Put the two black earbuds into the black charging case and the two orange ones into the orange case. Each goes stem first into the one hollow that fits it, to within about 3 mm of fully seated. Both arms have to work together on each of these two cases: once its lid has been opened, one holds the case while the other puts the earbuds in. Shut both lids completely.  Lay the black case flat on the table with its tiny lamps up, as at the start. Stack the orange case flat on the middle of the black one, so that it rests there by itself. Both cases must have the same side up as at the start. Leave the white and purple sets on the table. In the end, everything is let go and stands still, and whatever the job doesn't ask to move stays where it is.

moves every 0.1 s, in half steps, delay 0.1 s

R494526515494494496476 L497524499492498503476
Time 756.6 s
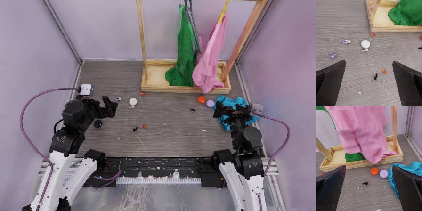C561 R574656343504494600598522497088 L440664349525532591596478482089

R488552527489486491476 L495548498486496507476
R483576542483480489482 L492570496478496510482
R474580547485474486500 L490580495475494513500
R461572547488466485500 L490580495475494513500
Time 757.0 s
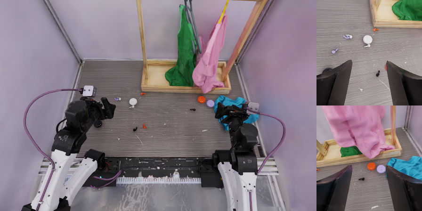C561 R575666347504502600598519496065 L440671349523539589597479484065

R461564547490466484500 L490580495475492513500
R473530533499474485500 L490554497482494510500
R478526535501478485500 L490552497482494510500
R481530538501478485500 L489554498482492510500
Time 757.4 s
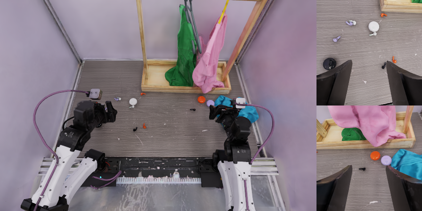C561 R570679353490514598598515508065 L439682348519551584598483488065

R480548545499476484500 L490570497479492512500
R485536537498482488500 L492556496482494508500
R487534536500482487500 L490556497482494508500
R487526541504480486500 L489554498484492508500
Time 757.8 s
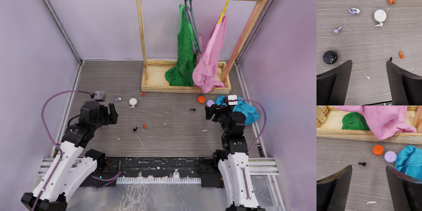C561 R567690358481523595598512517065 L438691347514560579599487492065

R485542548502476482500 L488566496481492511500
R490534537502482487500 L490550497486492509500
R488532538504482486500 L494546500486494509500
R487526543507480485500 L492544503488494508500
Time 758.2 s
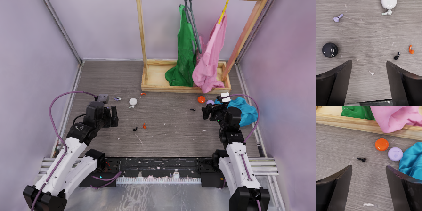C561 R565700362474533591596510525065 L437700346509569572600492495065

R485530549507478485500 L492550503486492509500
R487532541504480486500 L492542503489492506500
R486522534506482487500 L496530506493494505500
R488502532513484489500 L496520508499494503500
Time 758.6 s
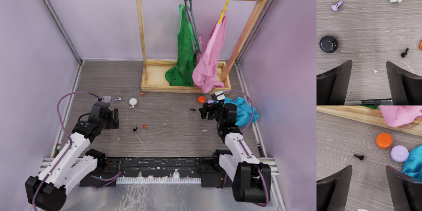C561 R564710367469540586595507531065 L436709345505576564600496497065

R486498534512484492500 L497516510499494503500
R487502530510484492500 L496516508499494503500
R486496528510486492500 L498512507
R488482525513488495500 L498506507
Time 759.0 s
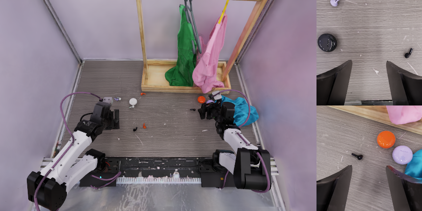C561 R563716369466544583593505535065 L435712345503578562600498499065

R488478525513490495500 L498506507501496502500
R488476527513490495500 L498508507
R488482527513490495500 L498508507501496502500
R489482529511490494500 L498508507501496502500
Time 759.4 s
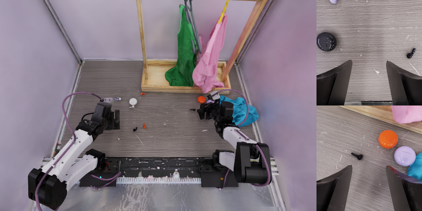C561 R563717370465545582593505537065 L435714345502580560600498499065

R490478531513490495500 L498508505
R491470529514490497500 L498504507
R493464528516492497500 L498502505
R492460526516492499500 L498498507
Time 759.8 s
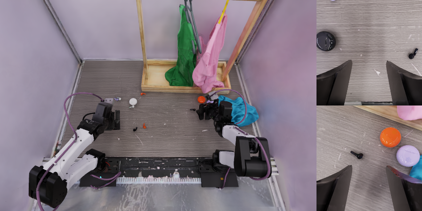C561 R562721371463547580592504539065 L435716345501581559600499500065

R494460525516494499500 L498498507
R494462525516494499500 L498496507
R496462525516494497500 L498498505
R495466523514496497500 L499498504
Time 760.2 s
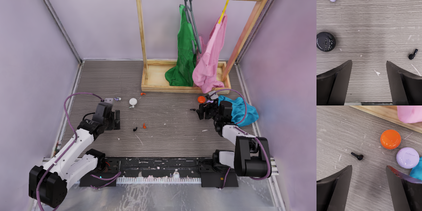C561 R562719372463545581591503540065 L435716345500580560600499500065

R496478514508496499500
R498490505
hold
hold
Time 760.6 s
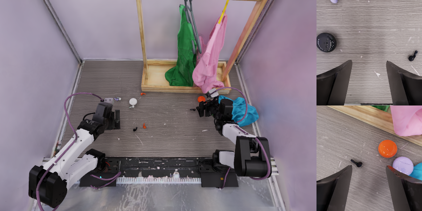C561 R561716374461541582591501542065 L435716346500580560600500501065

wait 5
R499504498
R499504498
R499504498
hold
hold
R502502499500502500460 L488502502492486496500
R502502499500502500460 L474506505487472492500
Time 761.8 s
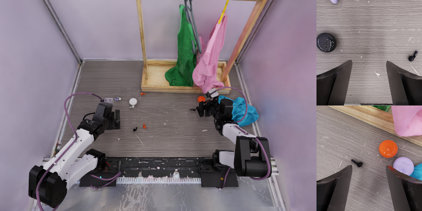C561 R561716374461541582590501543060 L435716346500580560600499501065

R502502499500502500460 L465506508480460486500
R502502499500502500474 L459500510479452482500
R502502499500502500478 L465490514482450479500
R502502499500502500492 L469486515484450478500
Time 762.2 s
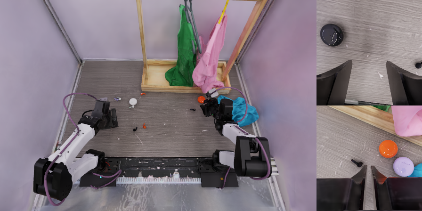C561 R561716374461541582590501543005 L429719346491586551598498521065

L470488512483450476500
L470492510481450477500
L469492509481450477500
L471492508481450477500
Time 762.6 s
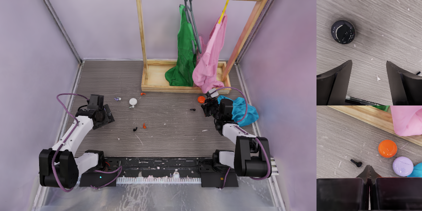C561 R561716374461542582591500542000 L423720348487591540589493545065

L469492509481450477500
L469492509481450475500
L470492506481450475500
L470494506481450475500
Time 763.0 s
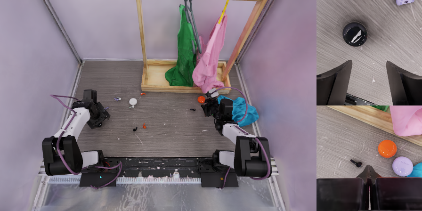C561 R561716374462541583591500542000 L417721349486595527574492567065

L472494505480448477500
R499502496 L472496505479448476500
R499504496 L473498503479448476500
R499504496 L473498501479446476500
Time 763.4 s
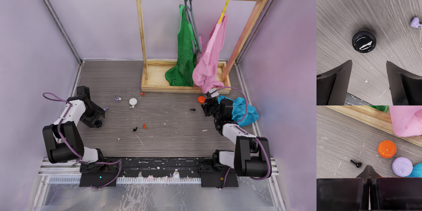C561 R561715374462541583591500542000 L411723351488598515554494584065

L477502500480448477500
L483502500480454479500
L491502499483462481500
L499500496488474485500
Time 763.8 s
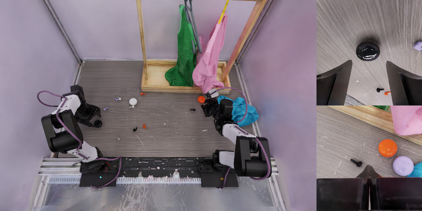C561 R561716374462542582591501542000 L407726352494600504533498594065

L502500495494482487500
L503500497497488491500
L502504495497490492500
L502508493495492493500
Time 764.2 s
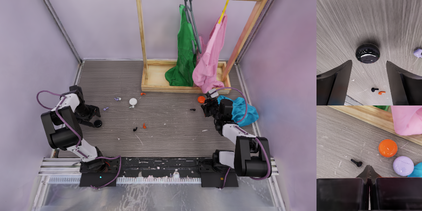C561 R561716374462542582591501542000 L406727352496600501526500597065

L504506492495494493500
L505506490495496491500
L504502488495496491500
L506502485495496493500
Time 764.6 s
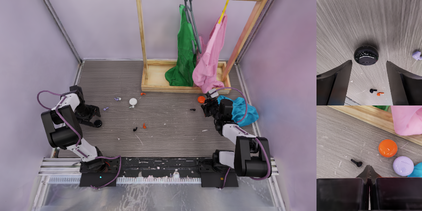C561 R561716374462542582591501542000 L406728353496600501524500597065

L504500486495496493500
L506500485495496493500
L504498486495496493500
L504498488496498495500
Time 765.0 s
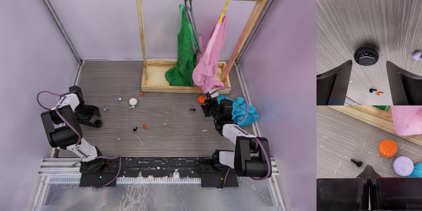C561 R561716374462541582591501542000 L406728353498600501523499597065

L505500490494500496500
L506500492
L504500494
hold
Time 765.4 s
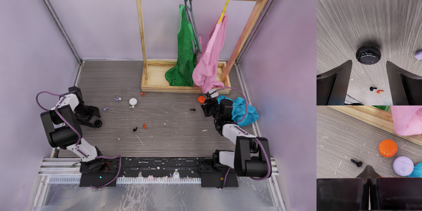C561 R561716374462541582591501542000 L407728352500600499522501597065

hold
hold
L498498505
L498498505
L498498505
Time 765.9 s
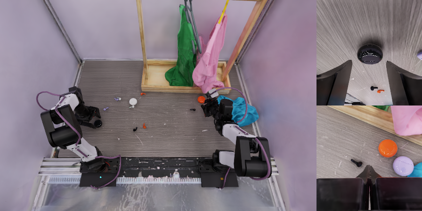C561 R561716374462541582591501542000 L407728351500600498522502597065

L498496505
L498496505
L498496505
L498496505
L498496505
L499496504
L499498504
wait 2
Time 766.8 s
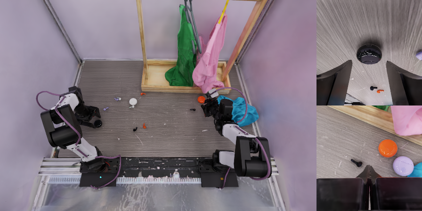C561 R561716374462541582591501542000 L407728351500600499522501597065

hold
L500508500
L497516499
L498522501
L499528498
L501532496
L501532491
L504534488
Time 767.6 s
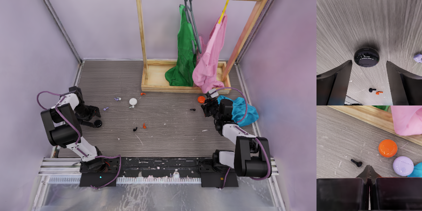C561 R561716374462541582591501542000 L406730353500600500522500597065

L504534486
L504530486
L504524486
L504518486
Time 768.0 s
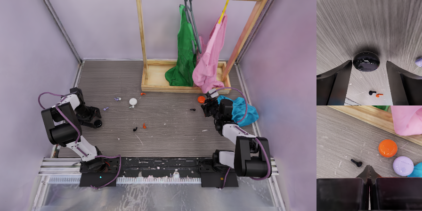C561 R561716374462541582591501542000 L406732353500600500522500597065

L504516486
L503516484
L504514486
L501510491
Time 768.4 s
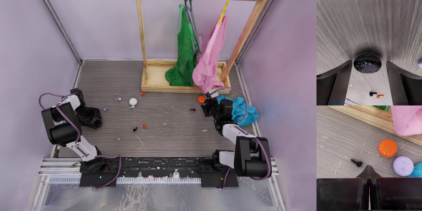C561 R561716374462541582591501542000 L407733352500600499522501597065

L499504498
hold
hold
hold
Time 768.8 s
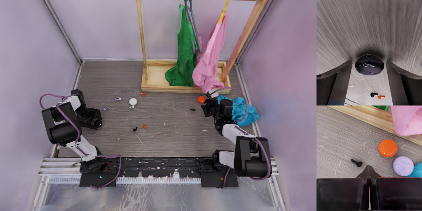C561 R561716374462541582591501542000 L407734351500600499523501597065

hold
L497500499
L497500499500498500460
L497500499500498500460
L498500501500500500460
L500500500500500500460
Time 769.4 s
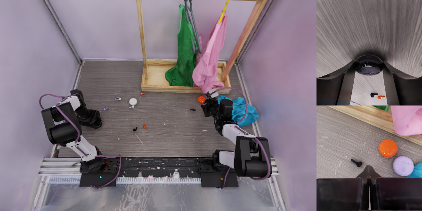C561 R561716374462541582591501542000 L407734351500600499522501597050

L500500500500500500460
L500500500500500500460
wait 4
L500488500
L500476500
R471496495501488497500 L500462500
R441492489504478492500 L499446503
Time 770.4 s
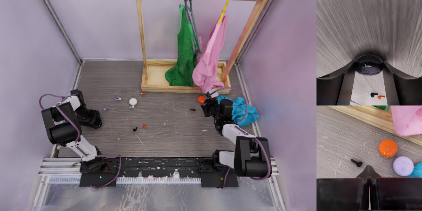C561 R561716374462541582591501542000 L407734351500600498522501597050

R441492489504478492500 L496446508
R439490489505476490500 L522438516504502499490
R444490492505478490500 L549436515500504494490
R449492494505480490500 L558442514497504492490
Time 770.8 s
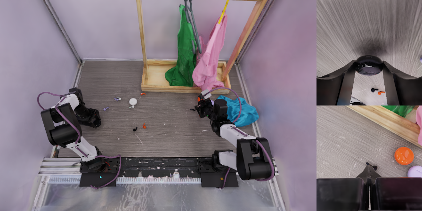C561 R551715372452541578585499553000 L407730351501600497522503597050

R445486494505478490500 L578450517496504489490
R449482501507480489500 L586460515494500487490
R444478503509478489500 L598466515491500486490
R459476510510484492500 L577474514492498490490
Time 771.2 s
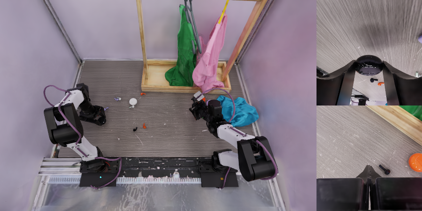C561 R543716369446543572579496562000 L415726352504600494527505596050

R459478510509484490500 L579480513490496489490
R456482509507484491500 L582486512489496487490
R443482505507478489500 L596484515487496486490
R454484507506482492500 L580484512491498486490
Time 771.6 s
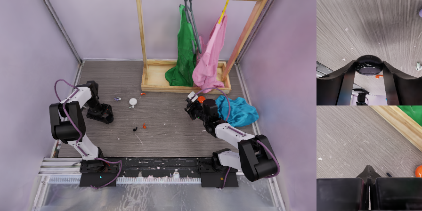C561 R534714367439543567571492570000 L428724354509599489530508595050

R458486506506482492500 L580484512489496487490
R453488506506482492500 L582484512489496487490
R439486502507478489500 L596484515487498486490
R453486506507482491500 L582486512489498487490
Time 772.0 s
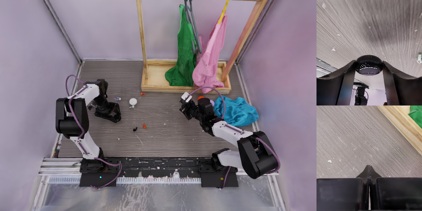C561 R527713366434543561563489576000 L439724356514598484533511594046

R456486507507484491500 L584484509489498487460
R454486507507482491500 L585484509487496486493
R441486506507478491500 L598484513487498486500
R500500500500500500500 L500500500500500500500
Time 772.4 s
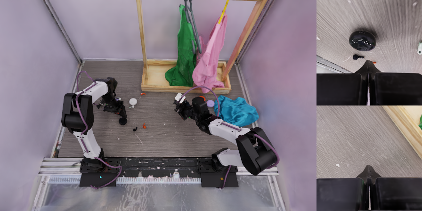C561 R521712365430544557557486581000 L449725358518596480535513593000

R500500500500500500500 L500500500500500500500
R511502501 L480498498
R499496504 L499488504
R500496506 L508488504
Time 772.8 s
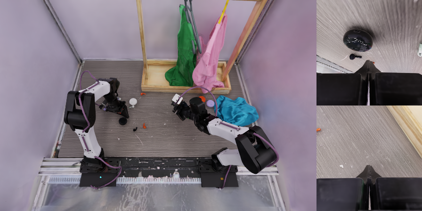C561 R518712363429545554553485583000 L452726359520595477534515593000

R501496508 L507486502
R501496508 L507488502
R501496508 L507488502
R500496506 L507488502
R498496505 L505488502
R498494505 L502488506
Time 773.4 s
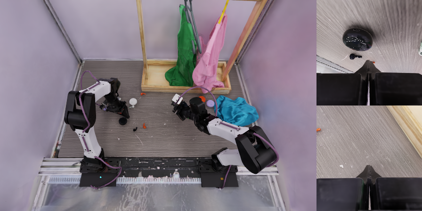C561 R518712363429545554553485583000 L452726358520595477535515592000

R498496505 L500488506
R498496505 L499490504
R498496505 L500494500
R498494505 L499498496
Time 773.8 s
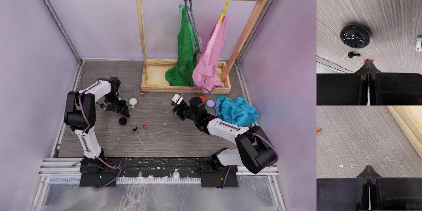C561 R518712363429545554553485583000 L453725359520596479536512593000

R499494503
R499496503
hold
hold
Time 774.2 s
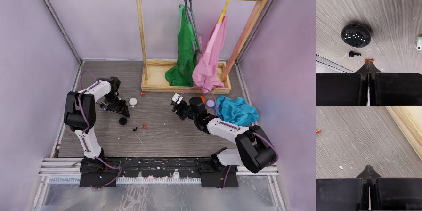C561 R517712364429545554553485583000 L453725359520596479536513593000

hold
L500486500
L500472500
L500470500504516494500
L500474500507532489500
L499484496510546486500
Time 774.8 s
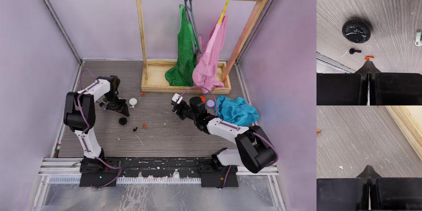C561 R517712364429545554553485583000 L453722359520596479538512592000

L499490496511554483500
L500494494512558481540
L502496495512560481540
L504500494512560479540
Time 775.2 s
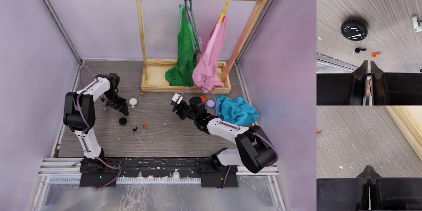C561 R517712364429545554553485583000 L452719359521596481559503581022

L505500496511560477526
L502502495509560478523
L502504495509560478514
L504508494509560478500
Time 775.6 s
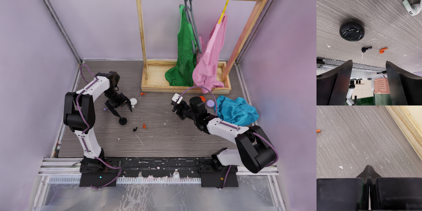C561 R517712364429545554553485583000 L451717359523596482578493562064

L502510495511560477500
L504510494511560477500
L504508494511560477500
L505508496513560476500
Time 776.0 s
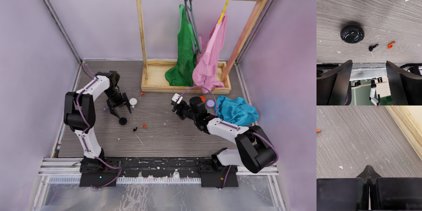C561 R517712364429545554553485583000 L450717358525595482591483539064

L505510496513562476500
L505512496512562475500
L506510498512562475500
L506510498514560474500
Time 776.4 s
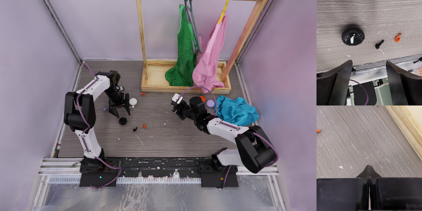C561 R517712364429545554553485583000 L449716358527594482596474512064

L506512498515560476500
L508512497515560476500
L508512497517560475500
L507512495517560475500
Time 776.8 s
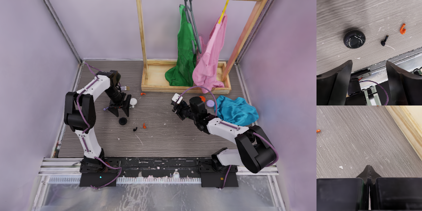C561 R517712364429545554553485583000 L449716357530594481593467484064

L507512495517560475500
L506512494519560474500
L507510491518560473500
L507510489518560473500
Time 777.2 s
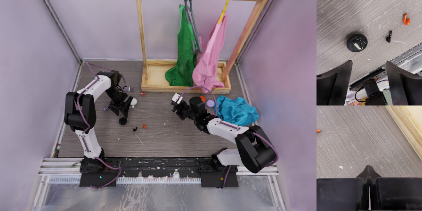C561 R517712364429545554553485583000 L448717358531593481584464460064

L507508489520560472500
L507508489522558473500
L509508489522558473500
L509508490522558473500
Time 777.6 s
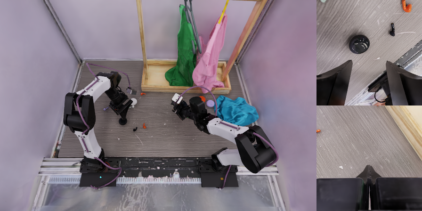C561 R517712364429545554553485583000 L447718357533592480568462437064

L511510494524560473500
L513512495524560471500
L513514495524558471500
L514514497524558471500
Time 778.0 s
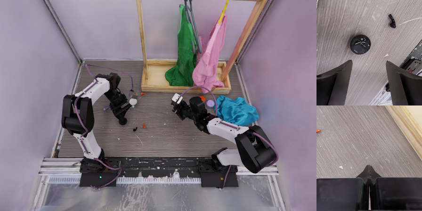C561 R517712364429545554553485583000 L446718356535591479542465417064

L514514497524558473500
L514514497526558472500
L514514497526558472500
L514514497526556472500
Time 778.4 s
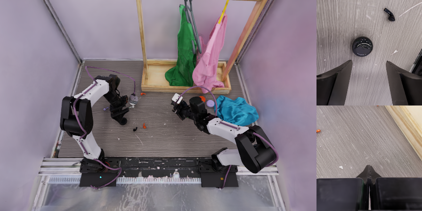C561 R517712364429545554553485583000 L445719355537590479516471406064

L516514499526556472500
L516514499526556472500
L516514499526556470500
L516514499526556470500
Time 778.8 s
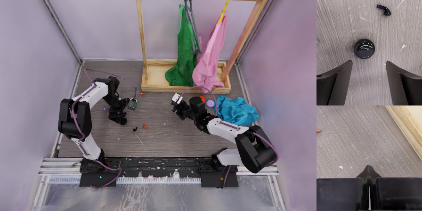C561 R517712364429545554553485583000 L445720355539590479488482402064

L515516501526556470500
L513520500521540476500
L513522500514526480500
L513524500507514485500
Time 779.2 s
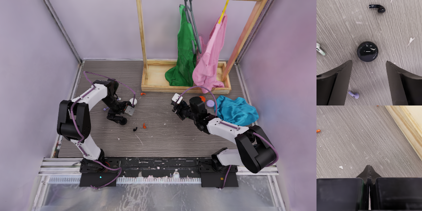C561 R517712364429545554553485583000 L446721355540589478464494407064

L513526502506508485500
L513524500502504487500
L511522496500500487500
L511516496498500488500
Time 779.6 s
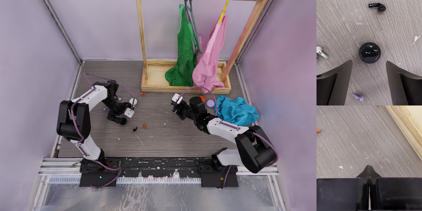C561 R517712364429545554553485583000 L446723355541589480459498409064

L511516494496498489500
L510514492496498489500
L510514492496498489500
L508512493496498489500
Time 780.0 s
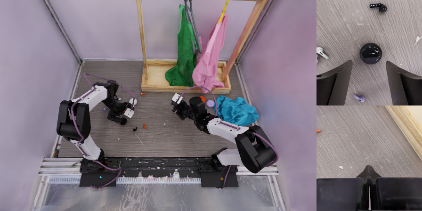C561 R517712364429545554553485583000 L447723355542589480459499409064

L505508496497498492500
L504506499
L502506499
L501506497
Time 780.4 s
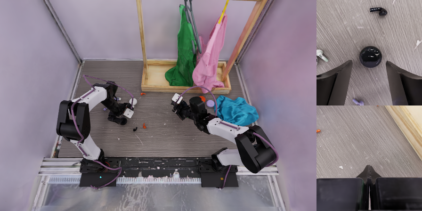C561 R517712364429545554553485583000 L447724355546587480460500408064

L499504498
L499504496
hold
hold
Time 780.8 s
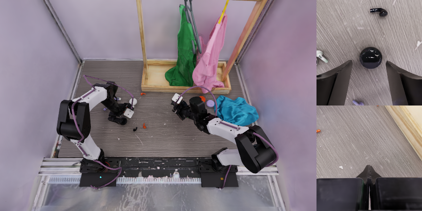C561 R517712364429545554553485583000 L448725355546586480460500408064

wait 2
L493508498
L489516498499498504500
L489526498
L490530501
L491528505
L493524509
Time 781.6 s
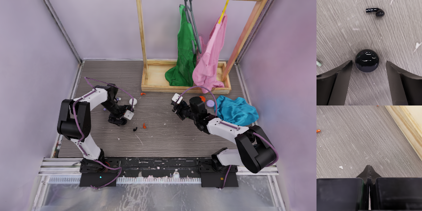C561 R517712364429545554553485583000 L447728353546586478460498408064

L493520511
L493518509
L492518507
L492518507
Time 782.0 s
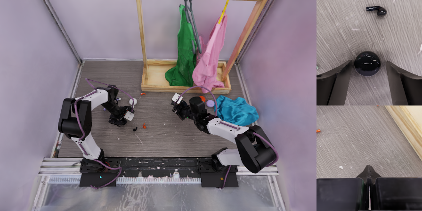C561 R517712364429545554553485583000 L447731354546586479460499408064

L492514507
L492510507
L492504507
L491502505
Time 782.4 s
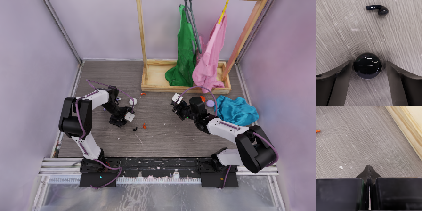C561 R517712364429545554553485583000 L447733354546586479460499408064

L491502505
L491502505
L492502503
L492502503
L494502502
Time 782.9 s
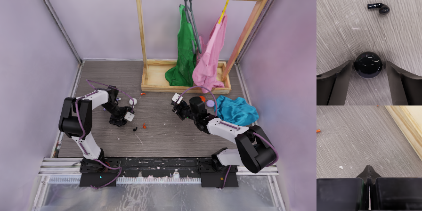C561 R517712364429545554553485583000 L447733354546586480460499408064

L496500501
L496500501
L496500501
L496500501
L496500501
L496500501
L496500501
L496500501
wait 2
L497500499
hold
L497500499501500502460
L497500497501500502460
L496500495498500501460
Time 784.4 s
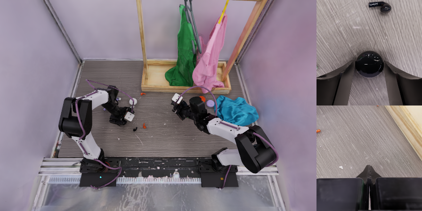C561 R517712364429545554553485583000 L447733355545587480460500408052

L498498494498500501460
L499498492497500499460
L499498492497500499460
L500498494
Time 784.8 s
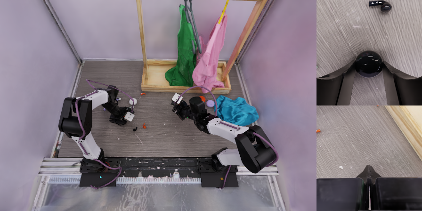C561 R517712364429545554553485583000 L446733355545587481460500408050

L497500492
L497500492
L498500494
L500500494
L500500494
L500500494
L500500494
L502500493
L502500495
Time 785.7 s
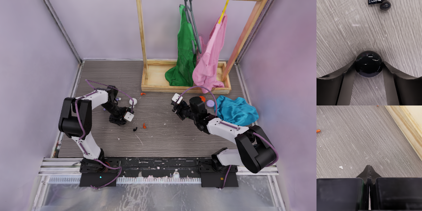C561 R517712364429545554553485583000 L446733355545587481460500408050

L502500495
L502488495
L502476495
R483496512499492503500 L502460495
R466492524498486505500 L506446498
R451488536496480508500 L530430526502496487490
R445484538496476508500 L556418551506492475490
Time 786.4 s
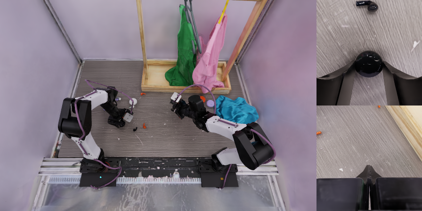C561 R516712365427545552552486584000 L445732351543587475460494409050

R458484525498480507500 L559428556507492472490
R462486519498480507500 L580448555500490464490
R467492514498480505500 L594468550494490460490
R466494518497480503500 L608476560493488456490
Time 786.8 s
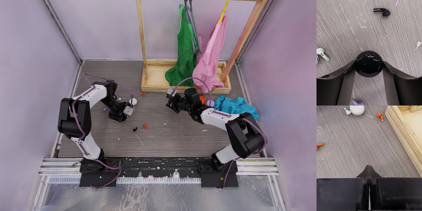C561 R508709372421542544544490589000 L448724357549584478464497407050

R462496519495480504500 L617476568496488451490
R464496517495480504500 L625472575499486449490
R465500514492480503500 L626472581501486447490
R466504512492478503500 L626472583503486446490
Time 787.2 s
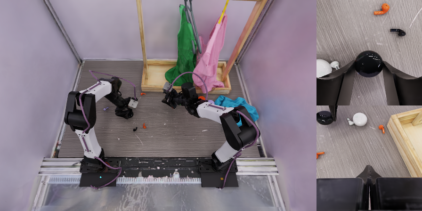C561 R503707376416539538538491592000 L457725362560576476469494405050

R466506512490478501500 L626470583502486444490
R466506512490478501500 L626468581503488446490
R467510509490480501500 L623464580503488446490
R470512504490482501500 L615462575506490449490
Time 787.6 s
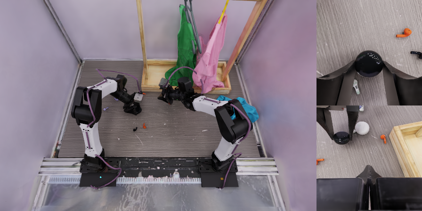C561 R496706381412537529529493596000 L470726371574564479477494403050

R475514500492484501500 L603460566507492453490
R482514496491486499500 L584458553507496459490
R483516493493486498500 L577456552508498463490
R483516493493488498500 L571456547509500465490
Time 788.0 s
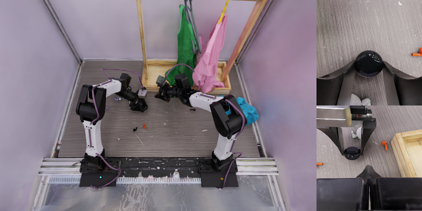C561 R492706383410536524524495597000 L478727376581556482482494402050

R482520491494488500500 L570458543509502465490
R486520490491490499500 L563458535510504469490
R485520488493492498500 L555458530512506473490
R483516489496494499500 L549458525512506475490
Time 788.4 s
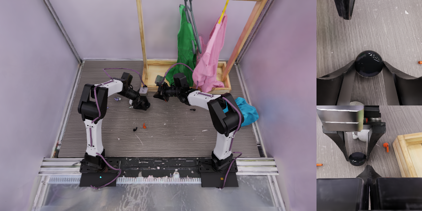C561 R490708385409536520520497598000 L482727379585550484485493401050

R483516489496494499500 L546458524513506476490
R483518489496494499500 L546458522513506476490
R482518491 L543460521513508476490
R482512489 L540462518512508479490
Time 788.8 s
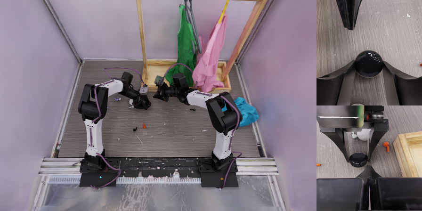C561 R490709385409536519520498598000 L483727380586549485486494401050

R483504489 L528470514509506484490
R485502486 L514484504503502490490
R485500488 L504496499
R487500487
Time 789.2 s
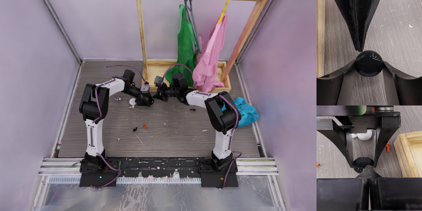C561 R489711385409536519520498598000 L488722383589543485482501402050

R487502487 L496504495
R489502487 L496506495
R492504490 L496506495
R498504494 L496506495
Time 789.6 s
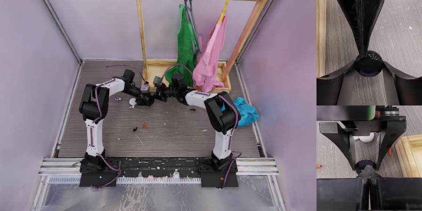C561 R488710384408536518518498598000 L489721383590541485482502402050

R501504497 L496506495
R502504499 L496506495
R502504499 L496506495
R502504499 L496506495
R504504499 L497504497
hold
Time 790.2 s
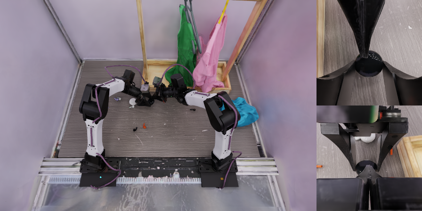C561 R487711384408536517517498598000 L488722383590542484482501402050

hold
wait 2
R496514495
R490526489
R490532491
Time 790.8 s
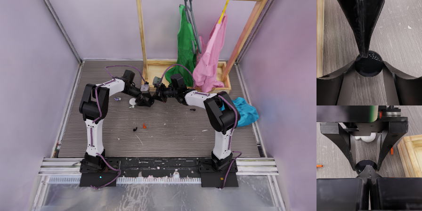C561 R487711384408536517517499598000 L488722382590542484482500402050

R492538490
R499532492
R504524494
R511516496
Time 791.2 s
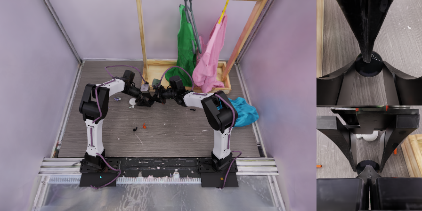C561 R486714383408536516516499599000 L488722382589542484482500402050

R519516493
R527518493
R530520488
R536524488
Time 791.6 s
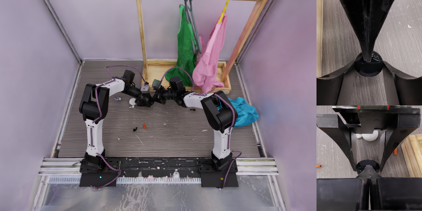C561 R486715383408535516516498599000 L488723382589543484483499402050

R538526489 L503494501
R538532489 L504494501
R534536488500504494500 L504492501502502493490
R532528489502502495500 L505490502502502493490
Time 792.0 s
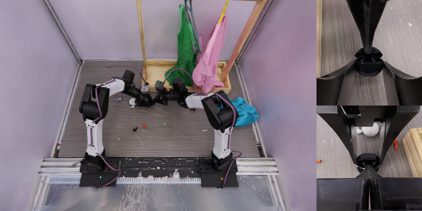C561 R490718382408535515516500599000 L488723382588544485483499401050

R528518490 L505490502502502493490
R523508494 L506492500
R530498494 L506492500
R532484493 L504494501
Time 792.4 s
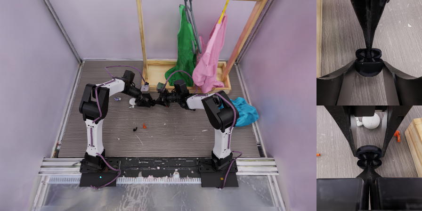C561 R492721381408537516517501599000 L488723382589543484483499401050

R527482493 L501496502
R523480492
R514480493
R513484494
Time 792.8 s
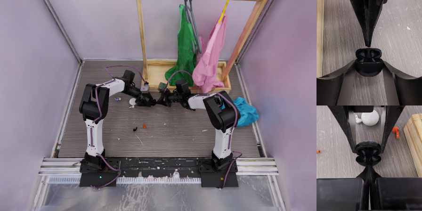C561 R494720381409537516517501598000 L489722382590541484482500402050

R513486494
R513484494 L498504501
R511484496
R506488500
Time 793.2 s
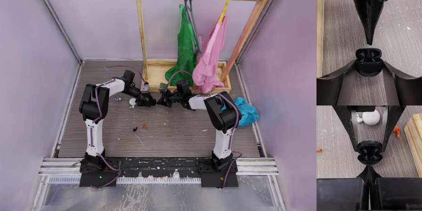C561 R495720380408537516517500599000 L489722382590541484482501402050

R503496501 L498504501
R501504497 L498502501
R501506497
R500504500
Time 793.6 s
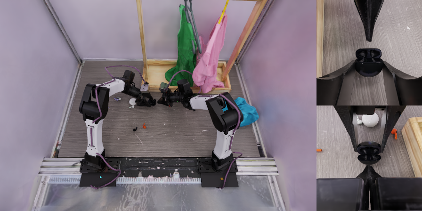C561 R496718380408536516517498599000 L489722382590541484482501402050

L498504501
L496502501
L498502501
hold
hold
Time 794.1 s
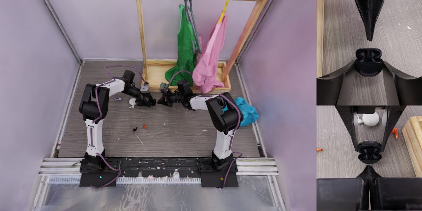C561 R496718380408536516517498599000 L489722382590541484482501402050

hold
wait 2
R502492495499500498500
R507480489501500496500
R494464464510496486528
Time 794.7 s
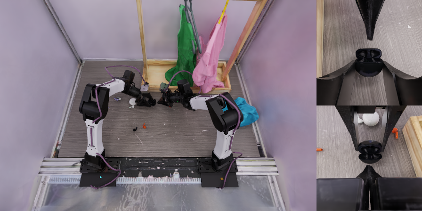C561 R496718380408537516517499599000 L488722382589542484482501402050

R480444441519492476528
R466442425524496477524
R457460411522500478500
R464484415516508478500
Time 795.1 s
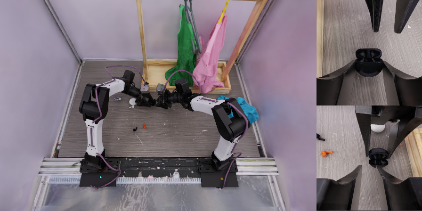C561 R493709372410541516512489599028 L488722382589542484482501402050

R485508446506512481500
R506504451504524492500
R520494447502536506500
R523490450501536510500
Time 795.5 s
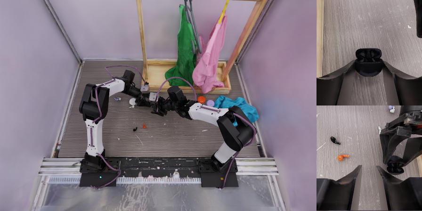C561 R489708360413546519513484598028 L488722382589542484482501402050

R532476470508532512500
R551474499516532509500
R578492505516532505500
R591506507518526496500
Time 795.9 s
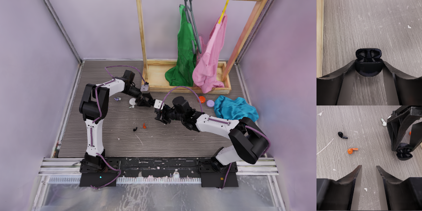C561 R495708352415544529524483596028 L488722382589542484482501402050

R594512514518522490500
R591518519519516483500
R568522513515510482500
R570534506511504477500
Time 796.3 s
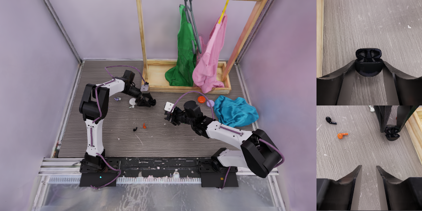C561 R509708353419543540532475591028 L488722382589542484482501402050

R575542502511500471500
R592548502512500466500
R571540497508496474500
R567540492505490473500
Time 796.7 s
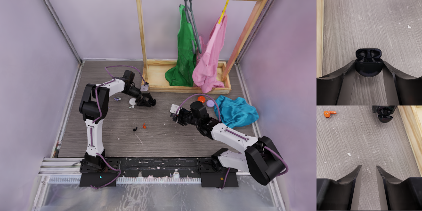C561 R520712354426549545532466589028 L488722382589542484482501402050

R571544490503484472500
R585548490502480468500
R565540486500482475500
R556530497497476486500
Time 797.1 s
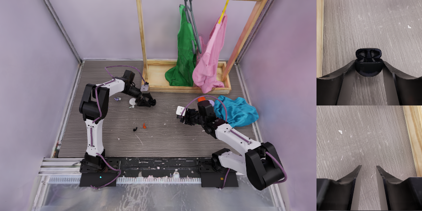C561 R532716356431557545525461588028 L488722382589542484482501402050

R551518514496472499500
R560508534494470506500
R549498555498474518500
R524490557501472527500
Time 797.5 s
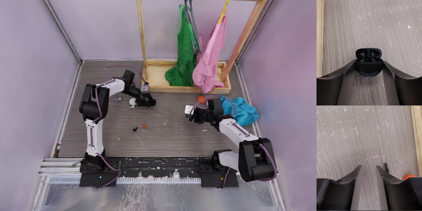C561 R542720358432561540520463591028 L488722382589542484482501402050

R512492553502476531500
R504490541502482529500
R501494534502486525500
R498498526503490522500
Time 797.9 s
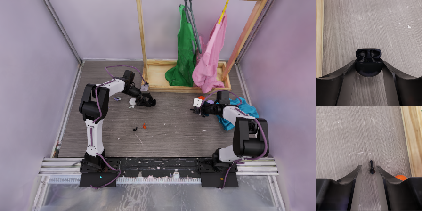C561 R549720369422553534517465592028 L488722382589542484482501402050

R502506523503492520500
R503508520501494516500
R502502523503494514500
R498496520504494511500
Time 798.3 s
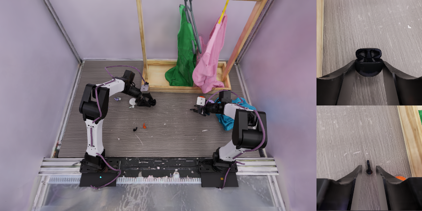C561 R550722372418547533518467593028 L488722382589542484482501402050

R497498516503496509500
R497506510503496508500
R496512508503498508500
R498516507501498508500
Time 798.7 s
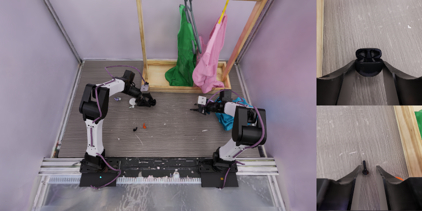C561 R551722374417545533518466592028 L488722382589542484482501402050

R498514505500498506500
R496512499498498507500
R494508496498496505500
R494506494498496505500
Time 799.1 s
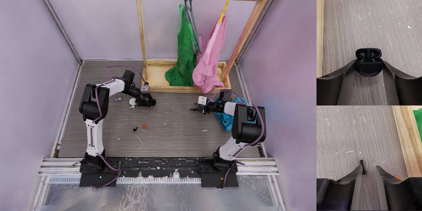C561 R551723375417543534519465592028 L488722382589542484482501402050

R493508492496498506500
R493508492494498506500
R495508493496498506500
R495506493
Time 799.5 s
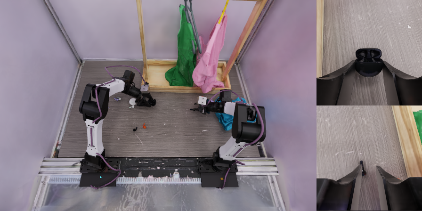C561 R551723375416543533518464592028 L488722382589542484482501402050

R499502496
hold
hold
hold
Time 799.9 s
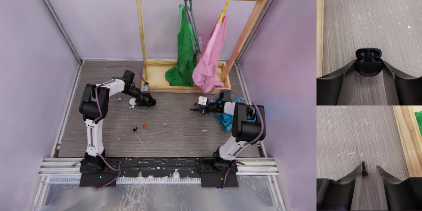C561 R550724375415541532518466592028 L488722382589542484482501402050

hold
R503510497
R504518494497498499500
R504526494
R502528495
R501524496
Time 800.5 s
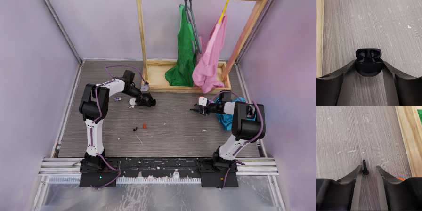C561 R551725375415542532518466592028 L488722382589542484482501402050

R499518498
R500518500
R501518502
R501518502
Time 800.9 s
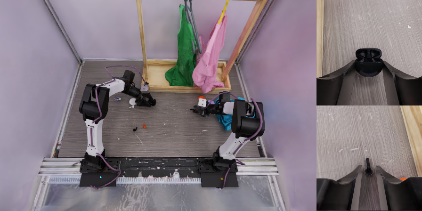C561 R551729374415542531518468593028 L488722382589542484482501402050

R501512502
R501508502
R502508499
R502508499
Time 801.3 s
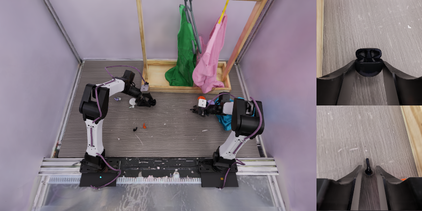C561 R551730374414541531518467593028 L488722382589542484482501402050

R501510497
R501510497
R501508497
R501508497
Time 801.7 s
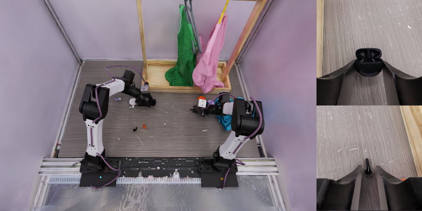C561 R551730374414540531517466592028 L488722382589542484482501402050

R503508497
R503508497
R503508497
R503508497
R503508497
R501508497
R501508497
R506502498
R508496499
R508498499
R509498501
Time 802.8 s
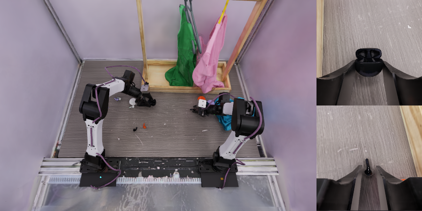C561 R551730374414540531517465592028 L488722382589542484482501402050

R509498501
R509498501
R509498501
R509498501
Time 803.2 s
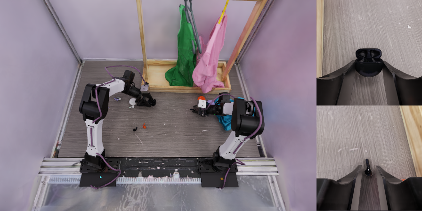C561 R551730374414540531516464592028 L488722382589542484482501402050

R507498502
R507498502
R507498502
R507498502
R507498502
R507498502
R507498502497502499473
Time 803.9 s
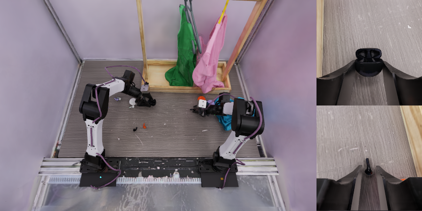C561 R551730374414540531517465592028 L488722382589542484482501402050

R507498502497502499473
R506496504499502498482
R503494508502500499488
R503494508502500499488
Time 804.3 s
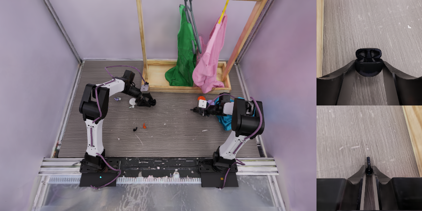C561 R552730374414542531517467593014 L488722382589542484482501402050

R502494506502500499488
R500494506
R500494506
R500494506
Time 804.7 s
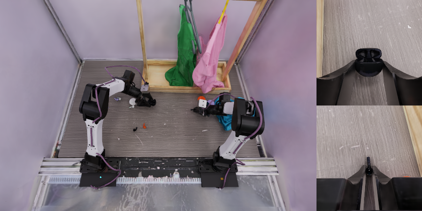C561 R552730374415542530517468593014 L488722382589542484482501402050

R500494506
R500494506
R500494506
R498494505
R498494505
R497494503
R497494503
R499494503
R499496503
R498496501
R498496501
R498496501
R498496501
R498496501
R498496501
R498496501
R498496501
R498496501
R498496501
R497496499
R497496499
R498496501
R498484501
R498474501
R497466499 L523498481501504497490
R499464496 L546496463502510493490
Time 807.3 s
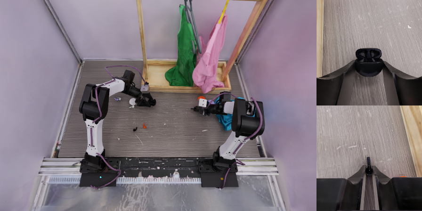C561 R552728375415542531517465592014 L488722382589542484482500402050

R497470492 L566494445503514490490
R495470487497500497490 L578490439504516488490
R493466481500500494490 L579484441506516485490
R493458479502498489490 L577480448507514483490
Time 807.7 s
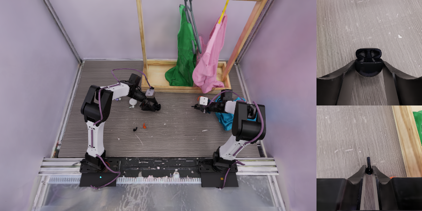C561 R552723375415541532517463591014 L497723373589540477475500403050

R491464467506498481490 L578480450506514481490
R489476457504500475490 L580480449506514481490
R485486450505500471490 L580480449506514481490
R485500439504500469490 L579478447506514481490
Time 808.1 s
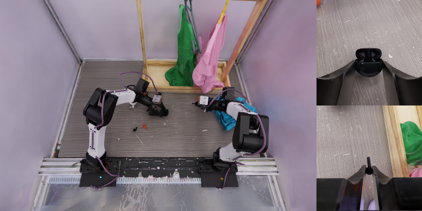C561 R551712374417543536513453587014 L508722364589536471468502405050

R489512436502502470490 L579476447506514481490
R491516437502504468490 L580476449506514481490
R489514432505504465490 L578476450508514480490
R488508428507504459490 L576478450506512481490
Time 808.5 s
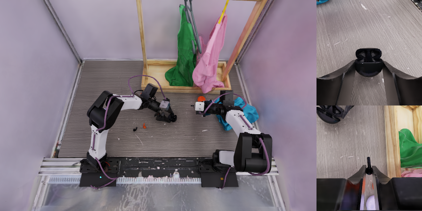C561 R548707367421547538506444583014 L518721355588532465462505408050

R490508421508506457490 L562486459505510484490
R492510420508510457490 L551490470504508488490
R496520421508512455490 L531498487503504490490
R500526426507516453490 L518506496
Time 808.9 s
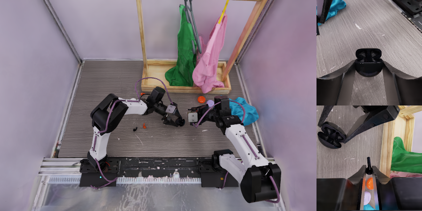C561 R541699355427554543491431571014 L529717347588526459455510411050

R515536452500520462490 L508512506
R518548466500524462490 L504516505
R520556478500526464490 L503518503
R512556479503522465490 L503518503
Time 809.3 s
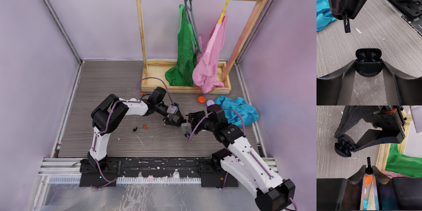C561 R537697346433558546481426565014 L531716346588525459455512411050

R514554491503520473490 L501520502
R524548513504526482490 L500520500
R526546525502526487490 L499514498
R515538525503520490490 L497506499
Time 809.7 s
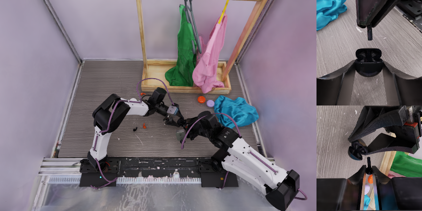C561 R535703341440565547473429565014 L531718347588524459455512411050

R509526520504514494490
R506528517504512494490
R504528518502512495490
R502530518502512495490
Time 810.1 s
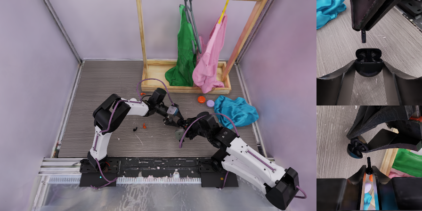C561 R536706343444566550474429565014 L531719347588524459455512411050

R503530516502510495490
R505526513503510497490
R508520510503510497490
R508514510503510497490
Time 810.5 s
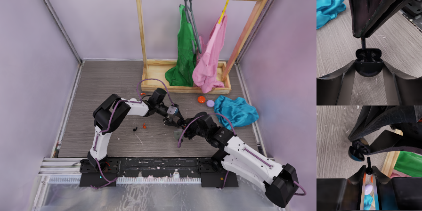C561 R535708344445567550473429566014 L531719347588524459455512411050

R508514510503510497490
R510516509501510496490
R510516509501510496490
R509514507501510496490
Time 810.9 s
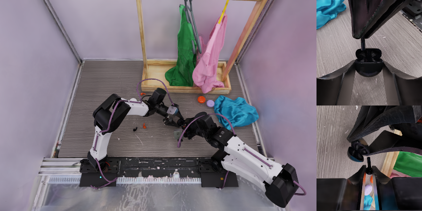C561 R535708344444566550474429565014 L531719347588524459455512411050

R506510506501508497490
R505506502
hold
hold
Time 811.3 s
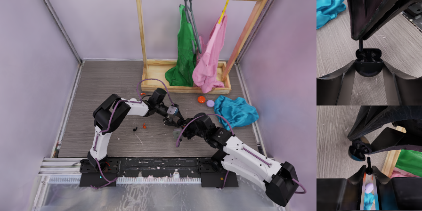C561 R536710345448567553476429566014 L531719347588524459455512411050

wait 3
R499500496497496499490
R500502494497496497490
R496508499494496496490
R490512501494496496490
R487514505494496496490
R484508508497494499490
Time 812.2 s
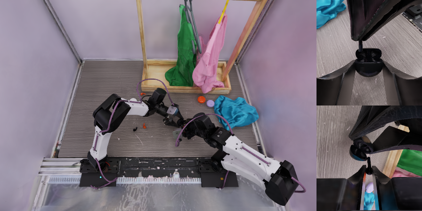C561 R536712345449569552474431568014 L531719346588524459455512411050

R482500508
R480494509501494504490
R480498509501494504490
R481502507499494503490
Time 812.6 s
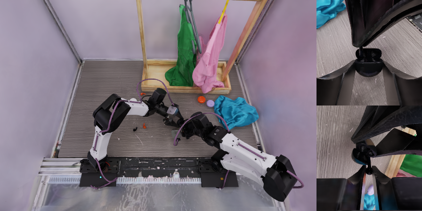C561 R535715346450571550473433569014 L531719346588524459455511411050

R483496506501494504490
R486494503501494504490 L503496501
R488492502501494504490 L503494501
R488492502501494502490 L504496501
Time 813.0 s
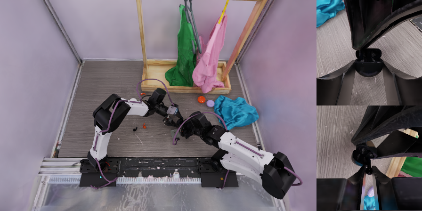C561 R534715347450571549473433569014 L531719347588525459455511411050

R488492502501494504490 L504496501
R488492502501494504490 L504496501
R488492502 L504494501
R488492502 L504494501
R487492500 L504494501
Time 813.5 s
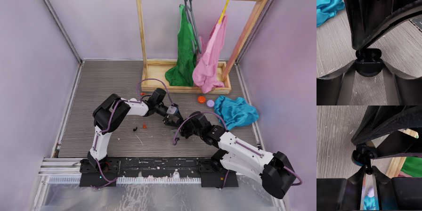C561 R534716347450572549472433569014 L530719347588525459456510411050

R490490501 L504494501
R490492501 L505494502
R492492501 L503494503
R494492500 L503494503
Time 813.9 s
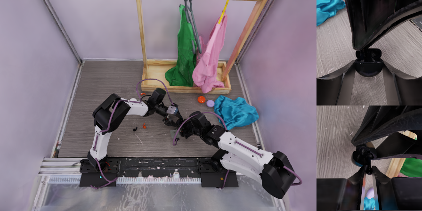C561 R533715347449571548472433569014 L530719347588525459456510411050

R501496502 L503494501
R507498502 L503496501
R510502503501506496490
R510502503501506496490
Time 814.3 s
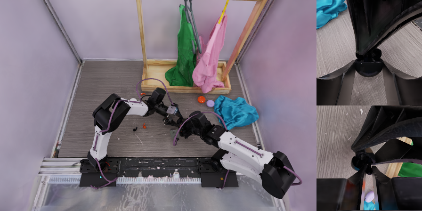C561 R531714346445570547472432568014 L531719347588524460456512411050

R511502502501506496490
R511502502501506496490
R511504501501504496490
R508504499
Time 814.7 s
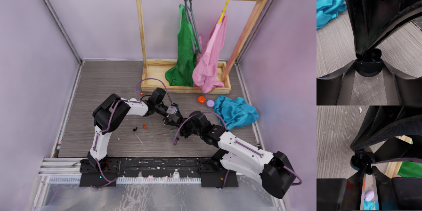C561 R532714347446570548472432568014 L531719347588524460456512411050

R506504498
R503504497
R503504497
R501504497
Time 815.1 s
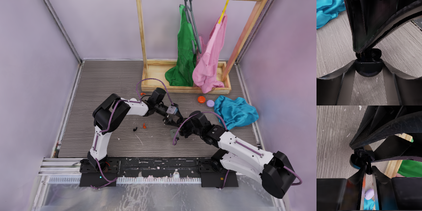C561 R532714347448570549472432568014 L531719347588524459456512411050

R501502497
hold
hold
hold
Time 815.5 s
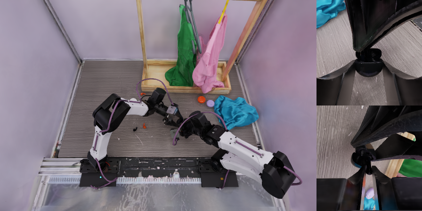C561 R533715347449571548472433568013 L530719347588524459456511411050

R493496498
R487492494501496504490
R487492494501496504490
R485490494499494504490
R485490494499494504490
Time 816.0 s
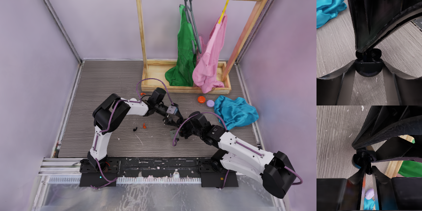C561 R532714346448571548471432568013 L531719347588524459456511411050

R486492496499494504490
R486492496499494504490
R488494496499496504490
R489494498499496504490
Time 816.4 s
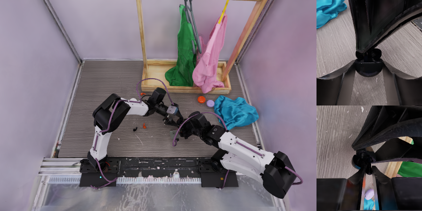C561 R532714346447570548471432568013 L531719347588524459456512411050

R489496498499496504490
R487498500
R487500500
R486502503
R487506505
R487508505498498501490
R489508506
R489510506
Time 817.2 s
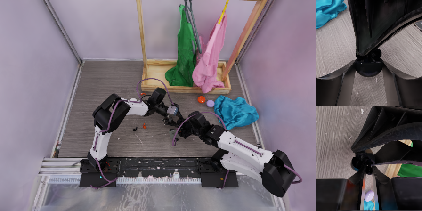C561 R531714346447570547471432568013 L531719347588524459456511411050

R492510507
R492510507
R492508507
R493508505 L501496497
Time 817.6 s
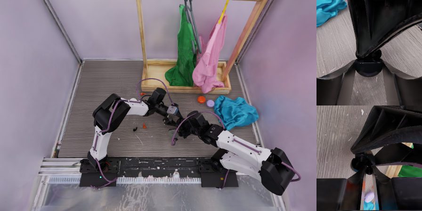C561 R530715347447571547470433568013 L531719347588525460456511411050

R495506504
R496506501
R498506501
R498506501
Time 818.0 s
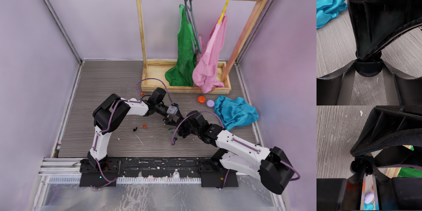C561 R530715347447571547470433568013 L531719347588524460456512411050

R498506501
R498504501
R502504499
hold
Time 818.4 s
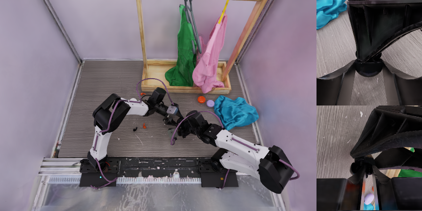C561 R529716347447571547470433568013 L531718347588524460456512411050

R501504497
R501502497
R501502497
hold
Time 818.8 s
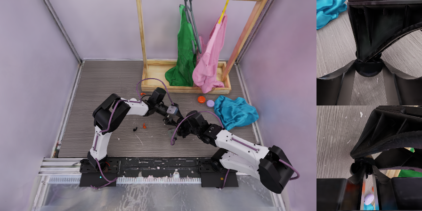C561 R529716347446570547471433568013 L531718347588524459456512411050

hold
R501502496
hold
hold
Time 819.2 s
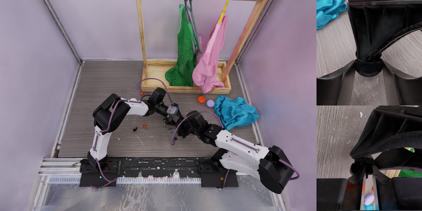C561 R529716347446570547471432568013 L531718347588524459456512411050

hold
hold
R502502499497500499514
R502502499497500499508
R502502499497500499507
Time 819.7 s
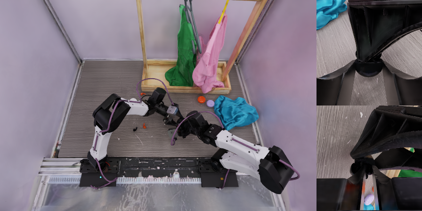C561 R529716347446570547471432567018 L531718347588524459456512411050

R504504499
R504504499
R504502499
R504502499
R506498498
R509494497
R518484492
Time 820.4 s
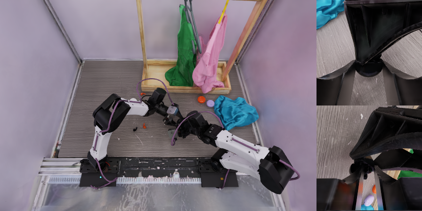C561 R529716347445570546470433568021 L531719347588524459455512411050

R525472487
R530462490 L497498503
R532456495501506497500 L495498504501498502490
R543450508499512498508 L477490506499492504490
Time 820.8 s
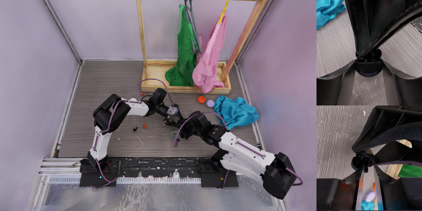C561 R532713344446571545470434569021 L531719346588524458455512412050

R551442520499518498508 L461482509501486508490
R558454539497526499506 L434476518501478510490
R555470549496530499500 L420470532503472514490
R544488548494528500500 L419478534503472514490
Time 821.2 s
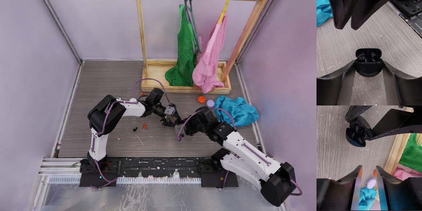C561 R540707347452573549477436573028 L526715346589526462459510410050

R511500551494530506500 L414494534507476514490
R479504556498530511500 L411506529513480513490
R461498560501532516500 L411516524517484513490
R462460574508538518500 L407516519513482513490
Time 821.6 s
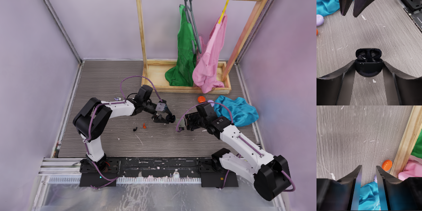C561 R545711351460579547484444581028 L515711350592530473468512406050

R466424586512544517500 L406510516511482513490
R472404590514546516500 L408510511506482513490
R470410578505550515500 L408510515502478512490
R474432560494552513500 L406514516499476511490
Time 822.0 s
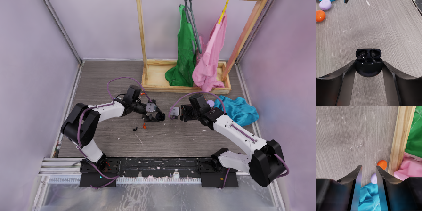C561 R539705361465577553502444583028 L500710352592535484477517404050

R483458536492542507500 L428518512497482510490
R477470525487544506500 L431518515496482508490
R472476516486548507500 L432514517496480508490
R452476514482556508500 L421514521494476506490
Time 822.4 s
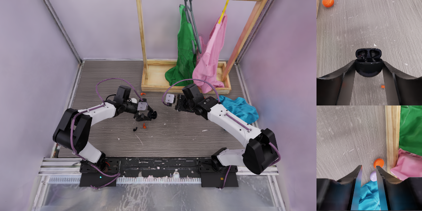C561 R535700367472580554519450584028 L489710355593537494487516402050

R439478513482560510500 L416510525493474505490
R432490500482564510500 L421508527494476502490
R427498491484566510500 L424510524494478500490
R453500493492554507500 L449512511493486498490
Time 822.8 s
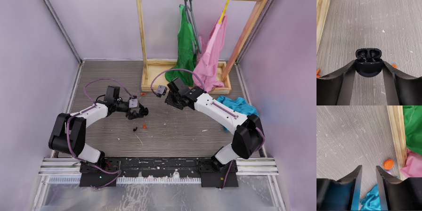C561 R523698368481585549539461583028 L477710360592538508502515401050

R454502489496552506500 L455506509494488496490
R451504485498552505500 L458502508494490494490
R443500488502548506500 L459500510495490493490
R430508482504546505500 L455498511495488493490
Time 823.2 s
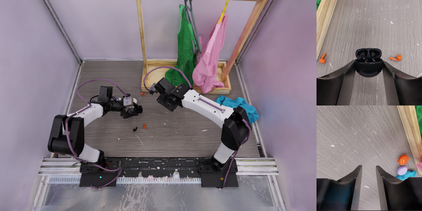C561 R514700365489588546557468576028 L469710364591538516512514402050

R435512476506548504500 L457496511497490491490
R431512477508550504500 L455496511497490491490
R427514472510550505500 L455496511497490491490
R430518469512550504500 L456498509497490491490
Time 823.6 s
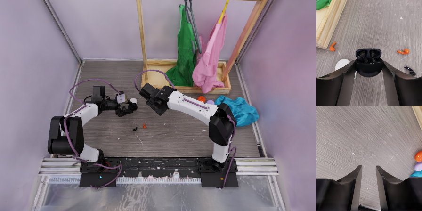C561 R502704359496589545569470566028 L461709367590536524521514403050

R434520468514548504500 L459496510496490489490
R453512480514540504500 L470498506497494491490
R455512480518538504500 L470498506497496491490
R454514478521538505500 L470498506497494491490
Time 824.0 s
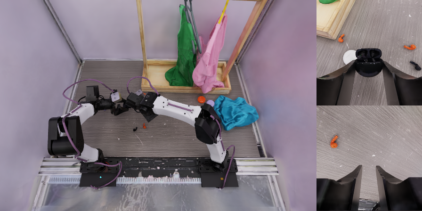C561 R491708352502589545579471554028 L455709370589534531528514405050

R440518472523540507500 L461496509498492488490
R448516478521532505500 L469496509499494490490
R450520477523532505500 L470496510499494490490
R455520480525534506500 L468498511499494490490
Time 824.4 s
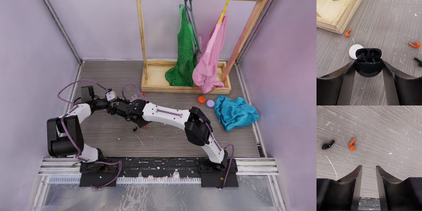C561 R482713346506588548586472542028 L449708372587532536534513407050

R443524477529536509500 L458496514501492489490
R456520483526530508500 L466498512499494490490
R454524482529528509500 L467498514501494489490
R458522489530528509500 L469496513501496489490
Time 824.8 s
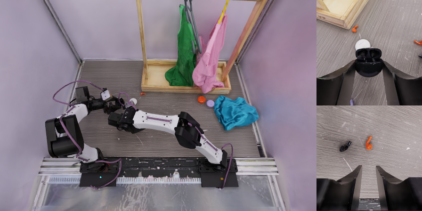C561 R474718341509585551591473530028 L443707373586530542540513409050

R452520495532528512500 L465494514501494489490
R461520497529524509500 L469494515501496491490
R471516508526520508500 L475494513501498491490
R478508522525516506500 L479492514501500491490
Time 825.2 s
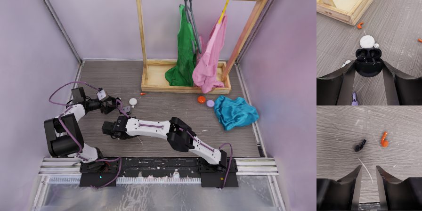C561 R467724336511582556595475518028 L438707374584528546545513411050

R481504530525514506500 L481494511501500491490
R483502531525512504500 L482494510501500491490
R490498527522508501500 L490496508500500494490
R495494529519506500500 L494496506500502494490
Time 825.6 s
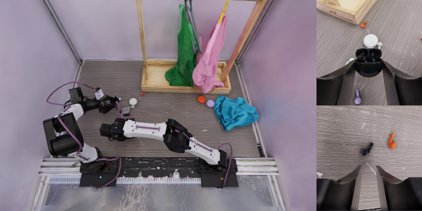C561 R463726337511580559597478511028 L436707375583527548546513412050

R500490532516504499500 L496496508500502494490
R502488535516504499500 L496496508500502494490
R502490537516502499500 L496496508500502494490
R502492537516502497500 L496496508500502494490
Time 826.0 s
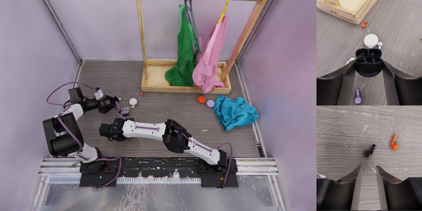C561 R462727338511580559597479510028 L436707375583527548547513412050

R504492537516502497500 L496496508
R504492535516502497500 L498496505
R503492533516502497500
R502490531516500497500
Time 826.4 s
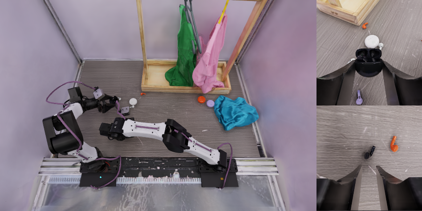C561 R463727338511580560597479509028 L435706376584525548546512412050

R502490531516500497500
R503492527514500497500
R501492521512502498500
R498494513508500499500
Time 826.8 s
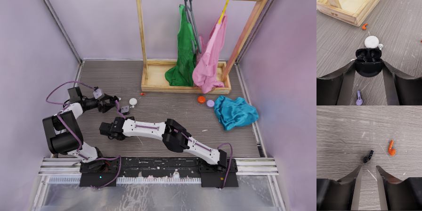C561 R463726341513577563597477508028 L435706376584524548546512412050

R498496507
hold
hold
R502502495
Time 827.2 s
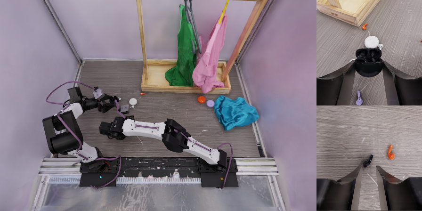C561 R463725343513575565597477507028 L435706376584524548546512412050

R502502495
R502502495
R502502495
R502500495
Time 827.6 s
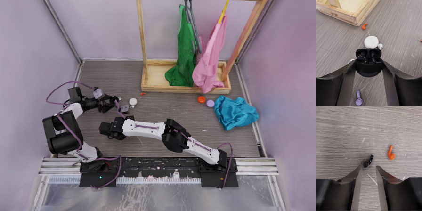C561 R463726343513575565597477508028 L435706376585524548546511412050

R501498496
R501496497
R499496496
R499496496
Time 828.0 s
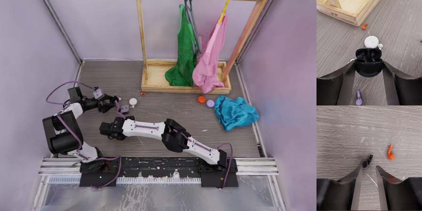C561 R463726343513575565597476508028 L435706376585524548546511412050

R497494497
R497494497
R497494497
R497494499
R497494499
R495502498499500504500
R492508496498498507500
R494510496498498507500
R493510498498498505500
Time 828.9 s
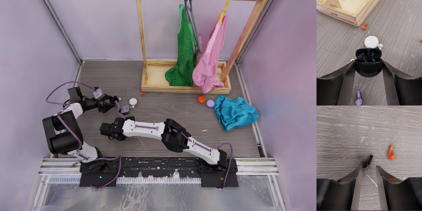C561 R463727343513575565597476508028 L435706376585524548546512412050

R489506499500498506500
R489502499
R493506498
R496508499
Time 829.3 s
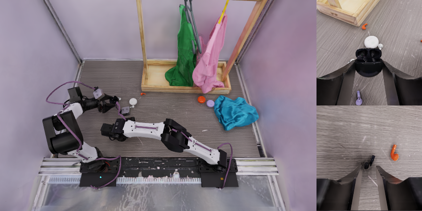C561 R463730342512575565597477508028 L435706376585524548546512412050

R497508499
R497504499
hold
R496496499
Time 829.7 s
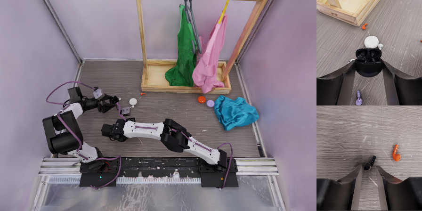C561 R463731342512575565597478508028 L435706376585524548546512412050

R498496501
R498496501
hold
hold
hold
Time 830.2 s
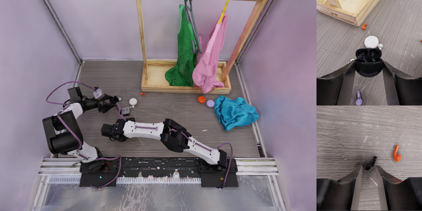C561 R463731342511575565597478508028 L435706376585524548546512412050

hold
R499498498498500501473
R499498498498500501473
R500500500500500500482
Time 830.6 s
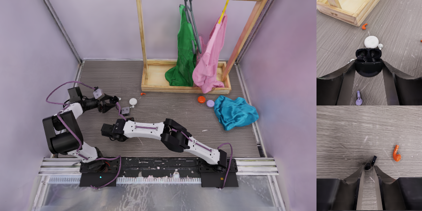C561 R463731342511575565597478508019 L435706376585524548546512412050

R500500500500500500492
R500500500500500500492
R500500500500500500492
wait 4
R500490500
R500480500
R500468500
R500454500
R499456484
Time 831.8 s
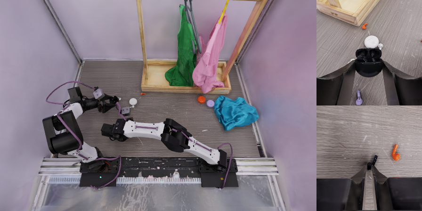C561 R463731342511575565597478509010 L435706376584525548546512412050

R501464466
R529468454
R551468444
R559474450
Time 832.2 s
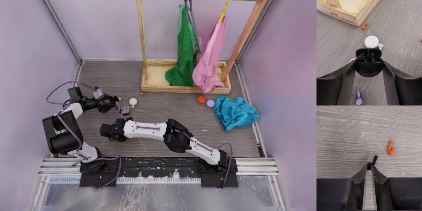C561 R465725339511575565597477510010 L435706376584525548546512412050

R557468476502504506492
R558470497503506508492
R574476506501504504492
R554482509
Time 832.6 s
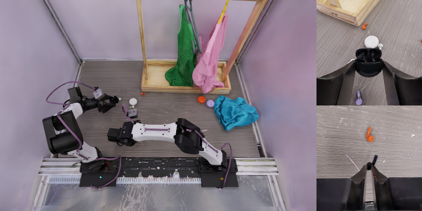C561 R475720333511575565597477511010 L435706376584525548546512412050

R554480515501498502492
R558482522499492498492
R558490520499490492492
R547490520497478486492
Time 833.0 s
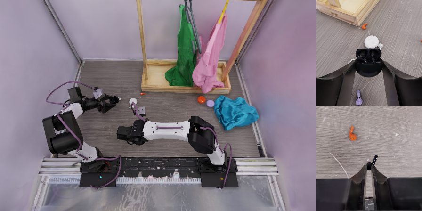C561 R487715334510576565597477512010 L435706376584525548546512412050

R527492516497466480492
R528502514495456472492
R530502513493452468492
R531500515493450467492
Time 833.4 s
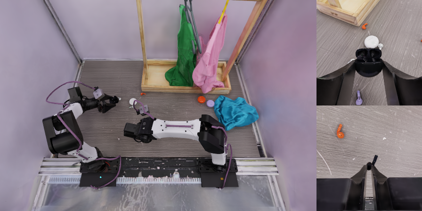C561 R492712335507576565593471524010 L435706376584525548546512412050

R529496515493450468492
R529496515493448468492
R529496515493448467492
R529498515493446467492
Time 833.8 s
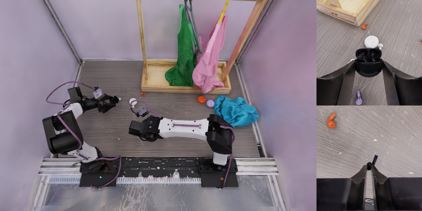C561 R498710336502577563577459548010 L435706376584525548546512412050

R527498516493446467492
R526500514494452470492 L529504492497508497490
R520500514495456472492 L558508484492514496490
R517502513496460476492 L584510475489520493490
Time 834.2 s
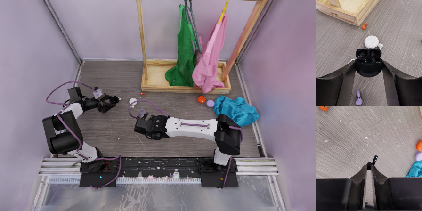C561 R504707338498579561557451566010 L436706376585525547546512412050

R515504512494462477492 L601514467486522490490
R517506511494464477492 L600516463484520491490
R515504512495466479492 L595512467486518490490
R517504511495466479492 L594506472489518491490
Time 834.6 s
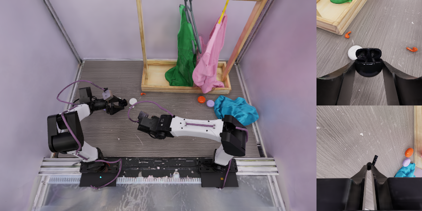C561 R507706339496581559538447575010 L450708372591524535535504406050

R518504511495466479492 L595504474488518489490
R517504511495466479492 L595506474486518490490
R517504511495466479492 L594510472486518490490
R516506509494464477492 L594516472484518491490
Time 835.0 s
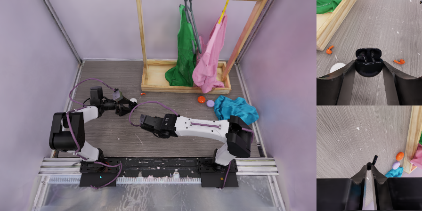C561 R511705339494582557520445581010 L464708368595521523524499403050

R516506509492464477492 L593516470484516491490
R518506509492464477492 L594512472486516490490
R518506511492466477492 L591510471486516490490
R522508507493466475492 L592508472488516489490
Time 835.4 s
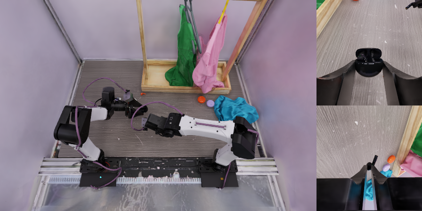C561 R514703341493584554502446584010 L479711363598519511513490401050

R522508507493466475492 L592506472488516489490
R523510507493464473492 L595502474488516489490
R525508506491464474492 L595496480490516489490
R525508506491464474492 L599488485494516487490
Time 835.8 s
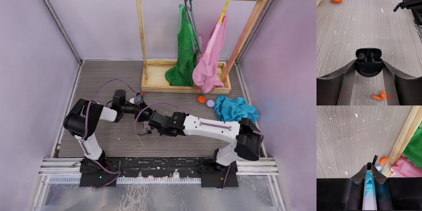C561 R517702341492585552483447583010 L492715357599516498501480402050

R525508504491464474492 L599486487495516487490
R525510504491464474492 L599486485495516487490
R525512504490464472492 L597488481494518487490
R525512504490464472492 L597488481493518486490
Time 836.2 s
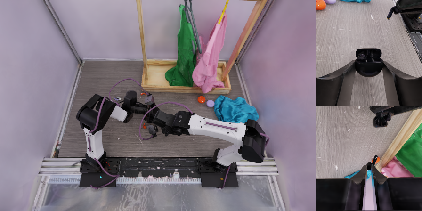C561 R520701342492586550467451580010 L504716354599512488491476403050

R525512504490466472492 L598488479491516486490
R531510504490460470492 L598488477491516486490
R533510503489458468492 L595488476491516486490
R527512503491466474492 L569484485494512489490
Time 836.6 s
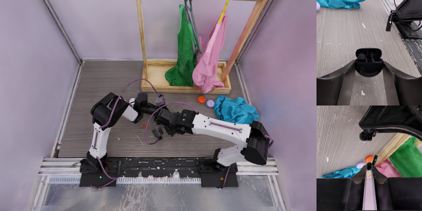C561 R523699343493588547449456574010 L519717351597507477480471406050

R526512502490462472492 L555484487496508489490
R528514503489458468492 L544484487495506491490
R535514503488452464492 L535486492499504492490
R537512504487450462492 L523488494500502494490
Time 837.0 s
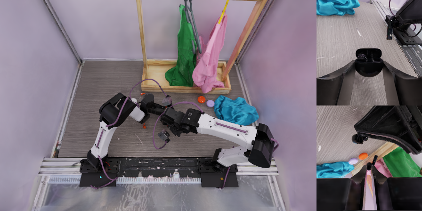C561 R528698344495590544430465563010 L528717349596502471473468409050

R537516502487448462492 L516490490
R534520501485452463492 L513488494
R527524499487458469492 L511490494
R515530495487468475492 L511490496
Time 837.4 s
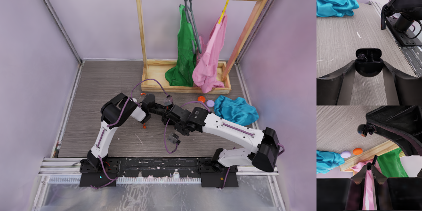C561 R534697345498591542414477546010 L529717349595501470472468410050

R506536492489476481492 L511492496
R499538492490482482492 L508494499
R497538492490486484492 L504498501
R494536494492488488492
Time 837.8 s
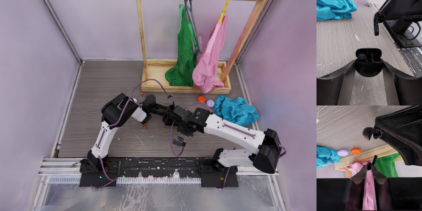C561 R536699345500592540408484537010 L530716348595500469470469410050

R494532496492492490492
R493528498493494492492
R492522501494496494492
R492520501494498496492
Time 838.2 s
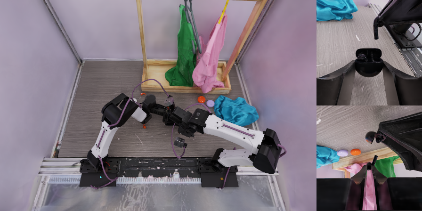C561 R536701344502592539407488534010 L531716348595499469471469409050

R494520500494498496492
R493522498494498496492
R495520498494498494492
R497518499494500496492
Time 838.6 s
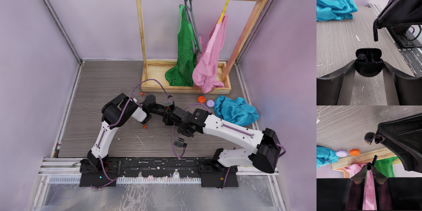C561 R536701344502592539406488533010 L531716348595499469471469409050

R497508499
hold
hold
R499504498
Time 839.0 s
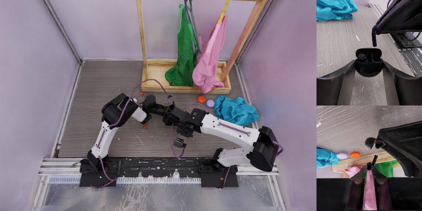C561 R535704344503593536406491533010 L531716348595499469471469409050

R497510497
R496514495
R494518494
R494516496
R495510498
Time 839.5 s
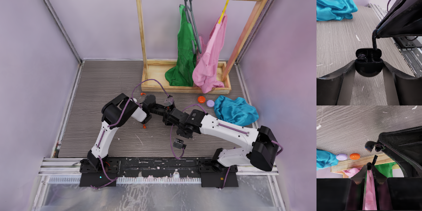C561 R535706343503593536406491532010 L531716348595499469471469409050

R498506501
hold
hold
hold
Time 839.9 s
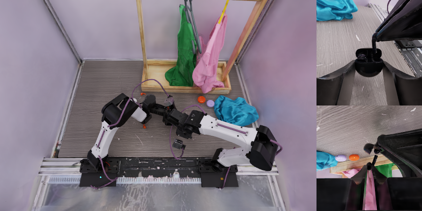C561 R534706344503593536406491532010 L531716348595500469471469409050

hold
hold
hold
hold
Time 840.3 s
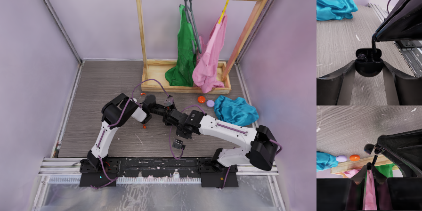C561 R534707343503593536406490533010 L531716348595500469471469410050

hold
hold
R497502499505508496492
R493508498511516494492
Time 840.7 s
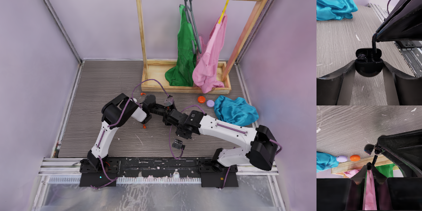C561 R534707343503593536406490533010 L531716348595500469471469410050

R490510497516522492492
R492508501521528493492
R496498506518524498492
R497496510513518502492
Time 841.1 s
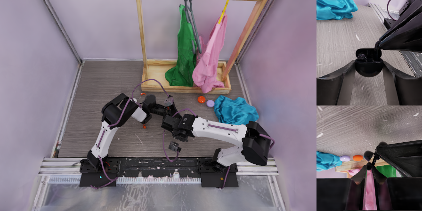C561 R533710342511591540408494539010 L531716348595500469471468410050

R493494509508512504492 L500496500
R490496508503506503492 L500496500
R487500506 L501496502
R487498505 L500494500
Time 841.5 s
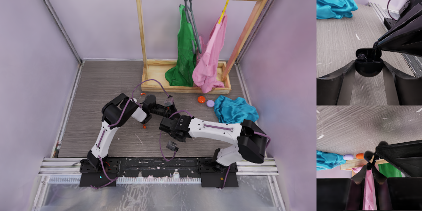C561 R533711342514589543411492544010 L531716348595500469471468410050

R488496502 L500494500
R490496501 L500494500
R492494501 L500494500
R492494501 L501494502
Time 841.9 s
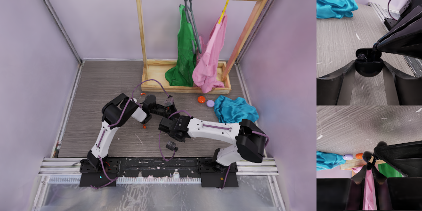C561 R532711343514589543411492545010 L531717348595500470471468410050

R492494501 L500494500
R492494501 L500494500
R492494501 L500494500
R496496499
hold
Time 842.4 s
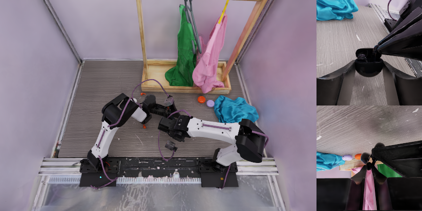C561 R531711343513589543411491545010 L531716348595499470471469409050

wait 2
R503496503501500502492
R504492505503502503492
R501492510
R498494511504502505492
R494494515505504507492
R494494519507504508492
R494494519507504508492
R493494517507504508492
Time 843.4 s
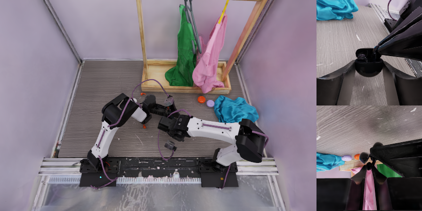C561 R531711343512590543411490545010 L531716348595500470471469409050

R494494515505504507492
R496496514505504507492
R496498512504502505492
R496498512504502505492
R494502508
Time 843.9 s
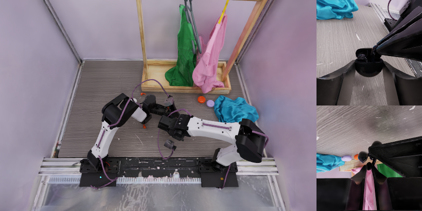C561 R530711344511590543412489546010 L531716348595500470471468410050

R492504507501500504492
R491506505
R491508503499500503492
R492510501498498501492
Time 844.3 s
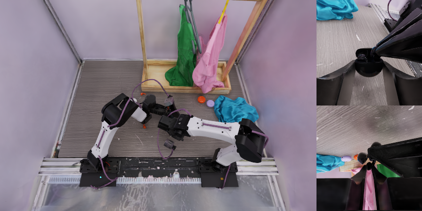C561 R530711344511590543412489546010 L531716348595500470471469409050

R492510501
R492510501
R491510499498498501492
R491508499
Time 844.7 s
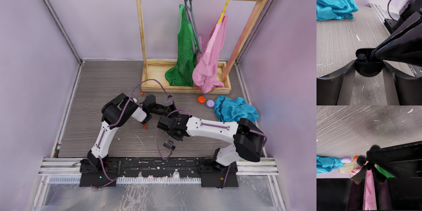C561 R529712344511590542412489546010 L531716348595500470471469409050

R494506500
R496502501
R496502501
R496500501
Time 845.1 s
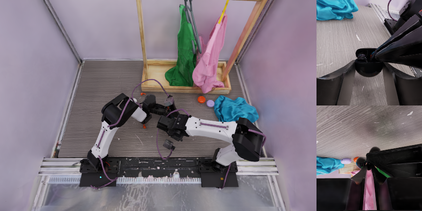C561 R529713344511590541412489546010 L531716348595500470471469409050

R496500501
hold
hold
R498502501500498500514
R500502500500498500508
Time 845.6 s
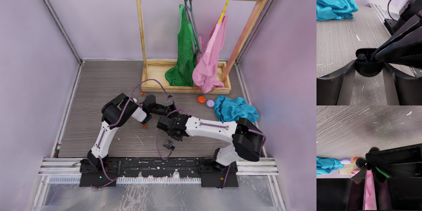C561 R529713344511590542412489546010 L531716348595500470471469409050

R500502500499498498507
R496502499
hold
hold
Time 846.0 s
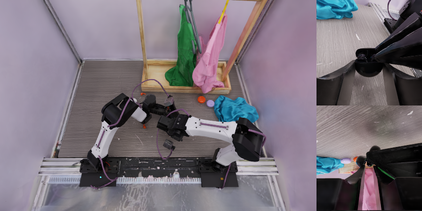C561 R529713344511590542412490546017 L531716348595500470471468410050

R501498502
R505494502
R511482502
R518470504
R523456507 L501494502499498498490
R527446510 L501490504
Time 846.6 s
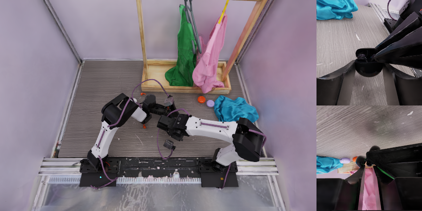C561 R529712344511590541411490545017 L531716348595500470471469409050

R532438508503502516500 L501488504
R538436506503502528500 L502486506494496502490
R545438501503502539500 L502484506494496502490
R547446496502500544500 L502486506494494502490
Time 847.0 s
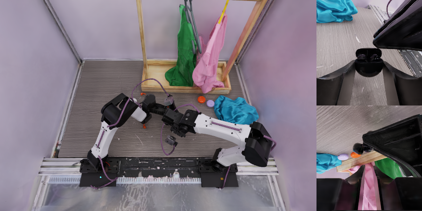C561 R531703347501590544414478545017 L531714348595499470471470409050

R553480488500496542500 L502492506492496503490
R550502487499494545500 L502496506493494505490
R546526486499494547500 L501498508491494505490
R535534490501492551500 L503496508493494505490
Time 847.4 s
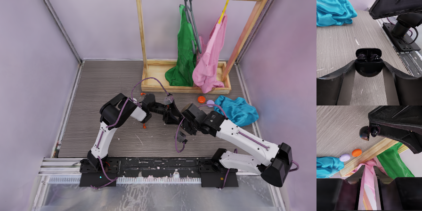C561 R541697347481587546422458547017 L531711348595498470471470409050

R518544492502490554500 L501498508491494505490
R507548495503488556500 L502500506491494505490
R492548494505486557500 L502502506489494506490
R479546495508484559500 L502502506489494506490
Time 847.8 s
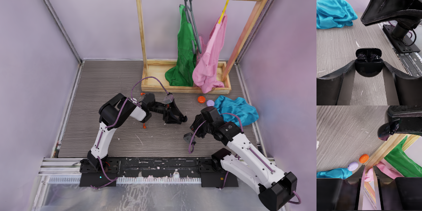C561 R549704346465581547434443548017 L531710349595497470471471409050

R469528496507484546500 L500504506491496505490
R460518495507484540500 L500506506491496505490
R455510499508486535500 L502508506492496507490
R461516497505492532500 L501508504492496507490
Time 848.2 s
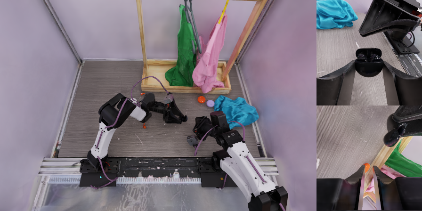C561 R548710345445569548447427544017 L531709349596497471471470409050

R469518496503496528500 L501508504494496506490
R474512498502500523500 L501506504495496504490
R476510498501500516500 L501506504
R478510497499500511500 L501504502
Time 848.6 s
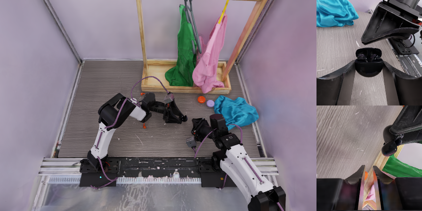C561 R544713345438562548453422541017 L531709349596498472473467410050

R480514496499500509500 L501504502
R486516496496504508500
R495518498495506504500
R499516498495506504500
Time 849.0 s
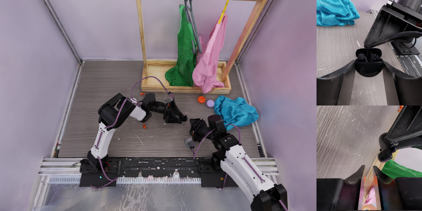C561 R541713345435559547455420539017 L531710349596498473474466410050

R502514499497506503500
R504514499496506501500
R504516499494506502500
R504514499494506502500
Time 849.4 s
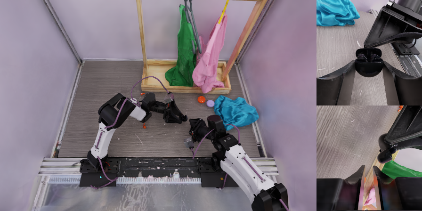C561 R541713345435559548455419539017 L531710349596498473474466410050

R501512497496504501500
R501508497
hold
hold
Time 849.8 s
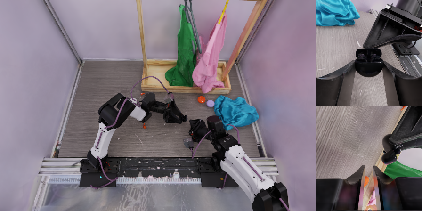C561 R541715344435560548457420542017 L531710349596498473474466410050

hold
hold
R491496499500500500484
R481496500500500500484
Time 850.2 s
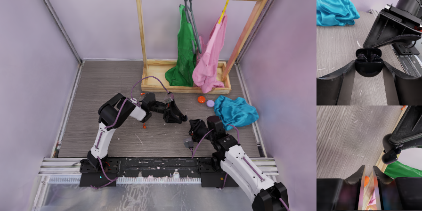C561 R541715345436560548457420542014 L531710349596498473474466410050

R473494503500500500491
R472492512
R481490517
R484482520503506501500
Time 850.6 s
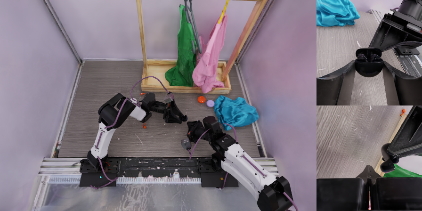C561 R537716343435561545455421542000 L531709349596498473474466410050

R486472522506504504500
R486464522508504504500
R490460520508502504500
R492456520508502504500
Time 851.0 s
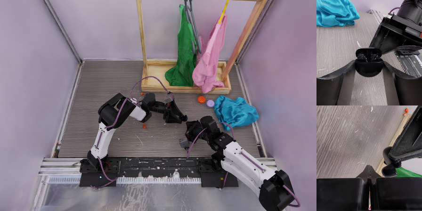C561 R536717344436562546455422544000 L531709349596498473474466409050

R495452521506502504500
R496454520506500504500
R494458519
R491462518
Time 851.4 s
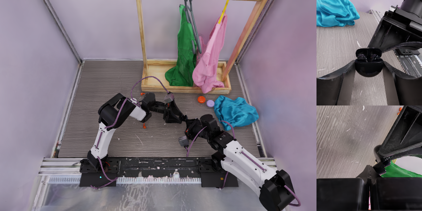C561 R535713346436560547457420542000 L531709349596498473474467409050

R487458517
R486454520
R486450520506498504500
R486450520506498504500
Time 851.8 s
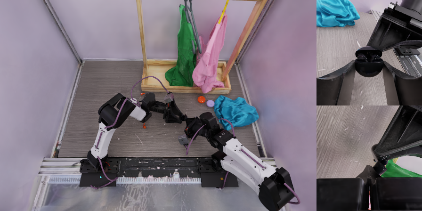C561 R535712347436562546456422544000 L531709350596498473474467409050

R487452517505498502500
R493454515
R505456513
R515452512
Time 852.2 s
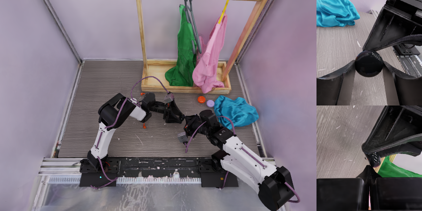C561 R534708349436561547456421543000 L531709350596498473474467409050

R511458509
R504466505503496503500
R495478498503492501500
R496482499503494501500
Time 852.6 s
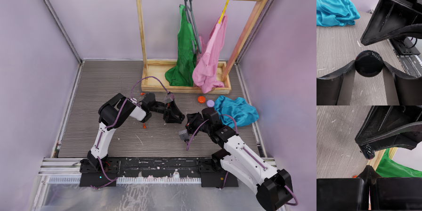C561 R536705350437561548457421544000 L531710350596498473474466409050

R496480501503494501500
R496480501503494501500
R496480501
R496486501
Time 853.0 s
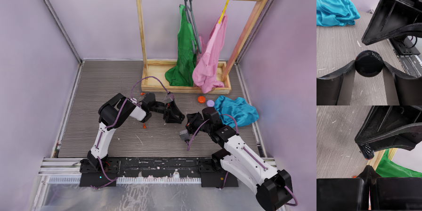C561 R536704350436561547457421543000 L531710350596498473474466409050

R498494501
hold
hold
hold
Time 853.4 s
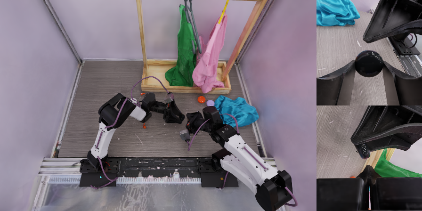C561 R535703350435560546456420542000 L531710350596498473474466410050

hold
L489506506500492513490
L479512514503484527490
L468514517503476539490
L460506520509472544490
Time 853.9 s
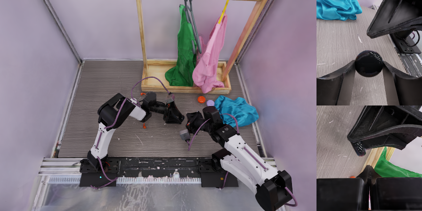C561 R535703350435560546456420542000 L531712350597505476479462410050

L452514521509470545490
L448536520507470551490
L443552518502470554490
L441552518502470554490
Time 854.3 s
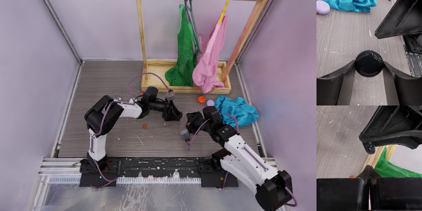C561 R535703350435560546456420542000 L527711354597524490499464407050

L443538520504470554490
L446522523509470550490
L453510525511472549490
L453506525512472547490
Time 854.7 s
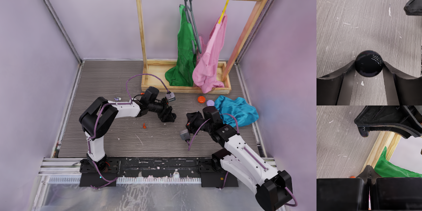C561 R535703350435560546456420542000 L519719357587549503523465409050

L457506521512474547490
L453510518510474547490
L454512520510472547490
L455510522510472547490
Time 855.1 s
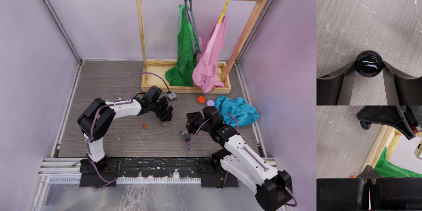C561 R535703350435560546456420542000 L514723360572568515541475413050

L458514519510472547490
L459522516508472548490
L464534512506474542490
L468546507502478537490
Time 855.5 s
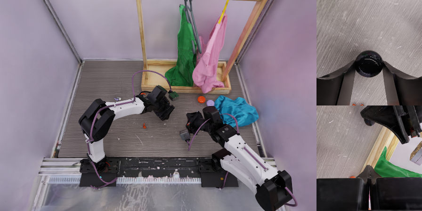C561 R535703350435560546456420542000 L510723363554580526555490417050

L473548503500480530490
L480534503499486522490
L489520504502490512490
L495514504502494506490
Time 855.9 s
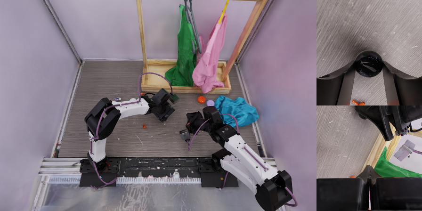C561 R535703350435560546456420542000 L506730363540587530562498422050

L499516503
L502522499
L502522499
L504518499
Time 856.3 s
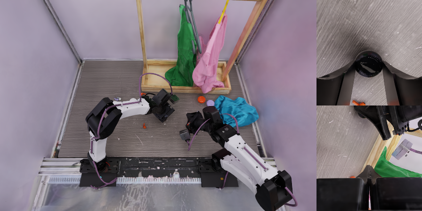C561 R535703350435560546456420542000 L506731363538587530563499423050

L502512499
L502510499
L501510497
L501512497
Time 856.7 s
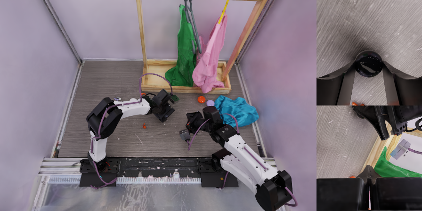C561 R535703350435560547456420542000 L506731363538587531563499423050

L499512496
L496512495
L494510496
L495506498
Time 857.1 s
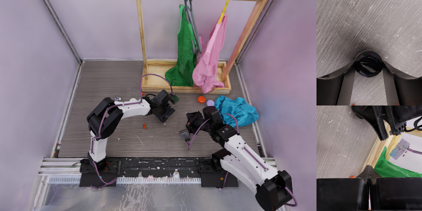C561 R535703350435560547456420542000 L506732363539587531564500423050

hold
hold
hold
L499500498500500500516
L500500500500500500516
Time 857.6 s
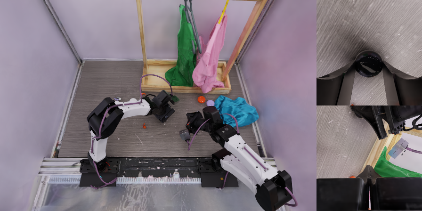C561 R535703350435560547456420542000 L506733363538587531564500423050

L500500500500500500515
hold
hold
hold
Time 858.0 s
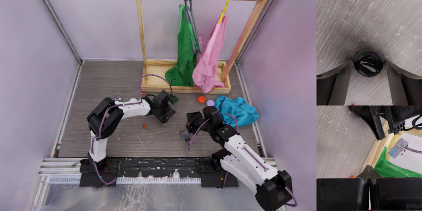C561 R535703350435560547456420542000 L506733363538587531564500423064

hold
L500488500
L500478500
L500462500
L500446500
R504496499 L502432499
R508492499 L508420504504498494500
R516488499500502500500 L541422515516494484500
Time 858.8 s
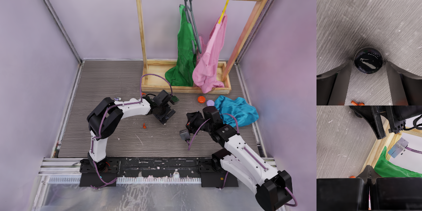C561 R535702350435560547457420542000 L505732362536589529564500423064

R520486495500502500500 L571430522526490476500
R513492489 L571442522526490476500
R516492480497500499500 L587450531530488471500
R522492471495504498500 L593458542531484468500
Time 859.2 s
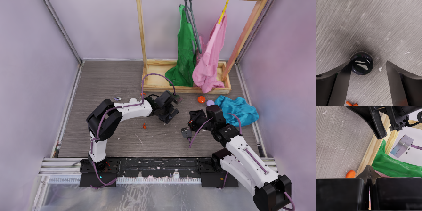C561 R539700352437559551459419542000 L510728362539585535565501424064

R522492471495504498500 L585466543530484471500
R533490467495510498500 L590478545530482471500
R545496465493516498500 L597478543531484468500
R545500465490516497500 L591472543529484469500
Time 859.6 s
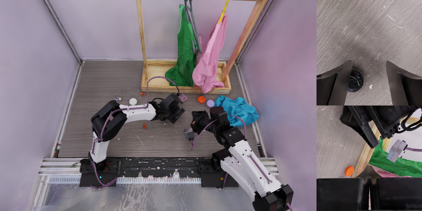C561 R542695349438557554461418542000 L522727365545575548570503428064

R548504462489518498500 L599468546533484465500
R549500458489520498500 L602462551536482462500
R544508462489518498500 L594458550534482465500
R543508460489518498500 L595462548534482465500
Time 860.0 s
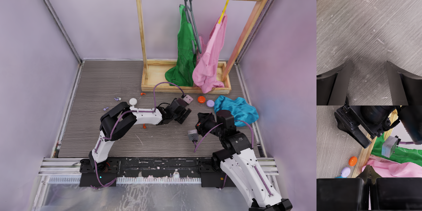C561 R548692345443556561466417544000 L533730368550564558574504432064

R544508462488518496500 L597460549536482462500
R537508466488514496500 L589456550533482465500
R534506469490514497500 L590458553534482465500
R528510471490510497500 L584458553533482465500
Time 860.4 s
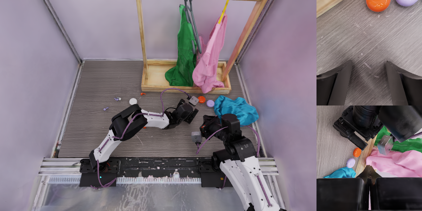C561 R554690341449556565470418548000 L545731372553550569578504437064

R524512473490510497500 L577460552531484468500
R521508476493508498500 L563464552524486473500
R514508478493504498500 L546464548521490480500
R515510482493504498500 L537466546516492484500
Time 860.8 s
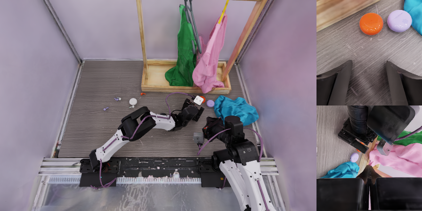C561 R558690339453557567472418551000 L555731378553536577582501443064

R509508482494502500500 L531466542515494488500
R503508484 L526468538513494489500
R499506484 L523468535512496492500
R499506484497494499500 L518470534511496494500
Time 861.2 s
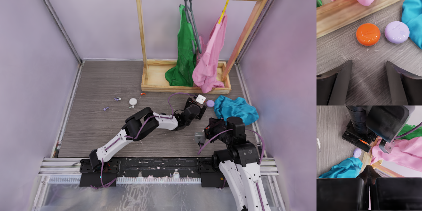C561 R561690338456558568475419553000 L560731381553531579583500444064

R499504484 L516470535509498495500
R496504482497494499500 L515472537509498495500
R495504485497494499500 L510476535508498497500
R494506487496494499500 L505478532506498498500
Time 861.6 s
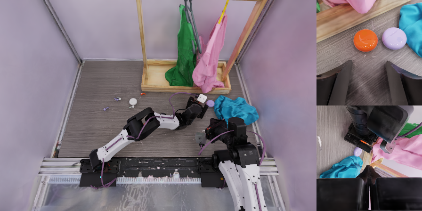C561 R562689337457558569475419553000 L562730382554528580583499444064

R494508489496494499500 L502482529
R494508489496494499500 L500480525
R492508490497494499500 L500480523
R493508492498494501500 L500482523
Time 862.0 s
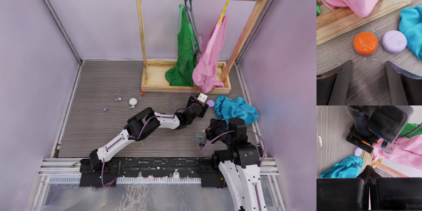C561 R562689337457559568475419554000 L563729383554527580583499445064

R494504494 L499486522
R497504497 L499492515
R497504499 L499500504
L501506496
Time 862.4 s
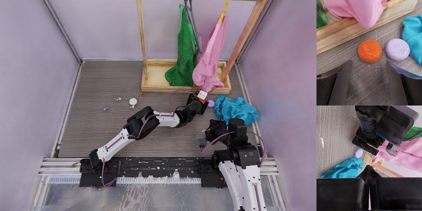C561 R561690336455559567473420553000 L562727387553525581584499446064

L502504493
L502502495
L502502495
L502502495
L502500495
L502502495
L502502495
L502502495
L501502497
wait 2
L507504508
L515506518500504500500
L522506526
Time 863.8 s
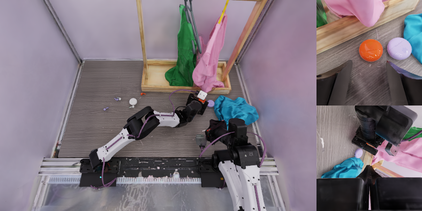C561 R561690336455559567474420553000 L562727387552526581584500446064

L526502527500508500500
L515496525501506502500
L509494526
L505494528503504501500
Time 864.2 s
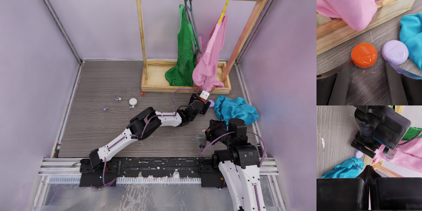C561 R561690336455559567473420553000 L567730389555526579582500443064

L509494531
L507498527
L503502522
L499506515
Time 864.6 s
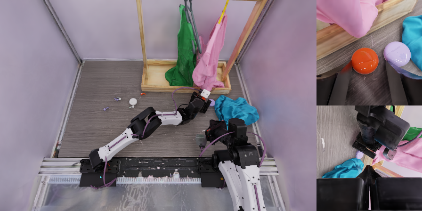C561 R561690336455559567473420553000 L568730391556526579582500442064

L498504511
L498500511
L498500511
L499500511
L498500511
L498500511
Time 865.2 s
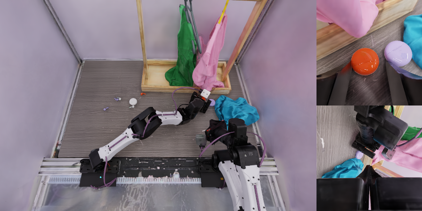C561 R561690336455559567474420553000 L569731392556526579581500442064

L496500508
L496500508
L498500505
hold
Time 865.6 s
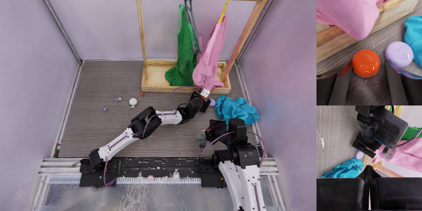C561 R561690336455559567474420553000 L569731393557526578581500441064

hold
hold
L497500503
L496500506
L497500503498500501460
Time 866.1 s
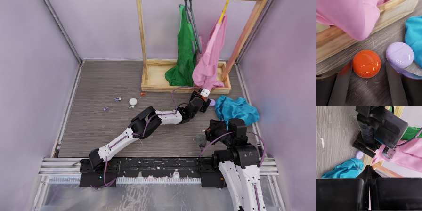C561 R561690336455559567474420553000 L569731393557525578581500441064

L497500503498500501460
L499500503498500501460
L500502500498500501460
L500500500498500501460
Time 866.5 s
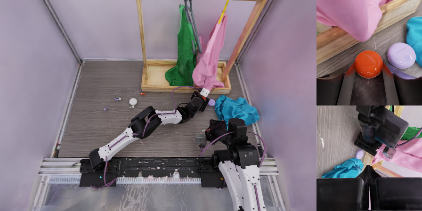C561 R561690336455559567474420553000 L568731394557525578581500441050

L499500498500500500460
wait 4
L499494498
L499488498
L492484488
L483482476
L471480459
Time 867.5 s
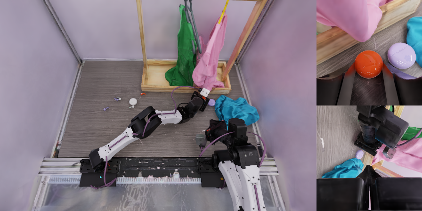C561 R561690336455559567474420553000 L568731394557525578581500441050

L461480444
L464478438
L470474443
L471466429499512498490
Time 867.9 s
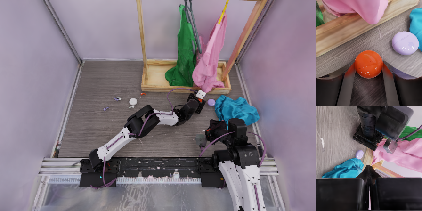C561 R561690336455559567474420553000 L561731389556526578581501442050

L466456414499524498490
L473454423501526497490
L481434415503538497490
L492416410506548492490
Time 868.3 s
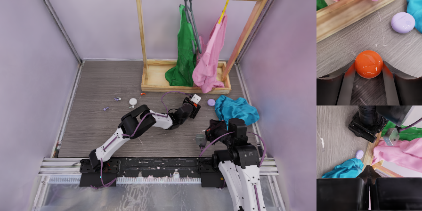C561 R561690336455559567474420553000 L554731381559530575578502438050

L487406396506554492490
L489398394508556487490
L501400411509548484490
L500412409511548482490
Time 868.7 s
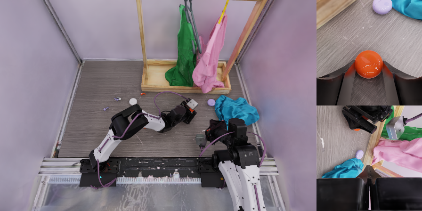C561 R561690336455559567474420553000 L548727368573534559563502422050

L497422406509550484490
L493434412508544487490
L491436408509546484490
L492434403511548482490
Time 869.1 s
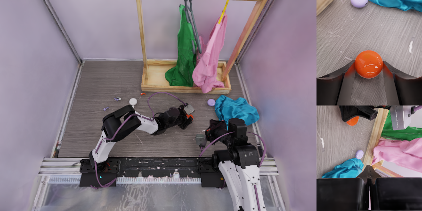C561 R561690336455559567474420553000 L544724357583535544547500412050

L492442410509544482490
L491458408509548484490
L493466412509548482490
L492474416509546484490
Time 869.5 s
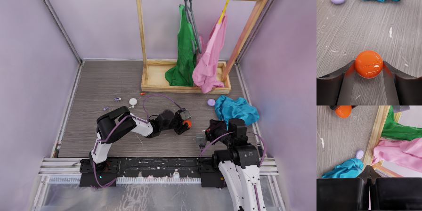C561 R561690336455559567474420553000 L541724348589534530533499406050

L497484431509540484490
L506482449511534482490
L508486463509530482490
L504500469508526487490
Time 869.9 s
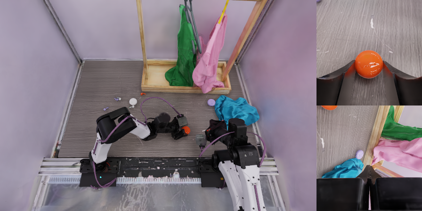C561 R561690336455559567474420553000 L539726338594531513515499401050

L500512475506520492490
L497512480504516492490
L499508484504512492490
L500506487504508492490
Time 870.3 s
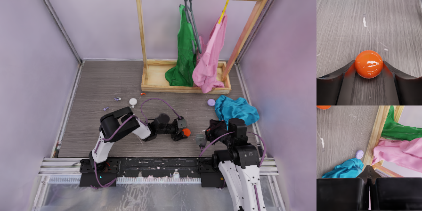C561 R561690336455559567474420553000 L539729336595530507507499400050

L500506487504506492490
L499506490504506492490
L499500490504506492490
L498498488504506494490
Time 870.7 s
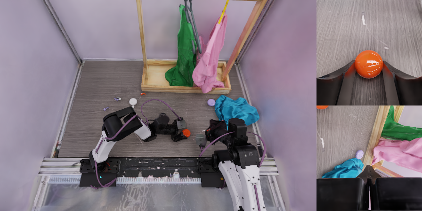C561 R561690336455559567474420553000 L540731336596528506506500400050

L496498489503504497490
L496498489
L496498489
L496498489
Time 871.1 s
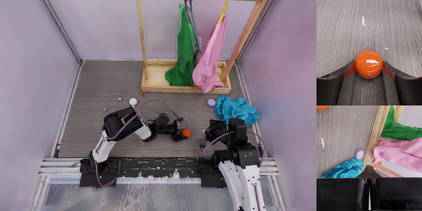C561 R561690336455559567474420553000 L540731336596528506506500400050

L496498489
L499498490
L501498491
L502498493
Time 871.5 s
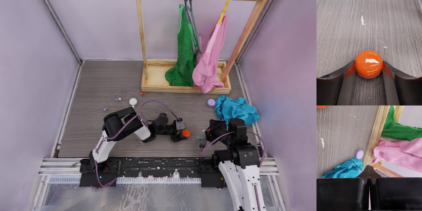C561 R561690336455559567474420553000 L539731336596527505505501400050

L502498495
L501498496
hold
L500498500500500500516
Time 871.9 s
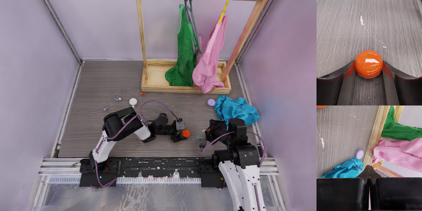C561 R561690336455559567474420553000 L539731335596527505505501400050

L500498500500500500516
L500498500500500500515
hold
hold
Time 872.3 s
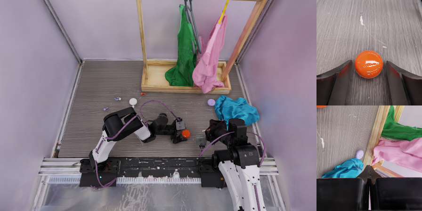C561 R561690336455559567474420553000 L539731335596527505505501400064

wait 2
L500488500
L500478500
L500462500
L500444500
R487516498484498503500 L501442502
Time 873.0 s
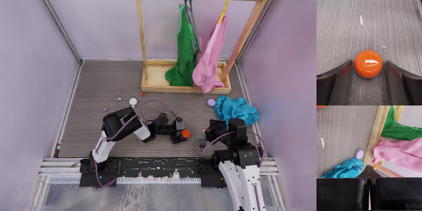C561 R561690336455559567474420553000 L539731335596528505505501400064

R472532499468496507500 L501452502
R461548499455494511540 L499466503
R456552500450494513540 L496474501
R458546502452496514540 L485470501
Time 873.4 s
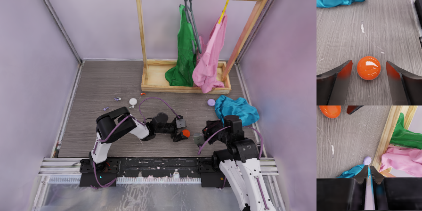C561 R557696335452568555474428565022 L539724335596527505505501400064

R454540501455494516527 L475464500
R444536498454490520523 L456468500
R440534498455488522513 L440476504
R437530496455488524500 L430484512
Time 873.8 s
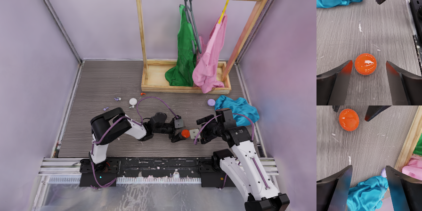C561 R553705336450578536477448582064 L535721333596527503503500400064

R435526497455488524500 L428484512
R434522498456488526500 L437482509
R434520499456488526500 L445480506502502495500
R434522499456488526500 L456476507504502494500
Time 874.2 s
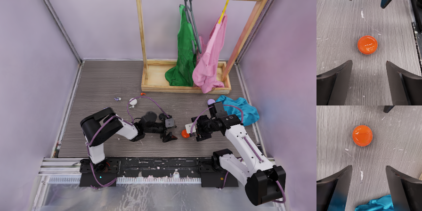C561 R548714335444582513478470593065 L523722334595530504505499400064

R435522497458486525500 L465478508504502494500
R446506497472488524500 L477478508504500494500
R453502497476490523500 L484482508504500494500
R459500497478490522500 L486486507504500494500
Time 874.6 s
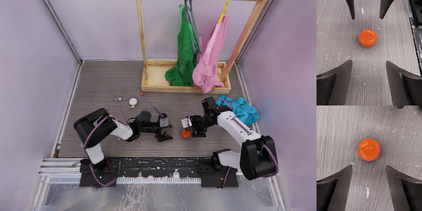C561 R542721335439579494477489597065 L518720334596529504504499400064

R461502497476490521500 L486486509504500494500
R465504495477490519500 L489482510504500494500
R469494496487492517500 L493478511504500494500
R474490498494492515500 L495478510504498494500
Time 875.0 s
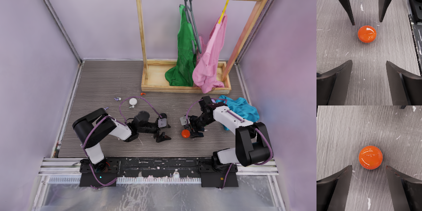C561 R539725335436575484476500597065 L516721333596529503503499400064

R478492499498494513500 L493482511504498494500
R480496498498492513500 L491488510
R482502496498494511500 L491488510
R482502491498494511500 L493486511
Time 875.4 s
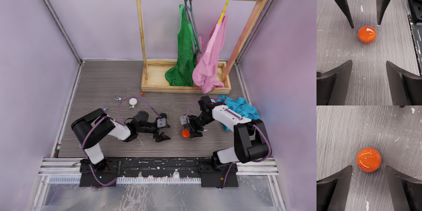C561 R538726336435574484475500597065 L515721333596529503503499400064

R483500489497494510500 L496482512
R486498484495494510500 L498480511504498494500
R487498481493494509500 L499482511504498494500
R488498479491494510500 L499482511
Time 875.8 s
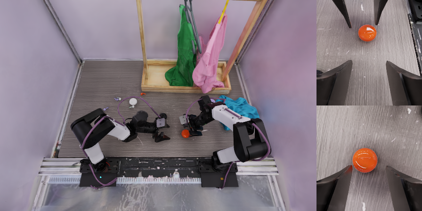C561 R538726337434574485475497597065 L514721333596528503503499400064

R488498477491494510500 L499484511
R488496479492494507500 L499486509
R493496481493496505500 L500490506
R497498486494498502500 L501494502
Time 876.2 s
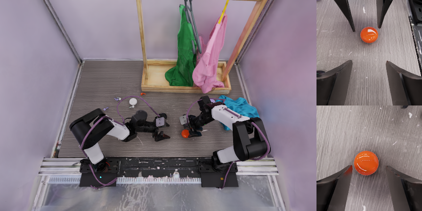C561 R537726336432572483474498597065 L514719334596527504504500400064

R499498492
R501500496
hold
hold
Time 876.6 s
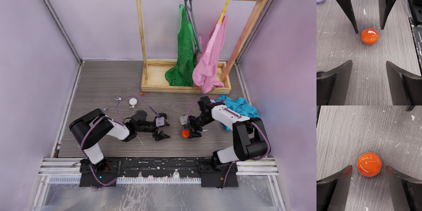C561 R536726335432570481474500596065 L514718335596526504504501400064

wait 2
R498510501502498499500
R494518500500496500500
R494524502
R496524506
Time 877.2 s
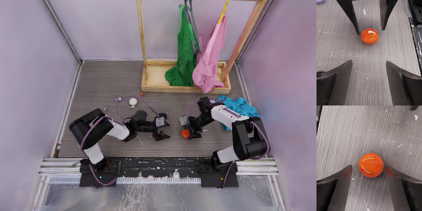C561 R536727334432570479473502596065 L514718335596526504504501400064

R497520510507498502500
R496518512509498501500
R496514514509498501500
R496514514507500502500
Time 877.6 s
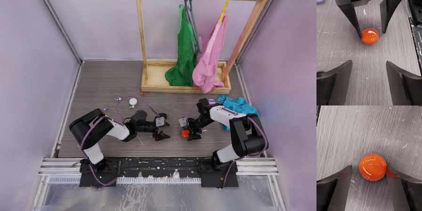C561 R536730333432570478472503596065 L514718335596526504504501400064

R498516511507500502500
R498512511506500500500
R498508511506500500500
R498504511
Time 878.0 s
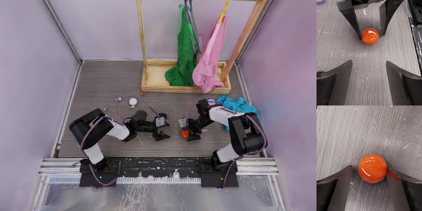C561 R536732333432570478472502596065 L514718335596526504504501400064

R499504511
R499504509
R499504509
R500504506
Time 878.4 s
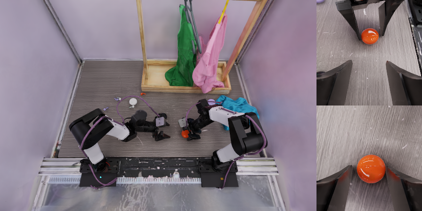C561 R536732334432570479472501596065 L514718335596526504504501400064

R501504504
R503502503
R503502501
R503500501
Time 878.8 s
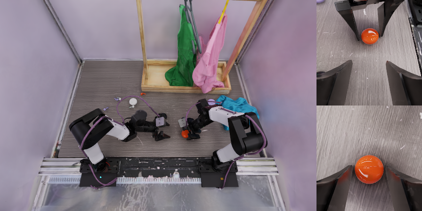C561 R535732334432570480472500596065 L514718335596526504504501400064

R503498501
R503498501499500498460
R503498501499500498460
R503498501499500498460
R504498501499500498460
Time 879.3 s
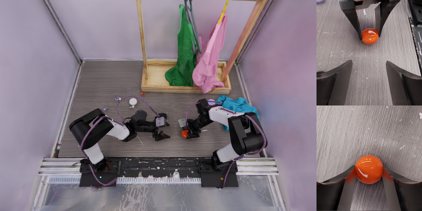C561 R535732335432570480472499596049 L514718335596526504504501400064

R504498501499500498460
R504498501499500498460
hold
hold
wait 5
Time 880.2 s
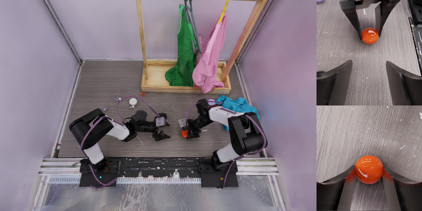C561 R535732334432570480471500596049 L514718335596526504504501400064

hold
hold
hold
hold
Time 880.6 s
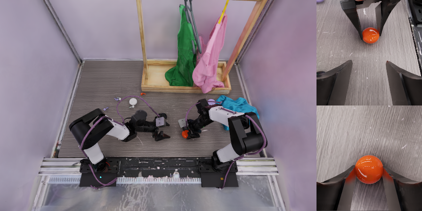C561 R536732334432571479471501596050 L514718335596526504504501400064

R497498503
R497486503
R497474503
R498462505 L489494510492494503460
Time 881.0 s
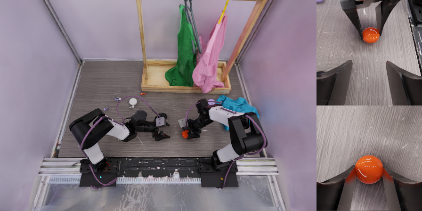C561 R536732334433571479471502596050 L514718335596526504504501400064

R496452506 L477486520486486503460
R477436514506500511490 L466480531480480503460
R459428523506500517490 L463478534475476502474
R460442520505500515490 L470492523476480504478
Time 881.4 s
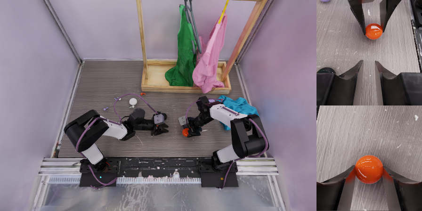C561 R536726336433571479471500596050 L512715338596526508509498400016

R440454523503500522490 L474502515475482507492
R424468526501502527490 L474504515475482507500
R409470538502502531490 L471502521475480507500
R396474555504502535490 L471496525477478506500
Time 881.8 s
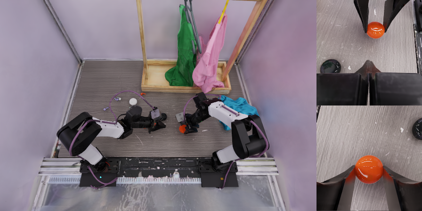C561 R530722338430569480470498595050 L508713340595528513517490402000

R393476563506502536490 L471494525476478504500
R395476564507502538490 L472492524476480504500
R398474561509502539490 L473488531476478504500
R405470556509502537490 L473486533476478504500
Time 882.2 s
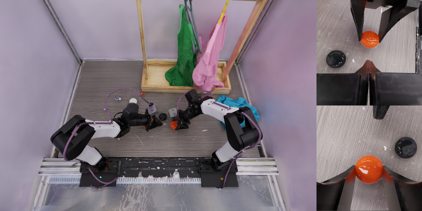C561 R518722345424562480471495595050 L503712343593531519525482405000

R419468547507500533490 L481484530480480503500
R429466539506500530490 L485478537479478501500
R442468533507498527490 L489476542481478500500
R449470524507498525490 L492476543483480500500
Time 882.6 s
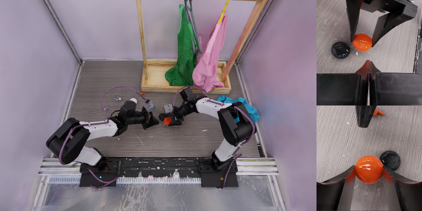C561 R509722351419556482473491596050 L499711346590536523534474410000

R459472516505496521490 L502480537487482498500
R466472512505496520490 L512486530489488499500
R472474510504496518490 L519490525493490498500
R475474507503496516490 L521492524495492498500
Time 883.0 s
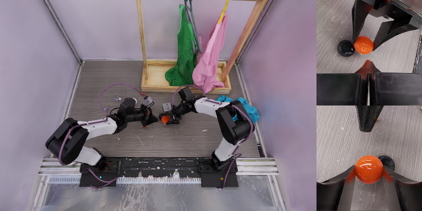C561 R507722352417554483474489596050 L498710349589537527540469414000

R477476506503496516490 L524498521496494499500
R477476506503496516490 L526502521496494499500
R480478505505496513490 L529496522
R484484503503496509490 L526492519
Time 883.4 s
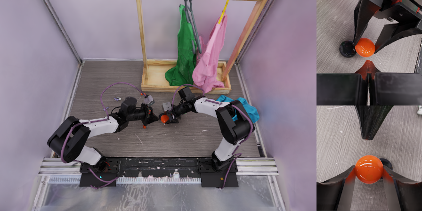C561 R505720353415551483474488596050 L499711350587539529542467416000

R492490503 L523488517
R498496501 L519486517502498495500
L520486516502498495500
R504504499 L520486516
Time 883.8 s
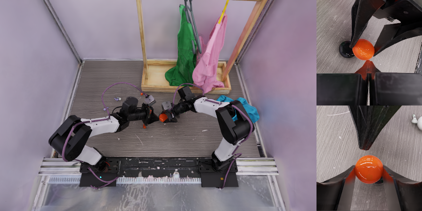C561 R503718353414547482472485595050 L499711351587540529543467416000

R504506499 L520486516
R504506499 L517486513
R504506499 L510490509
R504504499 L504494505
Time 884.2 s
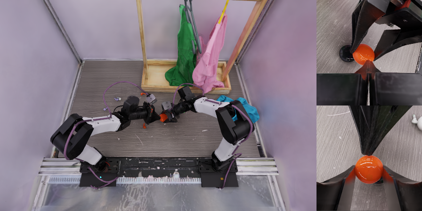C561 R503718353414547482472485595050 L501710352587538530543467416000

R504504499
R504504499
R504504499
R504504499
R504504499
R504504499
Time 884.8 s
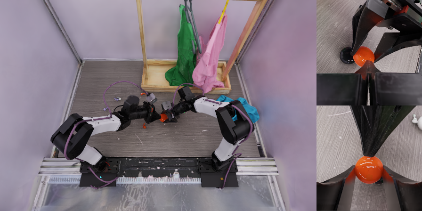C561 R503718353414547482472486595050 L502710353588537530543467416000

R502504499
hold
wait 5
L506512500
L513522500
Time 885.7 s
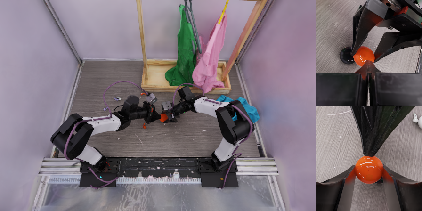C561 R503718353414548482473486595050 L502710353588538530543467416000

L515528501
L514524504
L506512504
R499496498 L501508504
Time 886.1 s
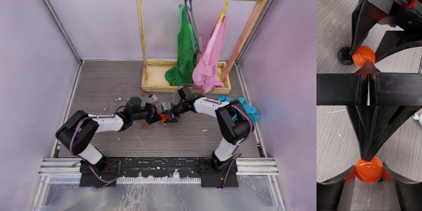C561 R504719354415550483473486595050 L504714353588539529543466416000

R497492497 L492510501
R496492495 L484514497
R496492495 L478520493
R497494497 L475528488
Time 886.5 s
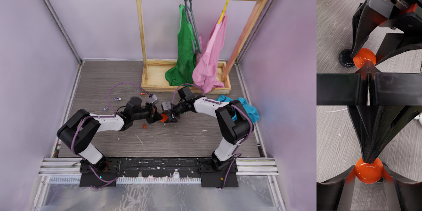C561 R504719354415549483473486595050 L504713354588537530542467416000

R499496498 L470538487
R497496499 L466544488
R497496499 L469552490495500504500
R497496499 L469558490494500506500
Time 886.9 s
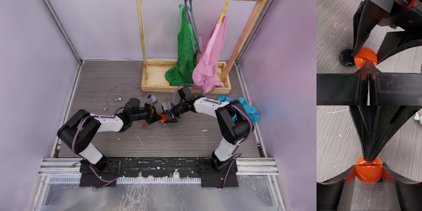C561 R504719353415549483473487595050 L503714353589534530541467415000

R498494501 L464558489494498508500
R496492501 L457556487493498511500
R496490499 L457554485491496511500
R494490500 L457546485492496513500
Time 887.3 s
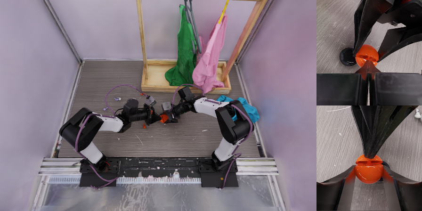C561 R504720353415550483473487595050 L502716354590532529540467414000

R496492501 L462536483493498511500
R497494503 L464526483496500508500
R500498506 L462516483498500507500
R501500510505504496490 L468512481
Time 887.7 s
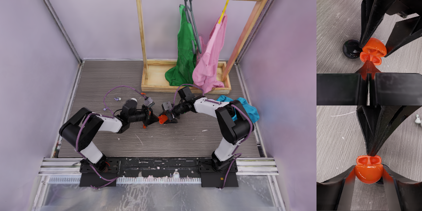C561 R503719352414546481472488595050 L499719353589535530542466416000

R501502510505504496490 L474506481
R501502510505504496490 L481506481
R503502508502504495490 L481512481
R502502506502504495490 L481512481
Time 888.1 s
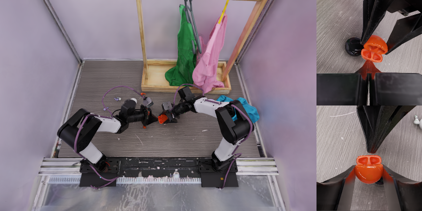C561 R503718353413546481472486595050 L497719353588536531543467416000

R504502505 L481512481
L486508484
L492502490
L499500496
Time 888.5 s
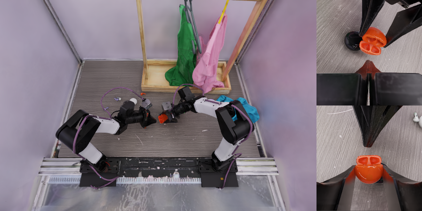C561 R504719353414548483473486595050 L495720351588538530543467416000

hold
hold
hold
L490496497
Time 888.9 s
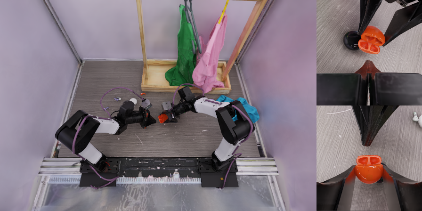C561 R504719353414548483473486595050 L495720351588538529542467416000

L480492492502502499500
L471490489514512497528
L468488488525520493528
L470492487533530493525
L472490486541534490500
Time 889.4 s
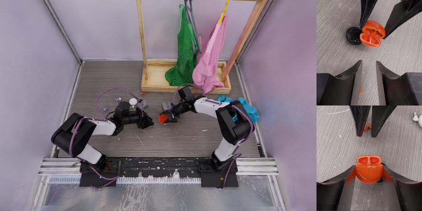C561 R504719353414548483473486595050 L490720350589536528539470413028

L476482487547538488500
L476482487549540487500
L478486484549542487500
L477490483547542488500
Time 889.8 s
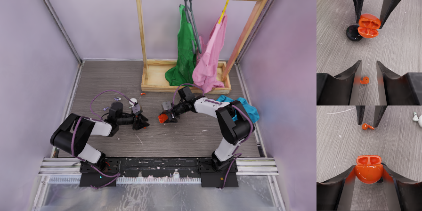C561 R504719353414548483473486595050 L484719349594528521525486404028

L476500479545542489500
L475508477543542489500
L481516477538540489500
L488524477533538491500
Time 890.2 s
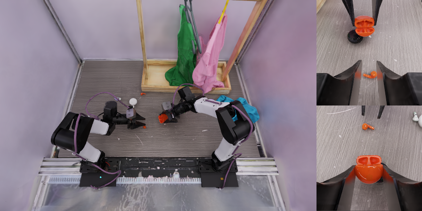C561 R504719353414548483473486595050 L480717348597520512511504401028

L494526477527534493500
L499522484517524494500
L502516495511516494500
L504518501503510497500
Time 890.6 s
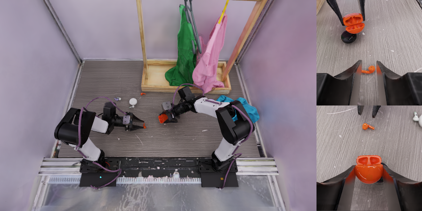C561 R504719353414549483473486595050 L478721345599517500497519402028

L503520503499506498500
L505512507
L505504509
L505498509
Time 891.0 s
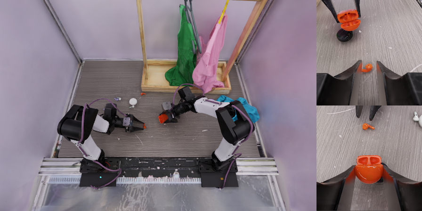C561 R504719353414549483473486595050 L478724344599516497494520402028

L505498509
L505498507
L505498507
L504500505
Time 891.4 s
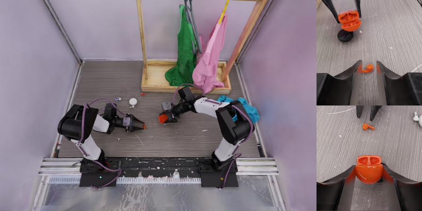C561 R504719353414549483473486595050 L478724345599516497494521402028

L503500503
hold
hold
hold
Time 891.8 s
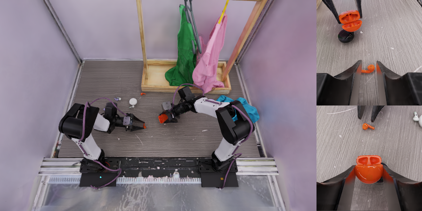C561 R504719353414549483473486595050 L478724345599515496493521402028

hold
L504508499500498500500
L508516497500494500500
L507524495
L504526492
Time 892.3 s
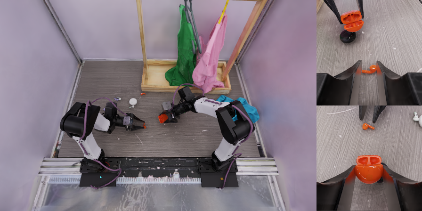C561 R504719353414549483473486595050 L478724346599514497494522403028

L502524493
L501522496
L500526494499496503500
L499528492497496503500
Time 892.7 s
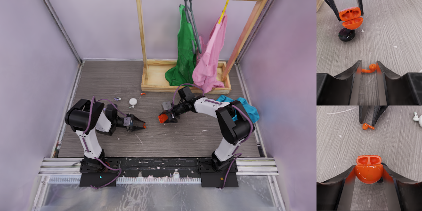C561 R504719353414549483473486595050 L479727346599513498495523403028

L499524490496496506500
L499514490498496505500
L499508492498496505500
L499508492498496505500
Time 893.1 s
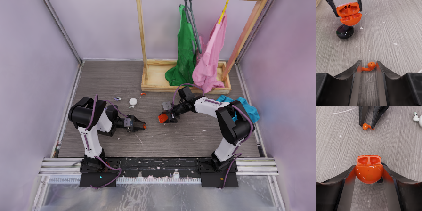C561 R504719353414548483473486595050 L479729346599513498495522403028

L499508492498496505500
L499508492498496505500
L499508492497496503500
L499506496
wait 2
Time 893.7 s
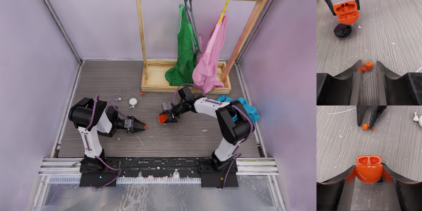C561 R504719353414548483473486595050 L479730345599514498495522402028

hold
L499502498
L501500497
L501500496498500501472
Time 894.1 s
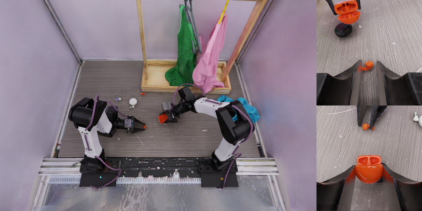C561 R504719353414548483473486595050 L479730345599514499496522402028

L501500497498500501472
L501500497500500500482
L501500496498500501487
L501502496498500501487
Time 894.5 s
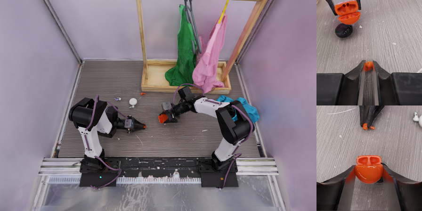C561 R504719353414548483473486595050 L479730345599515500496522403015

L499502496496502501487
L499502496
L499502496
hold
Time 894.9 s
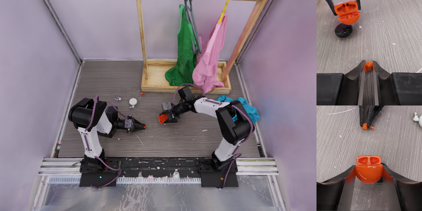C561 R504719353414548483473486595050 L479730345599515500496522402015

hold
hold
hold
hold
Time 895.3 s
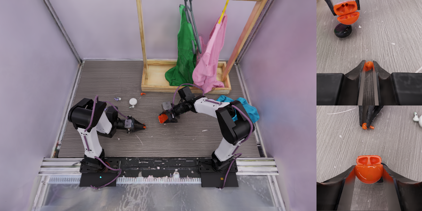C561 R504719353414548483473486595050 L479730345599515499496522403015

hold
hold
hold
hold
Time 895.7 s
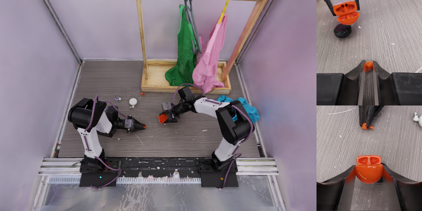C561 R504719353414548483473486595050 L479730345599515498495522403015

L500488500
L500476500
L500462500
L501448504
L500446506498494507490
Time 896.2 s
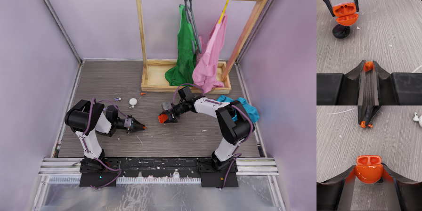C561 R504719353414548483473486595050 L479729344599516498495518402015

L499450509489488517490
L493462511478484529490
L488476508470482536490
L479494501461480541490
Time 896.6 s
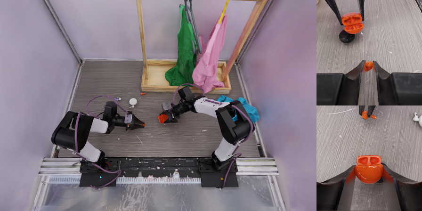C561 R504719353414548483473486595050 L479719345597523501498513401015

L472510493457478542490
L470514491458478544490
L468510494462480543490
L470504498464480542490
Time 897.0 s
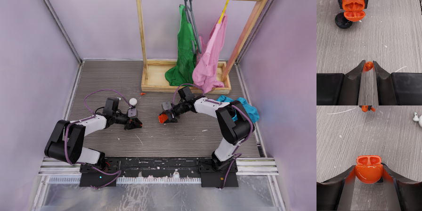C561 R504719353414548483473486595050 L475720344591542503507492401015

L470502500466478541490
L470502500466478541490
L471502502468478541490
L472502503467478539490
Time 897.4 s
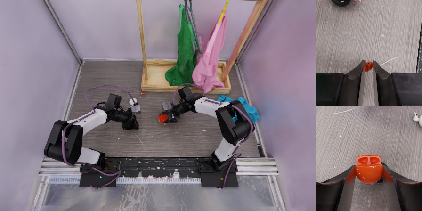C561 R504719353414548483473486595050 L471720342580560500518476405015

L472506503465478540490
L471510502463478540490
L472510503466478541490
L472510503468478541490
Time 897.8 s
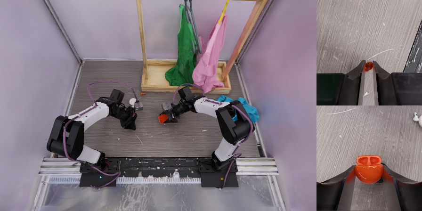C561 R504719353414548483473486595050 L466721341567574493533463413014

L472510503468478541490
L472510505468478541490
L472510505468478541490
L474510505468478541490
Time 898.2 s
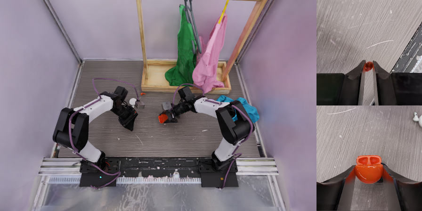C561 R504719353414548483473486595050 L462722340552584484548456425014

L475512502468478541490
L475514502468478541490
L477516502468478541490
L477518502468478543490
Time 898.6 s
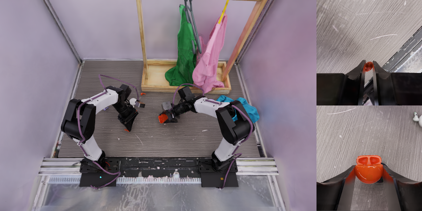C561 R504719353414548483473486595050 L458724339536589471564454438014

L482520502468478543490
L486524503471480540490
L491526503476484534490
L493524505481488526490
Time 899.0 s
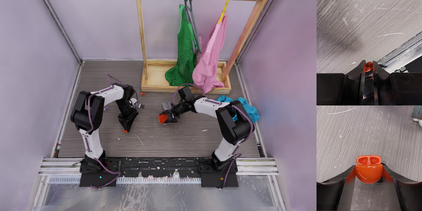C561 R504719353414548483473486595050 L456727338522588458577458453014

L496520506491492518490
L499520509499494509490
L501520510502498506490
L503524509
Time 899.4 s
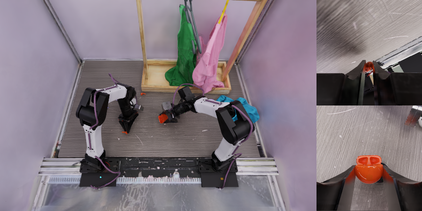C561 R504719353414548483473486595050 L455729338517586452583461459014

L503530509
L504526511
L505522513506500500490
L502518512506498500490
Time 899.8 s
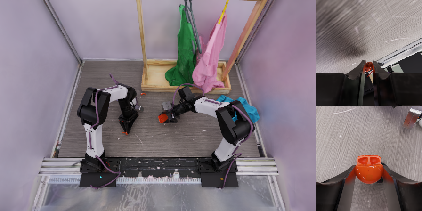C561 R504719353414548483473486595050 L455731338516586451583461460014

L502518512506500500490
L501516510506500500490
L503516509
L503514508
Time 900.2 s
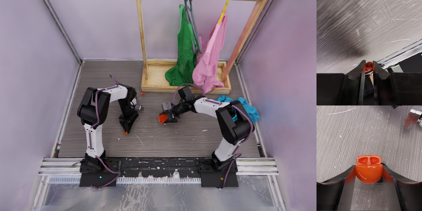C561 R504719353414548483473486595050 L455731338516586452583462459014

L501512504
L499508498
L499504496
L499500496
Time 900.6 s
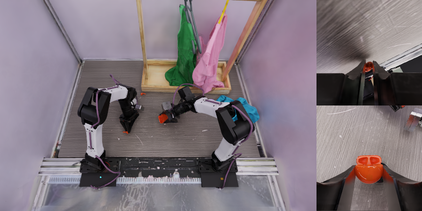C561 R504719353414548483473486595050 L455733339517587454583462459014

hold
hold
L499498498498500501516
L499498498498500501516
L499498498498500501515
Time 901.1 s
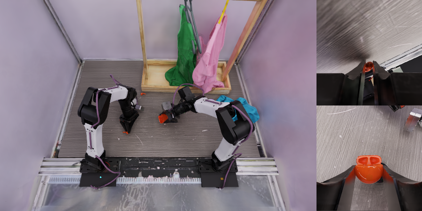C561 R504719353414548483473486595050 L455733339516587454583463459021

hold
hold
hold
hold
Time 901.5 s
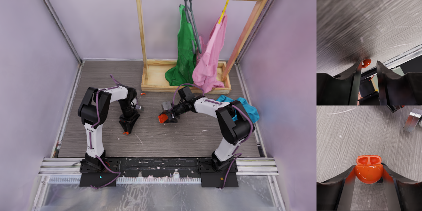C561 R504719353414548483473486595050 L455733339516587454583463459029

L499488503
L496480508
L494466515
L496452525
L498448524508504497500
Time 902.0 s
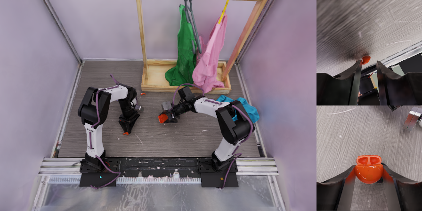C561 R504719353414548483473486595050 L455732338515586452583463460029

L496448518509506497500
L495456510519520493500
L495458510530532490500
L499460511540542486500
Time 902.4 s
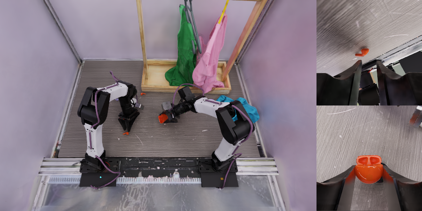C561 R504719353414548483473486595050 L455727340513587452583464457029

L500466506543548483500
L501478502543550485500
L499488504543550485500
L503492508545550484500
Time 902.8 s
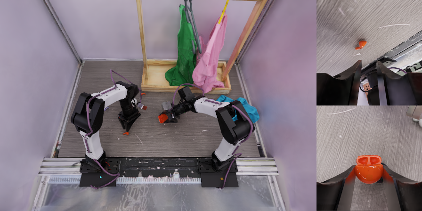C561 R504719353414548483473486595050 L455722339510592462572467439029

L505492513547550482500
L507494514548550481500
L508494516548550481500
L510496518548550481500
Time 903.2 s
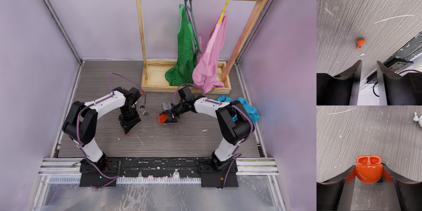C561 R504719353414548483473486595050 L454721335508597477551476418029

L513498519548550481500
L514502523548550481500
L515504525549550483500
L516506528549550483500
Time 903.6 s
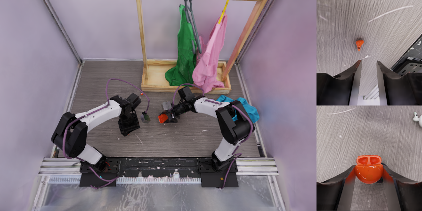C561 R504719353414548483473486595050 L454722333510599491530488405029

L517508532548550481500
L519508536541538484500
L519508538531526485500
L522508539523514488500
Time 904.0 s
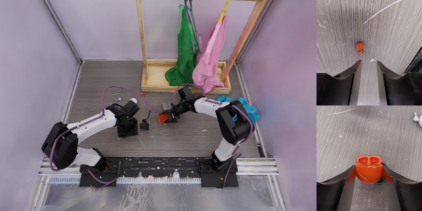C561 R504719353414548483473486595050 L453724332514599503510501400029

L520512533519510489500
L518510528516508490500
L515506525514506493500
L517500524514506491500
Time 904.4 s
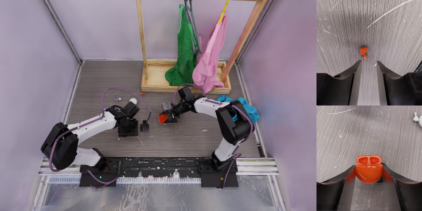C561 R504719353414548483473486595050 L454726334515599506506505400029

L514498523512504492500
L514498521510504492500
L514498521511504494500
L512498517511504494500
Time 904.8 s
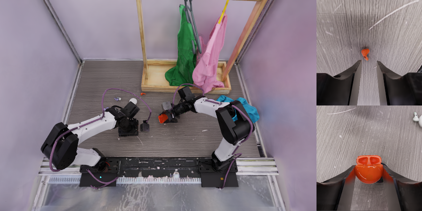C561 R504719353414548483473486595050 L454727335516598508505507400029

L508498512507502495500
L505498507
L504496505
L501496504
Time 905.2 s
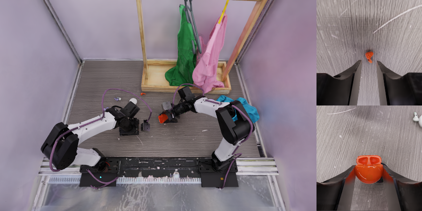C561 R504719353414548483473486595050 L456727336518598510504510401029

L500496500
hold
hold
hold
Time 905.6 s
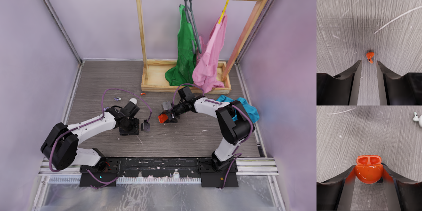C561 R504719353414548483473486595050 L456727337519598511504510401029

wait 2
L500502500500490500500
L500506500500480500500
L501508502500470500500
L501510502500464500500
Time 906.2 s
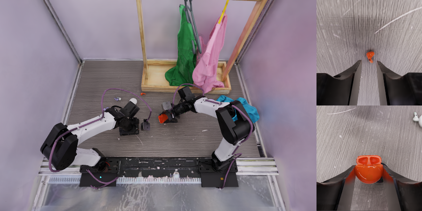C561 R504719353414548483473486595050 L456727337519598512507511401029

L501514502500462500500
L501516502497460499500
L500524500498470501500
L500530500496480501500
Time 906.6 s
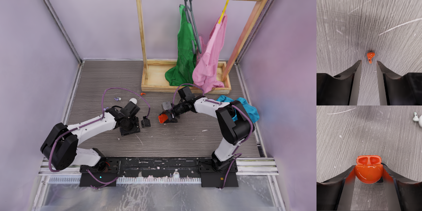C561 R504719353414548483473486595050 L456727337517597516522512403029

L499534498496488501500
L500530500498492501500
L501528502498494501500
L501528502
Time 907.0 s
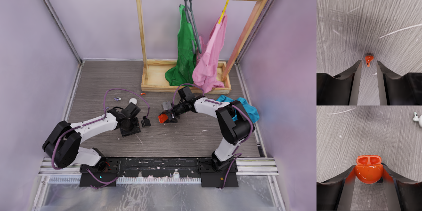C561 R504719353414548483473486595050 L456730337516597516527511404029

L501528502
L500524500
L502516499
L502512499
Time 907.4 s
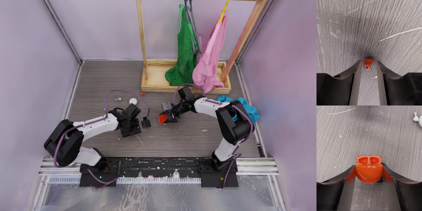C561 R504719353414548483473486595050 L456732337516597515527511404029

L500512500
L497512499
L497512499
L499510496
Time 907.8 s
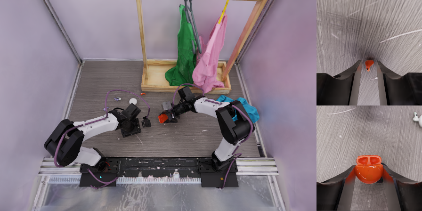C561 R504719353414548483473486595050 L456732337516597516528511405029

L499506498
hold
hold
L500502500
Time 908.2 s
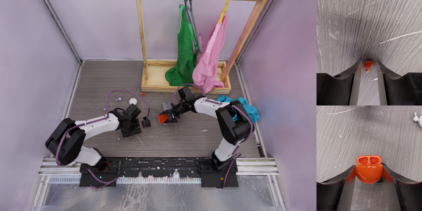C561 R504719353414548483473486595050 L456733337516598515529510405029

L500504500
L500504500
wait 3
L497500499
L497498499
L497498499500500500471
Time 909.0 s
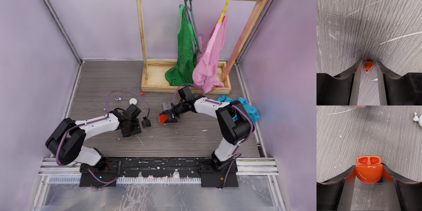C561 R504719353414548483473486595050 L456734337516598516529510405029

L497498499500500500471
L497498499500500500481
L499498498500500500486
L499498498502502499486
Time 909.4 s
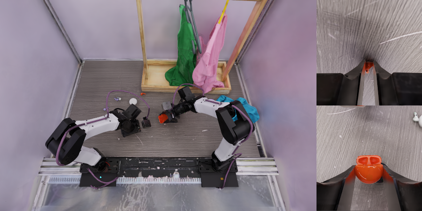C561 R504719353414548483473486595050 L456734337515598515529510405016

L499498498500502500486
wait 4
L499486498
L499474498
R484474508507510508490 L500460500
R470450517515522518490 L501446504
R459426523521532524490 L503420509507492489490
R452414527525538529490 L505396515511486482490
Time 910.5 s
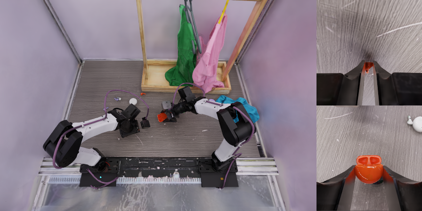C561 R502715354412545488477482596050 L454731335514598514529509405016

R450410540526544531490 L499380515514478472490
R451412547524548532490 L491372516512470466490
R454414550524550532490 L487376513508468463490
R454408552524552534490 L487380511506468462490
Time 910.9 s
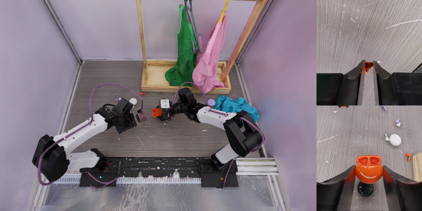C561 R494703356406533505495469595050 L453715338524594526539515409016

R459404552527554535490 L494380515507470459490
R461400552528556537490 L500380519506470458490
R465398552526556538490 L507378527508472457490
R470396553526556540490 L510376530510472456490
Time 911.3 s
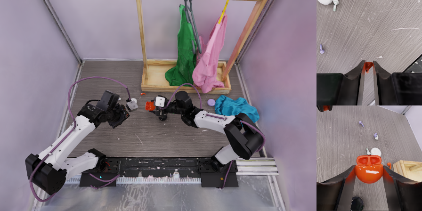C561 R485692360405519525516460590050 L450699342534587536556512418016

R473394556526558540490 L514376535510472456490
R472390559527558541490 L515374537511472454490
R468388562527558541490 L518372540513472453490
R471386563528558543490 L519372544513472453490
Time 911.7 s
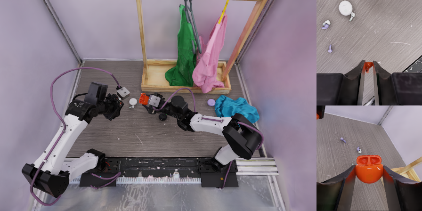C561 R479680363410502543537453580050 L450683347542578547570506429016

R475386562528560543490 L520372546513472453490
R480386558528560545490 L520372552513472453490
R480386553528558545490 L522372556515470452490
R486388551528558543490 L523370560518470454490
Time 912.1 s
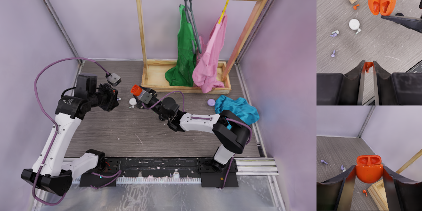C561 R470667368421482559559452565050 L450668353546567558580497440016

R491392548527558541490 L525366566522470452490
R494396544527556541490 L522362571523468452490
R502416535521550535490 L521364573524468454490
R508436529517542530490 L520368576523468456490
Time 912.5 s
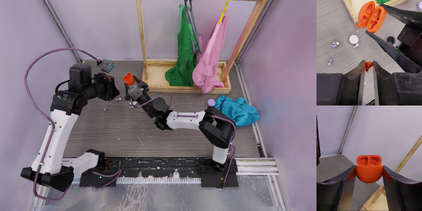C561 R463653374438462569578456545050 L453654360548555568586484452016

R517460519510534522490 L514388565522472465490
R520476514505524515490 L518392566522472465490
R520490510501518510490 L520392565524472464490
R517498507499512509490 L520398559523476469490
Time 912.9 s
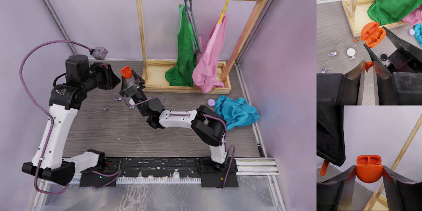C561 R463646376450453573585460533050 L455643367545545577589474463016

R513500506499510509490 L523402566525476468490
R510500505499510509490 L522410564523476469490
R510500505498508507490 L525414566523478469490
R508502504499508504490 L518424551521482476490
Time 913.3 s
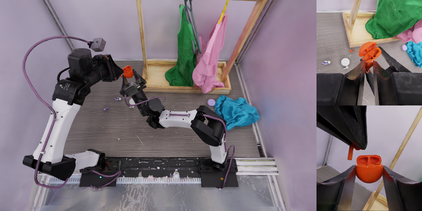C561 R464646376453452574587462531050 L459637374542537583589465471016

R504502501 L513440538523486480490
L512454528522490484490
L514466523520492485490
L513478519517494488490
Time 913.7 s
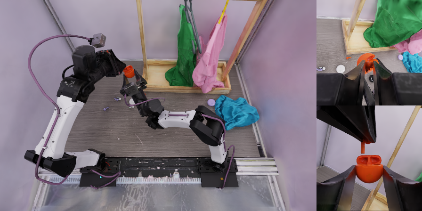C561 R465646377456451576589463528050 L461635379539532586588461475016

L509474514515494488490
L506468513518496490490
L506466511518496490490
L508470510516496492490
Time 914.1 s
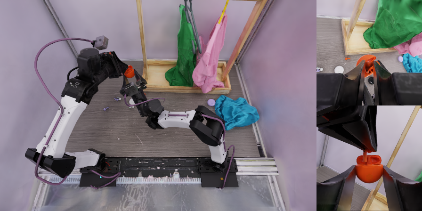C561 R465646377456451576589463528050 L462638380538531587588460476016

L508472510516498492490
L507468508514498493490
L503466508514498493490
L503460508514498491490
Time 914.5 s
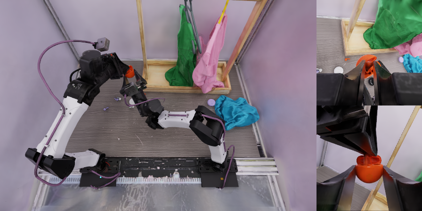C561 R465646377456451576589463528050 L463640381538531587588460476016

L503460508514498491490
L502460506514498491490
L502462506514498493490
L501466504513498494490
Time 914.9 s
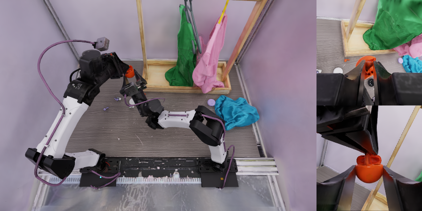C561 R465646377456451576589463528050 L463638381538529588588459476016

L501472502509500495490
L501484502506500498490
L501492502
hold
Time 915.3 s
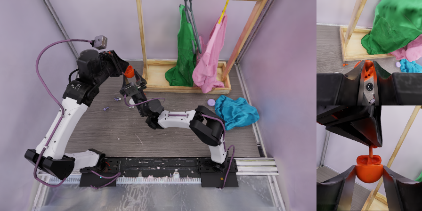C561 R465646377456451575589463528050 L463635382538524590587458474016

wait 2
L503498501
L504496501502502499490
L509504501498504501490
L511510501
L513514502496504501490
L513518502494504502490
L511522502494504502490
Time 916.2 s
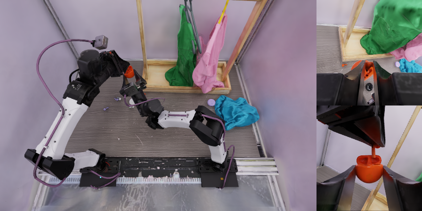C561 R465646377456452575588463528050 L464635381538523589587458474016

L510526505492504503490
L512530504492506503490
L510530505492504503490
L510530505492504503490
L510528503492504503490
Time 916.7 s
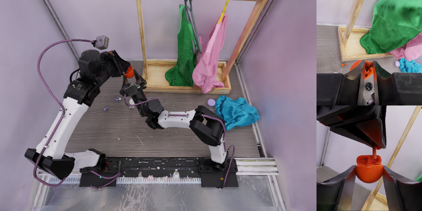C561 R465646377456452575588463528050 L465635381539524589587458473016

L510528503492504503490
L510528503492504503490
L510528503492504503490
L508526504492504503490
L507524502494504502490
L504516499
L501510497
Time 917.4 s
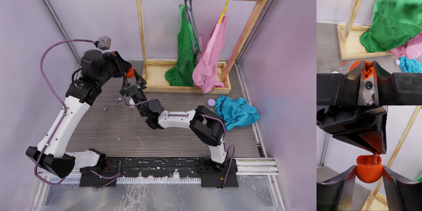C561 R465646377456452575588463528050 L466638382540526588587458473016

hold
hold
hold
hold
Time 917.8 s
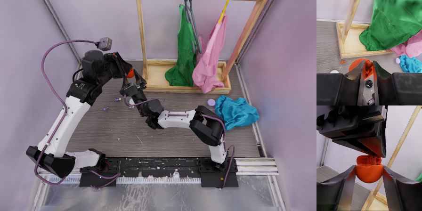C561 R465646377456452575588463528050 L466639382541527587586458473016

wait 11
L496498495500500500490
L492498490498498501490
L492498488
L493500486
L491504486494498502490
L492508490494498502490
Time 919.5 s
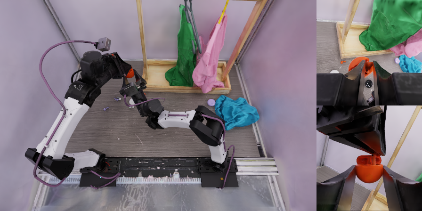C561 R465646377455451575588463528050 L466638381541526587586458472016

L492508490494498502490
L494510489494500502490
L494510489494500502490
L497512491492500503490
L499512492492500503490
L500514494492502503490
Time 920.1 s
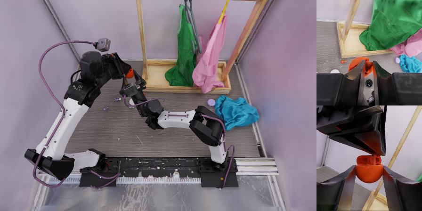C561 R464646376455451575588463529050 L465638380541527587587458473016

L503514497494502502490
L504512499
L508514499496504499490
L509516501494504500490
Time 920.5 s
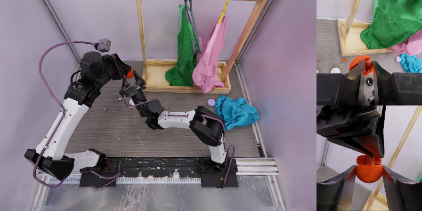C561 R464646376455451575588463529050 L465639380540528587587458473016

L510518503494504500490
L514516504494504500490
L514520504494504500490
L512520504494504500490
L512520504494504500490
L512518504494504500490
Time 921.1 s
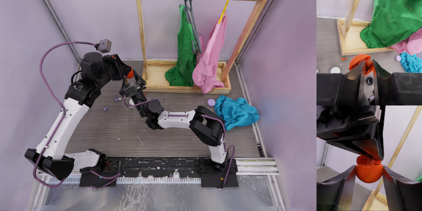C561 R464646376455452575588463529050 L465640379541529586587458473016

L512518504494504500490
L512518504494504500490
L510516505494502500490
L508512504
L503506503
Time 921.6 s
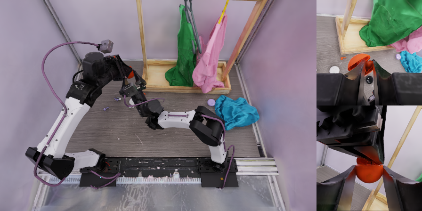C561 R464646376456452576588463528050 L467642380542531585587458472016

hold
hold
hold
hold
hold
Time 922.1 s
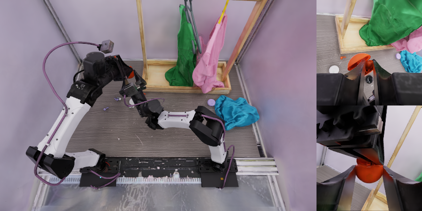C561 R464646376456452576589463528050 L467642380542532585586458473016

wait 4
R497496499
R497496499
R497496499
R497496497
R497496497
R497496497
R497498497
R497496497
L499500498500500500514
L499500498500502500508
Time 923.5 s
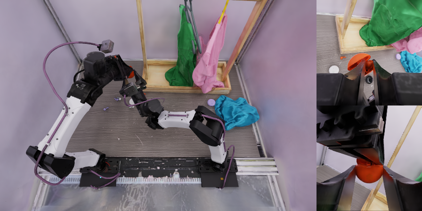C561 R465646377456452576588463528050 L467642380542532585587458473016

L499500498500502500507
hold
hold
hold
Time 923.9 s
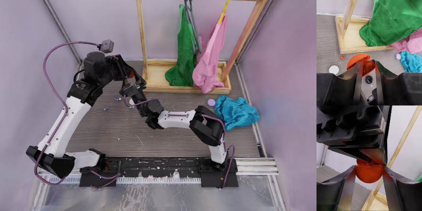C561 R464646376455452575588462529050 L467642380542532585587458473024

hold
L499496498
L499492498
L492478501
L486468503
R510496503 L477456502
R516496505 L473448501
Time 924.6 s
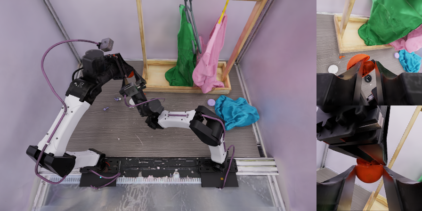C561 R464645376455450574588463529050 L467641380543533584586457472024

R523494505 L453454480507506508505
R528488503495502498490 L436466461511516513505
R531490504495504498490 L446482459508516512500
R532492506492504496490 L458506453511522513500
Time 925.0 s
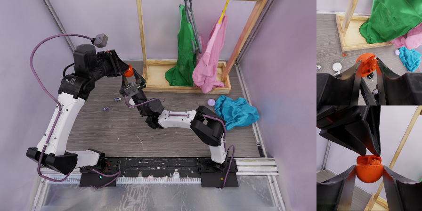C561 R464642375455448573588464530050 L461637378545536582586458470027

R532502508492504494490 L475532452512526515500
R531510510491504493490 L473562452512530517500
R525520512489504491490 L479548469511522513500
R525516512489506493490 L490550484513524513500
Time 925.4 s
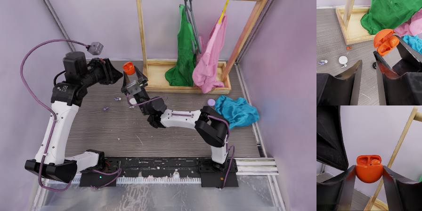C561 R467638375455447572589465530050 L456641372551537578585463462028

R525516510489506493490 L498550501515526512500
R524518509489504491490 L496572508515528514500
R525520510489504491490 L495550510517520511500
R525520510489504491490 L500544517521522512500
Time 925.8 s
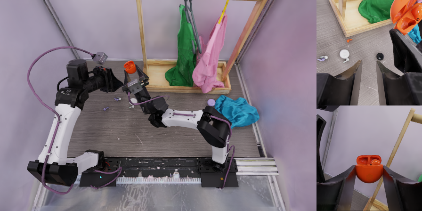C561 R468636375455447572589465529050 L455656369558543569581466452028

R525520510489506493490 L504542524524524513500
R523522511489506491490 L504562530522528514500
R521526512489504491490 L501552527518520511500
R523526511489504491490 L501556534517522511500
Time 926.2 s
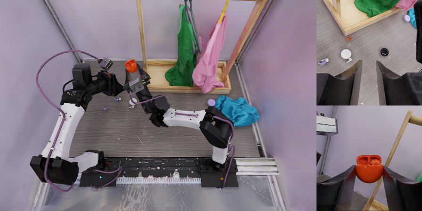C561 R470635375455446572589465529050 L456665370564544563576471442028

R525524510489506491490 L504556537519524512500
R523524511489506491490 L506566542520526514500
R520524510489506491490 L504558535517520511500
R521526512489504491490 L505558534517522511500
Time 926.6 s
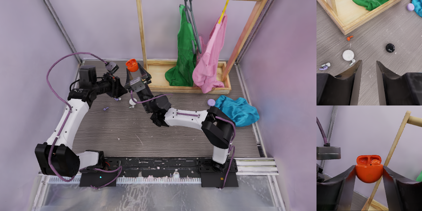C561 R471633375455446572589465529050 L457676374569547556571476433028

R523526511489504491490 L509552539518524511500
R523526511489506491490 L514564546519528512500
R521526512489506491490 L511556537514522510500
R520526510489506491490 L515556537515524512500
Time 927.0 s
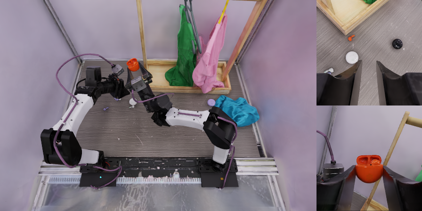C561 R472633375455446572589465529050 L459686379571550549564481426028

R520526510489506491490 L520552540517526511500
R521526512489506491490 L525560548519530512500
R521526512489504491490 L521542542516524509500
R521528512489506491490 L524528551520524508500
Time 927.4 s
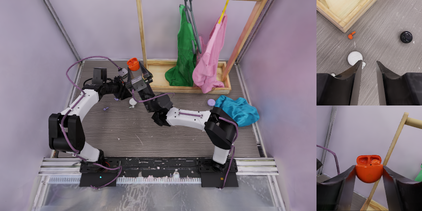C561 R472632375455446572589465529050 L460699383573555541558483420028

R521528512489504491490 L529516560524526509500
R520528510489504491490 L536526572524530509500
R518530511489504491490 L529524553520526508500
R518528511489506491490 L526532550517526507500
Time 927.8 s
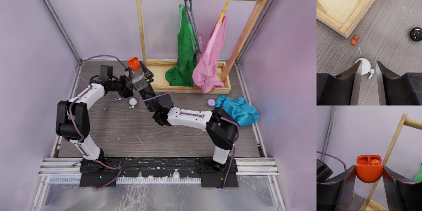C561 R473631375455446572589465529050 L463705390574557536550488414028

R518530511489506491490 L528530552518526509500
R518530511489506491490 L534534560516530509500
R518528511489506491490 L528532543511524509500
R520528510489506493490 L522534528509522507500
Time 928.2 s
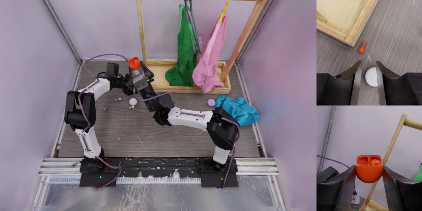C561 R473631375455446572589465529050 L467714399575560529539495408028

R521528512489506493490 L515528520508520506500
R519530512489506491490 L515520526508518506500
R519530512489506491490 L517520524508518504500
R518530511489504491490 L513518514506516504500
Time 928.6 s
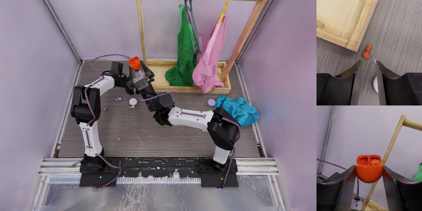C561 R474630375455446572589465529050 L469720403575562523532497405028

R518530511489504493490 L511508509505512502500
R516526509489504493490 L510504505504508501500
R509516507492504496490 L508504504504506499500
R506510504495504498490 L508508504504504499500
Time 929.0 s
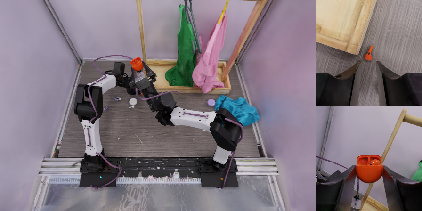C561 R476632376454449573588463530050 L470723404574563521528498404028

R505506502 L506512504504504499500
R505502502 L506514504504504499500
R504498501 L506508504506504498500
R504496501 L506504504506504498500
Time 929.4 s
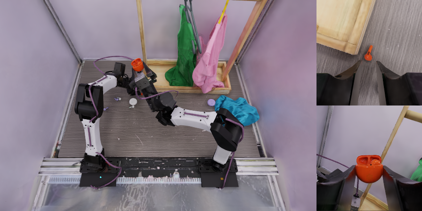C561 R476634376454452575588462530050 L470725404574564520527498404028

R504494501 L508500504506504498500
R504494501 L507500502506504498500
R504494499 L507500502506504498500
R504494499 L507500502
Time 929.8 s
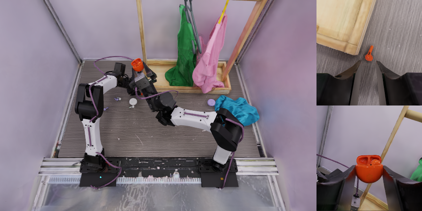C561 R476634376454452575588462530050 L470725404574564520527499404028

R504494499 L504502501
R504494499 L503502497
R502496499 L502504495
L502504493
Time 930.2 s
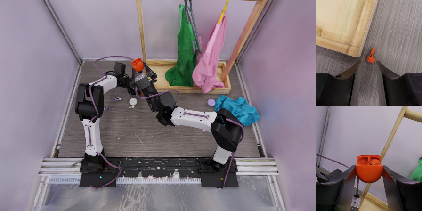C561 R476634376455452575588463529050 L471725405575563521526501403028

L500504494
hold
hold
hold
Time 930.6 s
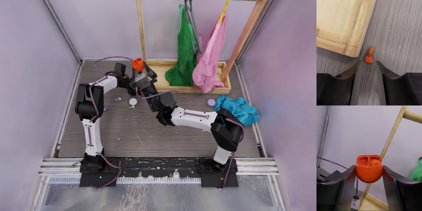C561 R477633376455452575588463529050 L471726404575563520525501403028

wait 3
L504506501498496501500
L509514501498492501500
L509514501498492501500
L505518502498492501500
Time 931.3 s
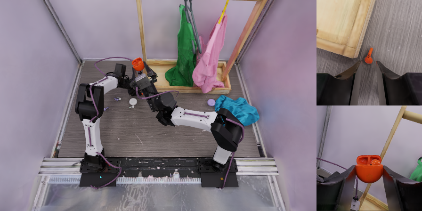C561 R477633376455451575589464529050 L472727404576562520525500403028

L499516509501492502500
L495520510501492502500
L494524508499492503500
L494526508499494503500
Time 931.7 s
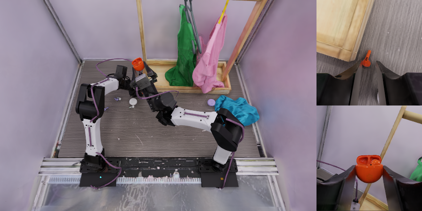C561 R477633376455451575589464529050 L473728403576562521526501403028

L494526508497494503500
L494520508499494503500
L494514506499494503500
L494508506499494503500
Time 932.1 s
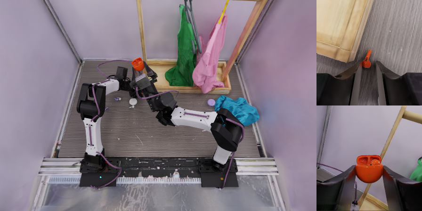C561 R477633376455451575589464529050 L473731404576562521526500403028

L494504506499494503500
L494504506499494503500
L494504506499494503500
L494504506497494503500
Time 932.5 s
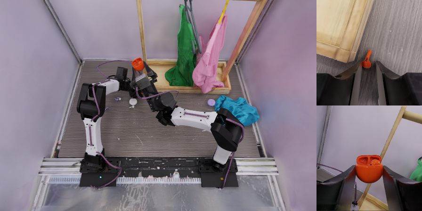C561 R477633376455451575589464529050 L473732404576561521526501403028

L493504505498496505500
L495504504
L495502504
L495502504
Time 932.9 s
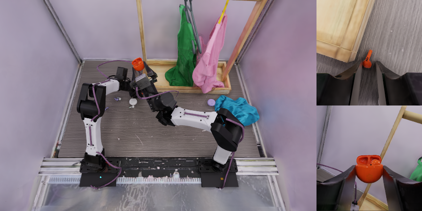C561 R477633376455451575589464529050 L473732404576562522527500404028

L494500502
L494498500
L496498499501498502473
L497498499501500502473
L497498499500500500482
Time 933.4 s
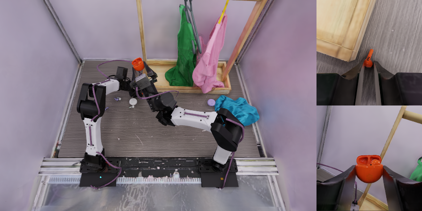C561 R477633376455451575589464529050 L472732404575563522528500404017

L499498498500500500486
L497498499500500500486
L501498497500500500486
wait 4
L499486498
L499474498
L499468498
L499460498
L500446500
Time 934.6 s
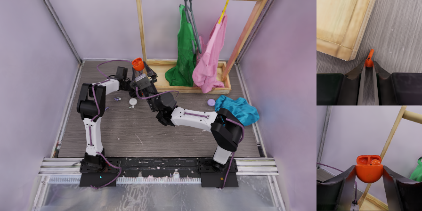C561 R477633376455451575589464529050 L472732404574563522529499404015

L503432501
L499408496504500505490
L495386493505498509490
R507528489493490498490 L492378488506498511490
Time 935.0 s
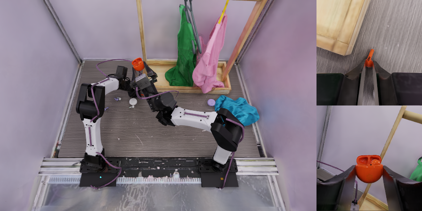C561 R477633376455451575589464529050 L470729402571567519530495405015

R516556480489482498490 L490384482504500511490
R524574471484474497490 L490402476501500510490
R525558468484470503490 L488416470498500511490
R518540466485468512490 L484422467498500513490
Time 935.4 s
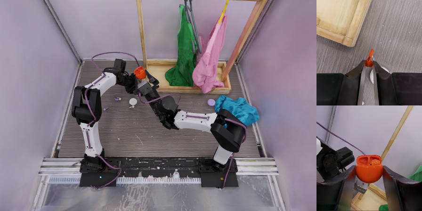C561 R478646375448460576584459536050 L468717400567572521532497405015

R510540469486466513490 L487418469500500513490
R497550473483466512490 L488412470502500512490
R490556478483464512490 L486410471504500511490
R485548480484466514490 L486412471503500509490
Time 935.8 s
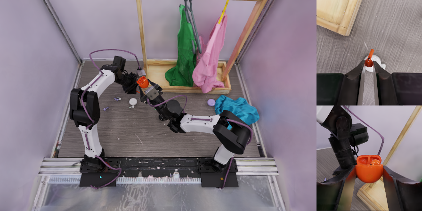C561 R480661372436470571576462552050 L465710394559579518535495406015

R477552483483464512490 L484414467501500510490
R470564487482464510490 L484416465501500510490
R464572489482466508490 L486418465501500510490
R460570495481466507490 L485418463500500513490
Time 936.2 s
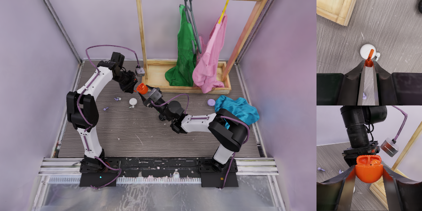C561 R478673371426477564568469567050 L461702390552584516537495407015

R454564497484466508490 L482418462500500513490
R453554499484466510490 L482420462499500511490
R445542506485466512490 L479416452498498513490
R436526511486466513490 L475410445497498516490
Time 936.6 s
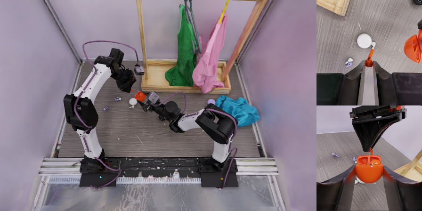C561 R473691371417488555556476579050 L458695386545588514538496408015

R439500513491472516490 L475406439498496518490
R450488509495476516490 L475408434497496516490
R465476504499484515490 L478430444496496512490
R478468503503490514490 L489458451495496510490
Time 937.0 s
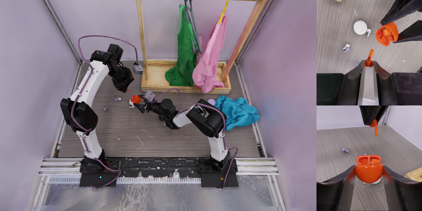C561 R466699373411492544545484588050 L455684379536592513539497408015

R485460505505496513490 L498484456495496510490
R488458508506498513490 L510502467498498507490
R489458510506500513490 L513510476
R489458510506500513490 L513510487
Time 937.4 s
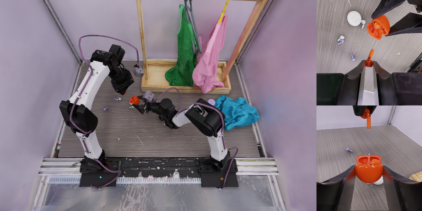C561 R465699372409492541542485589050 L454684374529595509540496409015

R493462509506502513490 L513506500507498495490
R496478506505502507490 L515502506510498492490
R499492503 L516500505510500492490
L516494505510500492490
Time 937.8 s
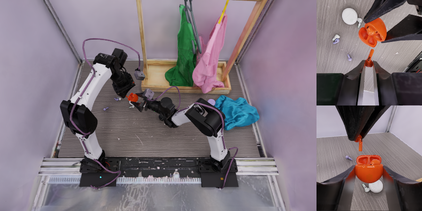C561 R464694373410486541543484589050 L454687372528596507541495409015

L519494506510500492490
R500504500 L518498504510500492490
R500504500 L516498503508500493490
L514492504508500493490
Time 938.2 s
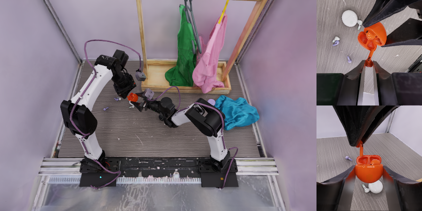C561 R464694373410486541543484589050 L455689372528596508541495409015

L512486504508500493490
L510484505508500493490
L510484503508502493490
L510484503508502493490
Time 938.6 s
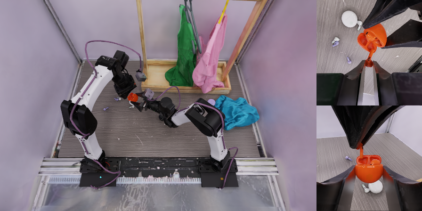C561 R464694373410486541543484589050 L456690372528596508542496409015

L509486501506502494490
L508490499504502494490
L508496497
L506502498
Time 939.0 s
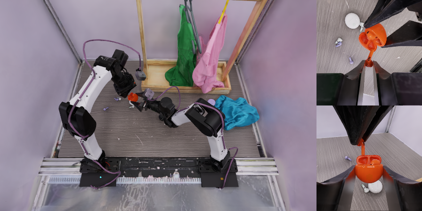C561 R464694373410486541543484589050 L456688373529595512542499409015

L506504498
L506504498
L504504499
hold
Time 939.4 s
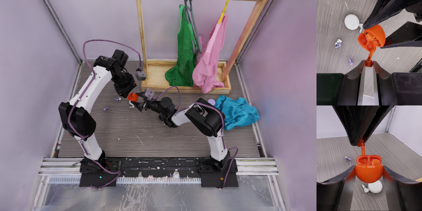C561 R464694373410486541543485589050 L457688373530594512541498409015

hold
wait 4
L502506499494492496490
L506510498489486493490
L509514497485480488490
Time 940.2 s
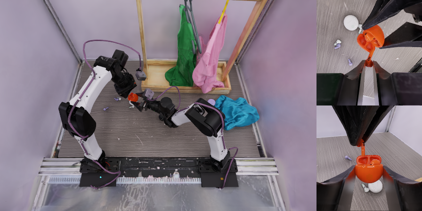C561 R464694373410486541543485589050 L457688372532594511542497409015

L511518496481476488490
L509520497482480489490
L507522502485486493490
L505524502488490496490
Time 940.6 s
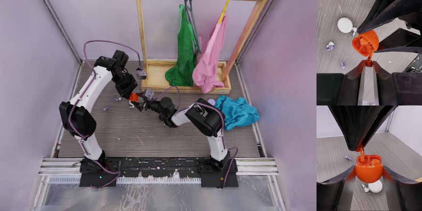C561 R464694373410486541543485589050 L460688371535593509547490412015

L504524505489494499490
L501522504492496501490
L499518504494496500490
L499512504496496499490
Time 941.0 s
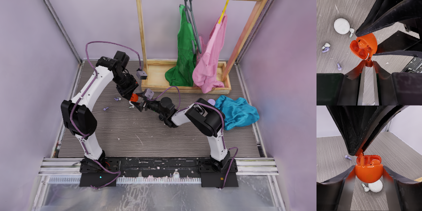C561 R464694373410487542543485589050 L461690371537593506548487413015

L499512504496496499490
R500496500 L498510505496496499490
R500496500 L499510504496496499490
R500496500 L499510504
R500494500 L499510504
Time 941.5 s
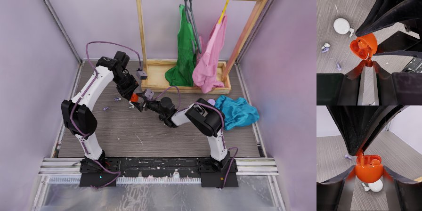C561 R464695373410487542543485589050 L461691371536593506549486414015

R500492500 L499508504
R499490498 L499504503
R499488498
R499488498
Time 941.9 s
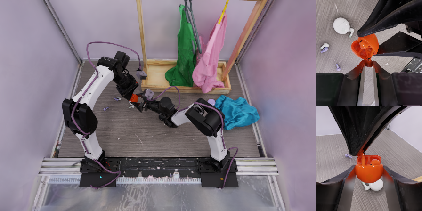C561 R464696373410488542543485589050 L460692372536593505550485415015

R500488500
R500488500
R500488500
R499490498
R499490498
R499490498
R500490500
R500490500
R500490500
R500490500
R500490500
R500490500
R500490500
R500490500 L497494499
R500490500 L494490500503498501490
R500492500 L487482500504496501490
R500504500 L481474500507496502490
R500508500 L481476500507496502490
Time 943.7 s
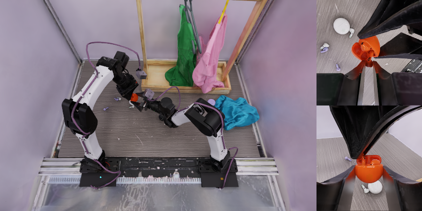C561 R464694373410485541543484589050 L460692372537593505550485415015

R500508500 L483476500507496502490
R500508500 L483476500508496504490
R500510500 L485478499508498504490
R500510500 L485478499508498504490
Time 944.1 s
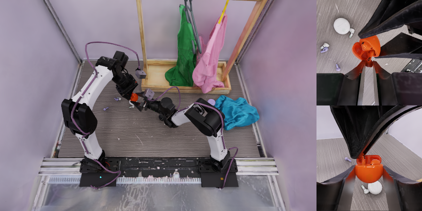C561 R464693373410484541543484589050 L460691372538592506551484415015

R500510500 L485478499508498504490
R500510500 L485480499508498504490
R500512500495500498490 L485484501506498504490
R500512500 L490490501
R500512500 L492498503
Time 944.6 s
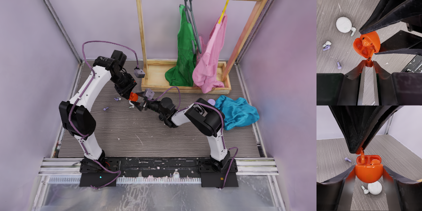C561 R464693373410484541543484589050 L459689372538592508551487415015

R500510500 L497500503
R500510500 L499500504
R500510500 L502500506
R500506500 L502498506
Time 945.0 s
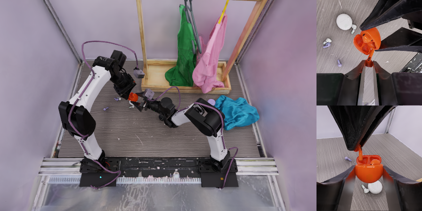C561 R464694373410485541543484589050 L458689371536593508552487416015

L504498505
L504498505
L504500505
L503502503
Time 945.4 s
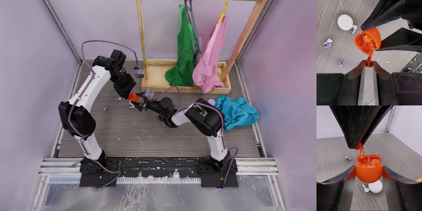C561 R464694373410486541543485589050 L458688371536593509552488415015

L503504501
L503506501
L502506499
L502506499
L502506499
L502506499
L502504499
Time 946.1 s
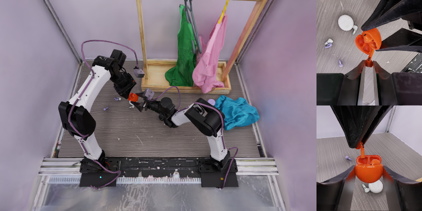C561 R464694373410486541543485589050 L458688372536593509552488415015

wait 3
L501508502
L501514502497500503490
L501514502
L504516501
L506514500496502501490
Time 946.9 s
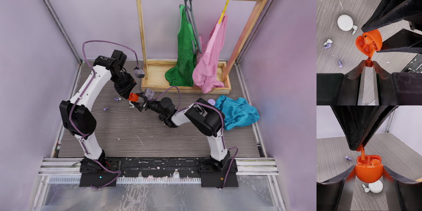C561 R464694373410486541543485589050 L458689372536593508552487416015

L510514499
L510518499496502501490
L510516499
L509512497
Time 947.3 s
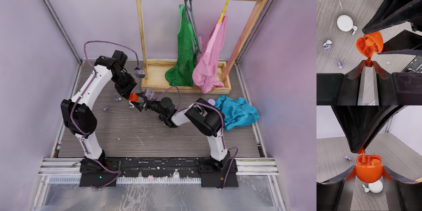C561 R464694373410486541543485589050 L458691373535593507552487416015

L507510495
L505508496
L505508496
L504508494
L504508494
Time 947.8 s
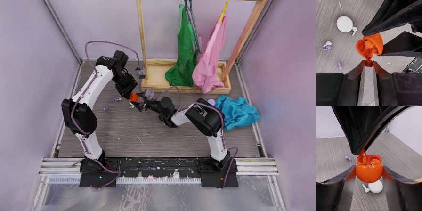C561 R464694373410486541543485589050 L459691373535593507551487415015

L502506495
hold
hold
hold
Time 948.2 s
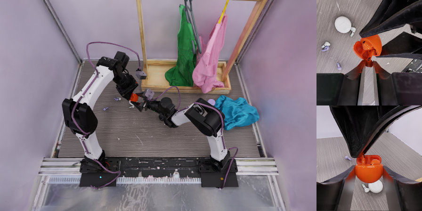C561 R464694373410486542543485589050 L460692372535593506551486415015

L503494501499500498490
L507490502500500494490
L510486503502502493490
L514484504503502490490
L517482507504502488490
L517482507504502488490
L516482505504502488490
L514482504503502490490
L512484504504502492490
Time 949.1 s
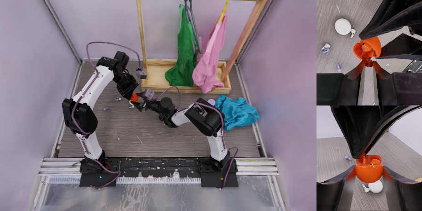C561 R464694373410486542543485589050 L460692372537593506550486415015

L511486502502502493490
L511486502502502493490
L511490502502502493490
L511494502501502496490
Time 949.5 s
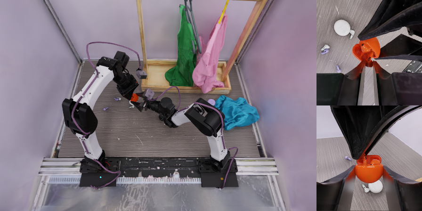C561 R464694373410486542543485589050 L461692372538592506550485415015

L510498503
L507502502498502501490
L507506502
L509508501
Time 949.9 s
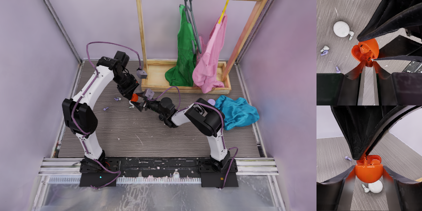C561 R464694373410486542543485589050 L462692372539592505549484414015

L508510499496502501490
L506510500
L504508501
L503506501
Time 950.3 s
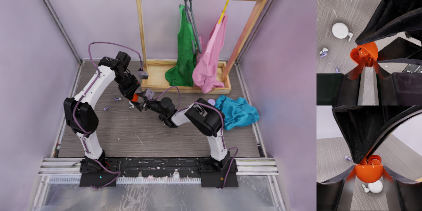C561 R464694373410485542544485589050 L463693372539592504548483414015

hold
hold
hold
hold
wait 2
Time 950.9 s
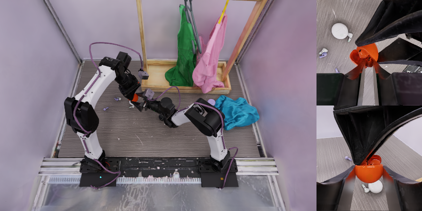C561 R464694373410485542544485589050 L463693372539592503548483414015

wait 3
L500500500498500501514
L500500500498500501508
L500500500498500501507
L494500502
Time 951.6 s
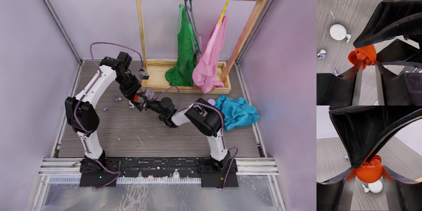C561 R464694373410486542544485589050 L464693372540592502548481414024

L494498500
L494498500
L496498499
L492494501
L490490501
L482480502
L472474503
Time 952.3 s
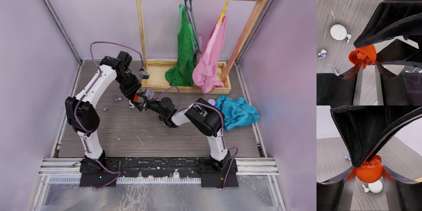C561 R464694373410486542544485589050 L464693372539592502548482414023

L465470504
L463470502
L469472496494502489500
L473474490489504474500
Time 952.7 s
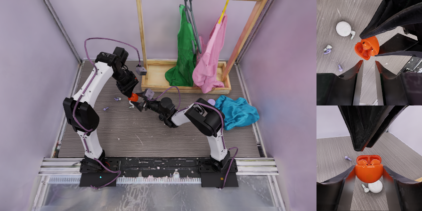C561 R464694373410486542544485589050 L461687374540592505548483414023

L478478480486504460500
L487478475485504450500
R512482479508492499490 L500480468486506448500
R524462460515484499490 L510484461487508450500
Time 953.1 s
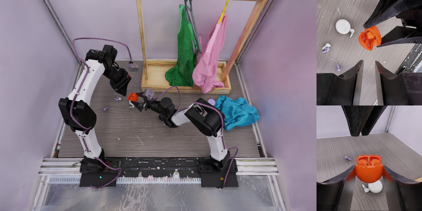C561 R464694373410486542544485589050 L455684374551586502547473416023

R532442440521476499490 L512484456487508451500
R537408436528472503490 L514480455491506448500
R535394443532474508490 L511476454492504448500
R531414455527478505490 L511474458496504453500
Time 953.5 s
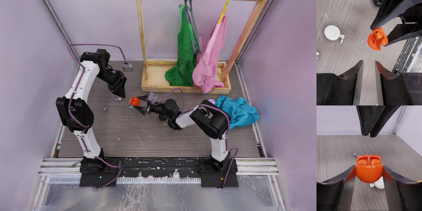C561 R468690365406485531533479592050 L455685371566575495540459418023

R525444462520482502490 L518476460495504449500
R521462468516484499490 L524480460494504445500
R517472477512490498490 L524484464494502453500
R513478487508494499490 L526486472496500457500
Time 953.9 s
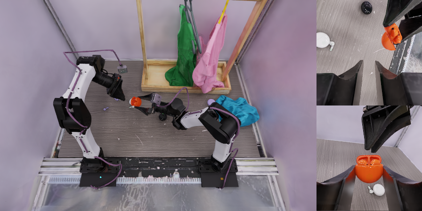C561 R471682359404480519525471593050 L456685367579561492531450419023

R509484497 L530486481499500460500
R509492501 L529490486499500460500
R508492504 L522488490502498468500
R508492506 L520492495502498474500
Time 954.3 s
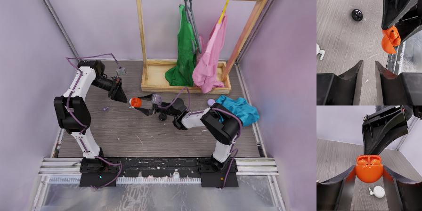C561 R471681357403480516522469593050 L459686365586550489523444421023

R508492506 L518496498500496481500
R505492502 L520500497501496485500
L521502495500496487500
L521498493498498488500
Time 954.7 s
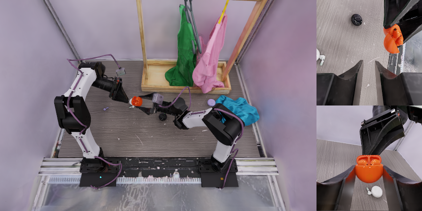C561 R472679358404479517523468592050 L460687365588547491521444420023

R500506500 L516490492498498488500
R500506500 L515486488498498488500
L515484488498498488500
L514484487498498488500
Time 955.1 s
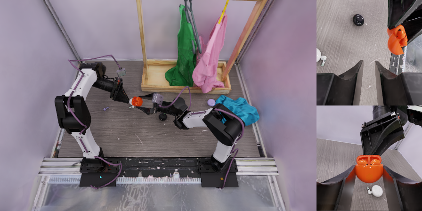C561 R472679358403480517523468592050 L460689366588547491522444420023

L514484487498498488500
L512486485496498489500
L507486491499500492500
L505488496
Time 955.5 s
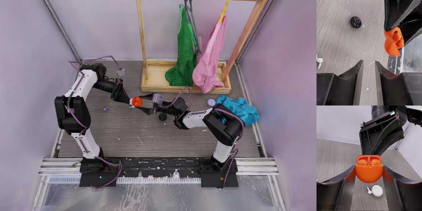C561 R472679358403480517523468592050 L462688365590543492520442421023

L501496497
hold
hold
hold
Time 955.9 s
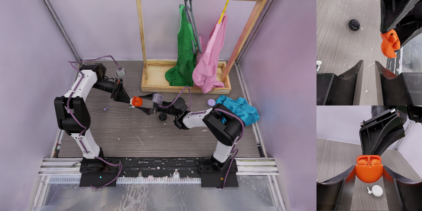C561 R472679358403480517523468592050 L462687365591541492519442421023

L508496493501500502478
L517492488501500502478
L525490487501500502486
L526488491
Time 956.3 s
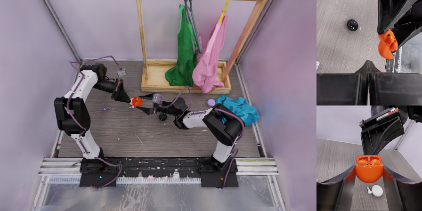C561 R472679358403480517523468592050 L464686363591541491518442421000

L523492498
L518498502
L511498502
R498504501 L509496501
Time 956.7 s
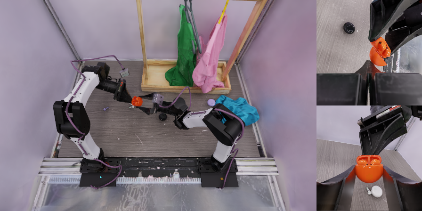C561 R472679358404479517523468592050 L467684362591542491518443420000

R498506501 L506492500
R498508501 L503488497
R498508501 L502484495
R499508503 L504480492
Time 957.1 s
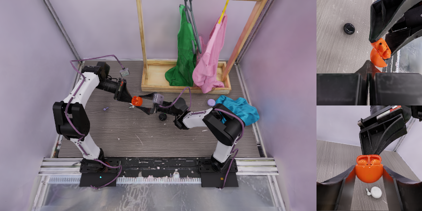C561 R472678358404479517523467592050 L467683362591542492519443420000

R498508501 L506476492
R499508503 L509472489
R499508503 L511466488
R499508503 L510462486
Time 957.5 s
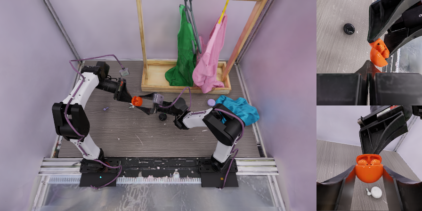C561 R472678357404479517523468592050 L467682361591542492520443420000

R499504503 L511462488
L506466494
R501492502 L502470499
R501492502 L498470501
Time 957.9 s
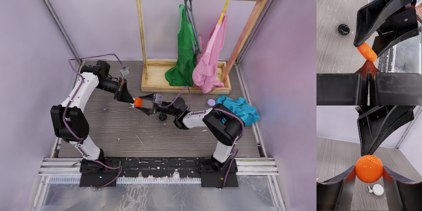C561 R472680358403482517522469592050 L469678358590542491519442421000

R501490502 L489468504
R500490500 L480466505
R501490502 L483472506
R501490502 L486484509
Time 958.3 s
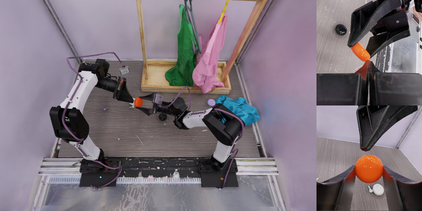C561 R472681358403482517522469593050 L468674357590542490519441421000

R500490500 L489496510
R500492500 L490498514
R500494500 L491498516
L491498518
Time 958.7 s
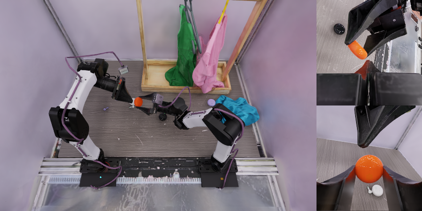C561 R472680358403480517523468592050 L468673356590542489518441421000

L493500517
L496502514
L499506509
L500508506
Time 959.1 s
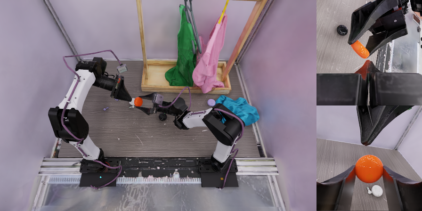C561 R472679358404480517523468592050 L467672358590542491519443420000

L499506503
hold
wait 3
R520520502491504486490
R540540505482508472490
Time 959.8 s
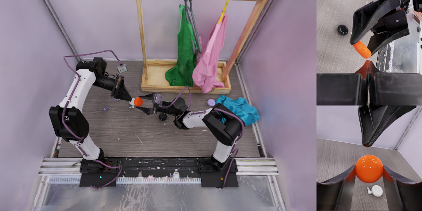C561 R472680358403480517523468592050 L467672358590542491519442420000

R559560505474510460490
R576568505472514455490
R577582501468512450490
R577600497464512445490
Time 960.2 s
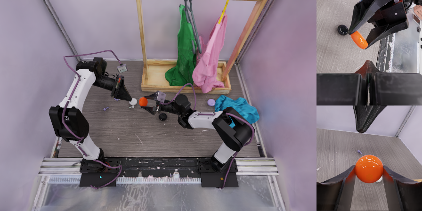C561 R479683360403495524524473593050 L467672358590542491519442420000

R578610494461510442490
R580612492459510442490
R581604491460510444490
R580592492462510445490
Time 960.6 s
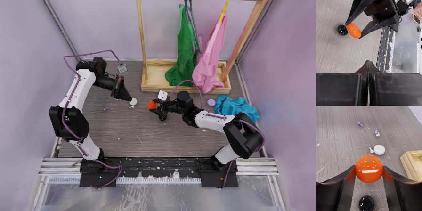C561 R488694361406519529525481595050 L467672358590542491519442420000

R576578493465508449490
R571566492469508454490
R555548487477504464490
R548546486479502469490
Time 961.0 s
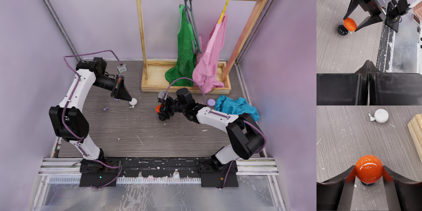C561 R500708362418548530529491595050 L467672358590542491519442420000

R540542486480502473490
R537538491481502477490
R532536493482502479490
R526532491485500482490
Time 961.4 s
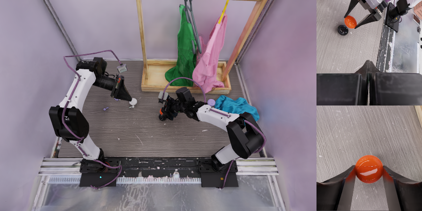C561 R505713361425560528531495595050 L467672358590542491519442420000

R518526492487500487490
R512524492490498491490
R507522495492498494490
R505522496494498496490
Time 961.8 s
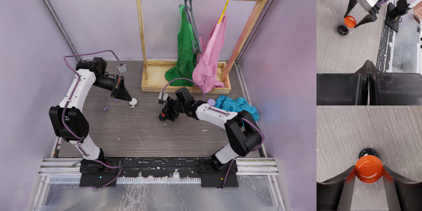C561 R507717361430566526532497595050 L467672358590542491519442420000

R505518496494498496490
R503512497
R502506495
R501504496
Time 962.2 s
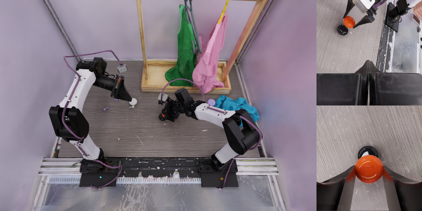C561 R508719361431568525532497595050 L467673358590542491519442421000

R501502496
R500502494
R500502494
R500502494
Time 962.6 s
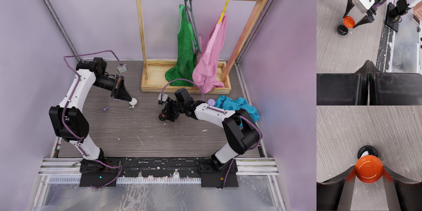C561 R508720361431568525532497595050 L467673358590542491519442421000

R499500496
R499498496
R497498497
R497496497
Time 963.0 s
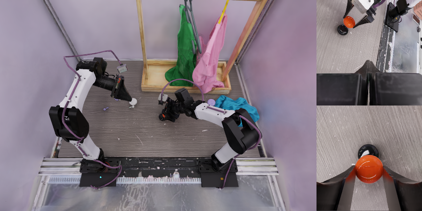C561 R508720361432569524532498595050 L467673358590542491519442421000

hold
hold
hold
hold
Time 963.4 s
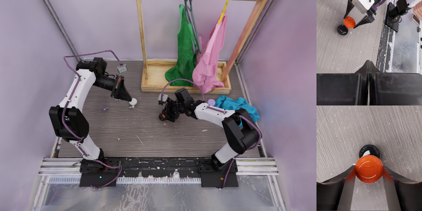C561 R508720360431569523531499595050 L467673358590542491519442421000

R487500506
R478502510
R469504513
R468506511
R471506508
R479508505
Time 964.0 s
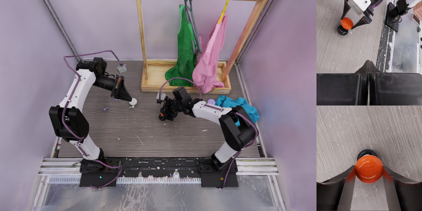C561 R506720362431569522530499595050 L467673358590542491519442421000

R486512507
R491514505
R493518505
R494522502
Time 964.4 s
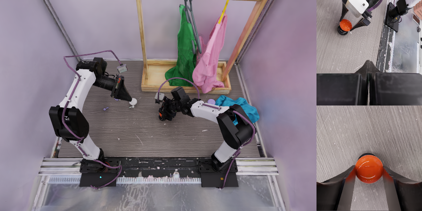C561 R504721363430568522530500596050 L467673358590542491519442421000

R496524499
R497522497
R500520494
R501520491
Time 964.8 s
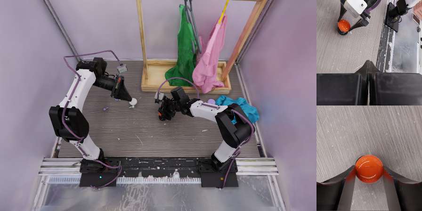C561 R503722364430567523530499595050 L467673358590542491519442421000

R503520490
R503520490
R503520490
R504514494
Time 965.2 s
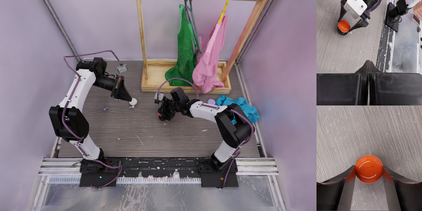C561 R503723364430568523530498595050 L467673358590542491519442421000

R502508499
R501500502
hold
hold
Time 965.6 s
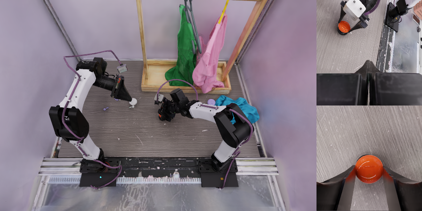C561 R503724363431569524532499595050 L467673358590542491519442421000

hold
R499504498
R499510498
R499514498
R501516497
R499510498
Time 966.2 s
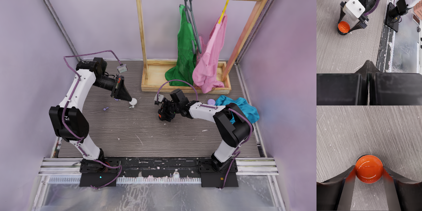C561 R503726363431569524532499595050 L467673358590542491519442421000

hold
hold
hold
hold
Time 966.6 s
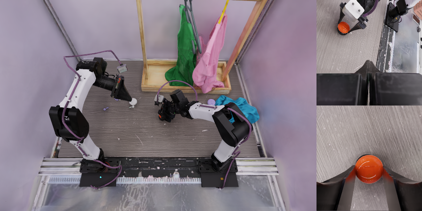C561 R503726363431569524532499595050 L467673358590542491519442421000

R499502498501500502516
R499502498500500500516
R499502498500500500515
hold
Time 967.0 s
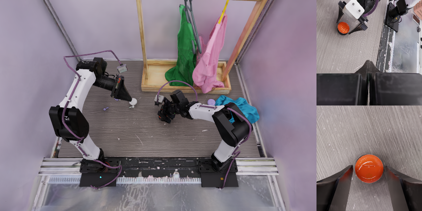C561 R503726363431568524532498595063 L467673358590542491519442421000

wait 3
R503490501
R503480501
R503462501
R501446502
R498426505
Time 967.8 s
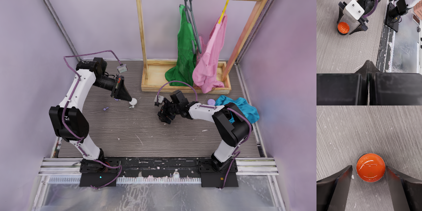C561 R504727362432570523531500595064 L467673358590542491519442421000

R495410510506500504500
R496416508506500504500
R499430504
R502452499
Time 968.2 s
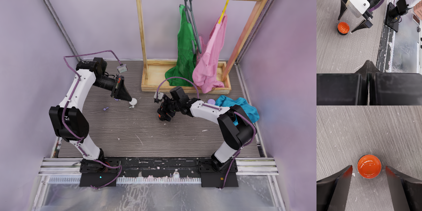C561 R503719363431569524531499595064 L467673358590542491519442421000

R502464499
R501466502
R499464504
R498462507506500504500
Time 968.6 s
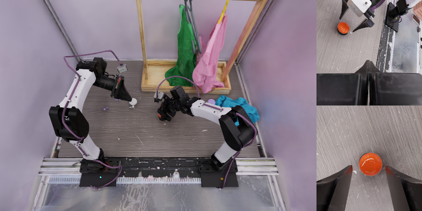C561 R504718362432570522531500595064 L467673358590542491519442421000

R496464508506500504500
R498476507
R499492503
R502506499
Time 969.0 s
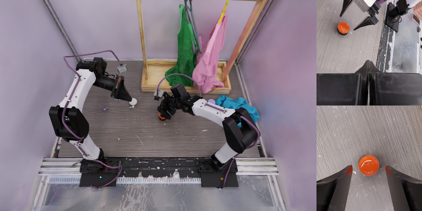C561 R503713363431568525531498595064 L467673358590542491519442421000

R501508497
R502506499
R502506499
R500506500
R499506498
R499506498
R499506498
R500506500
R500506500
R500504500
R500506500
R499506498
R499504498
R499504498
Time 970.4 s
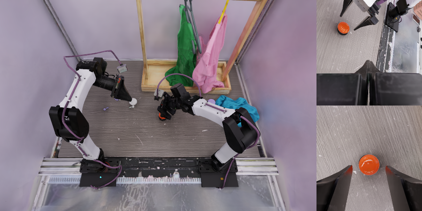C561 R503713363431568524531498595064 L467673358590542491519442421000

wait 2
L500500500500500500540
L500500500500500500540
L500500500500500500540
L500500500500500500524
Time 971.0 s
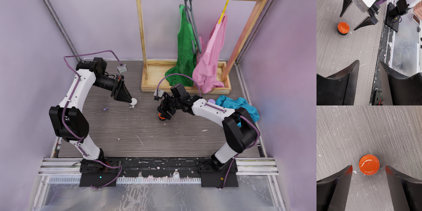C561 R503713363431568524531498595064 L467673358590542491519442421040

L500500500500500500521
L500500500500500500512
hold
hold
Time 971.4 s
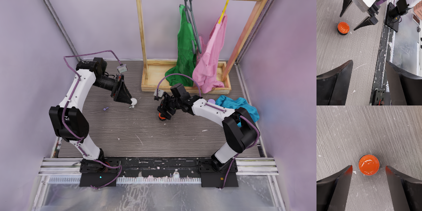C561 R503713363431568524531498595064 L467673358590542491519442421062

hold
hold
hold
hold
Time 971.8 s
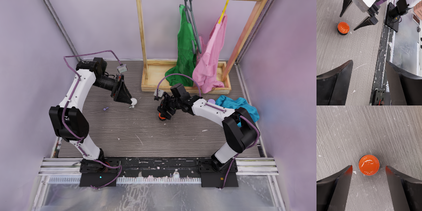C561 R503713363431568524531498595064 L467673358590542491519442421062

hold
hold
hold
hold
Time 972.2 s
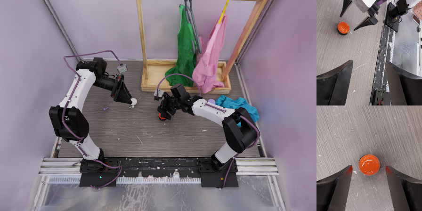C561 R503713363431568524531498595064 L467673358590542491519442421062

hold
hold
hold
hold
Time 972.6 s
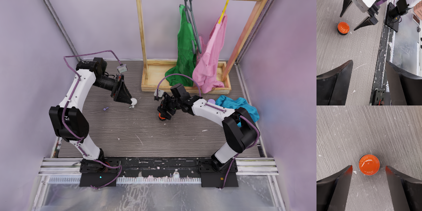C561 R503713363431568524531498595064 L467673358590542491519442421062

done
